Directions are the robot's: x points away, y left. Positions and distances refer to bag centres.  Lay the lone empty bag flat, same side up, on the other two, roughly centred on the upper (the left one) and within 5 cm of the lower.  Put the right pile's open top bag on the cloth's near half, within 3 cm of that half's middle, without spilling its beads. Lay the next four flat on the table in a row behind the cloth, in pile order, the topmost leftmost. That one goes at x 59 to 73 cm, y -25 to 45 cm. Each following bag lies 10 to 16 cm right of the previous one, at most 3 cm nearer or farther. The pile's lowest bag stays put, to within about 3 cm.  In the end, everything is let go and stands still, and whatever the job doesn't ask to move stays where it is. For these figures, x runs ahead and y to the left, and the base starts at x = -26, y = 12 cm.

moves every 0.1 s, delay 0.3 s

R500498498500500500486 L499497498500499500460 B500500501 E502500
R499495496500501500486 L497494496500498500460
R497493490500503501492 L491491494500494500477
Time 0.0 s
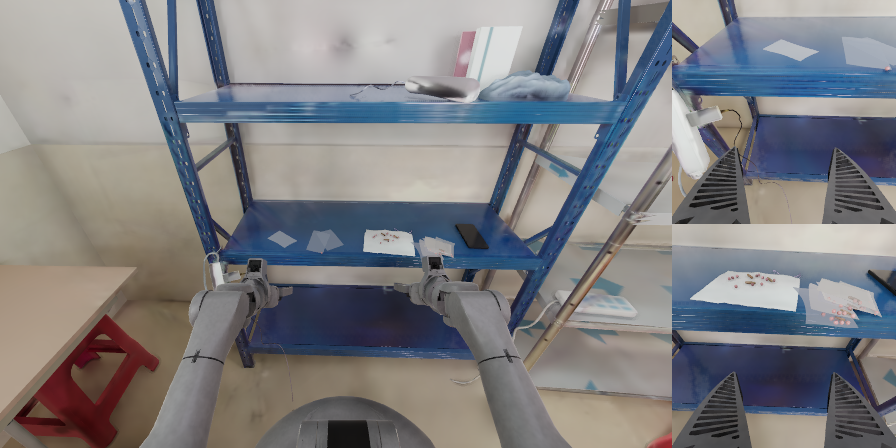C533 R567663408500564577600502499118e555603262 L448665404498567574600501502119e441603261 E500533

R494491486499504502500 L484489492500490500500
R491489481499506503500 L479486491501486500500
R489486478500507503500 L474485490501482500500
R486487476500508503500 L473486490501480499500
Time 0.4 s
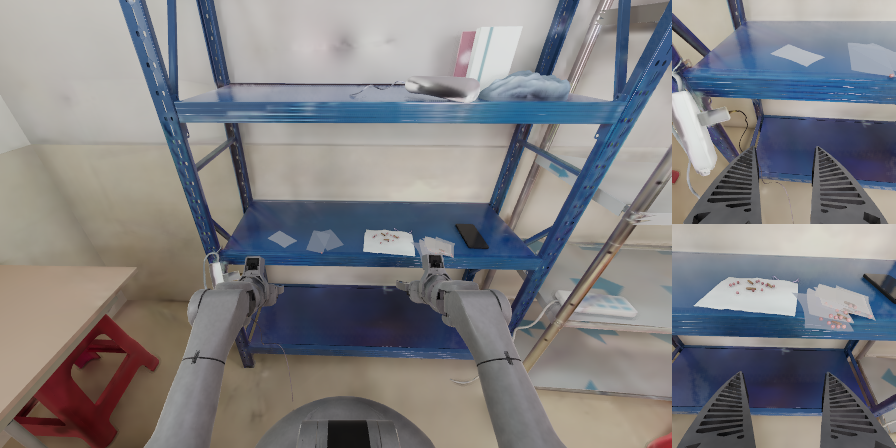C533 R566659405501564577600503496103e552602259 L445661402492567574600501510076e445603260 E500533

R483488475499508504500 L473486492501480499500
R482488476499508504500 L473484494501481499500e520498507
R483488476500508504500e482494480 L473482496502481500500e514497510
R482488476500508504500e485495479 L470482497502481500500
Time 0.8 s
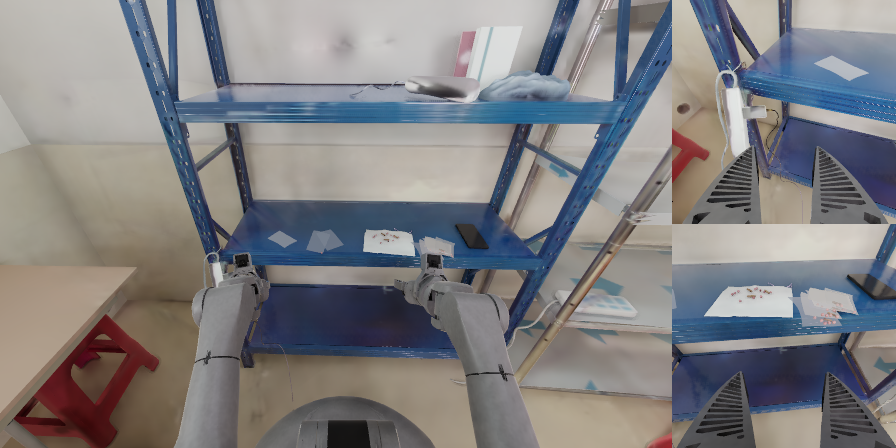C533 R562652397507563577599508485103e543601252 L433656398472566570593502536076e456604260 E500533

R484487476500508504500 L472484497502481499500
R488492486500504503500 L486489500502489499500
R495499495 L499495502501497500500e498499504
Le494501501
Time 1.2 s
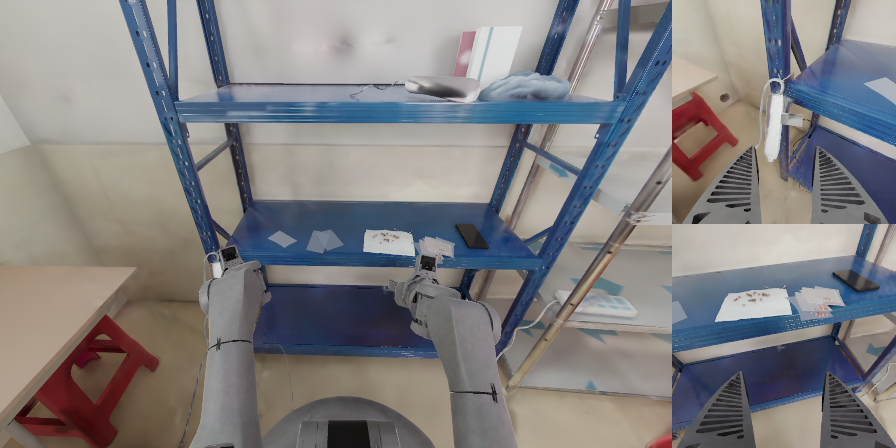C533 R556647389512564576596511475103e536599246 L422650395455565562582501558076e462603263 E500533

hold
hold
hold
hold
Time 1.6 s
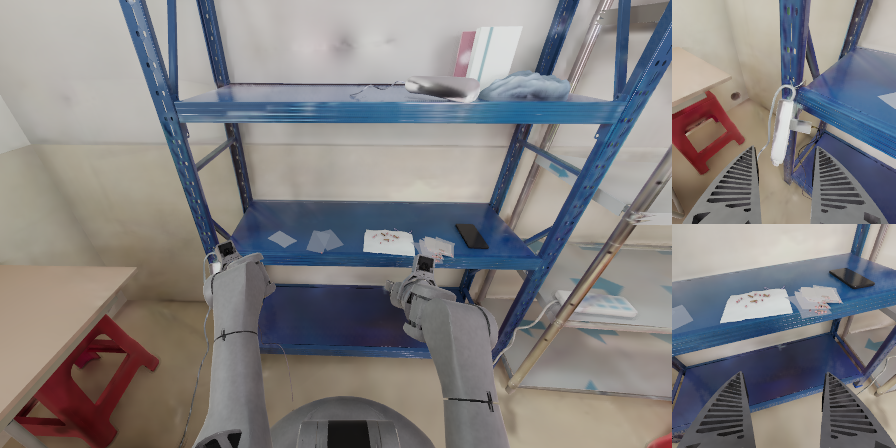C533 R554646387513564576595513473103e533597244 L420648396452564560578501563076e463602265 E500533

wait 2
R501499499e501500501
R504496498500502500500e504502500
R507493497500504501500e510505500
R509489496501504502500e515507499
R511486495501504501500e517508499
R512486493500504501500e517508499
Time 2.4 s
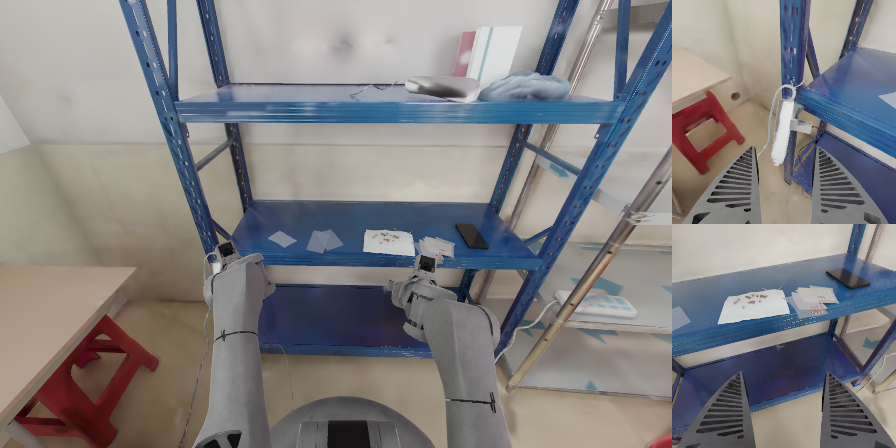C533 R555645386514564576594514470103e534598244 L420648396451564560578501563076e463602265 E500533

R509488492e516507499
R507490493500502500500e514505499
R506494496e510504500
R502497499e505502500
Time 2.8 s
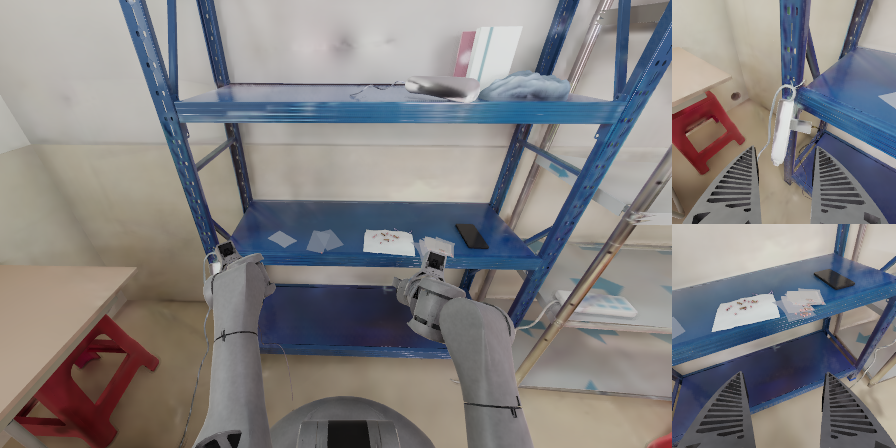C533 R559640383517564575592517465103e540600243 L420648396451564559578501563076e463602265 E500533

R500498501
R499498501
R499499501
hold
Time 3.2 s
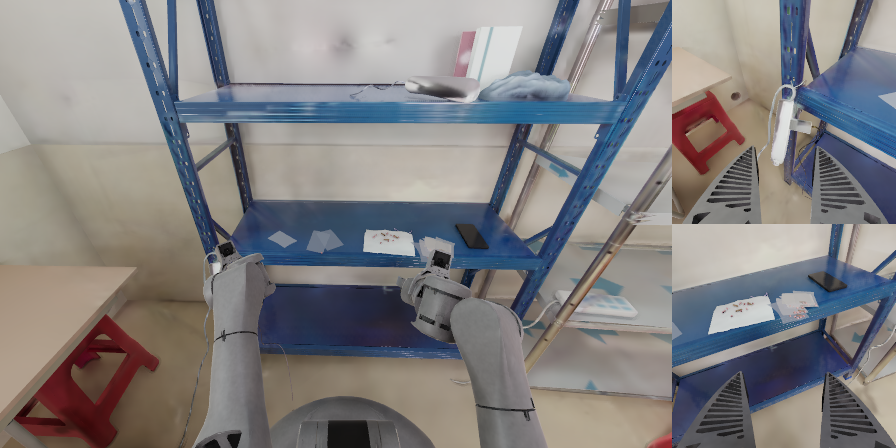C533 R561639381518565574592516464103e543601243 L420648396451564560578501563076e463602265 E500533

L500492500501493500500
L501485499501487500500
L503480501502485499500
L503479501502484499500e508490522
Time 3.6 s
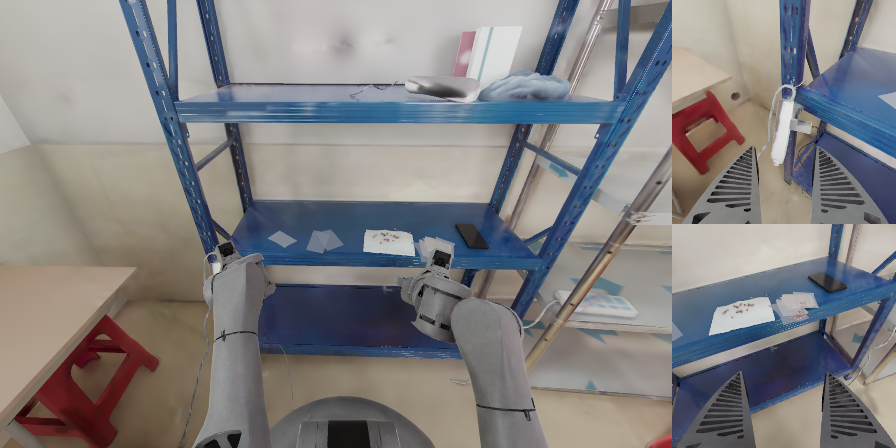C533 R561638382518564574592516464103e543602243 L420647395450564559577501564076e464601266 E500533

L503486503501491499500
L501494503
hold
hold
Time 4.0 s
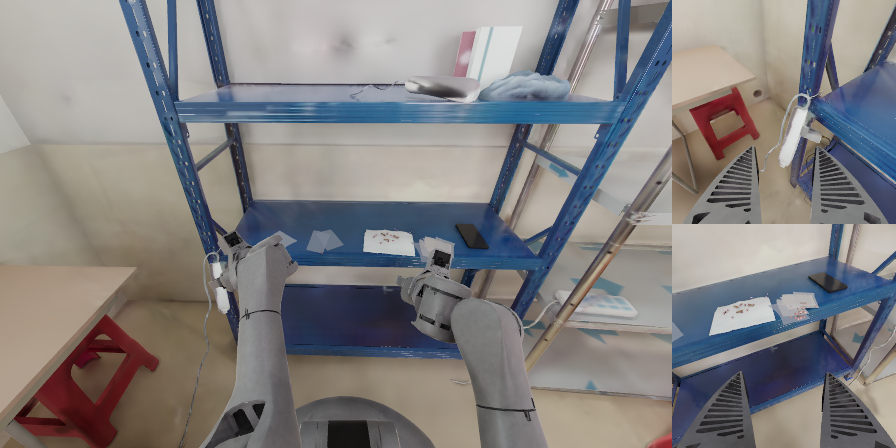C533 R560638382518564575592517464103e543602243 L421641394440563549562499578076e470598272 E500533

hold
B504497500
B509495500
B513493500
B516490500
B518489500
B519488500
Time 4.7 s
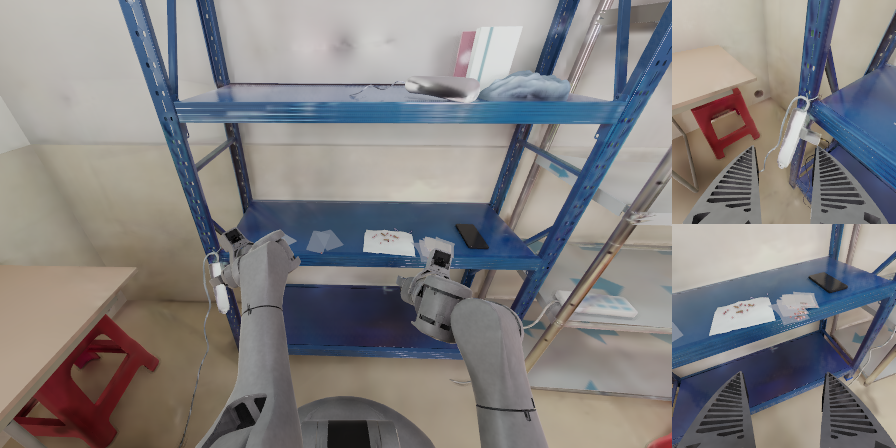C533 R561638382518564575592517464103e544602243 L421640395439563548562499579076e470598273 E500533

B519488500
B519488500
B519488500
B519488500
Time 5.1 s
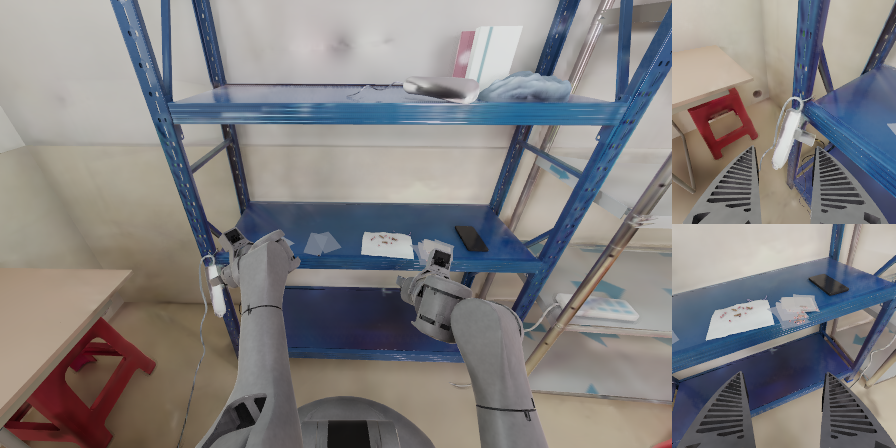C533 R558640381518564574592517463103e541603242 L419642395440563548562499579076e467600273 E500533

B519489500
B519489500
B519489500
B519488500
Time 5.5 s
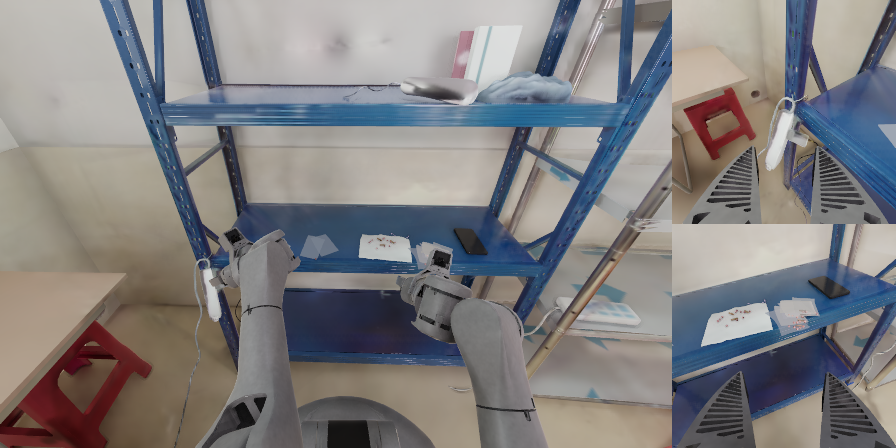C533 R557637384519564574591517462103e538601246 L418640400440563549563499578076e465597277 E500533

B519488500
B519488500
B519488500
B519488500
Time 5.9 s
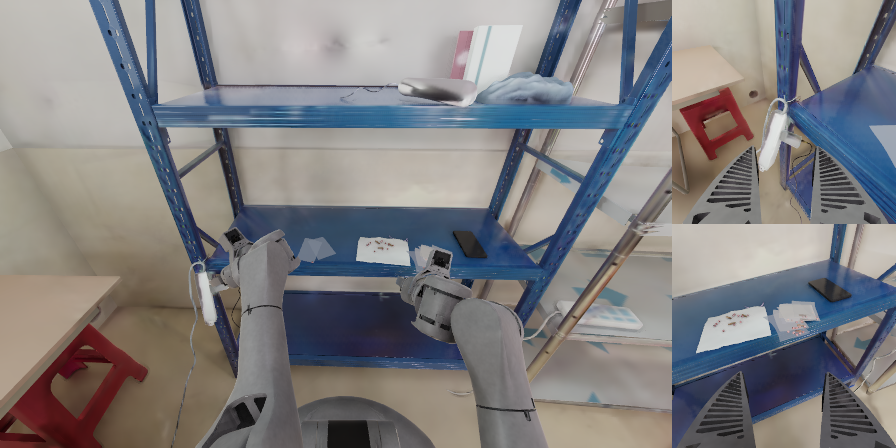C533 R557636382518564574591517463103e539600243 L418638396440563549562499578076e466596274 E500533

B519488500
B519488500
B519488500
B519488500
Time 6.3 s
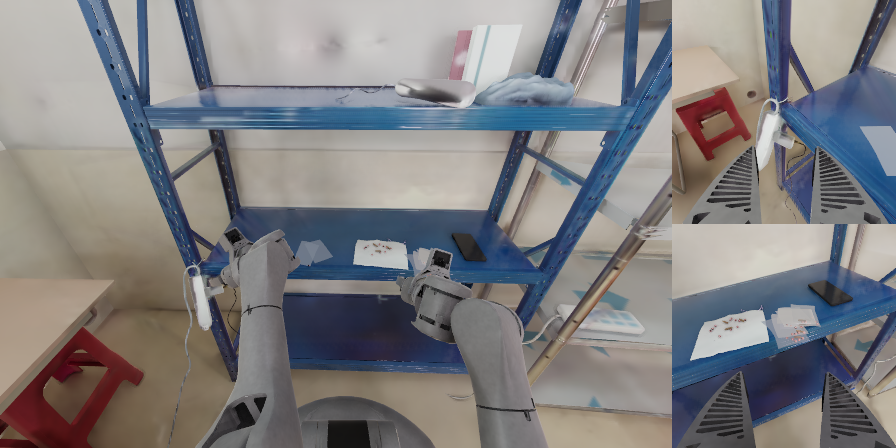C533 R557637382519564574591517463103e538600243 L417639396440563549562499578076e465596274 E500533

B519489500
B519489500
B519489500
B519488500
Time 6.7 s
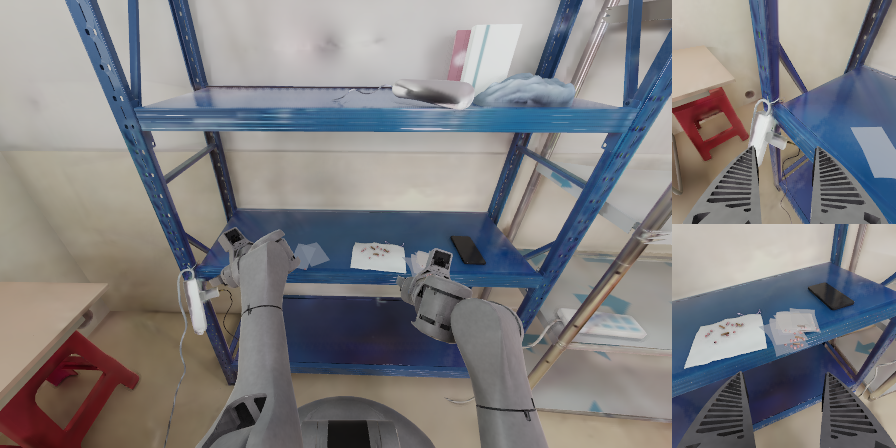C533 R558636384519564574591517463103e539599246 L418638399440563549562499578076e466595277 E500533

B519488500
B519488500
B519488500
B519488500
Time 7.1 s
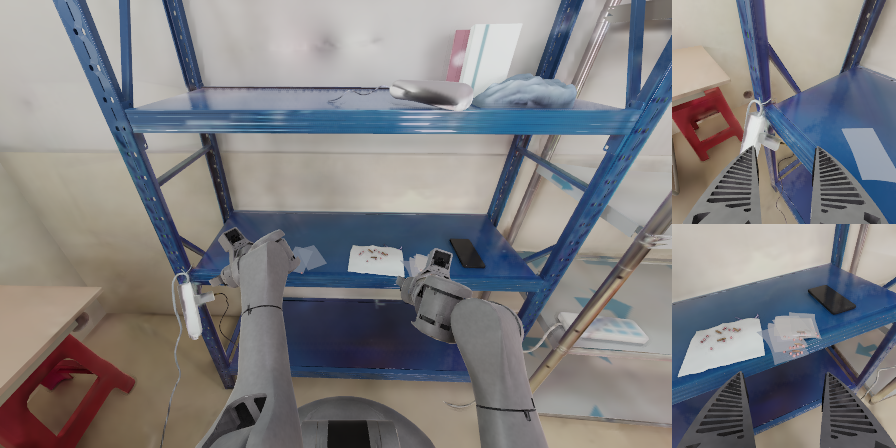C533 R559637382518564574591517463103e541600244 L419639397440563548562499578076e467597274 E500533

B519488500
B519488500
B519488500
B519488500
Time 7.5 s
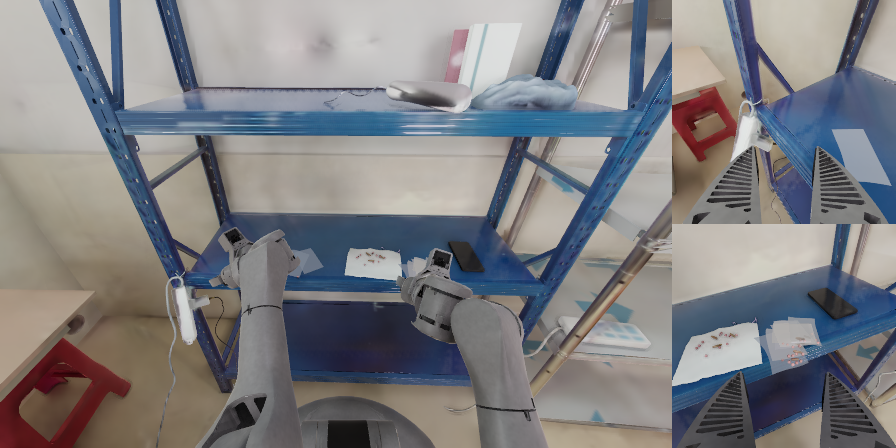C533 R558641379518564575592517464103e541604241 L418643392439563548561499579076e468600271 E500533

B519488500
B519489500
B519489500
B519489500
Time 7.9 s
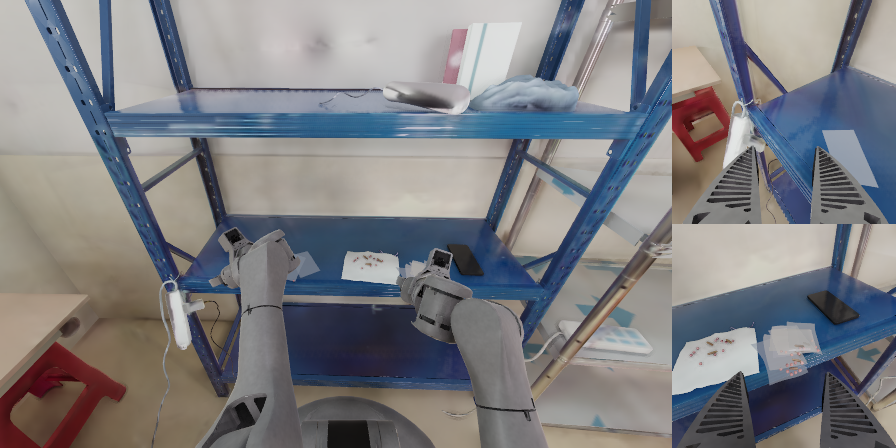C533 R558638381518564574591517463103e541601242 L419640395440563548562499578076e467597272 E500533

B519488500
B519488500
B519488500
B519488500
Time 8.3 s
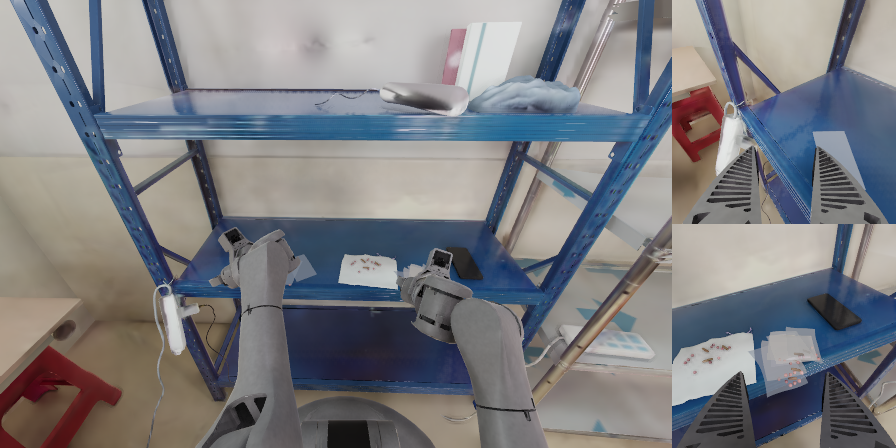C532 R557635389517564575592517464103e541598250 L417637401439563548561499579076e467594279 E500533

B519488500
B519488500
B519488500
B519488500
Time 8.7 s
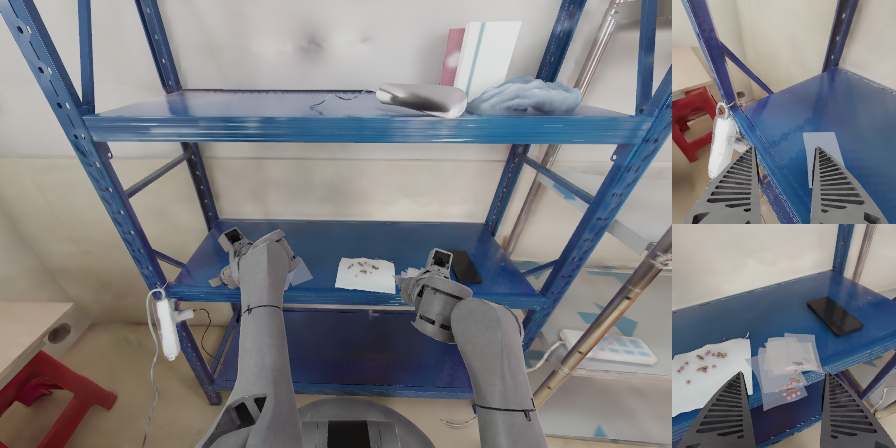C533 R558637381519564574591517463103e540601243 L419639396440563549562499578076e466597274 E500533

B519488500
B519489500
B519489500
B519489500
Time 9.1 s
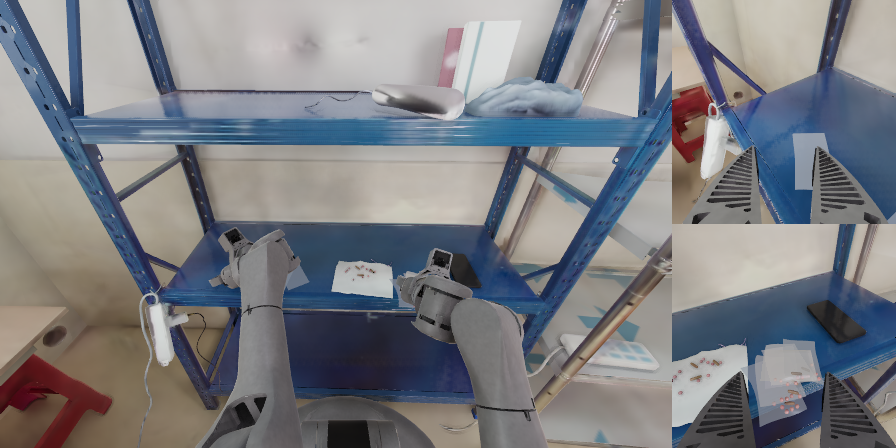C533 R555634380518564574591517463103e537597241 L416636394440563548562499578076e464594272 E500533

B519488500
B519488500
B514490500
B510493500
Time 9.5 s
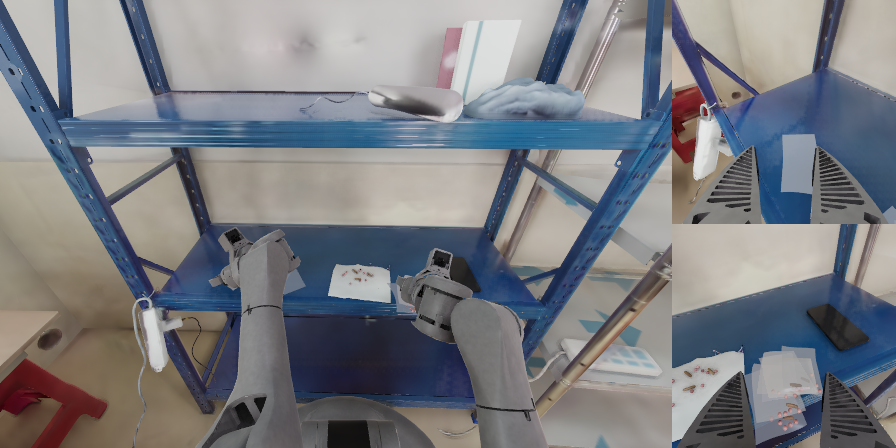C533 R558636384519564574591517462103e539599246 L419638401440563549563499578076e465595278 E500533

B506496500
hold
hold
hold
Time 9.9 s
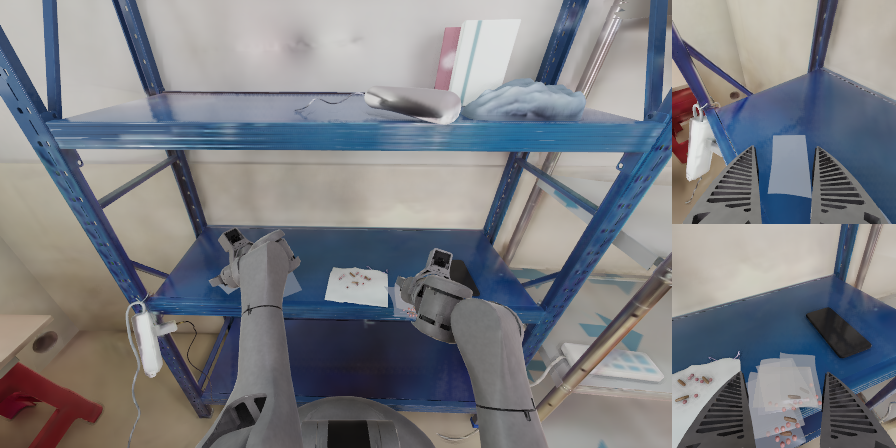C533 R559638380519564574591517463103e541601242 L419640395440563549562499578076e467597272 E500533

hold
L500501502
L499504503
L499508503
L498508503
L499507503
L499507503499500499500e491501503
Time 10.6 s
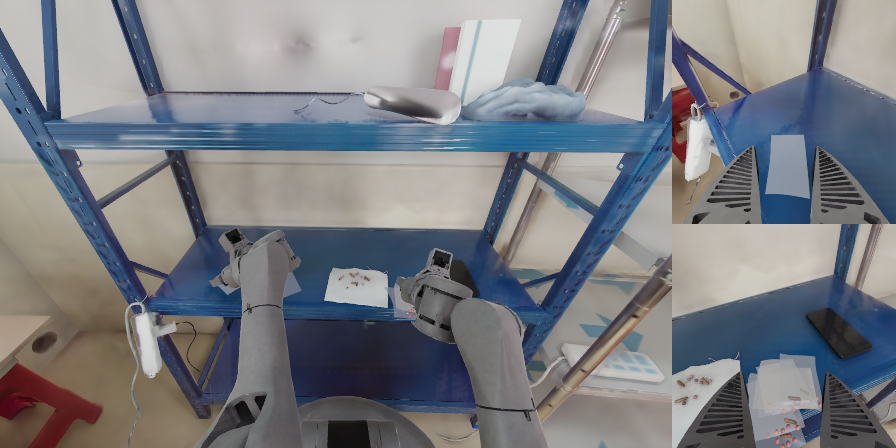C533 R559638380519564574591517463103e541601241 L419641395440564548562499578076e467597273 E500533

L499508503e490501503
L497506503
L499507503
L500506503
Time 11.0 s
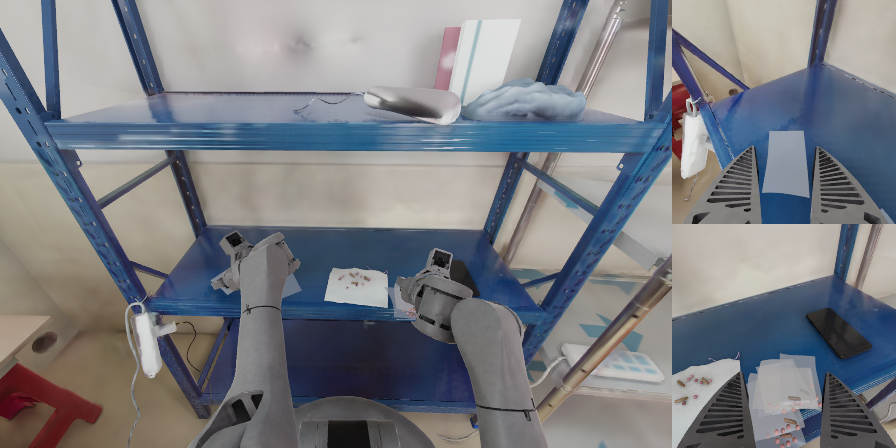C533 R559638380519564574591517463103e541601241 L419644396441565548562499578076e465597274 E500533

L500507502500501499500
L500509502
L499510501
L500507501
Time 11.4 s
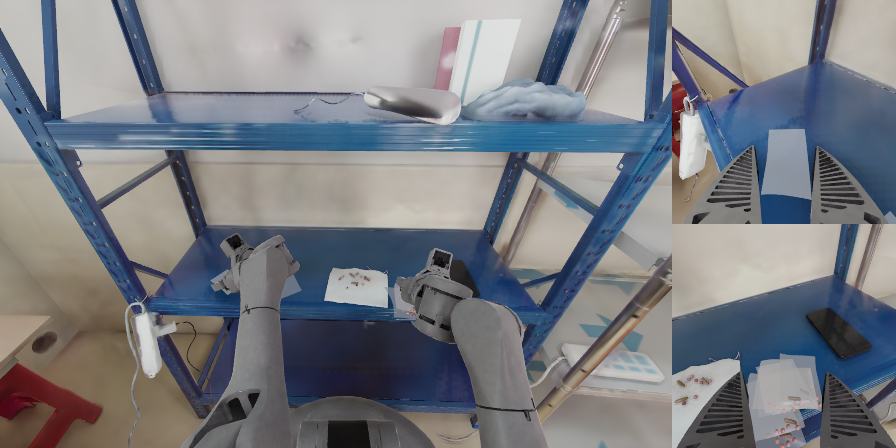C533 R559638380519564574591517463103e541601241 L419646396441565548562500578076e463598274 E500533

L500500500
L500500500
hold
hold
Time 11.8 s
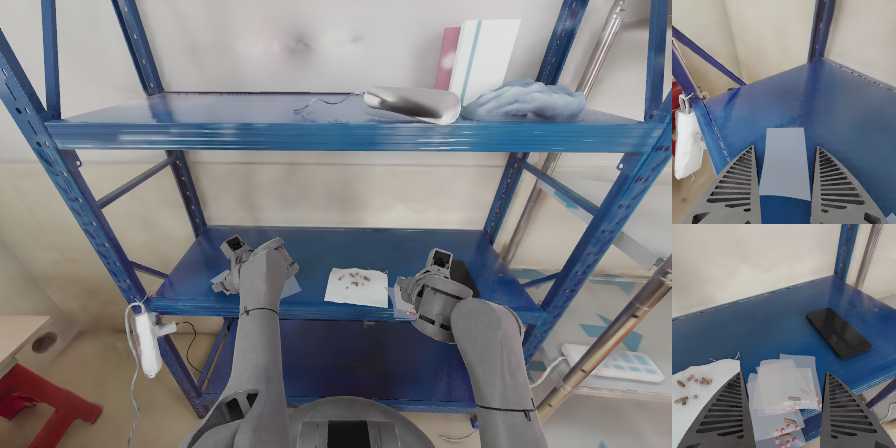C533 R559638380519564574591517463103e541601242 L418648397441565548562499578077e463598274 E500533

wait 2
L500502500500500500495
L500502500500500500495
L500502500500500500495
L500502500500500500495
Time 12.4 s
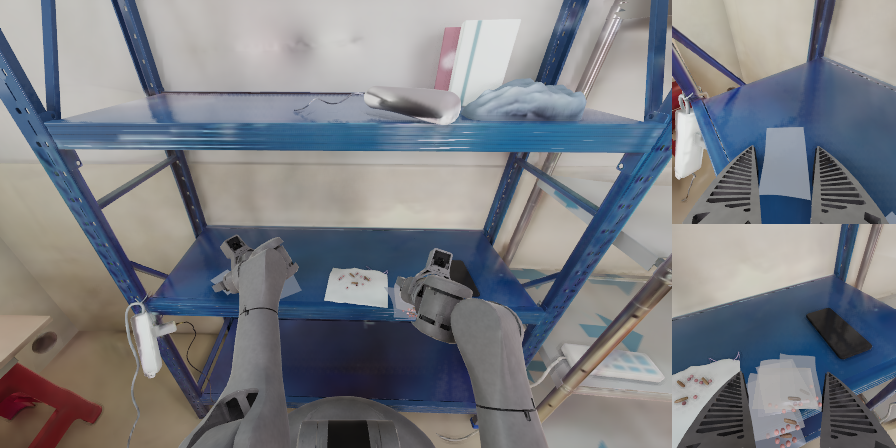C533 R559638380519564574591517463103e541601241 L419648397441565548563499578076e463598274 E500533

L500502501500500500495
L501501500500500500495
L501500500500500500495
L501501500500500500495
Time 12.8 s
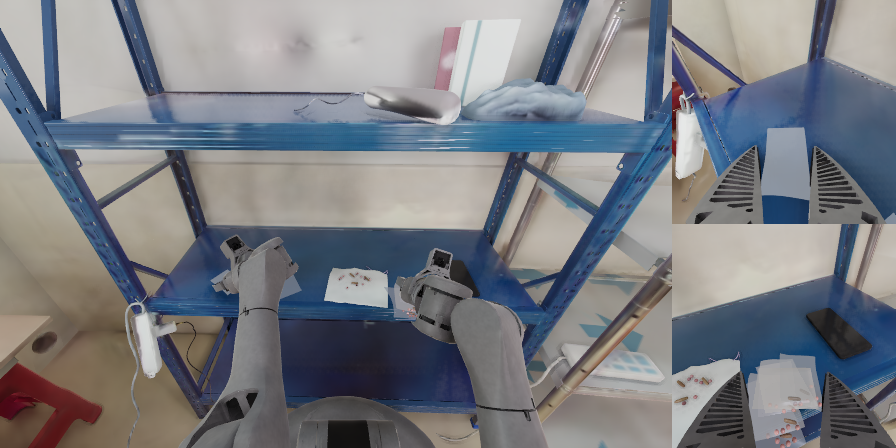C533 R559638380519564574591517463103e541601241 L418648397441565548562499578068e463598274 E500533

L501501500500500500495
L501501500500500500495
L501501500500500500495
L501501500500500500495
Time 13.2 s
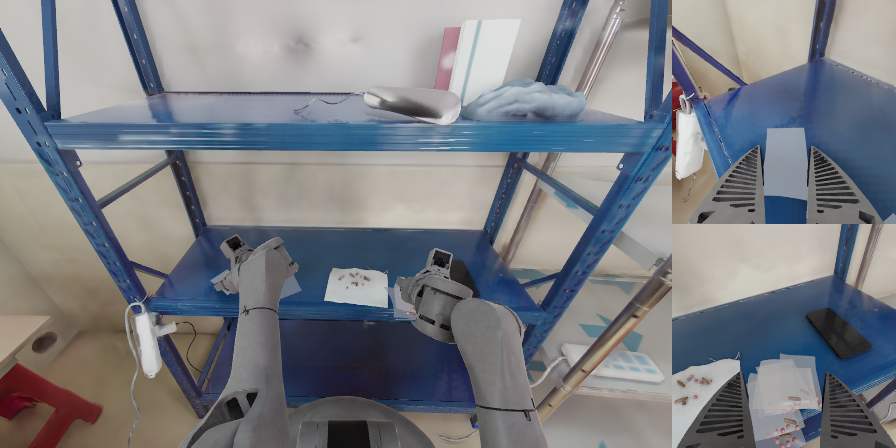C533 R559638380519564574591517463103e541601241 L418648397441565548562499578060e463598274 E500533

L501499500500501500495
L501496500500502500505
L504491499501505500500
L507488499501508500500
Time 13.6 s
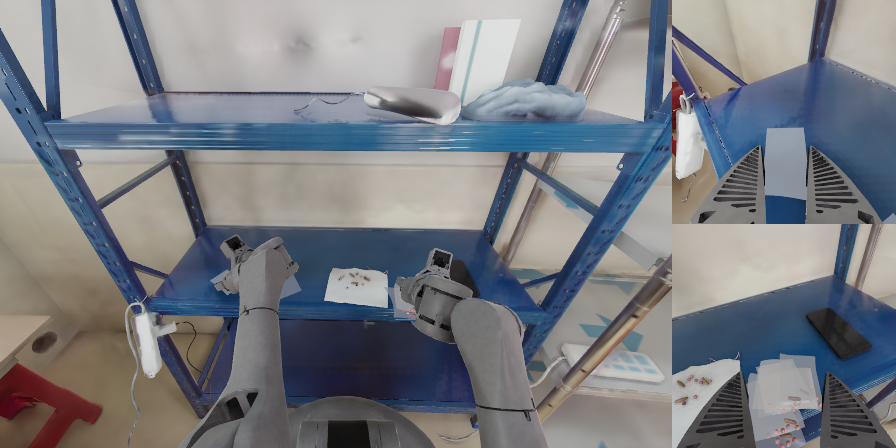C533 R559638380519564574591517463103e541601242 L418648397441565548562499578059e463598274 E500533

L513488497500514500500
L518487497500519500500
L520489495501520500500
L520492494501520501500
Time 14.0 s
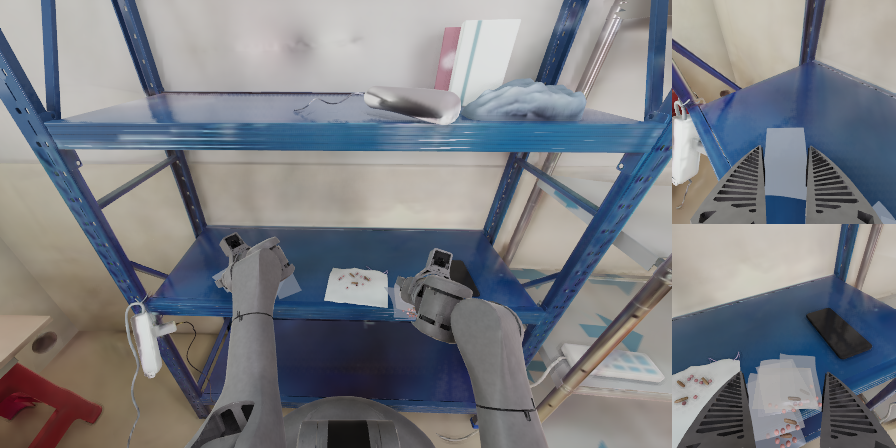C533 R559638380519564574591517463103e541601242 L422643397448565555571498570058e460600269 E500533

L521495494500520501500e463507479
L521496494500520501500e459504482
L520497495501520502500
L522498495501520501500
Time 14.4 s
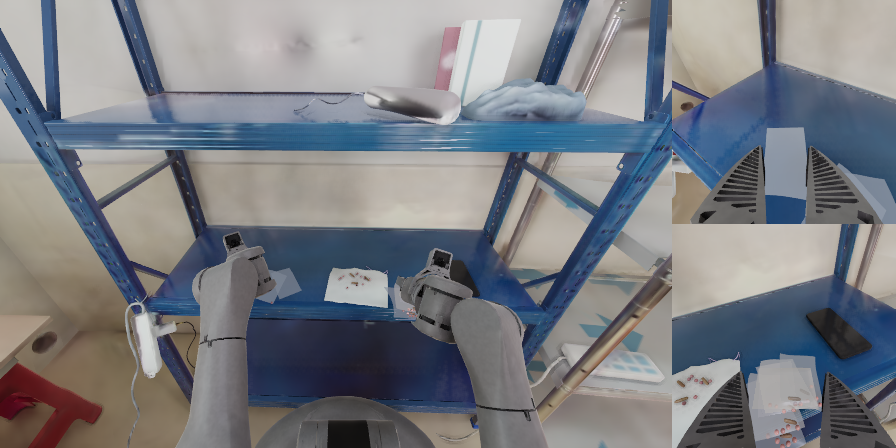C533 R559638380519564574591517463103e541601242 L430639396464564568587496550058e453603261 E500533

L522501495500520501500
L522502495501520501500
L522504495501520501500
L522506495501520501500
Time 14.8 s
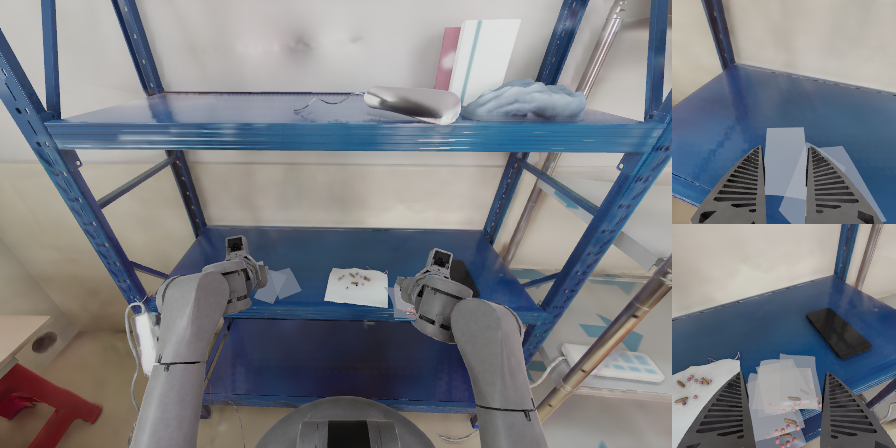C533 R559638380519564574591517463103e541601242 L441638395488563577598495519058e435602255 E500533

L517508497501517501500e455481496
L512512497501514502500e463482499
L504511498500509502500
L501511499500505501500
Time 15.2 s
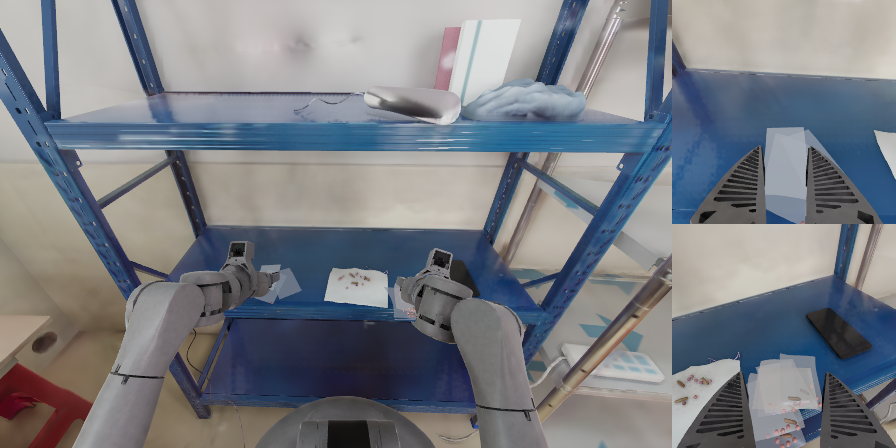C533 R559638380519564574591517463103e541601242 L450640394508562578600494495058e421599252 E500533

L500507500500503501500
L499505500
L499502501
hold
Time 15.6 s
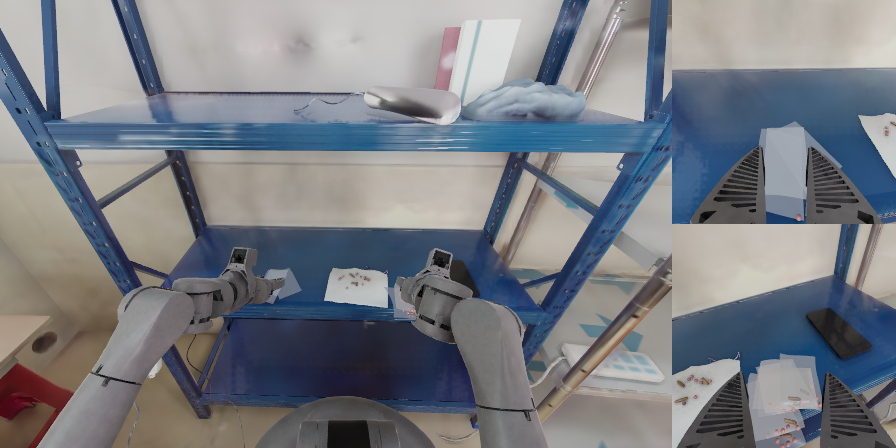C533 R559638380519564574591517463103e541601242 L453644393517562577598495483058e412594252 E500533

hold
hold
L500499501501501500514
L500498500501500500514
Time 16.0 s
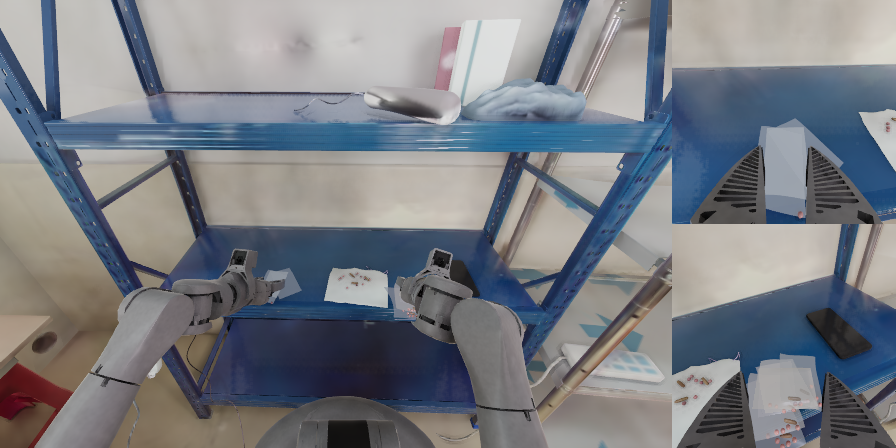C533 R559638380519564574591517463103e541601242 L452645393517562576598495482058e411594252 E500533

L498495499501500500510
L498489498
L494481494503499500500
L491476490504499500500
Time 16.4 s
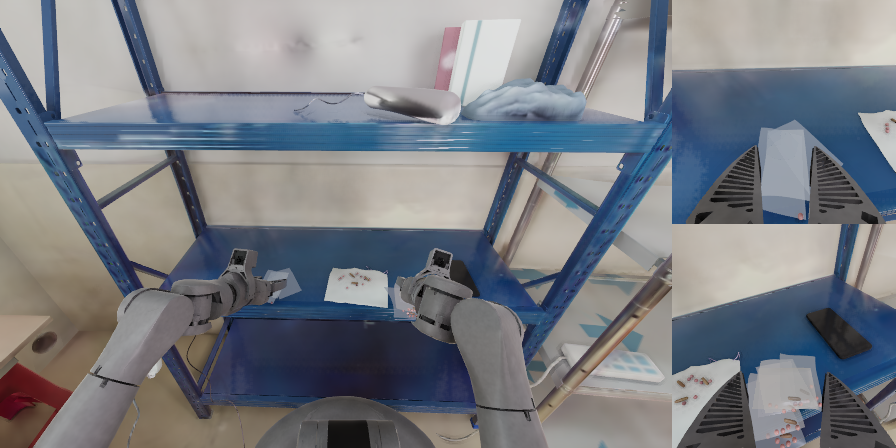C533 R559638380519564574591517463103e541601242 L452644393517561577598496482070e411594251 E500533

L482474483506498500500
L475473478508497500500
L478481477507498500500
L481488479505499500500
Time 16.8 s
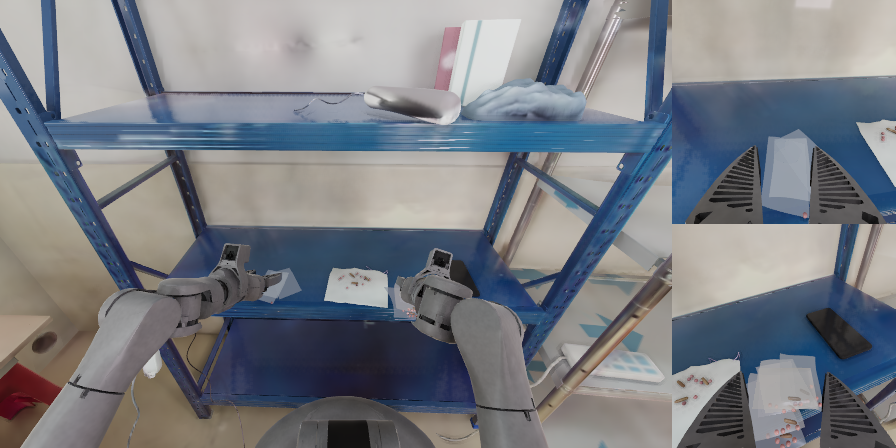C533 R559638380519564574591517463103e541601242 L448635391515557581599497483071e410593246 E500533

L485493485503500500500
L490496490
L495498495
L500499498
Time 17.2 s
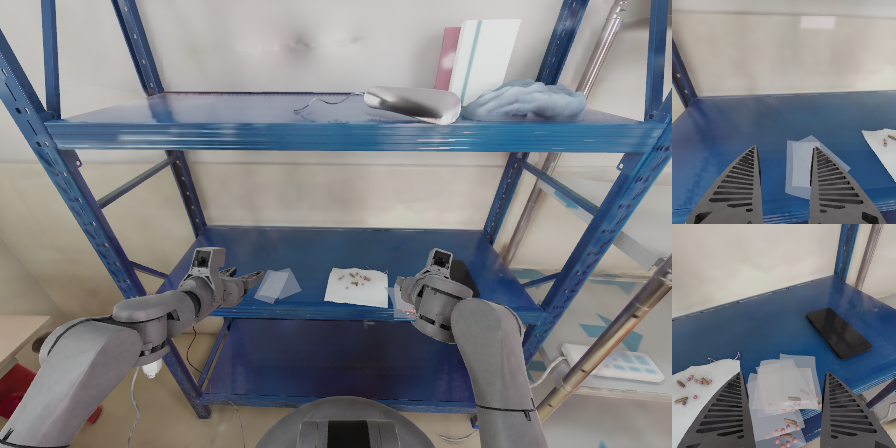C533 R559638380519564574591517463103e541601242 L439627383513549586599498486071e407590232 E500533

L502499499
L502498500
L501498500
L501498500
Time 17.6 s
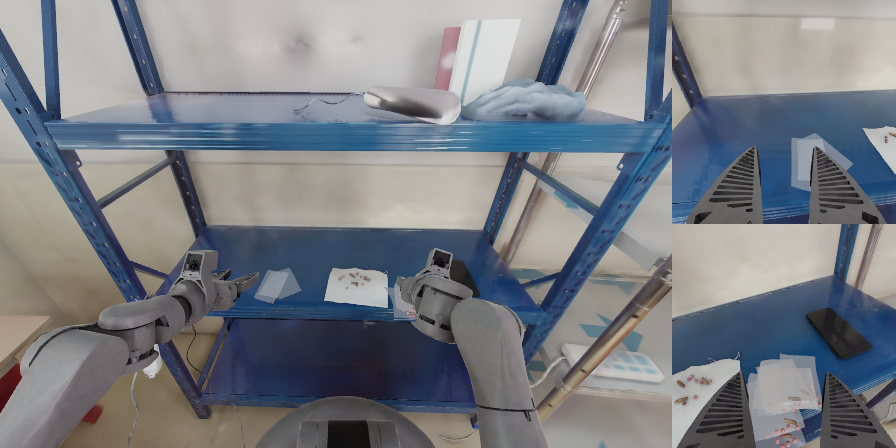C533 R559638380519564574591517463103e541601242 L437627382513549586599499486071e406589229 E500533

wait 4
R500502501
R500504502499500501500
R500505503
R500504504499499501500
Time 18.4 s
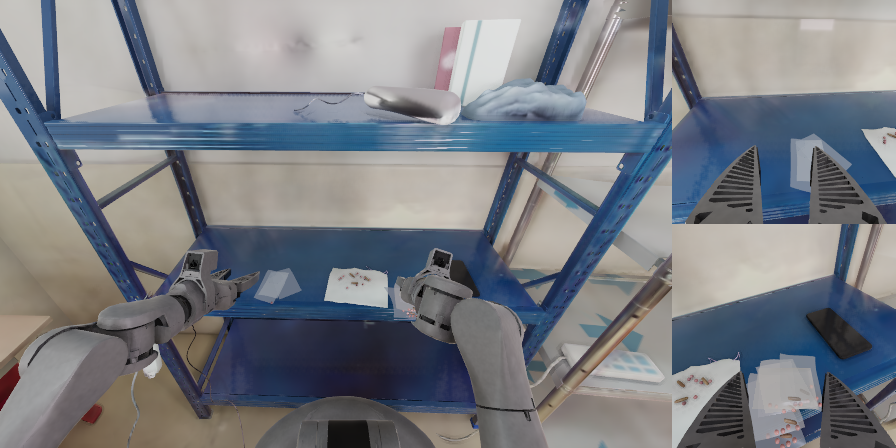C533 R559638380518564574591517463103e541601242 L437627382513549586599498486071e406589229 E500533

R500504504
R501504504498499500500
R501504504e495498509
R501504504499500501500
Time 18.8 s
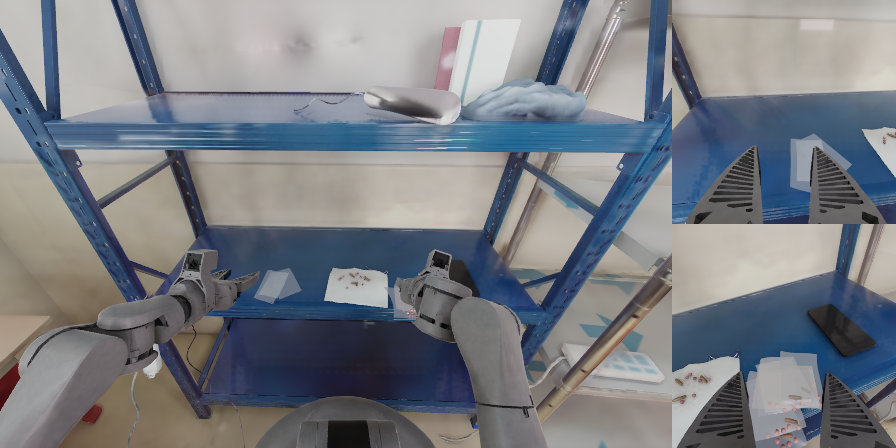C533 R558640381517565574591517463103e541601243 L437627382513549586599498486071e406589229 E500533

R501505503
R502505503498500501500
R502504503
R499503503
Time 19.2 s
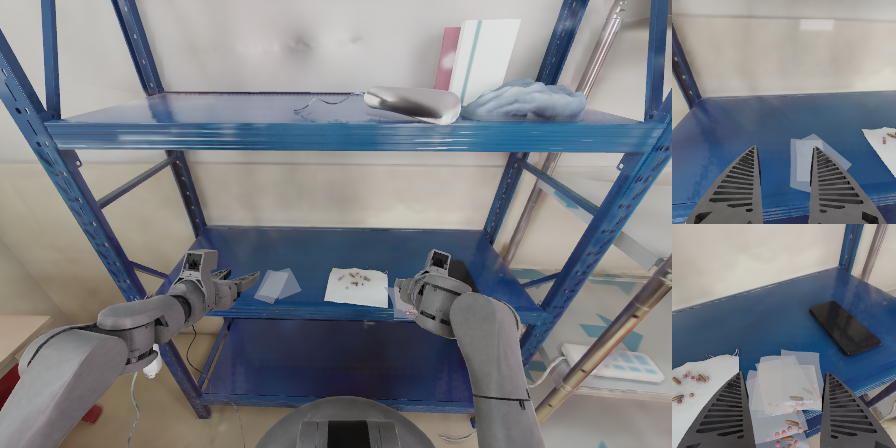C533 R558642382516567572592517464103e540601245 L437627382513549586599498486071e406589229 E500533

R499504503499499501500
R500504504
R501504503499500500500
R501502502
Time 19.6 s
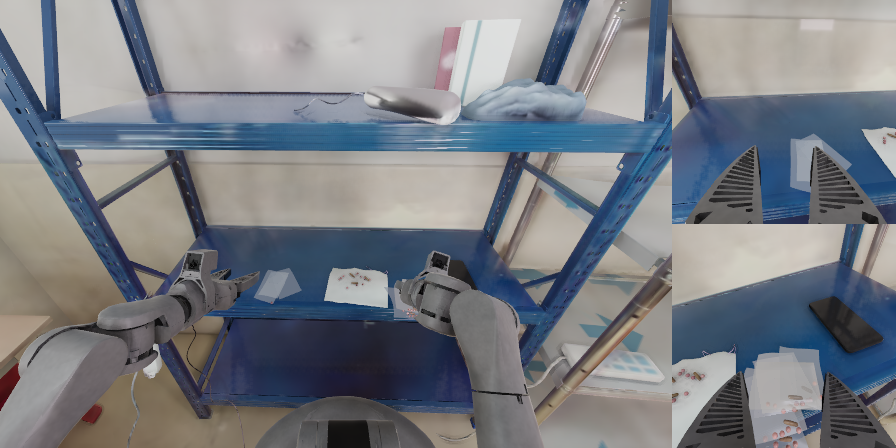C533 R558644382515569571592517464103e540601246 L437627382513549586599498486071e406589229 E500533

R502499502
R502499501
R502499501
hold
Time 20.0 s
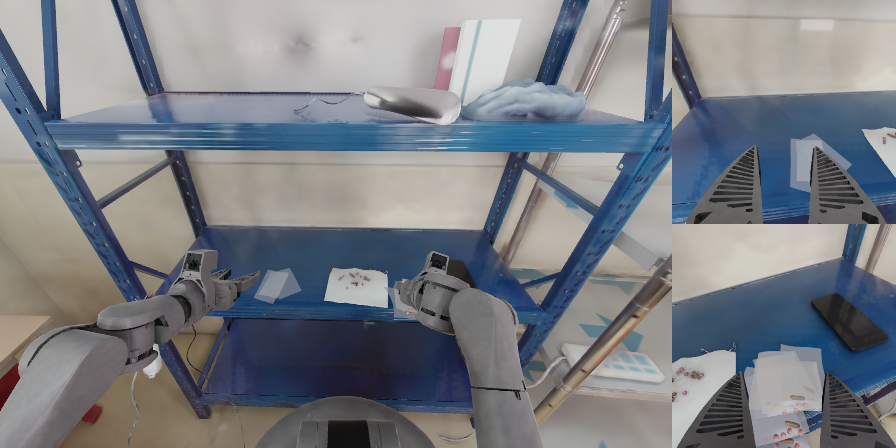C533 R558646383515569571592517464103e540601247 L437627382513549586599498486071e406589229 E500533

hold
hold
hold
R500500500500500500495
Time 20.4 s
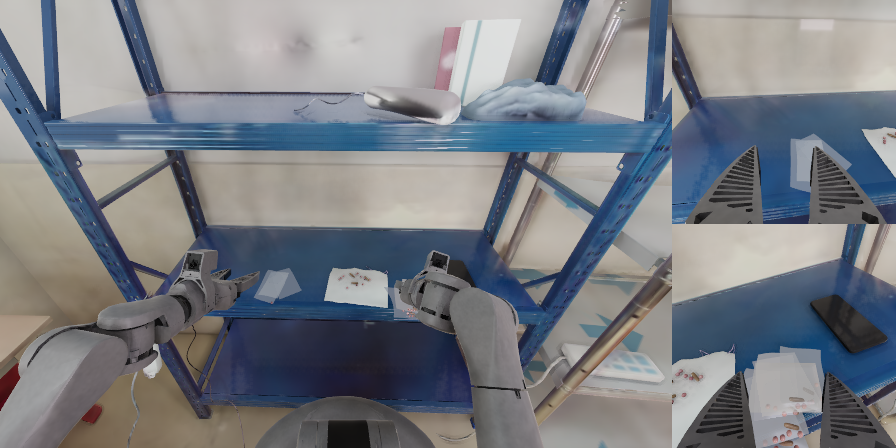C533 R559645383515569571592517464103e540601247 L437627382513549586599498486071e406589229 E500533

R500500500500500500495
R500500500500500500495
R500500500500500500495
R500500500500500500495
R499500500500500500495
R499500500500500500495
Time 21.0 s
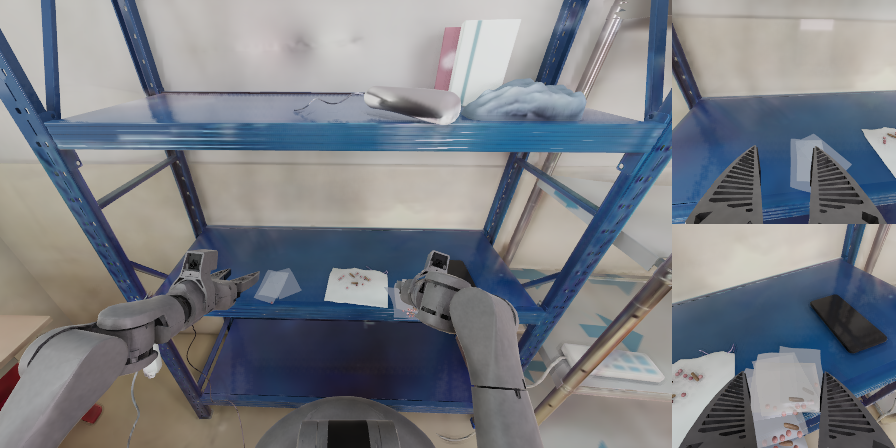C533 R559645383515569571592517464096e540601247 L437627382513549586599498486071e406589229 E500533

R500500500500500500495
R500500500500500500495
R499501500500500500495
R499501500499500500508
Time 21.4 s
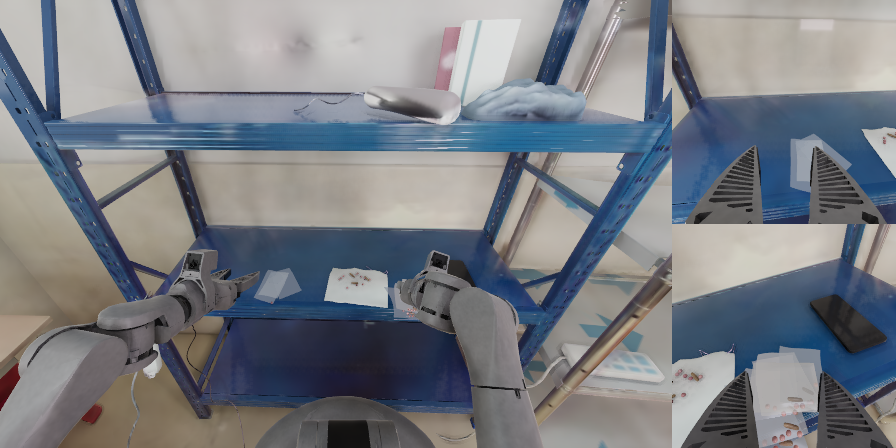C533 R559645383515569571591517463092e540601247 L437627382513549586599498486071e406589229 E500533

hold
hold
hold
hold
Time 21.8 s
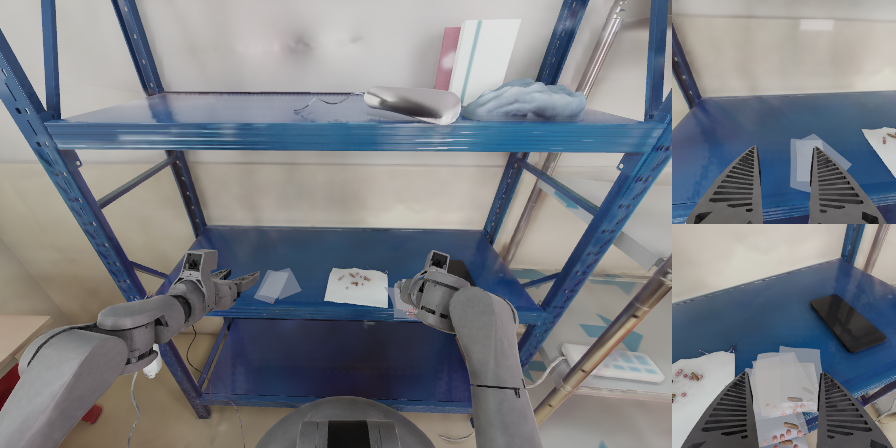C533 R559645383515569570591517463092e539601248 L437627382513549586599498486071e406589229 E500533

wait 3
R499496500
R498491500501499500500
R490484501501498499500
R483481501501497498500
R465481503503495497500
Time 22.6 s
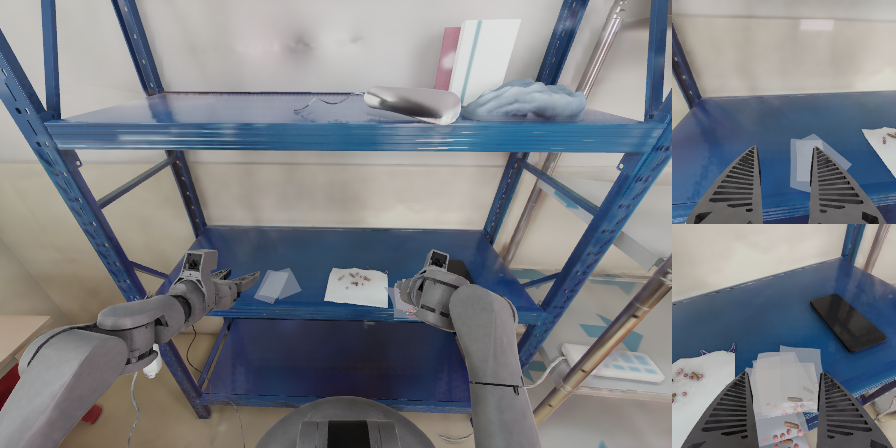C533 R559645383515570570592517463092e539600248 L437627382513549586599498486071e406589229 E500533

R456484504503494495500
R453492504503494495500
R453497504503494495500
R453503505503494495500
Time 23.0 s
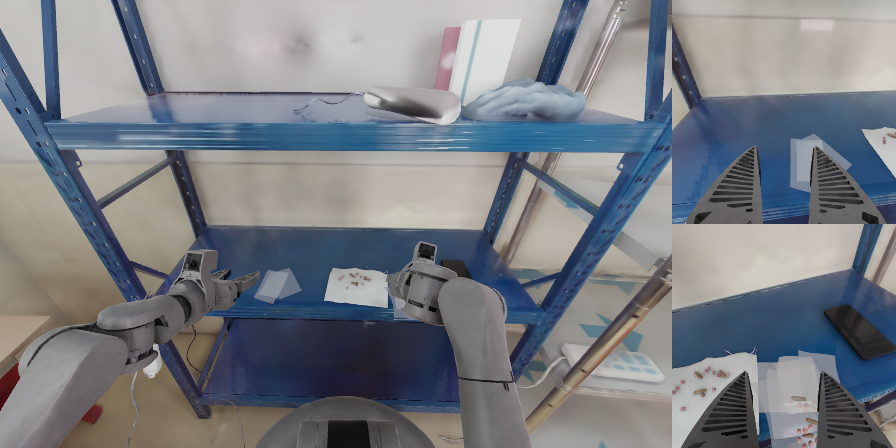C533 R546637384513567573595513470092e536599248 L437627382513549586599498486071e406589229 E500533

R454507505503495495500
R462512505503496495500e493497495
R469515504503496496500e493497495
R476516502502497499500
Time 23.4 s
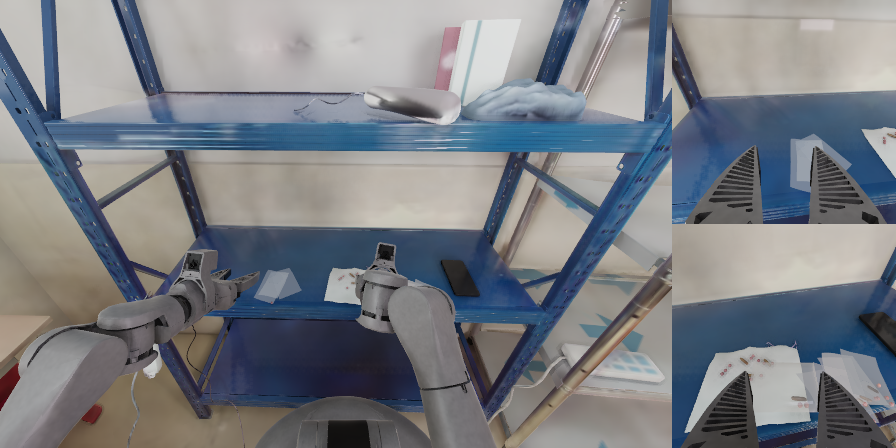C533 R528638385511564576597509478092e535599246 L437627382513549586599498486071e406589229 E500533

R485517500501498499500
R494512499
R497508499
R498504499
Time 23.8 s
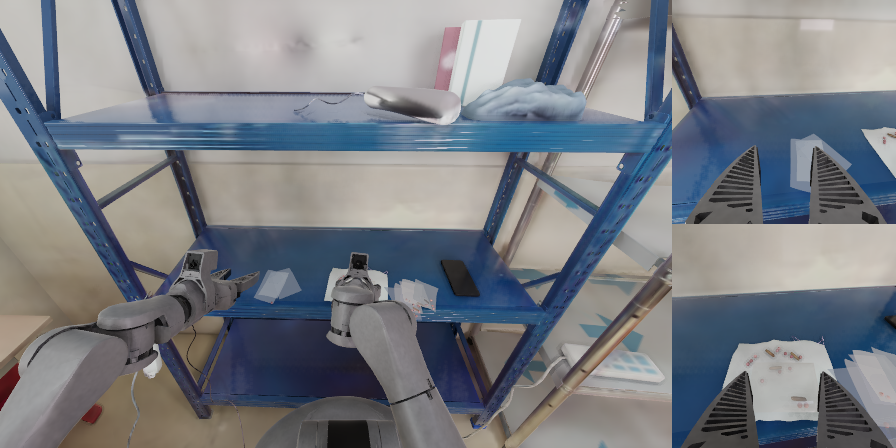C533 R517644387511561578598505483092e533598245 L437627382513549586599498486071e406589229 E500533

R498502499
hold
hold
hold
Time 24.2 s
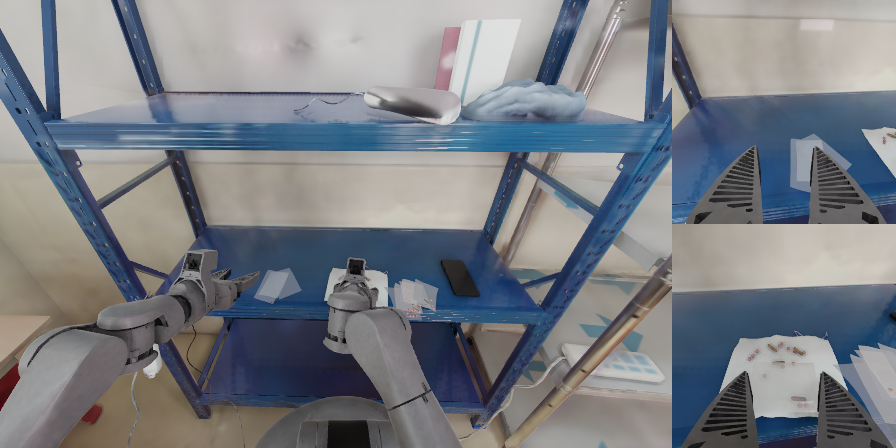C533 R517646387511561578598504483092e534598245 L437627382513549586599498486071e406589229 E500533

hold
hold
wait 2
R500499500500500500514
R500499500500500500512
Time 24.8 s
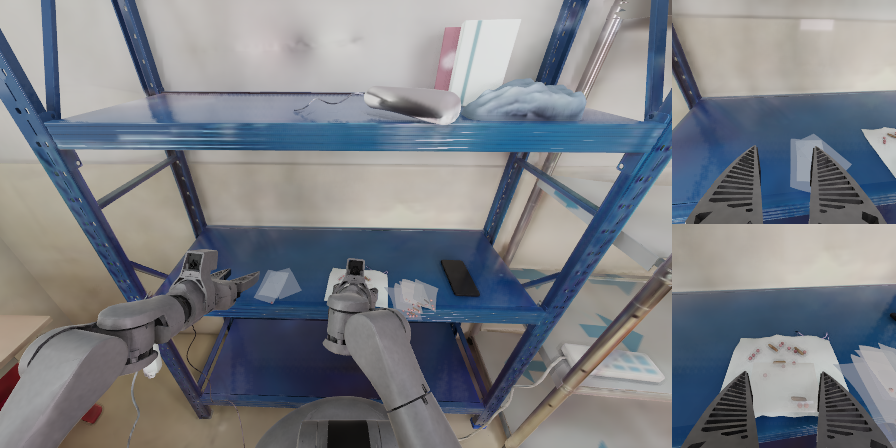C533 R517646387511561578599504483092e534598244 L437627382513549586599498486071e406589229 E500533

R502493499500500500507
R503487499499501501500
R515482498499502501500
R526480499499504502500
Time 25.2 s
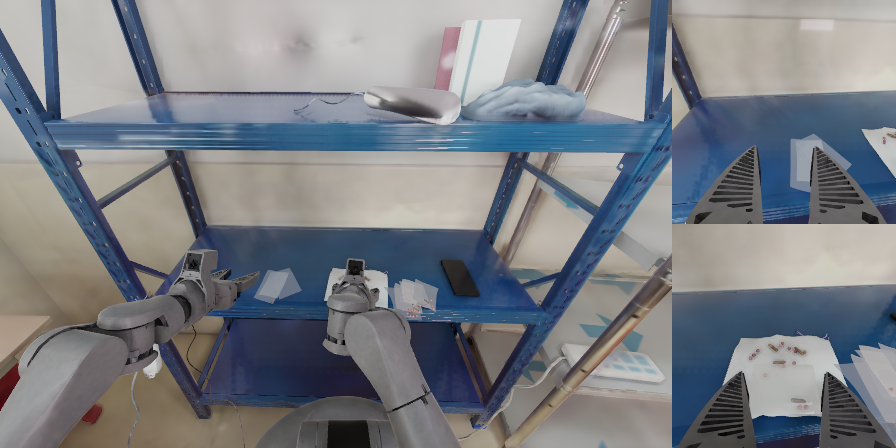C533 R517645387511561579599504483102e534598244 L437627382513549586599498486071e406589229 E500533

R542485500499506503500
R551490500498507505500
R555496500498507505500
R554499500498507505500
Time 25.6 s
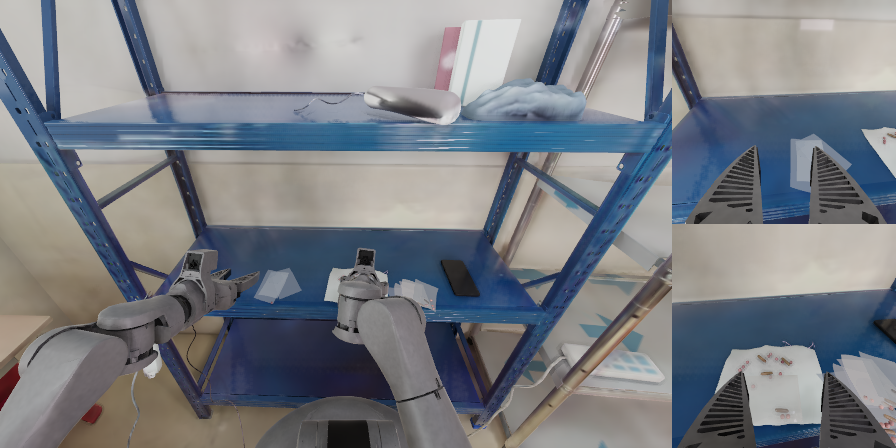C533 R527638387513562578597507478102e533598245 L437627382513549586599498486071e406589229 E500533

R555504499498507504500
R554507499499507504500
R544509499499505504500
R536511498499504503500
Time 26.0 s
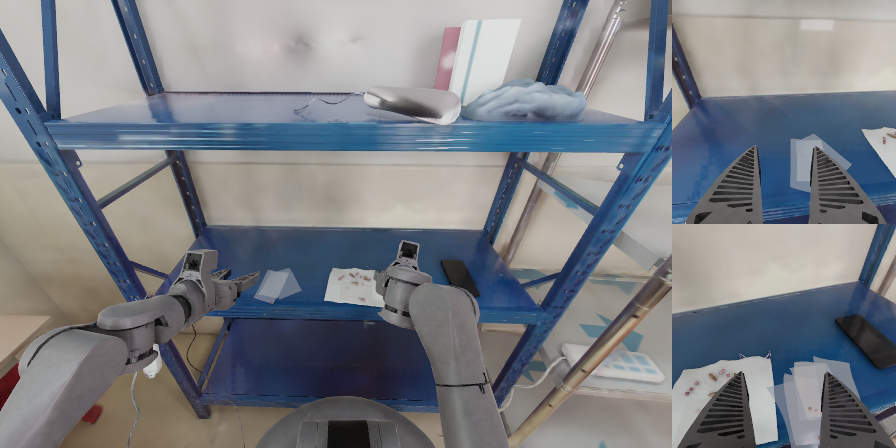C533 R547637386517564575594512469102e535599247 L437627382513549586599498486071e406589229 E500533

R522511498
R513510497
R507507498
R504504499
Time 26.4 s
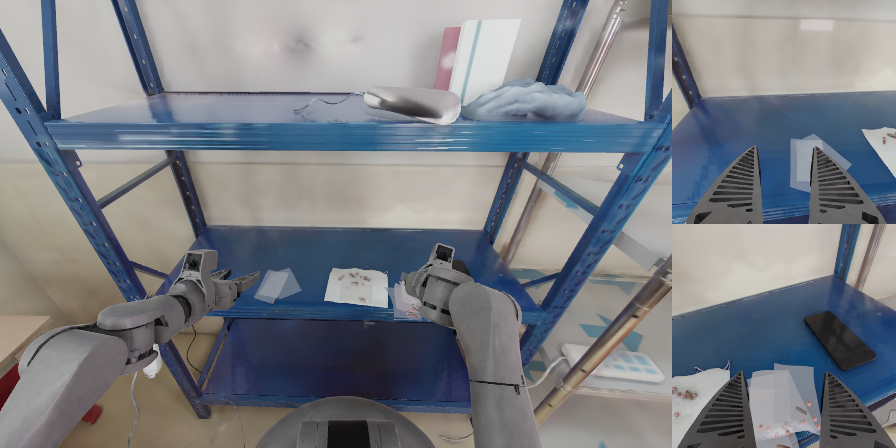C533 R564640386519565573591515462102e539600248 L437627382513549586599498486071e406589229 E500533

R501502500
hold
hold
hold
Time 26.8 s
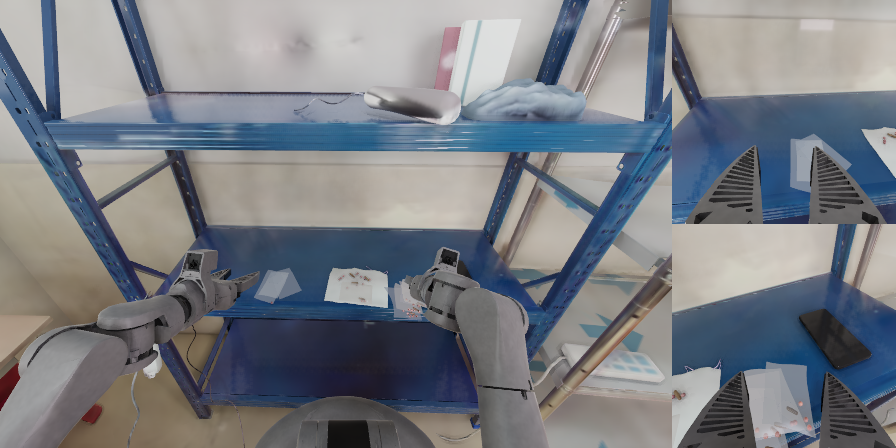C533 R566642385519566573591515462102e540601248 L437627382513549586599498486071e406589229 E500533

hold
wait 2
R501502500500500500470
R501506500500500500470
R501509499500500500486
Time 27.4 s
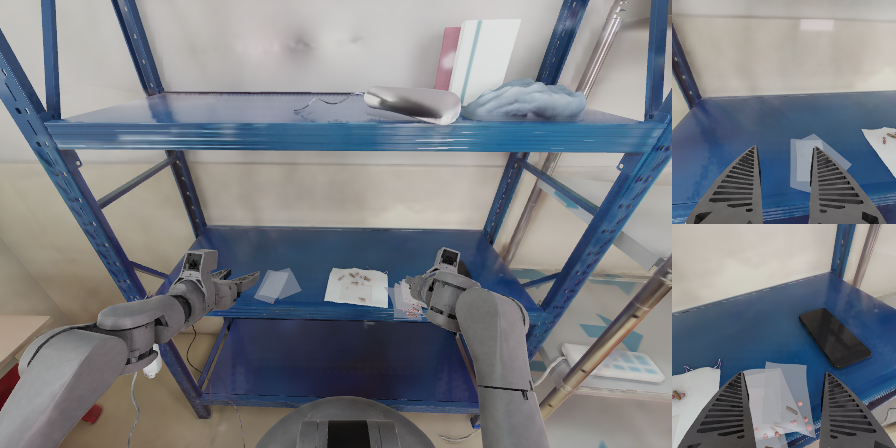C533 R566642385519566573591516462102e540601247 L437627382513549586599498486071e406589229 E500533

R501506499
R501505500e509503499
R500505500e510503499
R500505500
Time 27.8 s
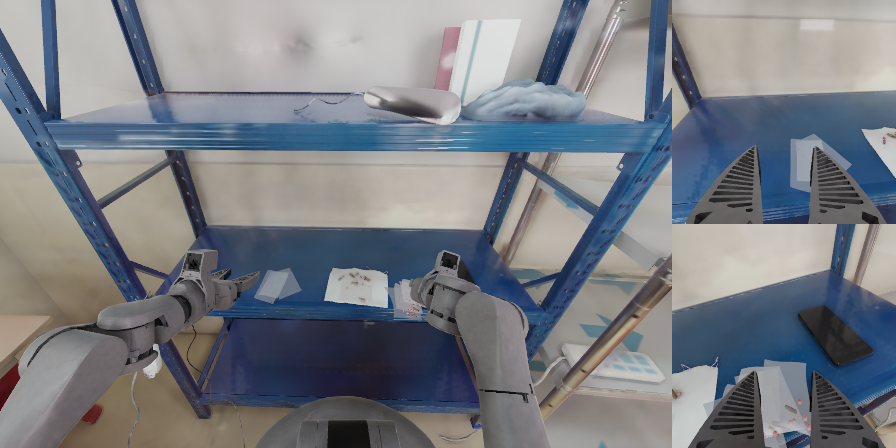C533 R567645385519566573591516462070e542601247 L437627382513549586599498486071e406589229 E500533

R498503500
R497502500
R496503501
R496504501
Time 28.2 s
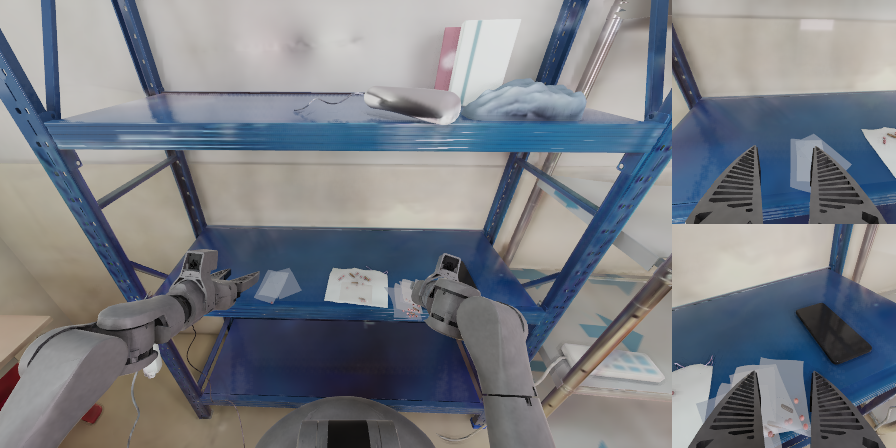C533 R568647385520566573591516461070e544602246 L437627382513549586599498486071e406589229 E500533

R497503500
R500500500
hold
hold
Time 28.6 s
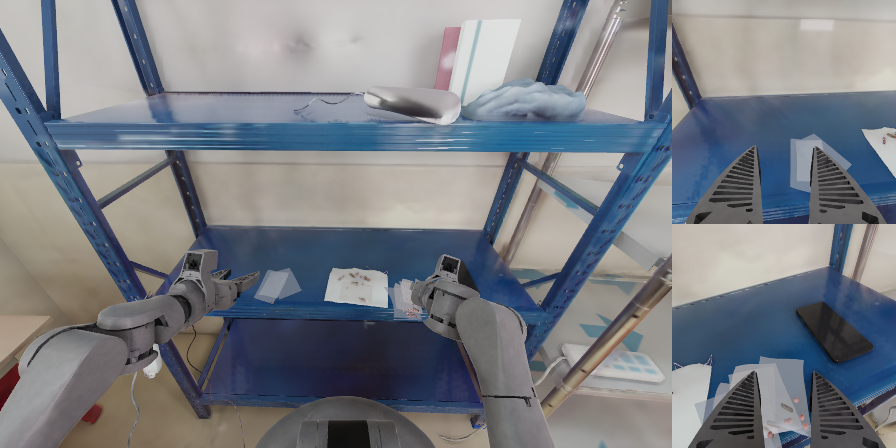C533 R568647385520565573591516461070e544602246 L437627382513549586599498486071e406589229 E500533

hold
R499500500500500500495
R499500501500500500495
R499500501500500500495
R499501500500500500495
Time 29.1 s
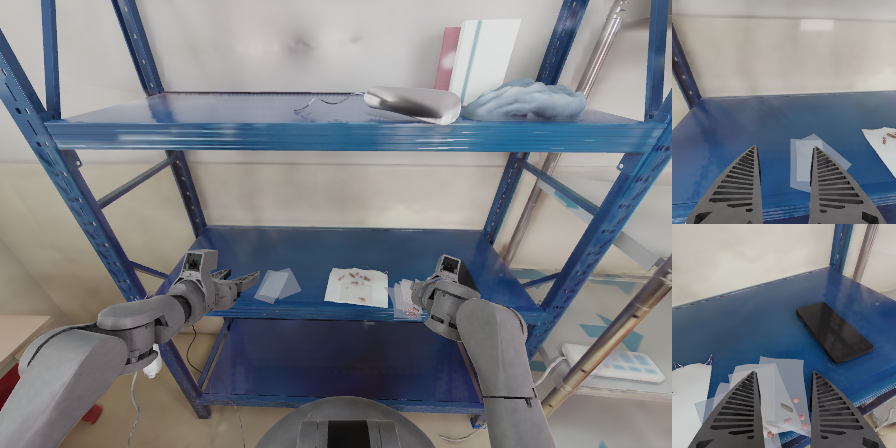C533 R568647385519565573591516462069e544602246 L437627382513549586599498486071e406589229 E500533

R499501501500500500495
R499500501500501500495
R499501500500501500495
R499501500500500500495
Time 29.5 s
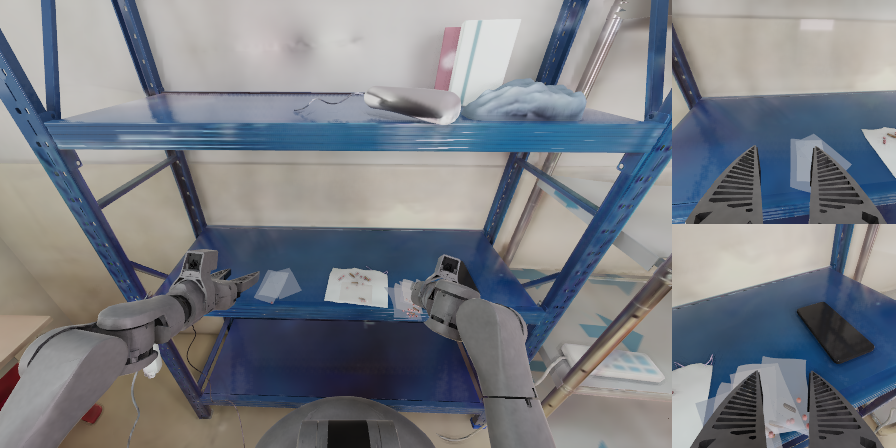C533 R567647386519565573591516462061e544602246 L437627382513549586599498486071e406589229 E500533

R500500500500500500495
R500500500500500500508
R498496501500500499505
R497491502
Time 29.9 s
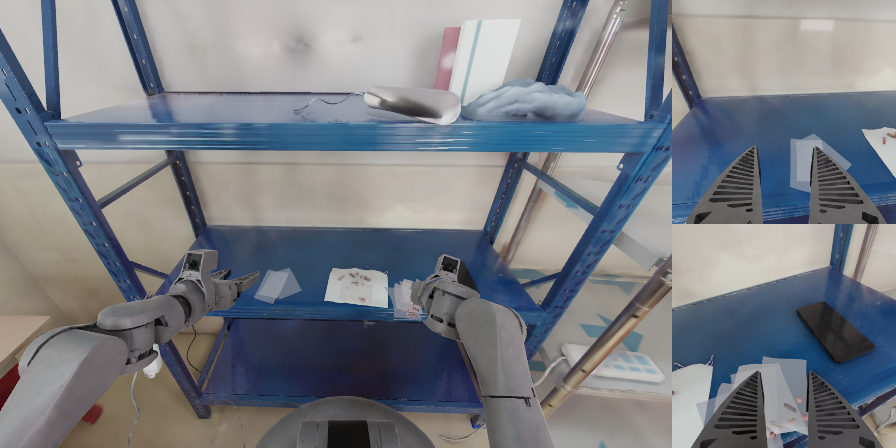C533 R567647386519565573591517461060e544602246 L437627382513549586599498486071e406589229 E500533

R490484511500498499500
R483478521501496499500
R472478534501494499500
R465480542501493498500
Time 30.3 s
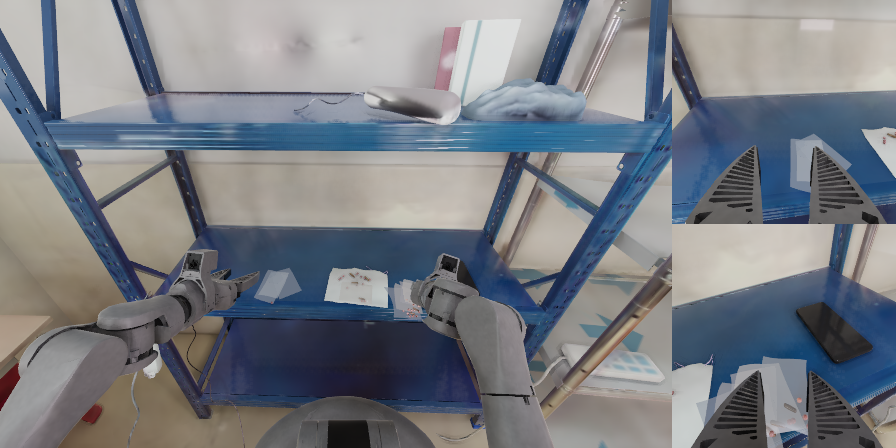C533 R567646386520566573591515461060e543602248 L437627382513549586599498486071e406589229 E500533

R462483548501493497500
R464486549501493497500
R464489550501493497500
R464490550502493497500
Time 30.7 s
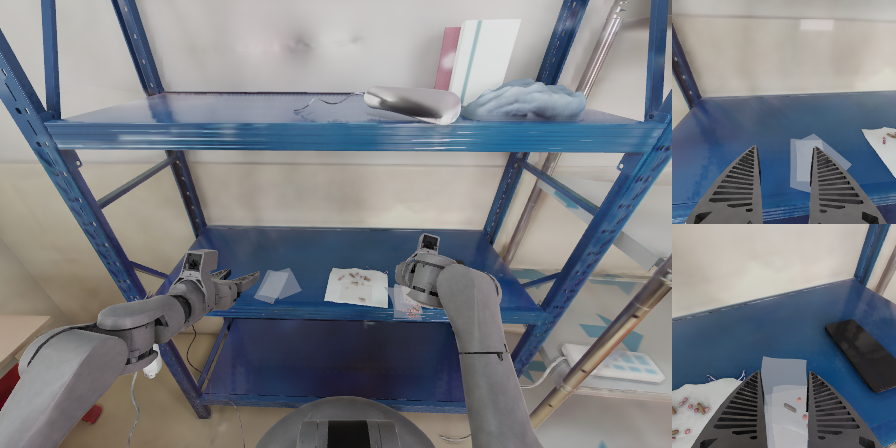C533 R554640401515566574595512470060e541599261 L437627382513549586599498486071e406589229 E500533

R463493551502492498500
R464495551502493497500
R466498551502493497500
R464500550502493497500e501472543
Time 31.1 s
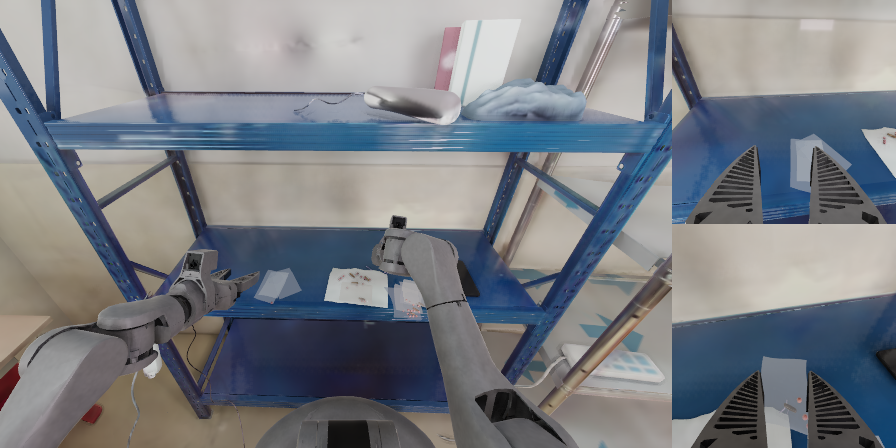C533 R539639419508566575598509481060e540592278 L437627382513549586599498486071e406589229 E500533

R471503544502494497500e500471538
R480505539502496498500
R486506528502497498500
R487506519502498499500
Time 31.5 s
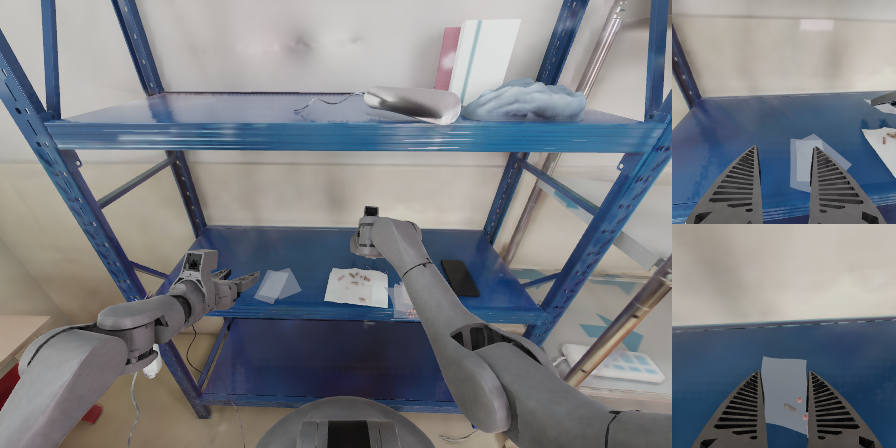C533 R526642434504565576599506490060e540584291 L437627382513549586599498486071e406589229 E500533

R493504512
R496501507
R497498505
R497497503
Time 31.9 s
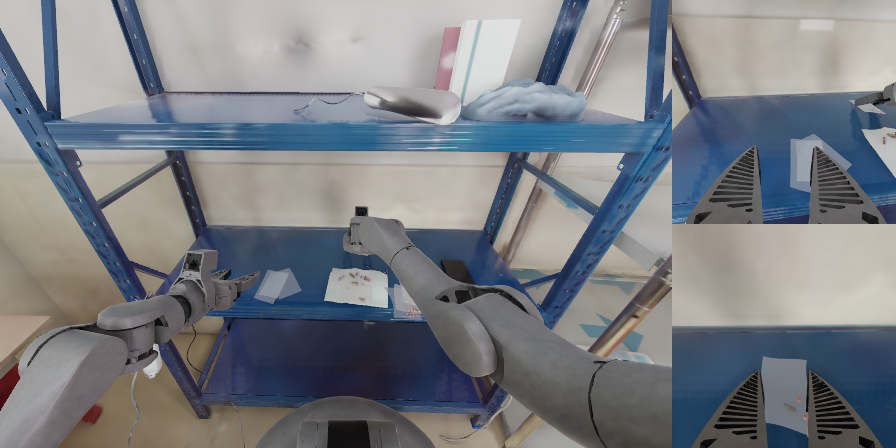C533 R521648443502565576600504493060e538575300 L437627382513549586599498486071e406589229 E500533

R498496502e504501501
R498496502
R501496503
R500497503
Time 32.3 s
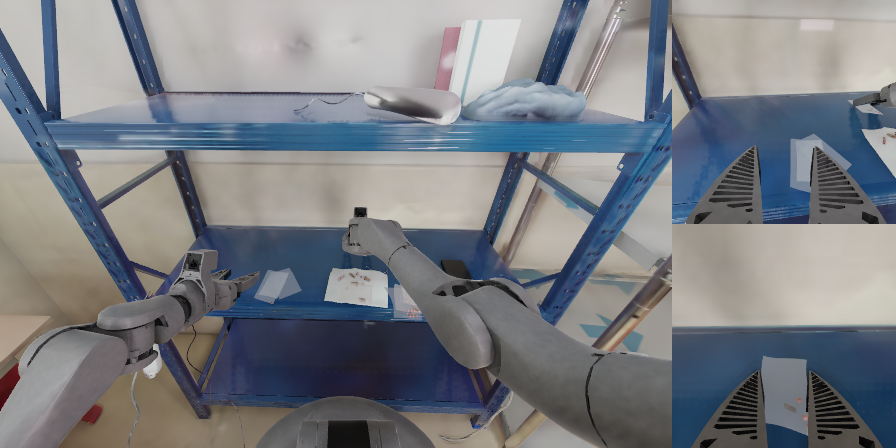C533 R521648444502564576600504494060e537574301 L437627382513549586599498486071e406589229 E500533

R500497503
R500498502
hold
hold
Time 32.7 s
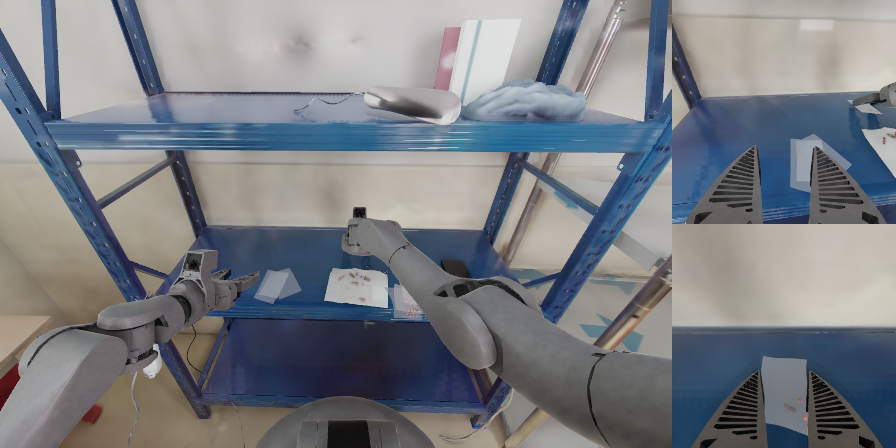C533 R521648444502564577600504494060e538574301 L437627382513549586599498486071e406589229 E500533

hold
R499499500500499500514
R500499500500499500513
R501495497499500500509
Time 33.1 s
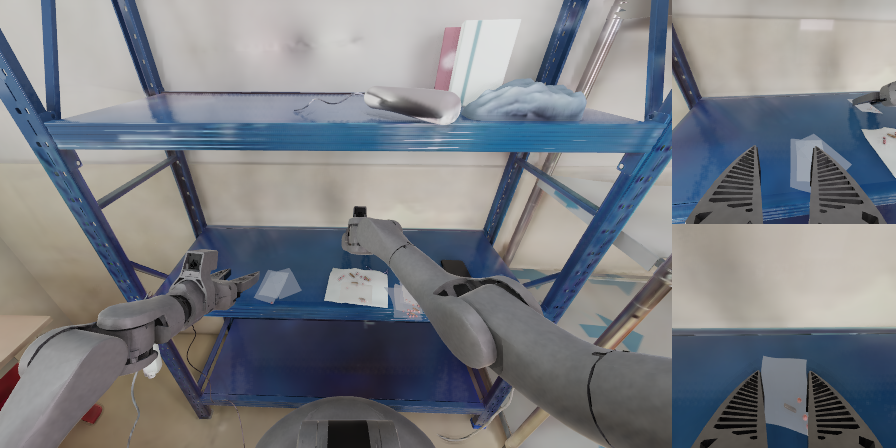C533 R521648444502564577600504494060e538574301 L437627382513549586599498486071e406589229 E500533

R501492493
R508488485499501500500
R516487477499502500500
R524491465499503501500
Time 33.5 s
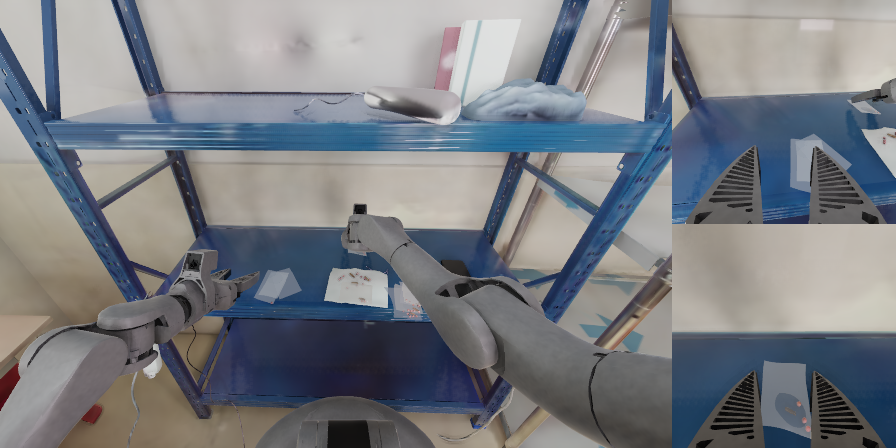C533 R520643444502563577600504494070e540577299 L437627382513549586599498486071e406589229 E500533

R530494457499504501500
R533500451498504501500
R532503451498504501500e514529461
R533506451499504500500
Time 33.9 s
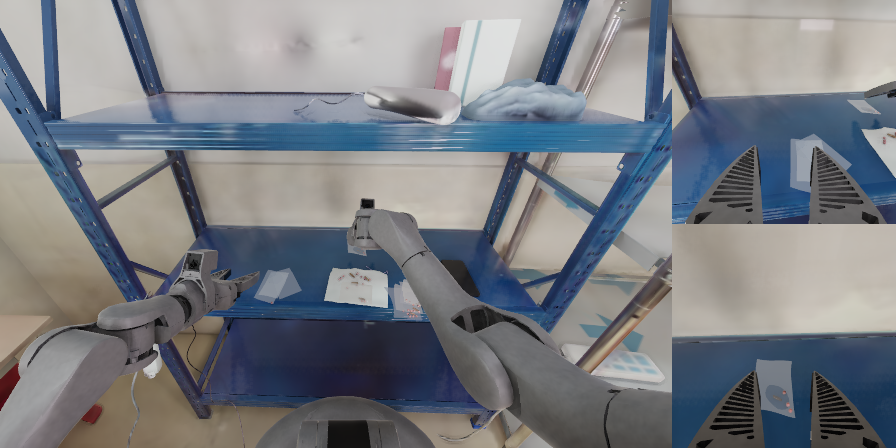C533 R527637435504563578599505491070e543584292 L437627382513549586599498486071e406589229 E500533

R535506452499504500500
R534509451498504501500
R533509451498504501500
R533511451498504500500e500513455
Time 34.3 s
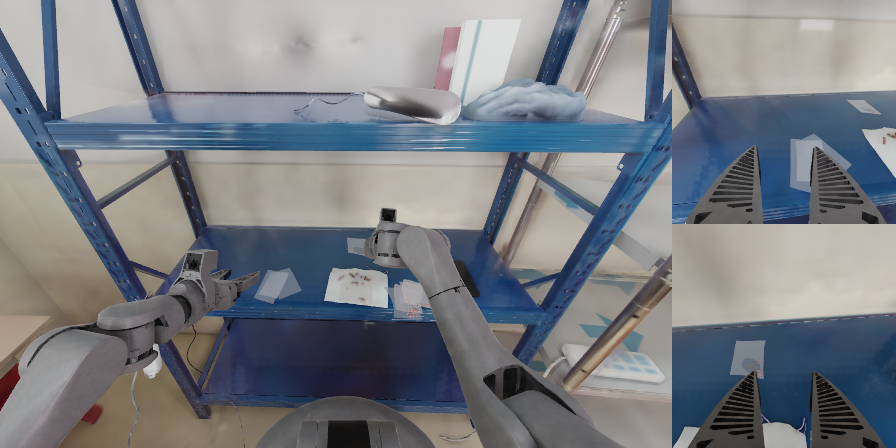C533 R540635415508563577599507485070e548596275 L437627382513549586599498486071e406589229 E500533

R533512451499504500500e500511454
R525514457499503501500
R522515464
R516513476
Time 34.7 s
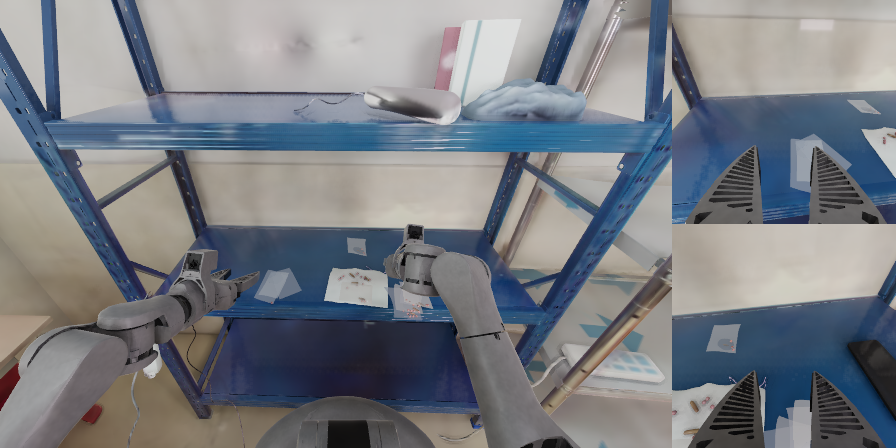C533 R552637398511564576597508479070e550602260 L437627382513549586599498486071e406589229 E500533

R510511484499501500500
R506506492e498500492
R504502497
R504501498
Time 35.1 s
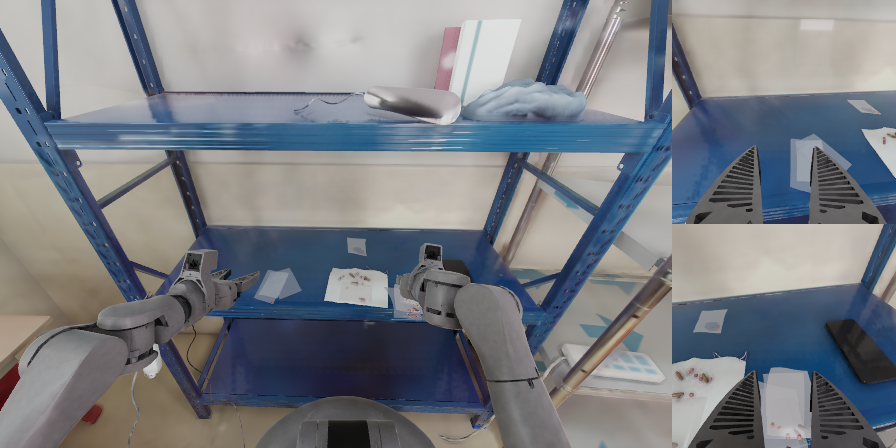C533 R558641388512565575597508478070e552604250 L437627382513549586599498486071e406589229 E500533

R505501498
R505501498
R504502498
R502502498
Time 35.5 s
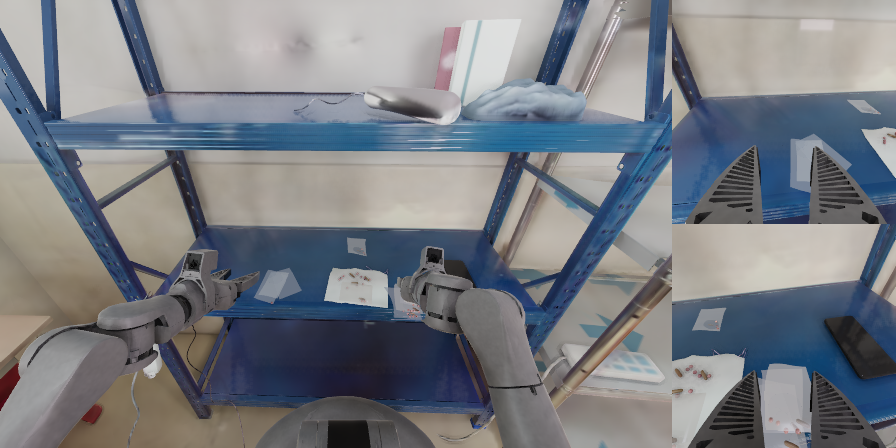C533 R558642387512565575597509477070e551604248 L437627382513549586599498486071e406589229 E500533

R502501499
hold
hold
hold
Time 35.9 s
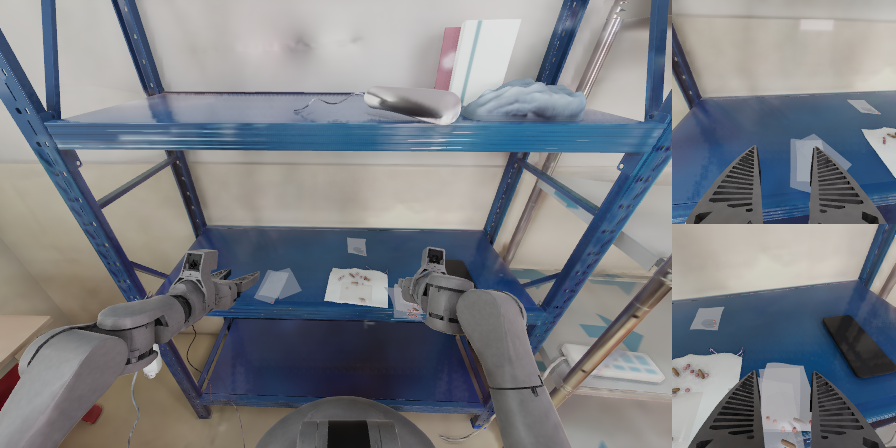C533 R559642387512565575597508477070e551604248 L437627382513549586599498486071e406589229 E500533

hold
R500502499
R501506499500501500500
R501509499
R499509500
R498509500500501500500
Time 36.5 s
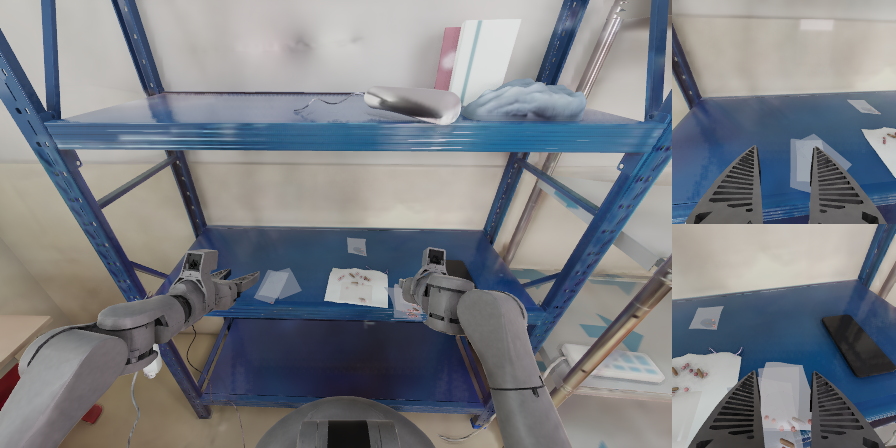C533 R559643386512565575597508477070e552604248 L437627382513549586599498486071e406589229 E500533

R498509500
R498509500
R498505501
R500500500
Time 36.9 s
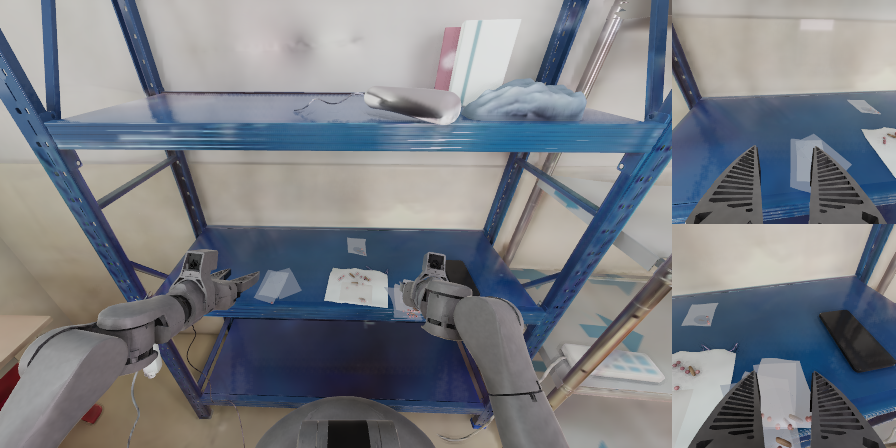C533 R560646386514565575596508475070e552604246 L437627382513549586599498486071e406589229 E500533

R500500500
hold
hold
hold
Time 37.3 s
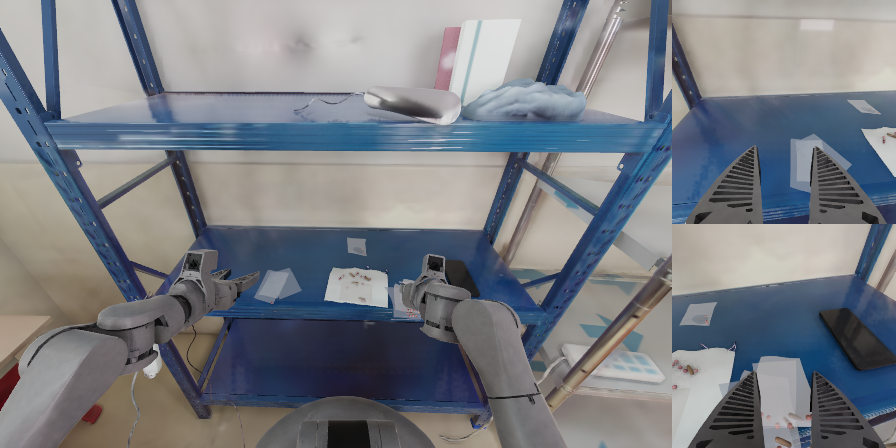C533 R560647386514565575596508475071e552604246 L437627382513549586599498486071e406589229 E500533

R499501501500500500495
R498501501500500500495
R498501501500500500495
R498501501500500500495
R497500501500500500495
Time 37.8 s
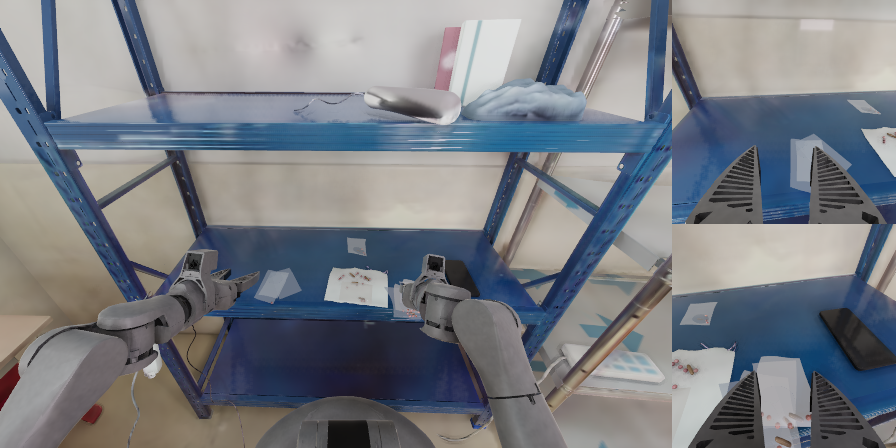C533 R560647386514565575596509475067e552604246 L437627382513549586599498486071e406589229 E500533

R497501501500500500495
R497501500500500500495
R498501500500500500495e494499500
R498501500500500500495
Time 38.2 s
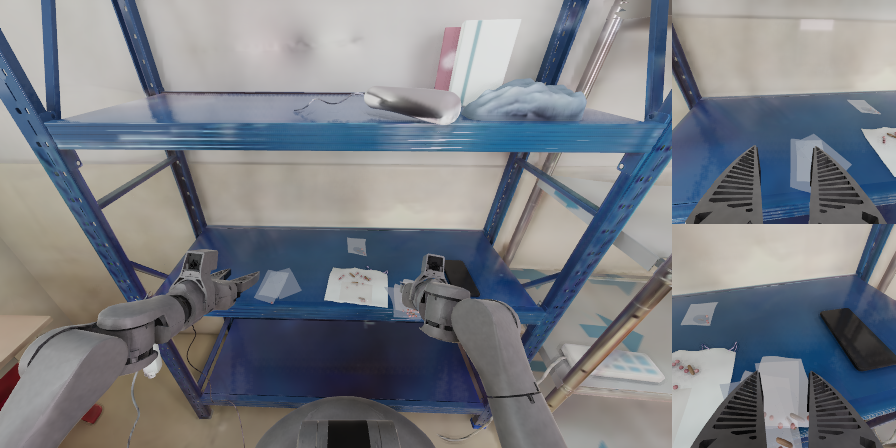C533 R560647387514565575596509475062e552604246 L437627382513549586599498486071e406589229 E500533

R497501500500500500508
hold
hold
R499496500500500500505
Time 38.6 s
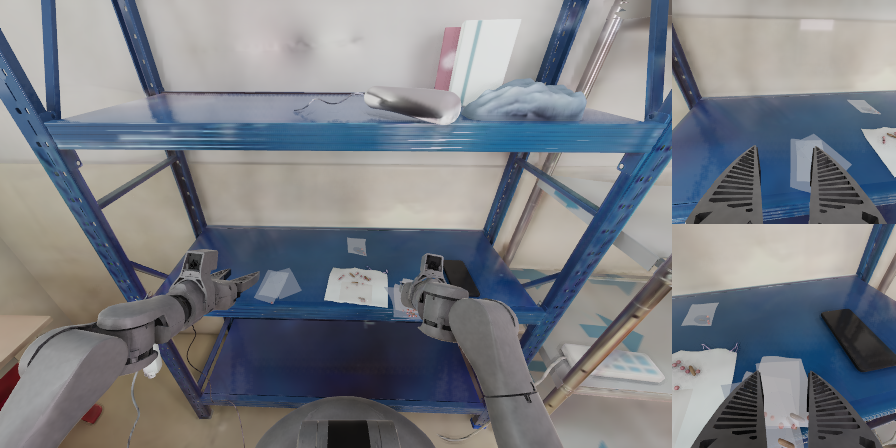C533 R559647387514565575596508475061e551604246 L437627382513549586599498486071e406589229 E500533

R499491501
R497484511500499500500
R496477522501498500500
R495476539501496500500
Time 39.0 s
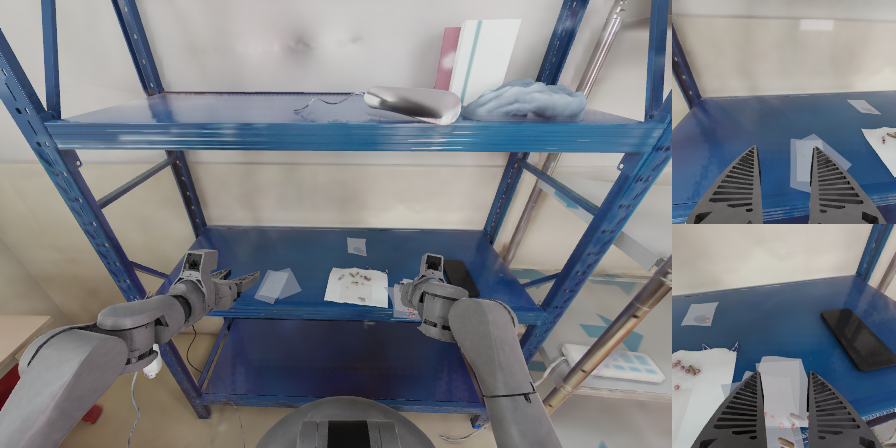C533 R559646386514565574597508475061e550603248 L437627382513549586599498486071e406589229 E500533

R493478550501495499500
R492481557502495499500
R491485558502494499500
R491489559502494499500
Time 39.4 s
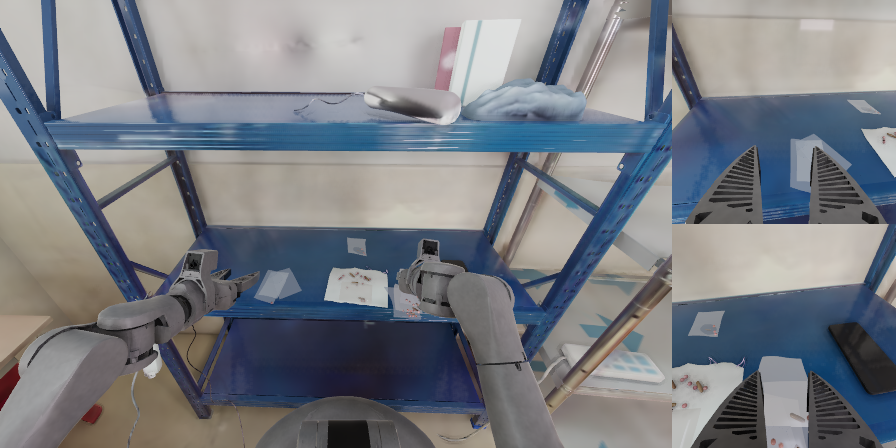C533 R558641396512566575597507479061e550602257 L437627382513549586599498486071e406589229 E500533

R493491560502495499500
R494496559502495498500
R494499559502495498500
R496503552502496499500
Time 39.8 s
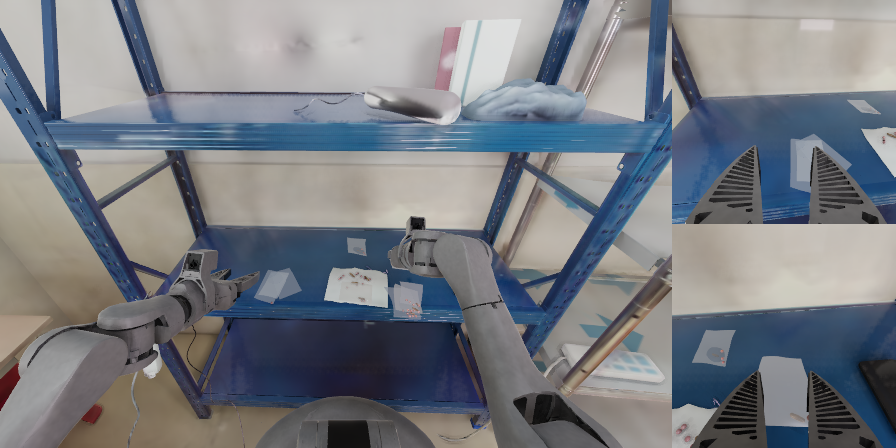C533 R554639417506566575599506487061e553597276 L437627382513549586599498486071e406589229 E500533

R498505544503497499500
R499507530502498499500
R499507520
R499503512
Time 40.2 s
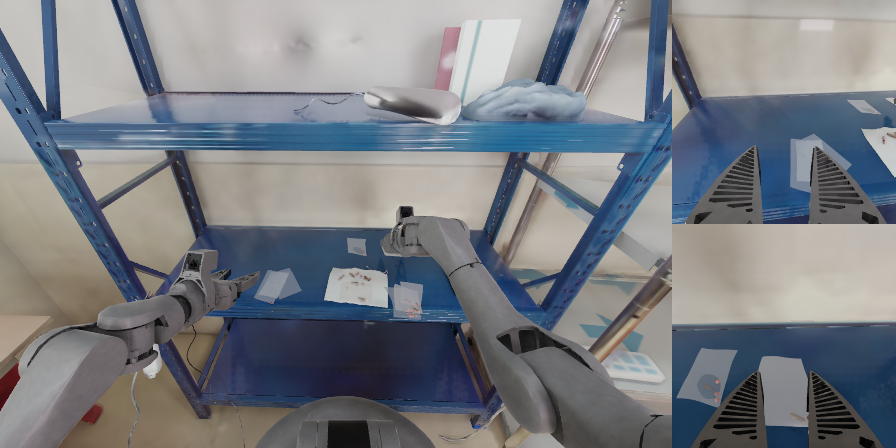C533 R551645438502565576600505494061e555588292 L437627382513549586599498486071e406589229 E500533

R497501507502499500500e503498503
R497497505
R500496504
R499496503
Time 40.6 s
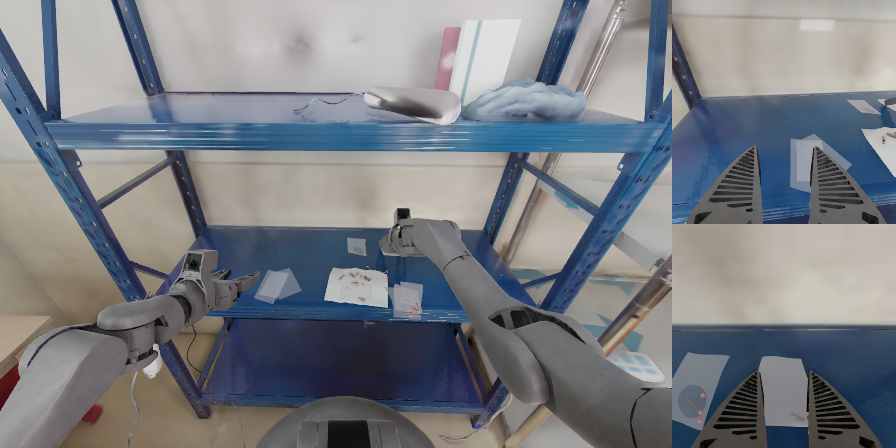C533 R551648442502564577600504495061e555585296 L437627382513549586599498486071e406589229 E500533

R498496503
R498496503
R498496503
R498497502
R499498502
R499498502
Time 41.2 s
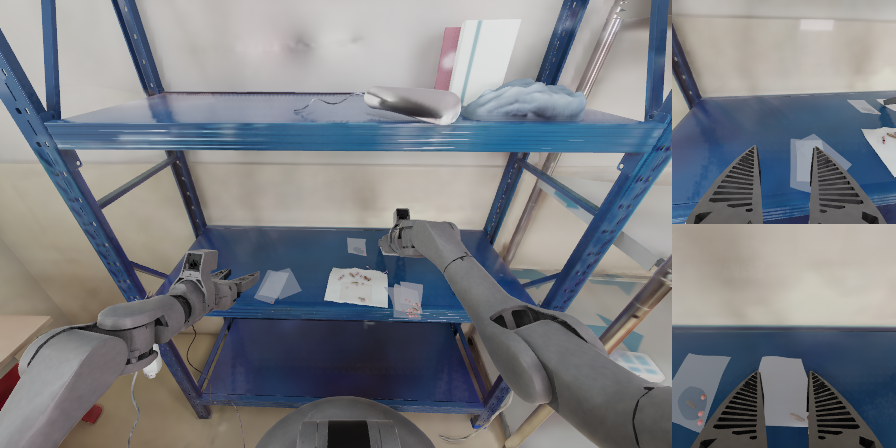C533 R551648442501564577600504495061e556585296 L437627382513549586599498486071e406589229 E500533

hold
hold
R499500500500499500514
R500499500500499500512
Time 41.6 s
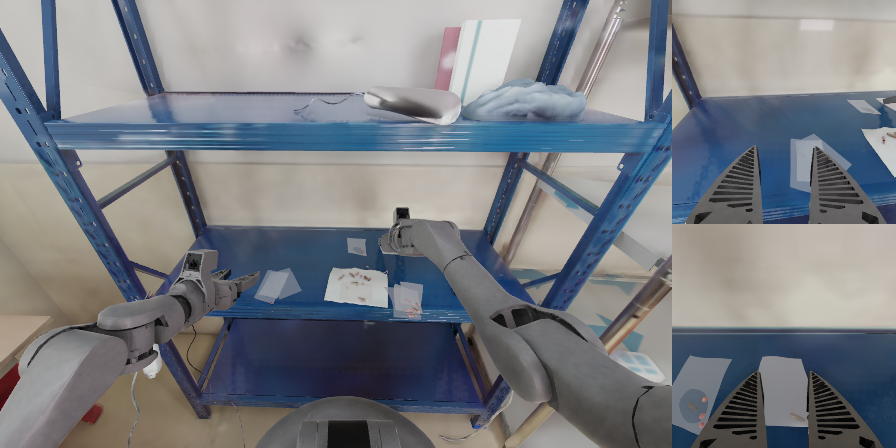C533 R551648443501564577600504495061e556584296 L437627382513549586599498486071e406589229 E500533

R501493498500500500508
R500489495
R503487484499502500500
R505487474498503500500
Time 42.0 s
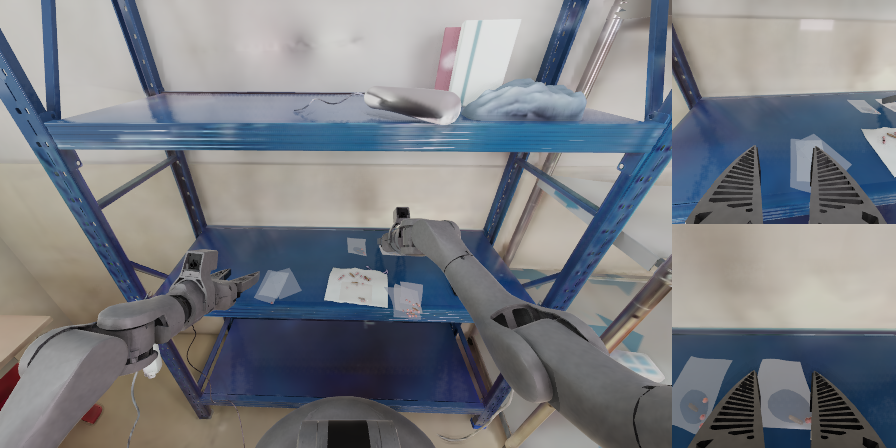C533 R550646443501563578600504496071e556585296 L437627382513549586599498486071e406589229 E500533

R504490459498504501500
R504494449499505501500
R503501443498505501500
R503505441498505502500
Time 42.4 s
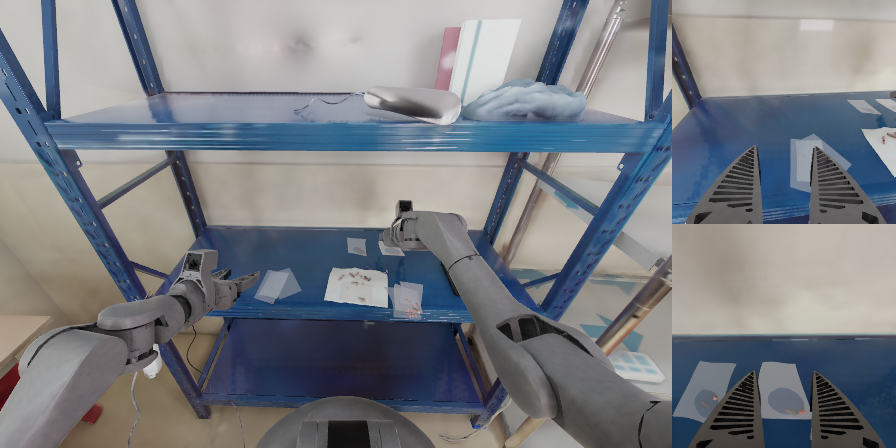C533 R552638437503563578600504492071e556588291 L437627382513549586599498486071e406589229 E500533

R503508441498505502500
R504511441498505501500
R505513442498505501500
R506515442498506502500
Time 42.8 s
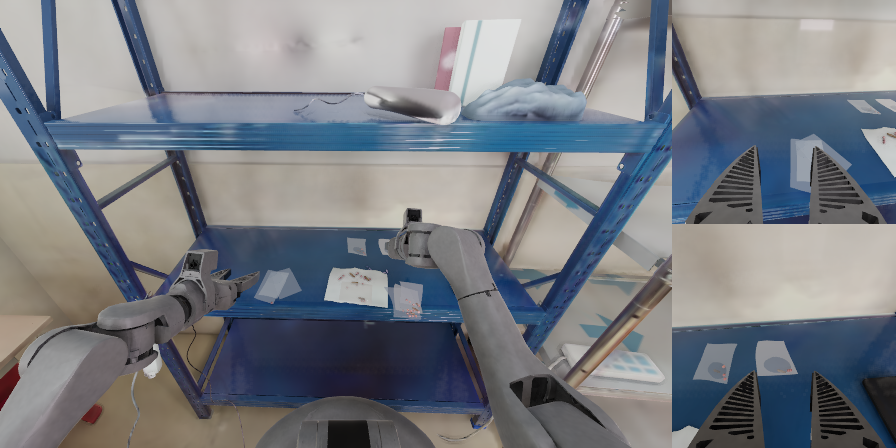C533 R553635417508563577599506485071e553597276 L437627382513549586599498486071e406589229 E500533

R505517451498505501500
R505517459498503501500
R504514473
R503512482499502500500e494500481
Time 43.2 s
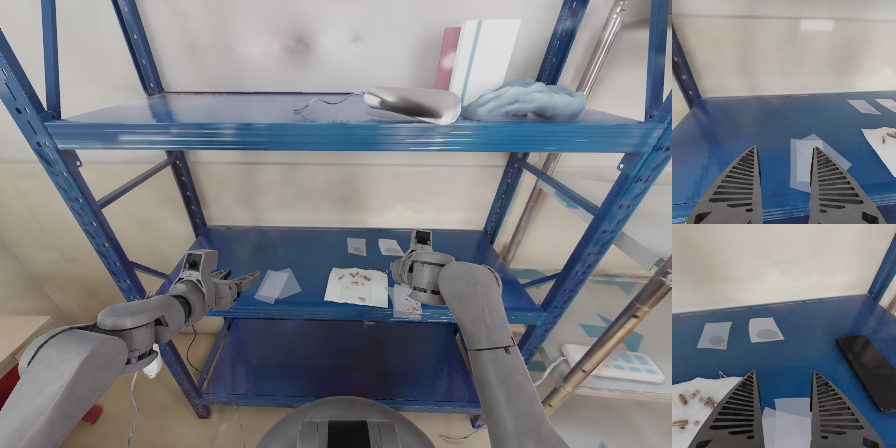C533 R555638396513564576597507477071e549602258 L437627382513549586599498486071e406589229 E500533

R502508491e493499490
R498504496
R500502498
R501501498
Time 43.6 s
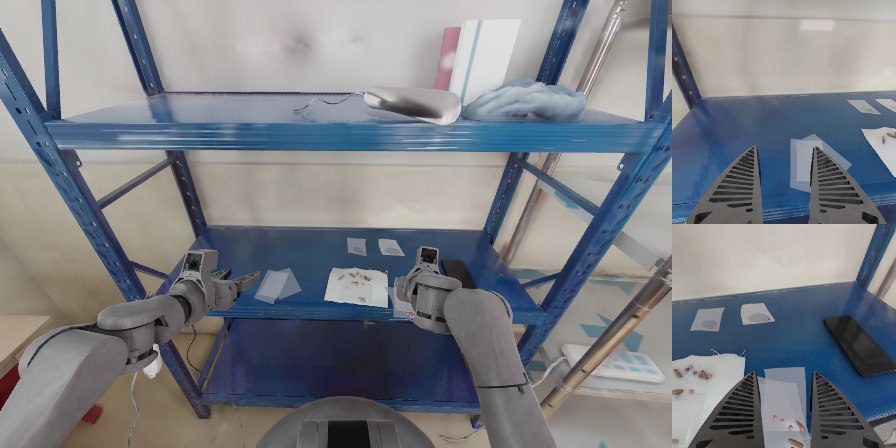C533 R556642387515565575596507475071e548603248 L437627382513549586599498486071e406589229 E500533

R501501498
R501502498
R500502499
hold
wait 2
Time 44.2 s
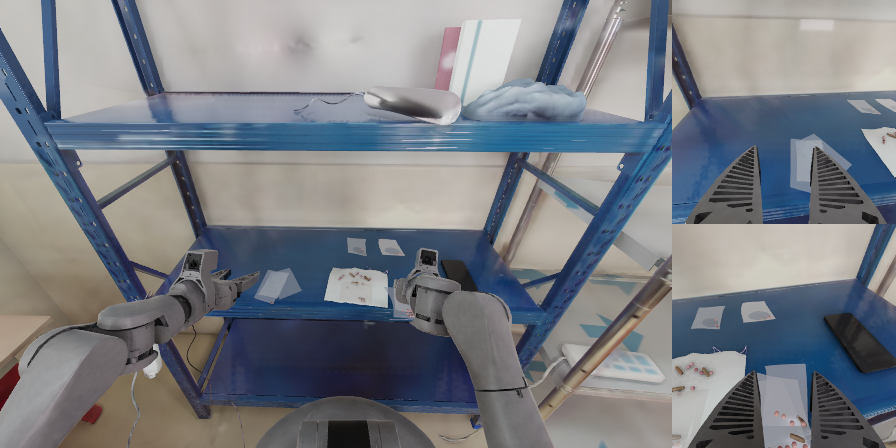C533 R556643386515565575596508474071e547603247 L437627382513549586599498486071e406589229 E500533

R500503500
R500506500
R501510500
R501510499
R501510499
R501510500e496499497
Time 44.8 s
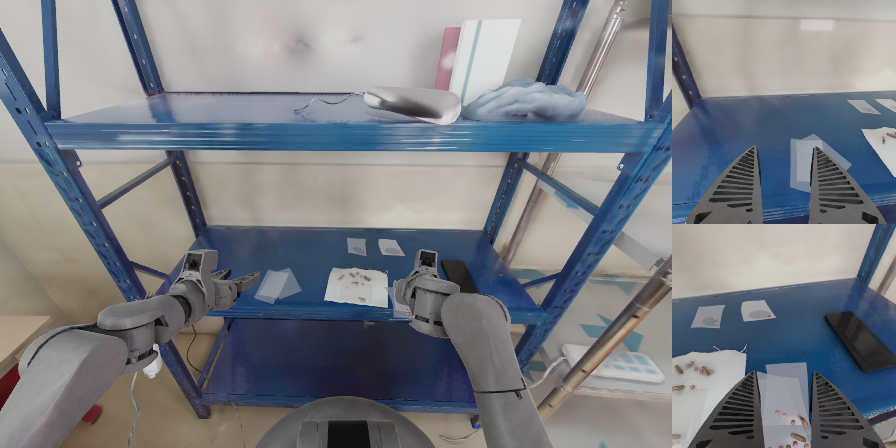C533 R556644386515565575596508474071e548603247 L437627382513549586599498486071e406589229 E500533

R501509500e495499498
R500506499
R500500500
hold
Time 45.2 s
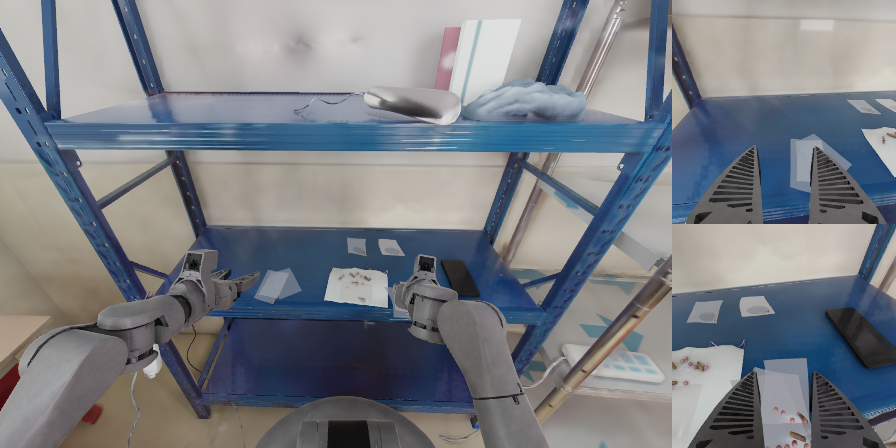C533 R555647386515565575596507475071e548603245 L437627382513549586599498486071e406589229 E500533

hold
hold
hold
hold
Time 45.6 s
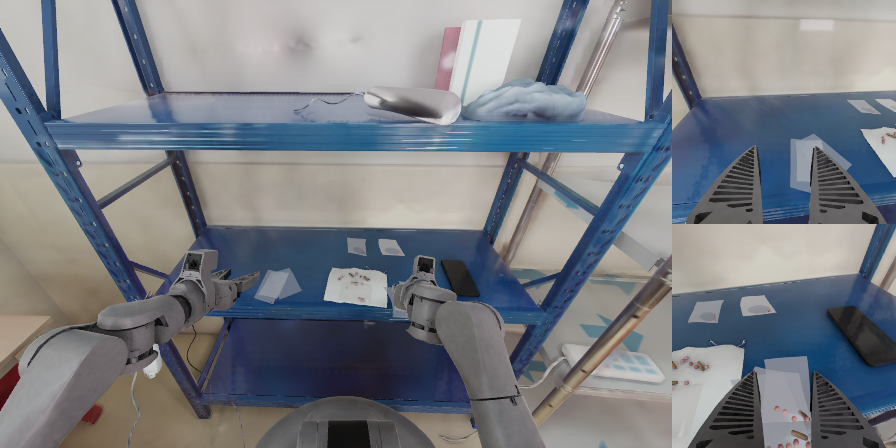C533 R555647386515565575596508474071e547603245 L437627382513549586599498486071e406589229 E500533

hold
hold
R500501501501500500495
R499501501501500500495
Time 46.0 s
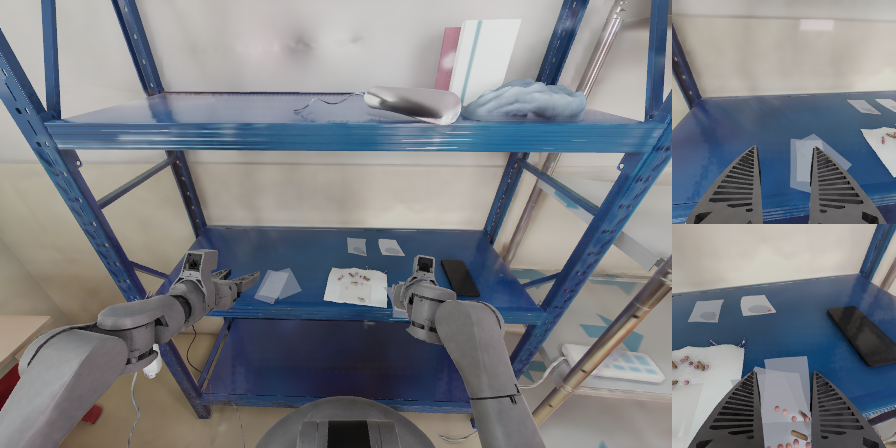C533 R555647386515565575596507475071e547603245 L437627382513549586599498486071e406589229 E500533

R497501501500500500495
R495501500500500500495
R495501500500500500495
R495501501500500500495
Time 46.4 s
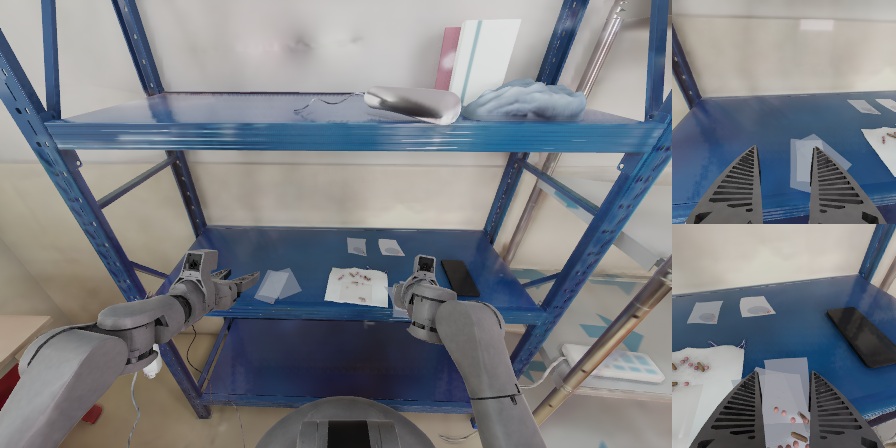C533 R556647387515565575596508474066e547603245 L437627382513549586599498486071e406589229 E500533

R496501501500499500495
R497501500500499500495
R497501500500499500495
R497501500500499500495
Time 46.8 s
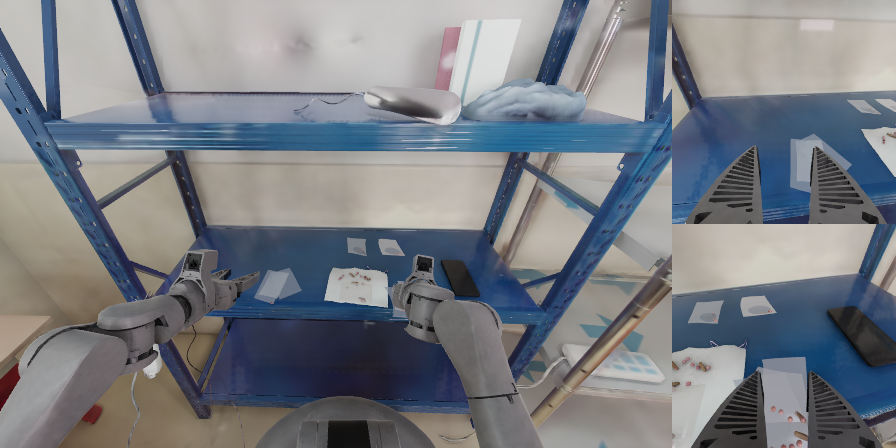C533 R555647387515565575596508474060e546603245 L437627382513549586599498486071e406589229 E500533

R497501500500500500508
R497501500
R497501500
R497501500
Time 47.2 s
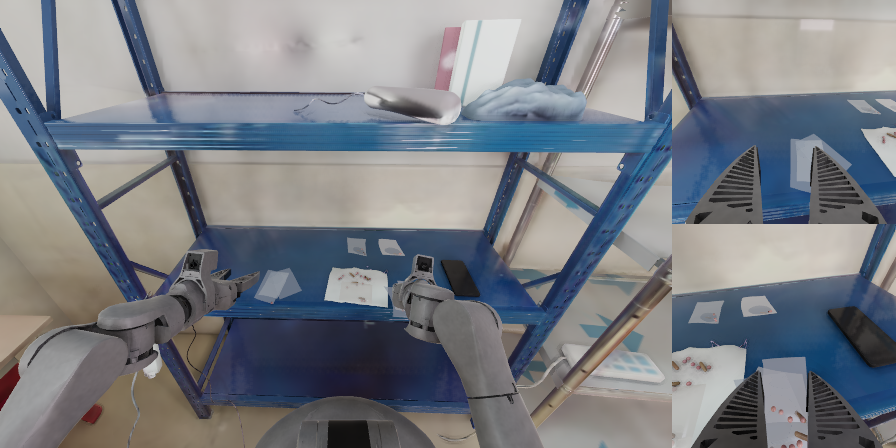C533 R555647387515565575596508474059e546603246 L437627382513549586599498486071e406589229 E500533

R497501500
R498496501500499500505
R498491502
R503483511501498499500
R508478521501498500500
R515478536501496500500
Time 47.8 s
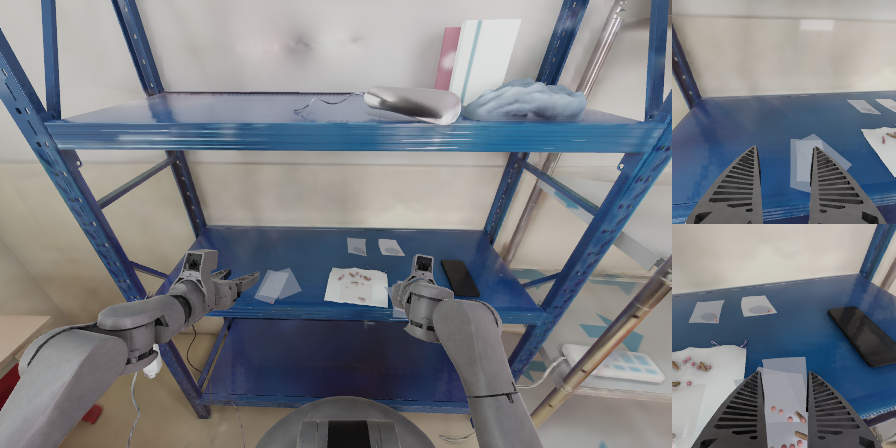C533 R554647387515565575596508474059e546603247 L437627382513549586599498486071e406589229 E500533

R518479548501495499500
R523484553501494498500
R523488555501494499500
R526493555501495498500
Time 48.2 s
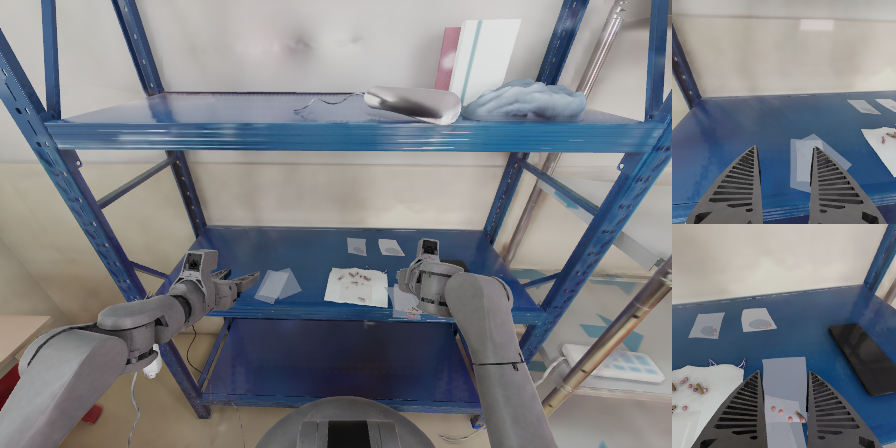C533 R560640398512565575597507479059e550601259 L437627382513549586599498486071e406589229 E500533

R526495555502495498500e537484544
R526498556502495498500e537481541
R529502556502495498500
R525505548502496499500
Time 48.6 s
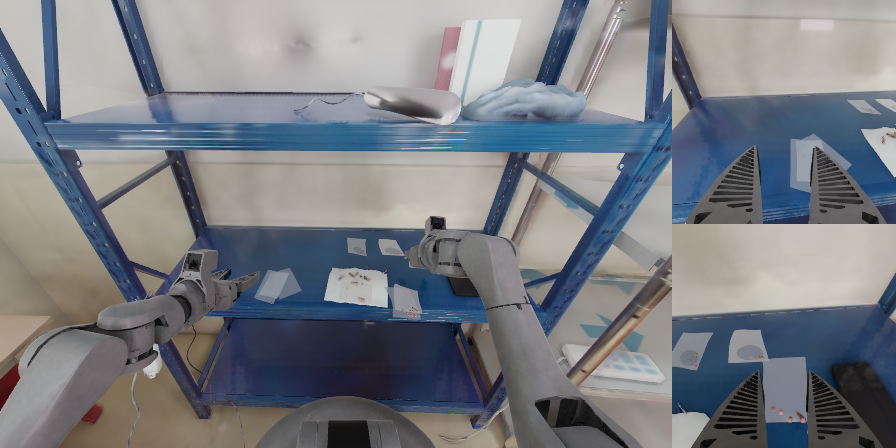C533 R568639419506565576599506487059e561597278 L437627382513549586599498486071e406589229 E500533

R524508541502498498500
R515511528
R510511519501499499500
R504509510
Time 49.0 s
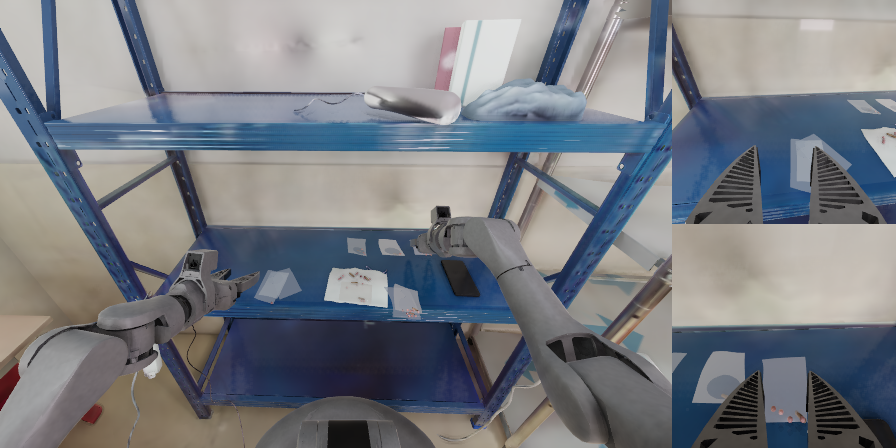C533 R576643435502565576600505493059e570590290 L437627382513549586599498486071e406589229 E500533

R503504506
R500501504
R499499503
R499498502
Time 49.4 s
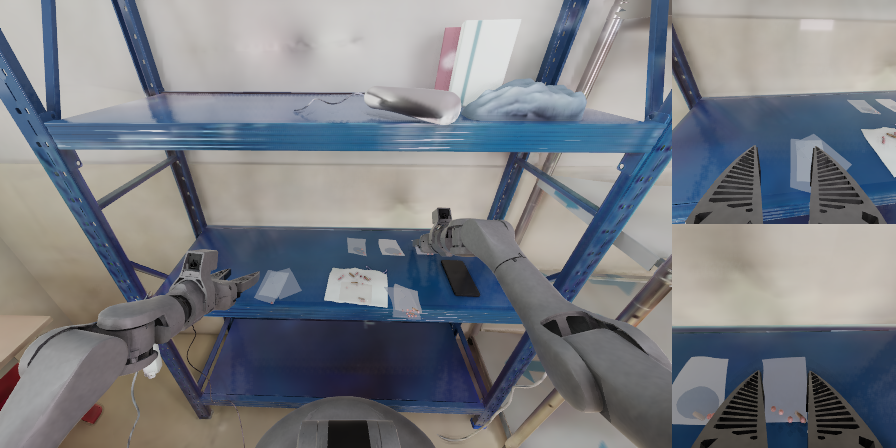C533 R580648441502565576600505494059e571586295 L437627382513549586599498486071e406589229 E500533

R499498502
R499498502
R499498502
R499499502
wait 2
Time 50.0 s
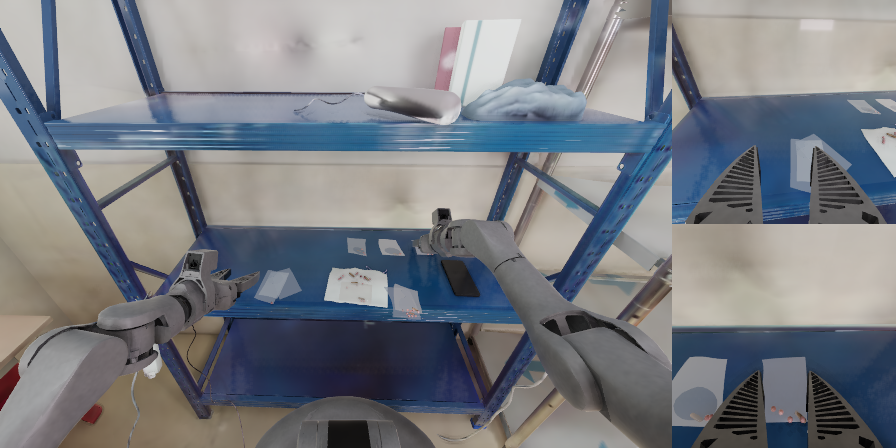C533 R580648441502564577600504494059e571586295 L437627382513549586599498486071e406589229 E500533

R500500500500499500514
R500499500500499500513
R500492498500500500509
R498487495
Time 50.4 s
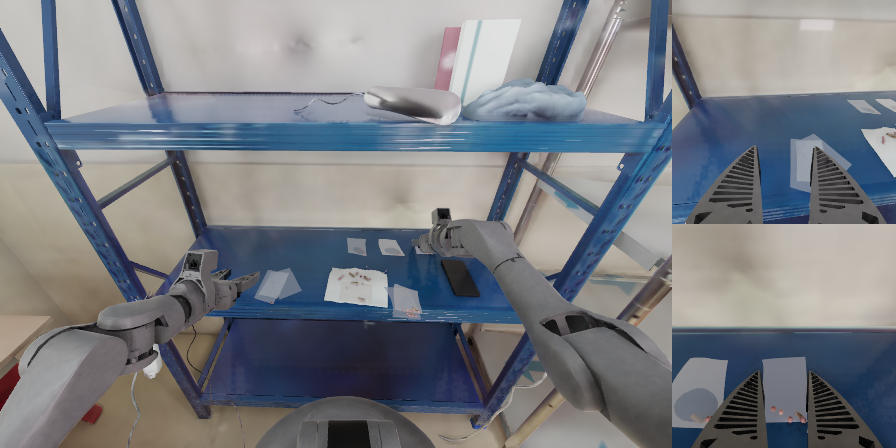C533 R580648442502564577600504495061e571586295 L437627382513549586599498486071e406589229 E500533

R493486482
R489487470499501501500
R480492455
R473497445499501502500
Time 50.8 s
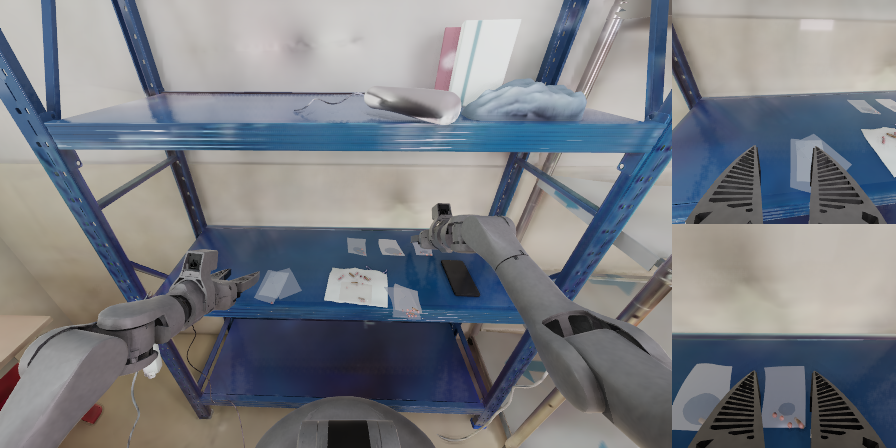C533 R579641440502563578600503495070e571588292 L437627382513549586599498486071e406589229 E500533

R469503439
R469506439498501502500
R470510439498501502500
R470511439498501502500
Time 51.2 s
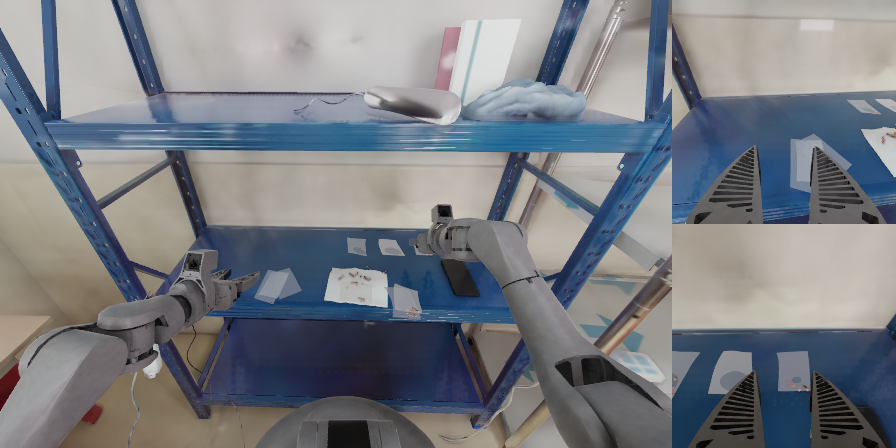C533 R572636425503562578600504493070e569595281 L437627382513549586599498486071e406589229 E500533

R471514439498501502500
R469516439498500502500e494510445
R474517448e500507451
R483515459499501501500
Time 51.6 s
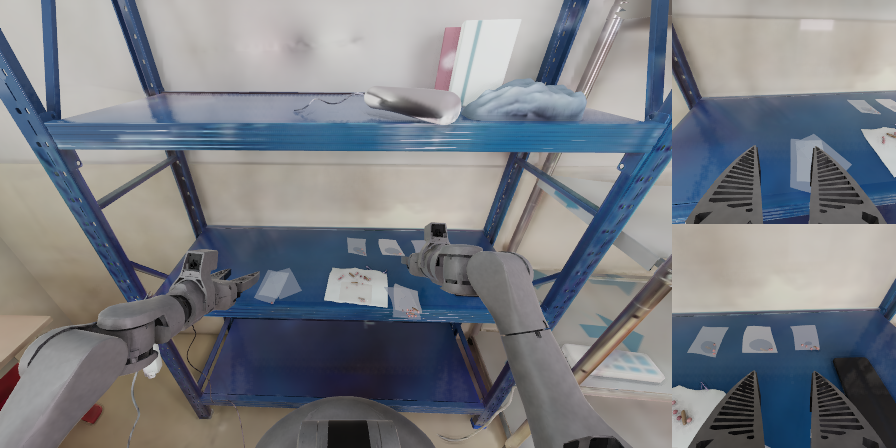C533 R560636400504562578599506490070e562603260 L437627382513549586599498486071e406589229 E500533

R489514472
R493514480
R498509490
R500505495
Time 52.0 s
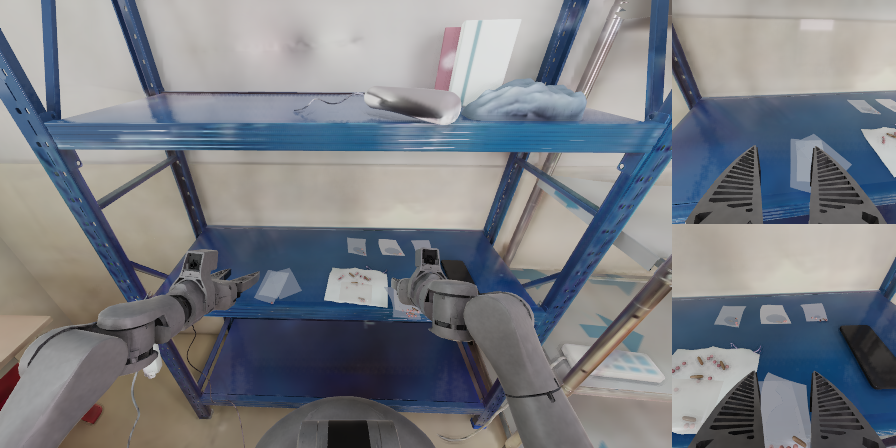C533 R551641384504563578599507489070e560605245 L437627382513549586599498486071e406589229 E500533

R500502498
R500502498
R500502498
R500501498
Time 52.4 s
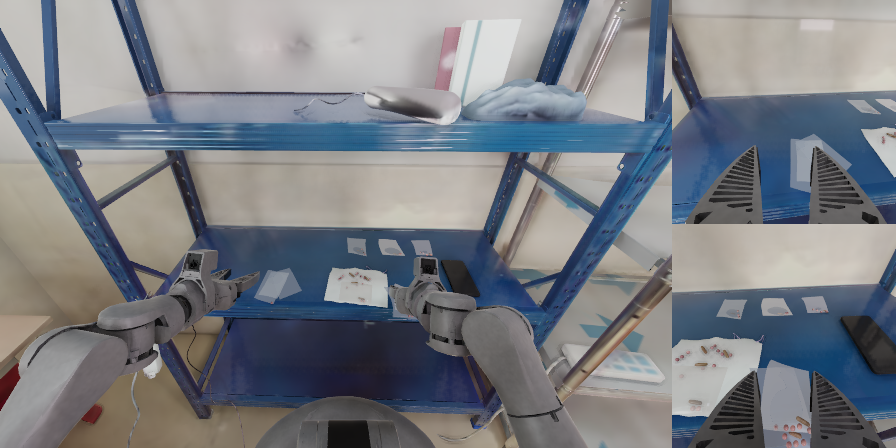C533 R549643382505563577599507488070e557605241 L436626382514549586599498485071e403589230 E500533

hold
hold
hold
hold
R500503500
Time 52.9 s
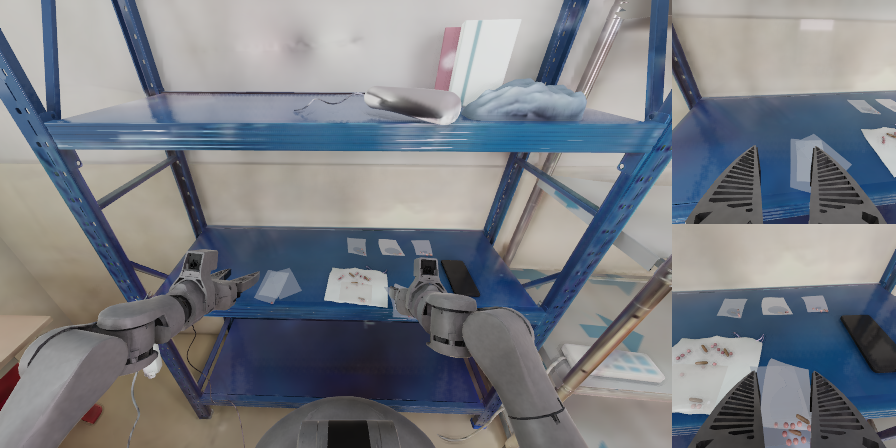C533 R549643382504563577599507489070e557605241 L436626382514549586599498485071e403589230 E500533

R500506500
R500510500
R499510500499501500500
R499510500
R498509500
R499508501
R499506500
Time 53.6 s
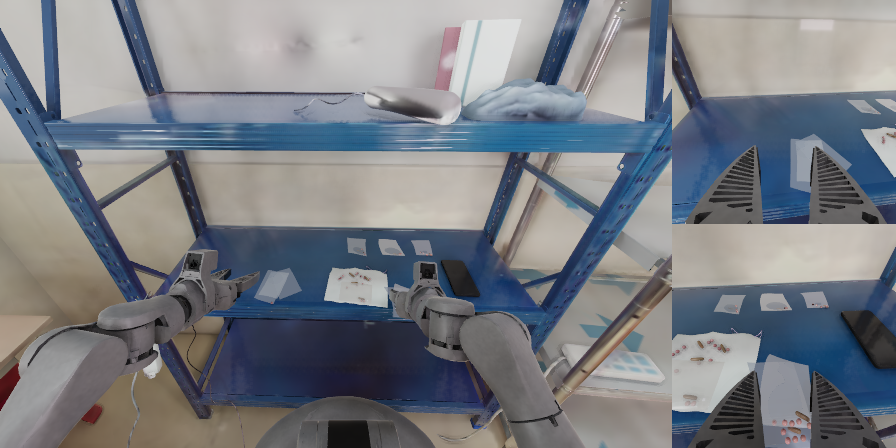C533 R550646381505564577599507488070e558605240 L436626382514549586599498485071e403589230 E500533

R499504499
R500500500
hold
hold
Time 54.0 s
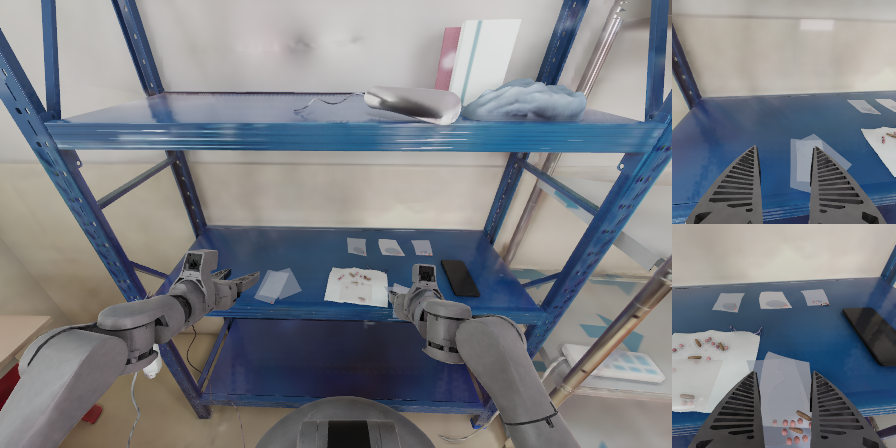C533 R549648382505563577599507487070e558605240 L436626382514549586599498485071e403589230 E500533

hold
hold
hold
hold
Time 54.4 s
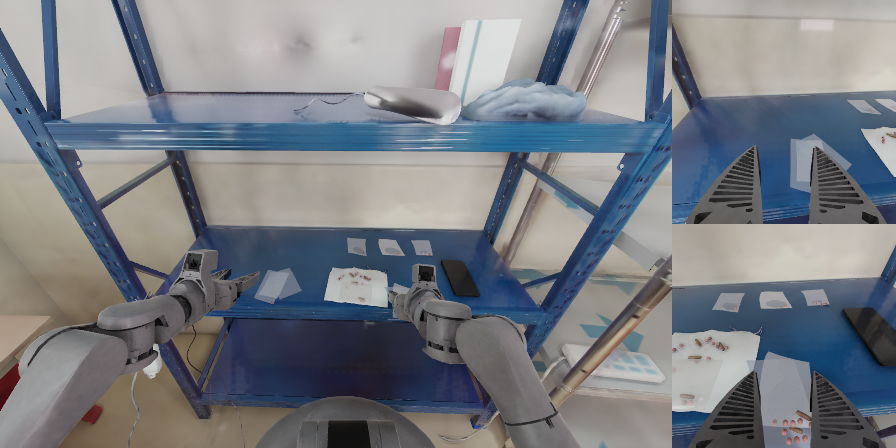C533 R549648382505563577599507488070e558605240 L436626382514549586599498485071e403589230 E500533

hold
R499501500501500500495
R498500500501500500495
R497501500500500500495
R496501500500500500495
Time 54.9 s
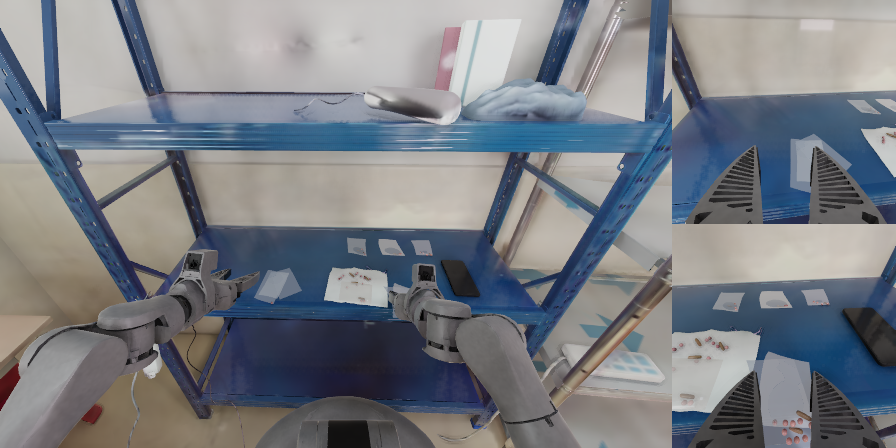C533 R549648382505563577599507488069e558605240 L436626382514549586599498485071e403589230 E500533

R495501500500500500495
R496501500500500500495
R497501501500500500495
R497500501500500500495
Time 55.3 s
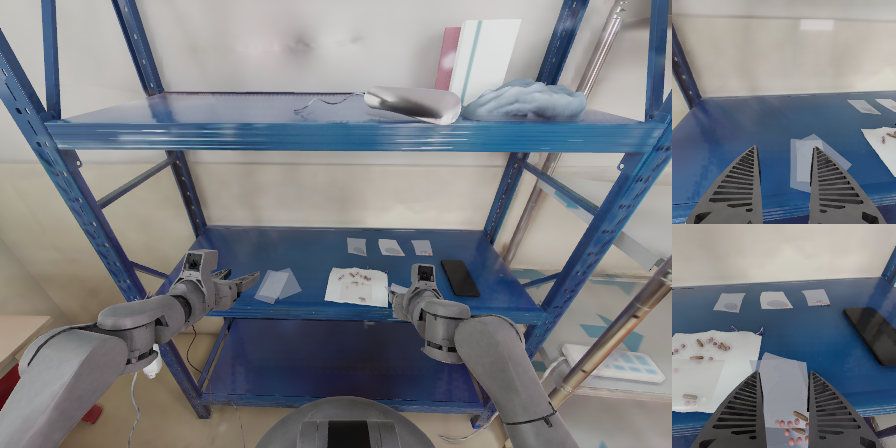C533 R549648382505563577599507487062e558605240 L436626382514549586599498485071e403589230 E500533

R497500500500500500495
R497501500500499500508
R498501500
hold
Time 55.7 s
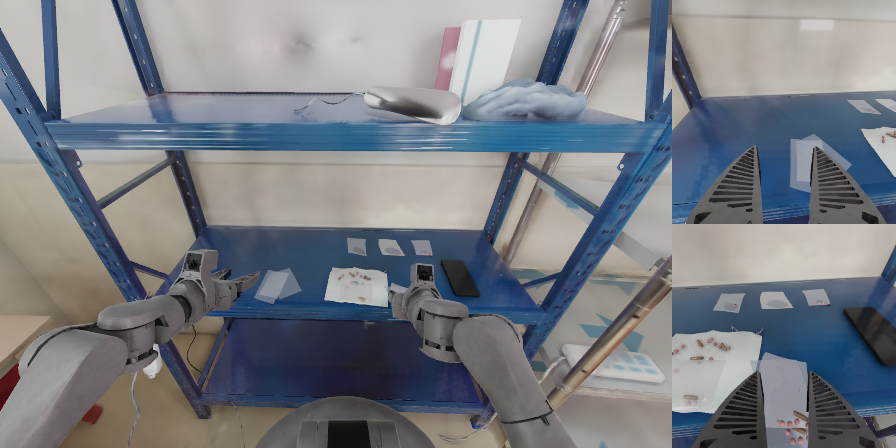C533 R548648382505564577599508487061e557605240 L436626382514549586599498485071e403589230 E500533

hold
hold
R500496501500500500505
R501491502
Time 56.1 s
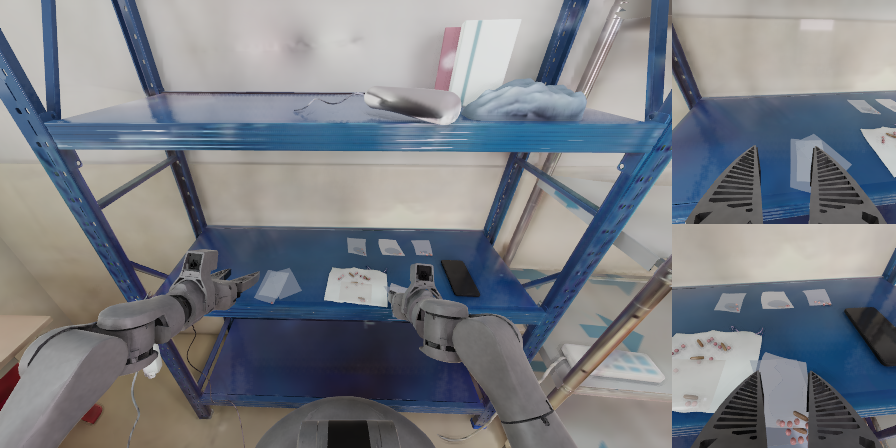C533 R548648382505563577599508487061e557605241 L436626382514549586599498485071e403589230 E500533

R509484509
R517479517
R527479529501499499500
R534480537
R541484541501499499500
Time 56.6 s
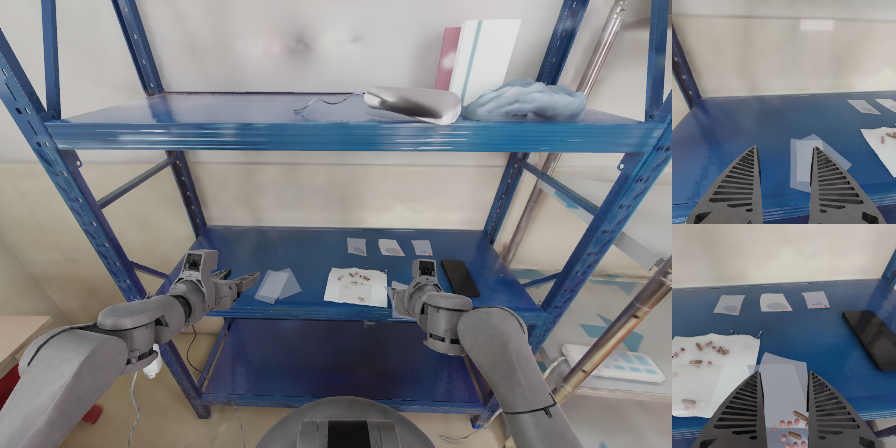C533 R551645384505564576599507487061e558605244 L436626382514549586599498485071e403589230 E500533

R541486541501498499500
R543490541e538488538
R544492542501499499500e539485536
R548491544
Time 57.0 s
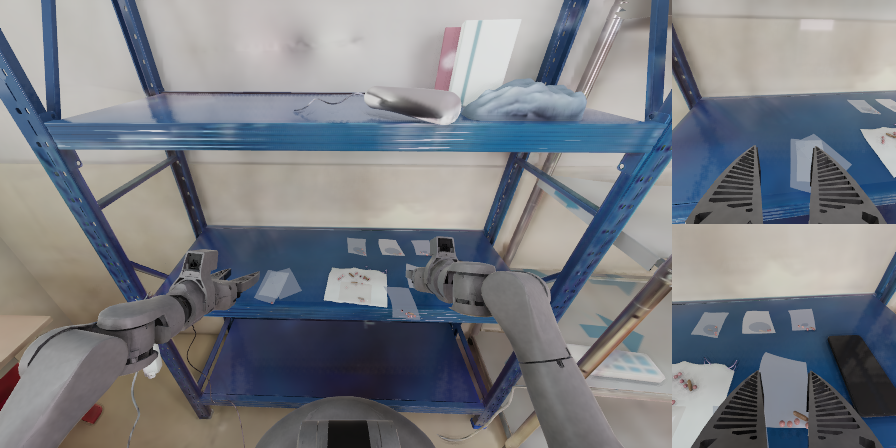C533 R566639399503564577599507490060e566603259 L436626382514549586599498485071e403589230 E500533

R546492544501499498500
R546494544
R546496544
R546499543502499499500
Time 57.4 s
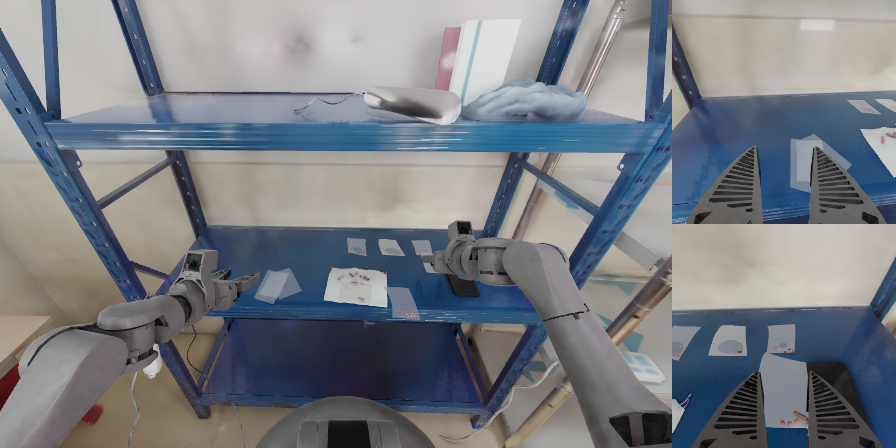C533 R580639412502565576599506492060e577598271 L436626382514549586599498485071e403589230 E500533

R546501543
R542503538
R535504534502500498500
R524506524
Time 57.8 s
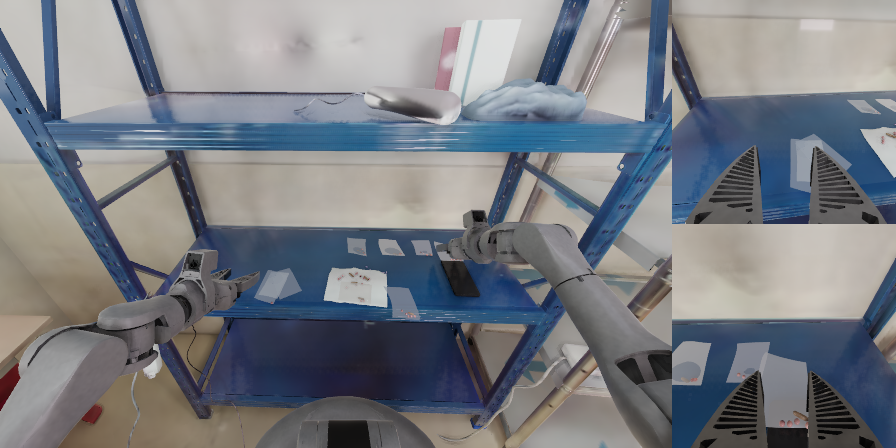C533 R598642429500565576600506495060e586588284 L436626382514549586599498485071e403589230 E500533

R517506517
R508505510
R502503507
R500500505
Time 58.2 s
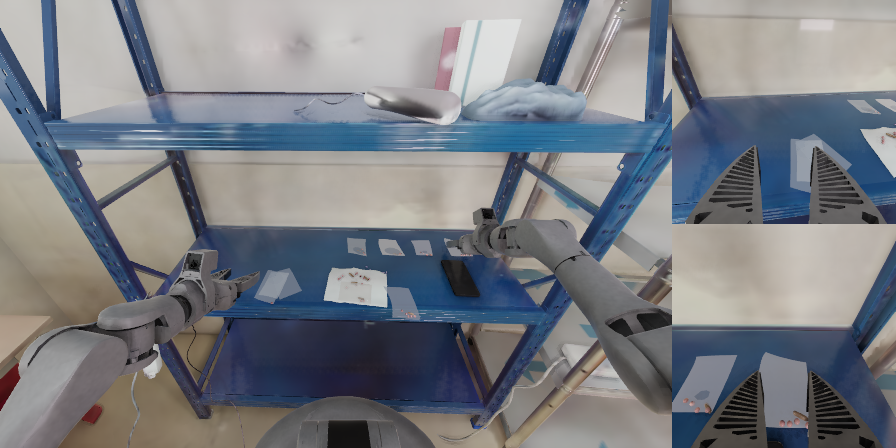C533 R609647438501565576600504495060e587582293 L436626382514549586599498485071e403589230 E500533

R499498503
R499497503
R499497503
R499498503
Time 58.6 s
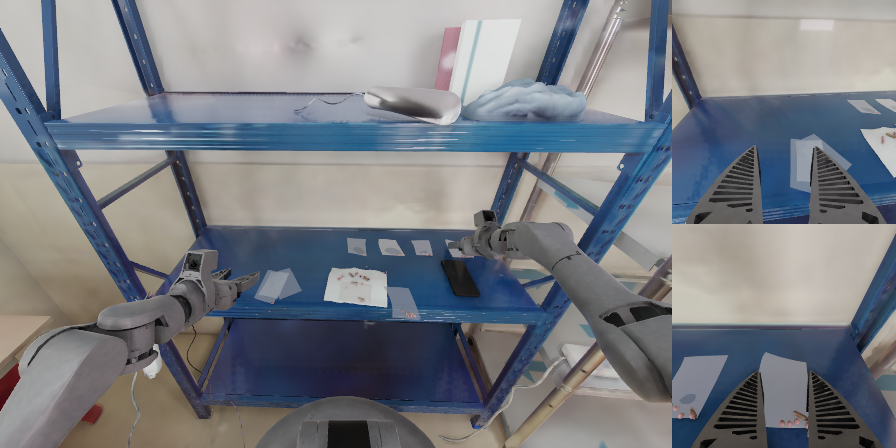C533 R610648439502564577600504494060e586581295 L436626382514549586599498485071e403589230 E500533

R499498503
R499498502
hold
R499498501500500500514
R499498501500500500512
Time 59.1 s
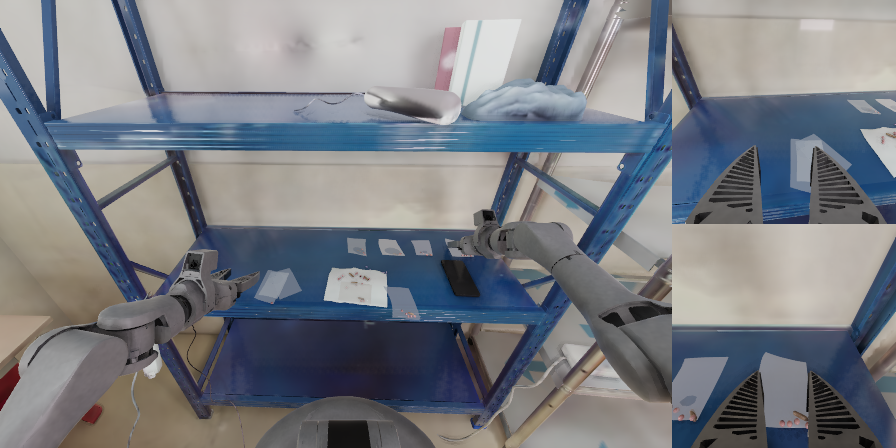C533 R610648439502564577600504495060e586581295 L436626382514549586599498485071e403589230 E500533

R500493499500500500508
R500489497
R502483488
R503479480
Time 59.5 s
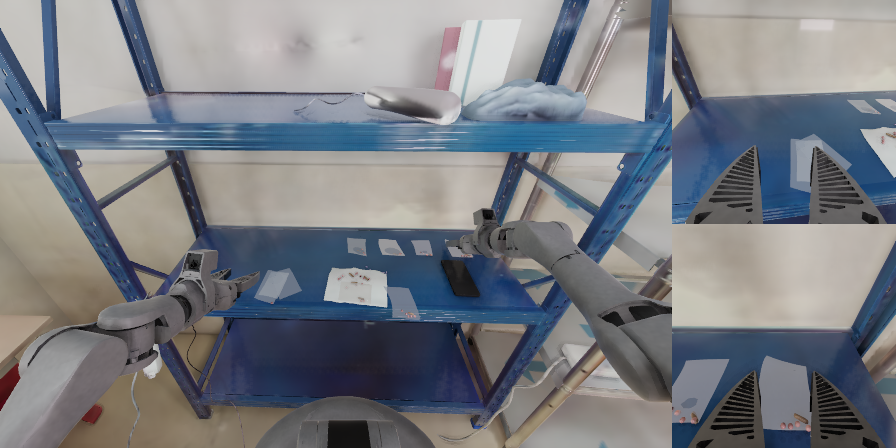C533 R609646440501563577600504495070e586581294 L436626382514549586599498485071e403589230 E500533

R503478466
R503479456
R502488456
R501496462
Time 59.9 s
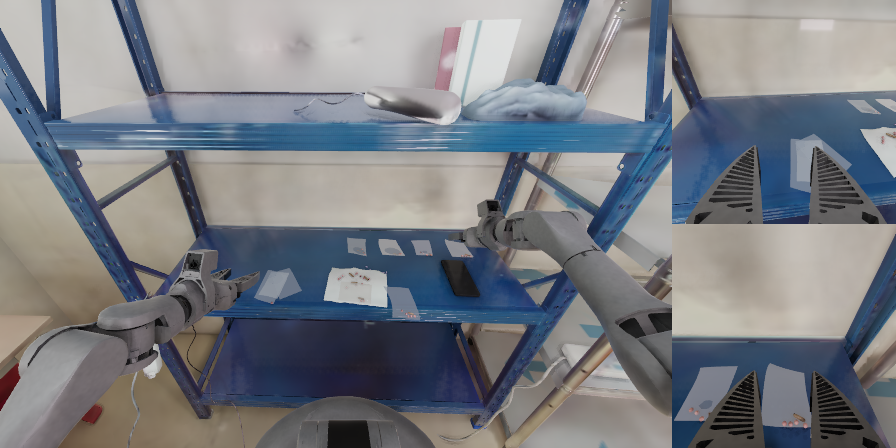C533 R609636436501563578600504495070e590582290 L436626382514549586599498485071e403589230 E500533

R501500472
R501502480
R502503488
R502504494
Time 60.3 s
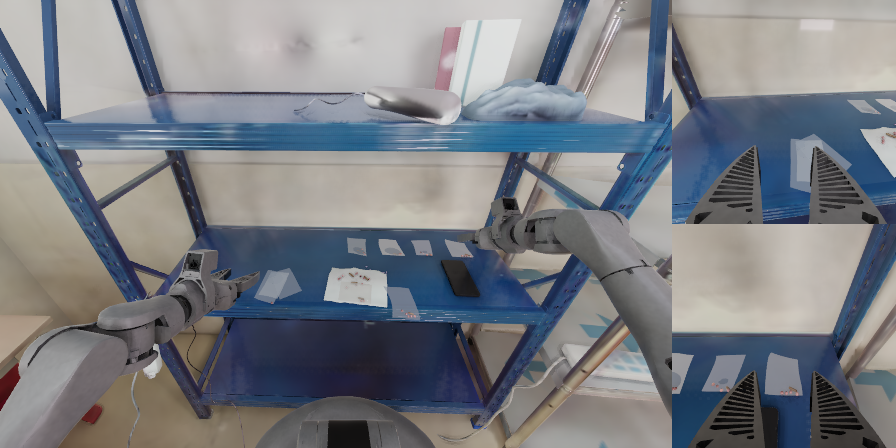C533 R609629421501563578600504495070e595587279 L436626382514549586599498485071e403589230 E500533

R502504496
R502503497
R502503497
R502503497
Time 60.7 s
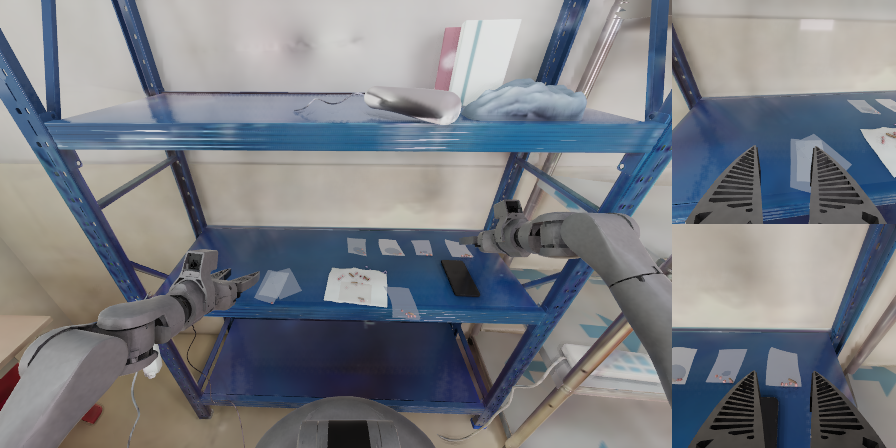C533 R609629419501563577600504495070e596588276 L436626382514549586599498485071e403589230 E500533

R502502497
R501501498
hold
hold
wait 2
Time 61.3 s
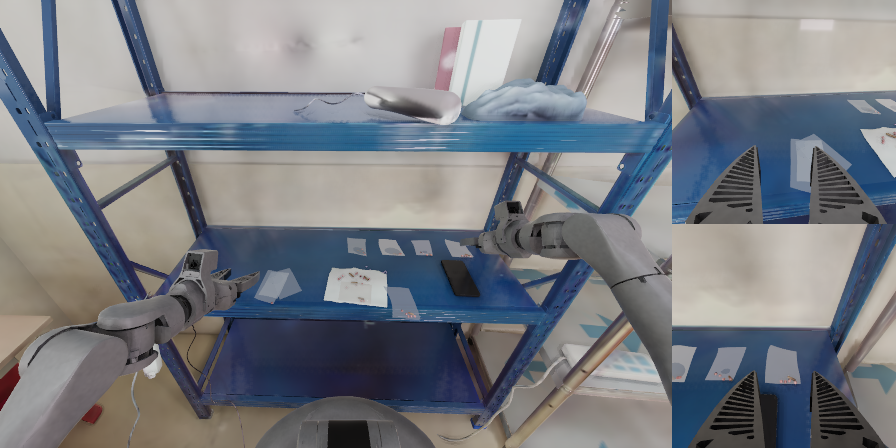C533 R609629418501564577600504495070e596588276 L436626382514549586599498485071e403589230 E500533

hold
hold
hold
hold
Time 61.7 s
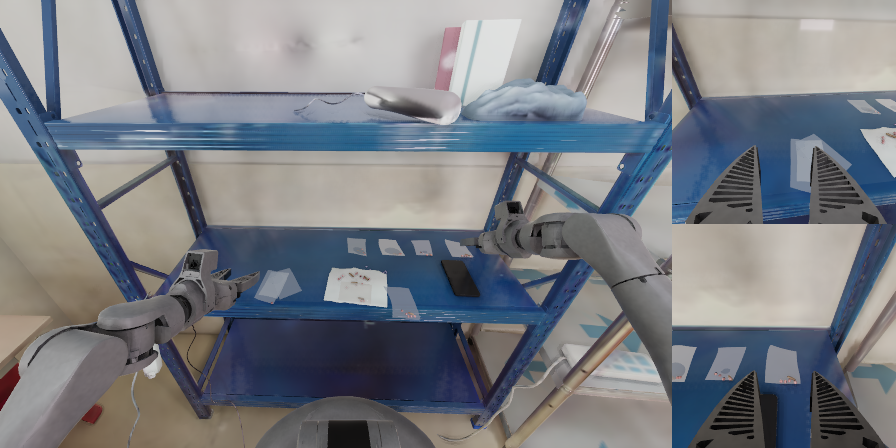C533 R609629418501564577600504495070e596588276 L436626382514549586599498485071e403589230 E500533

hold
hold
hold
hold
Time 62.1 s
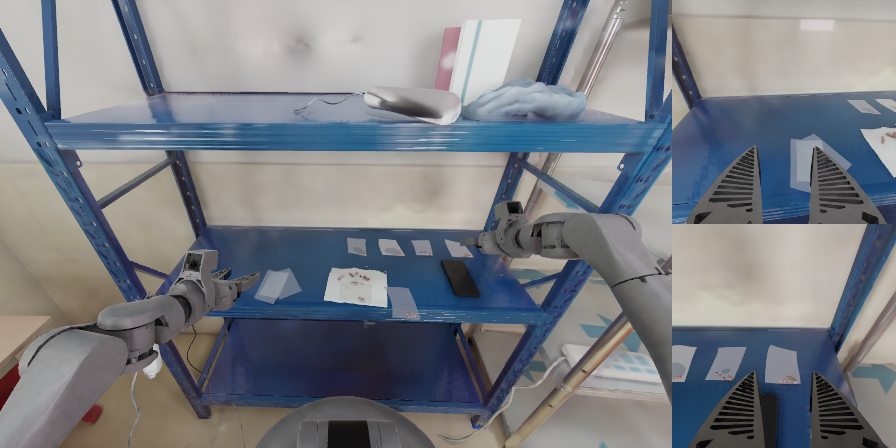C533 R609629418501564577600504495070e596588276 L436626382514549586599498485071e403589230 E500533

hold
hold
hold
hold
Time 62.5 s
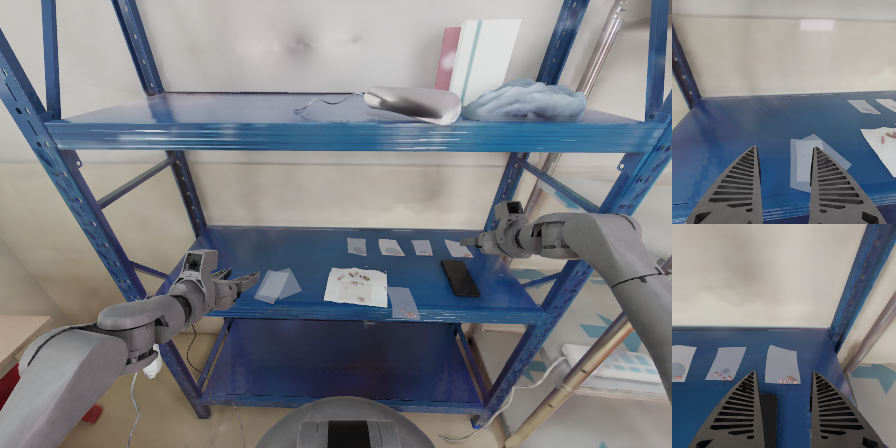C533 R609629418502564577600504495070e596588276 L436626382514549586599498485071e403589230 E500533

done
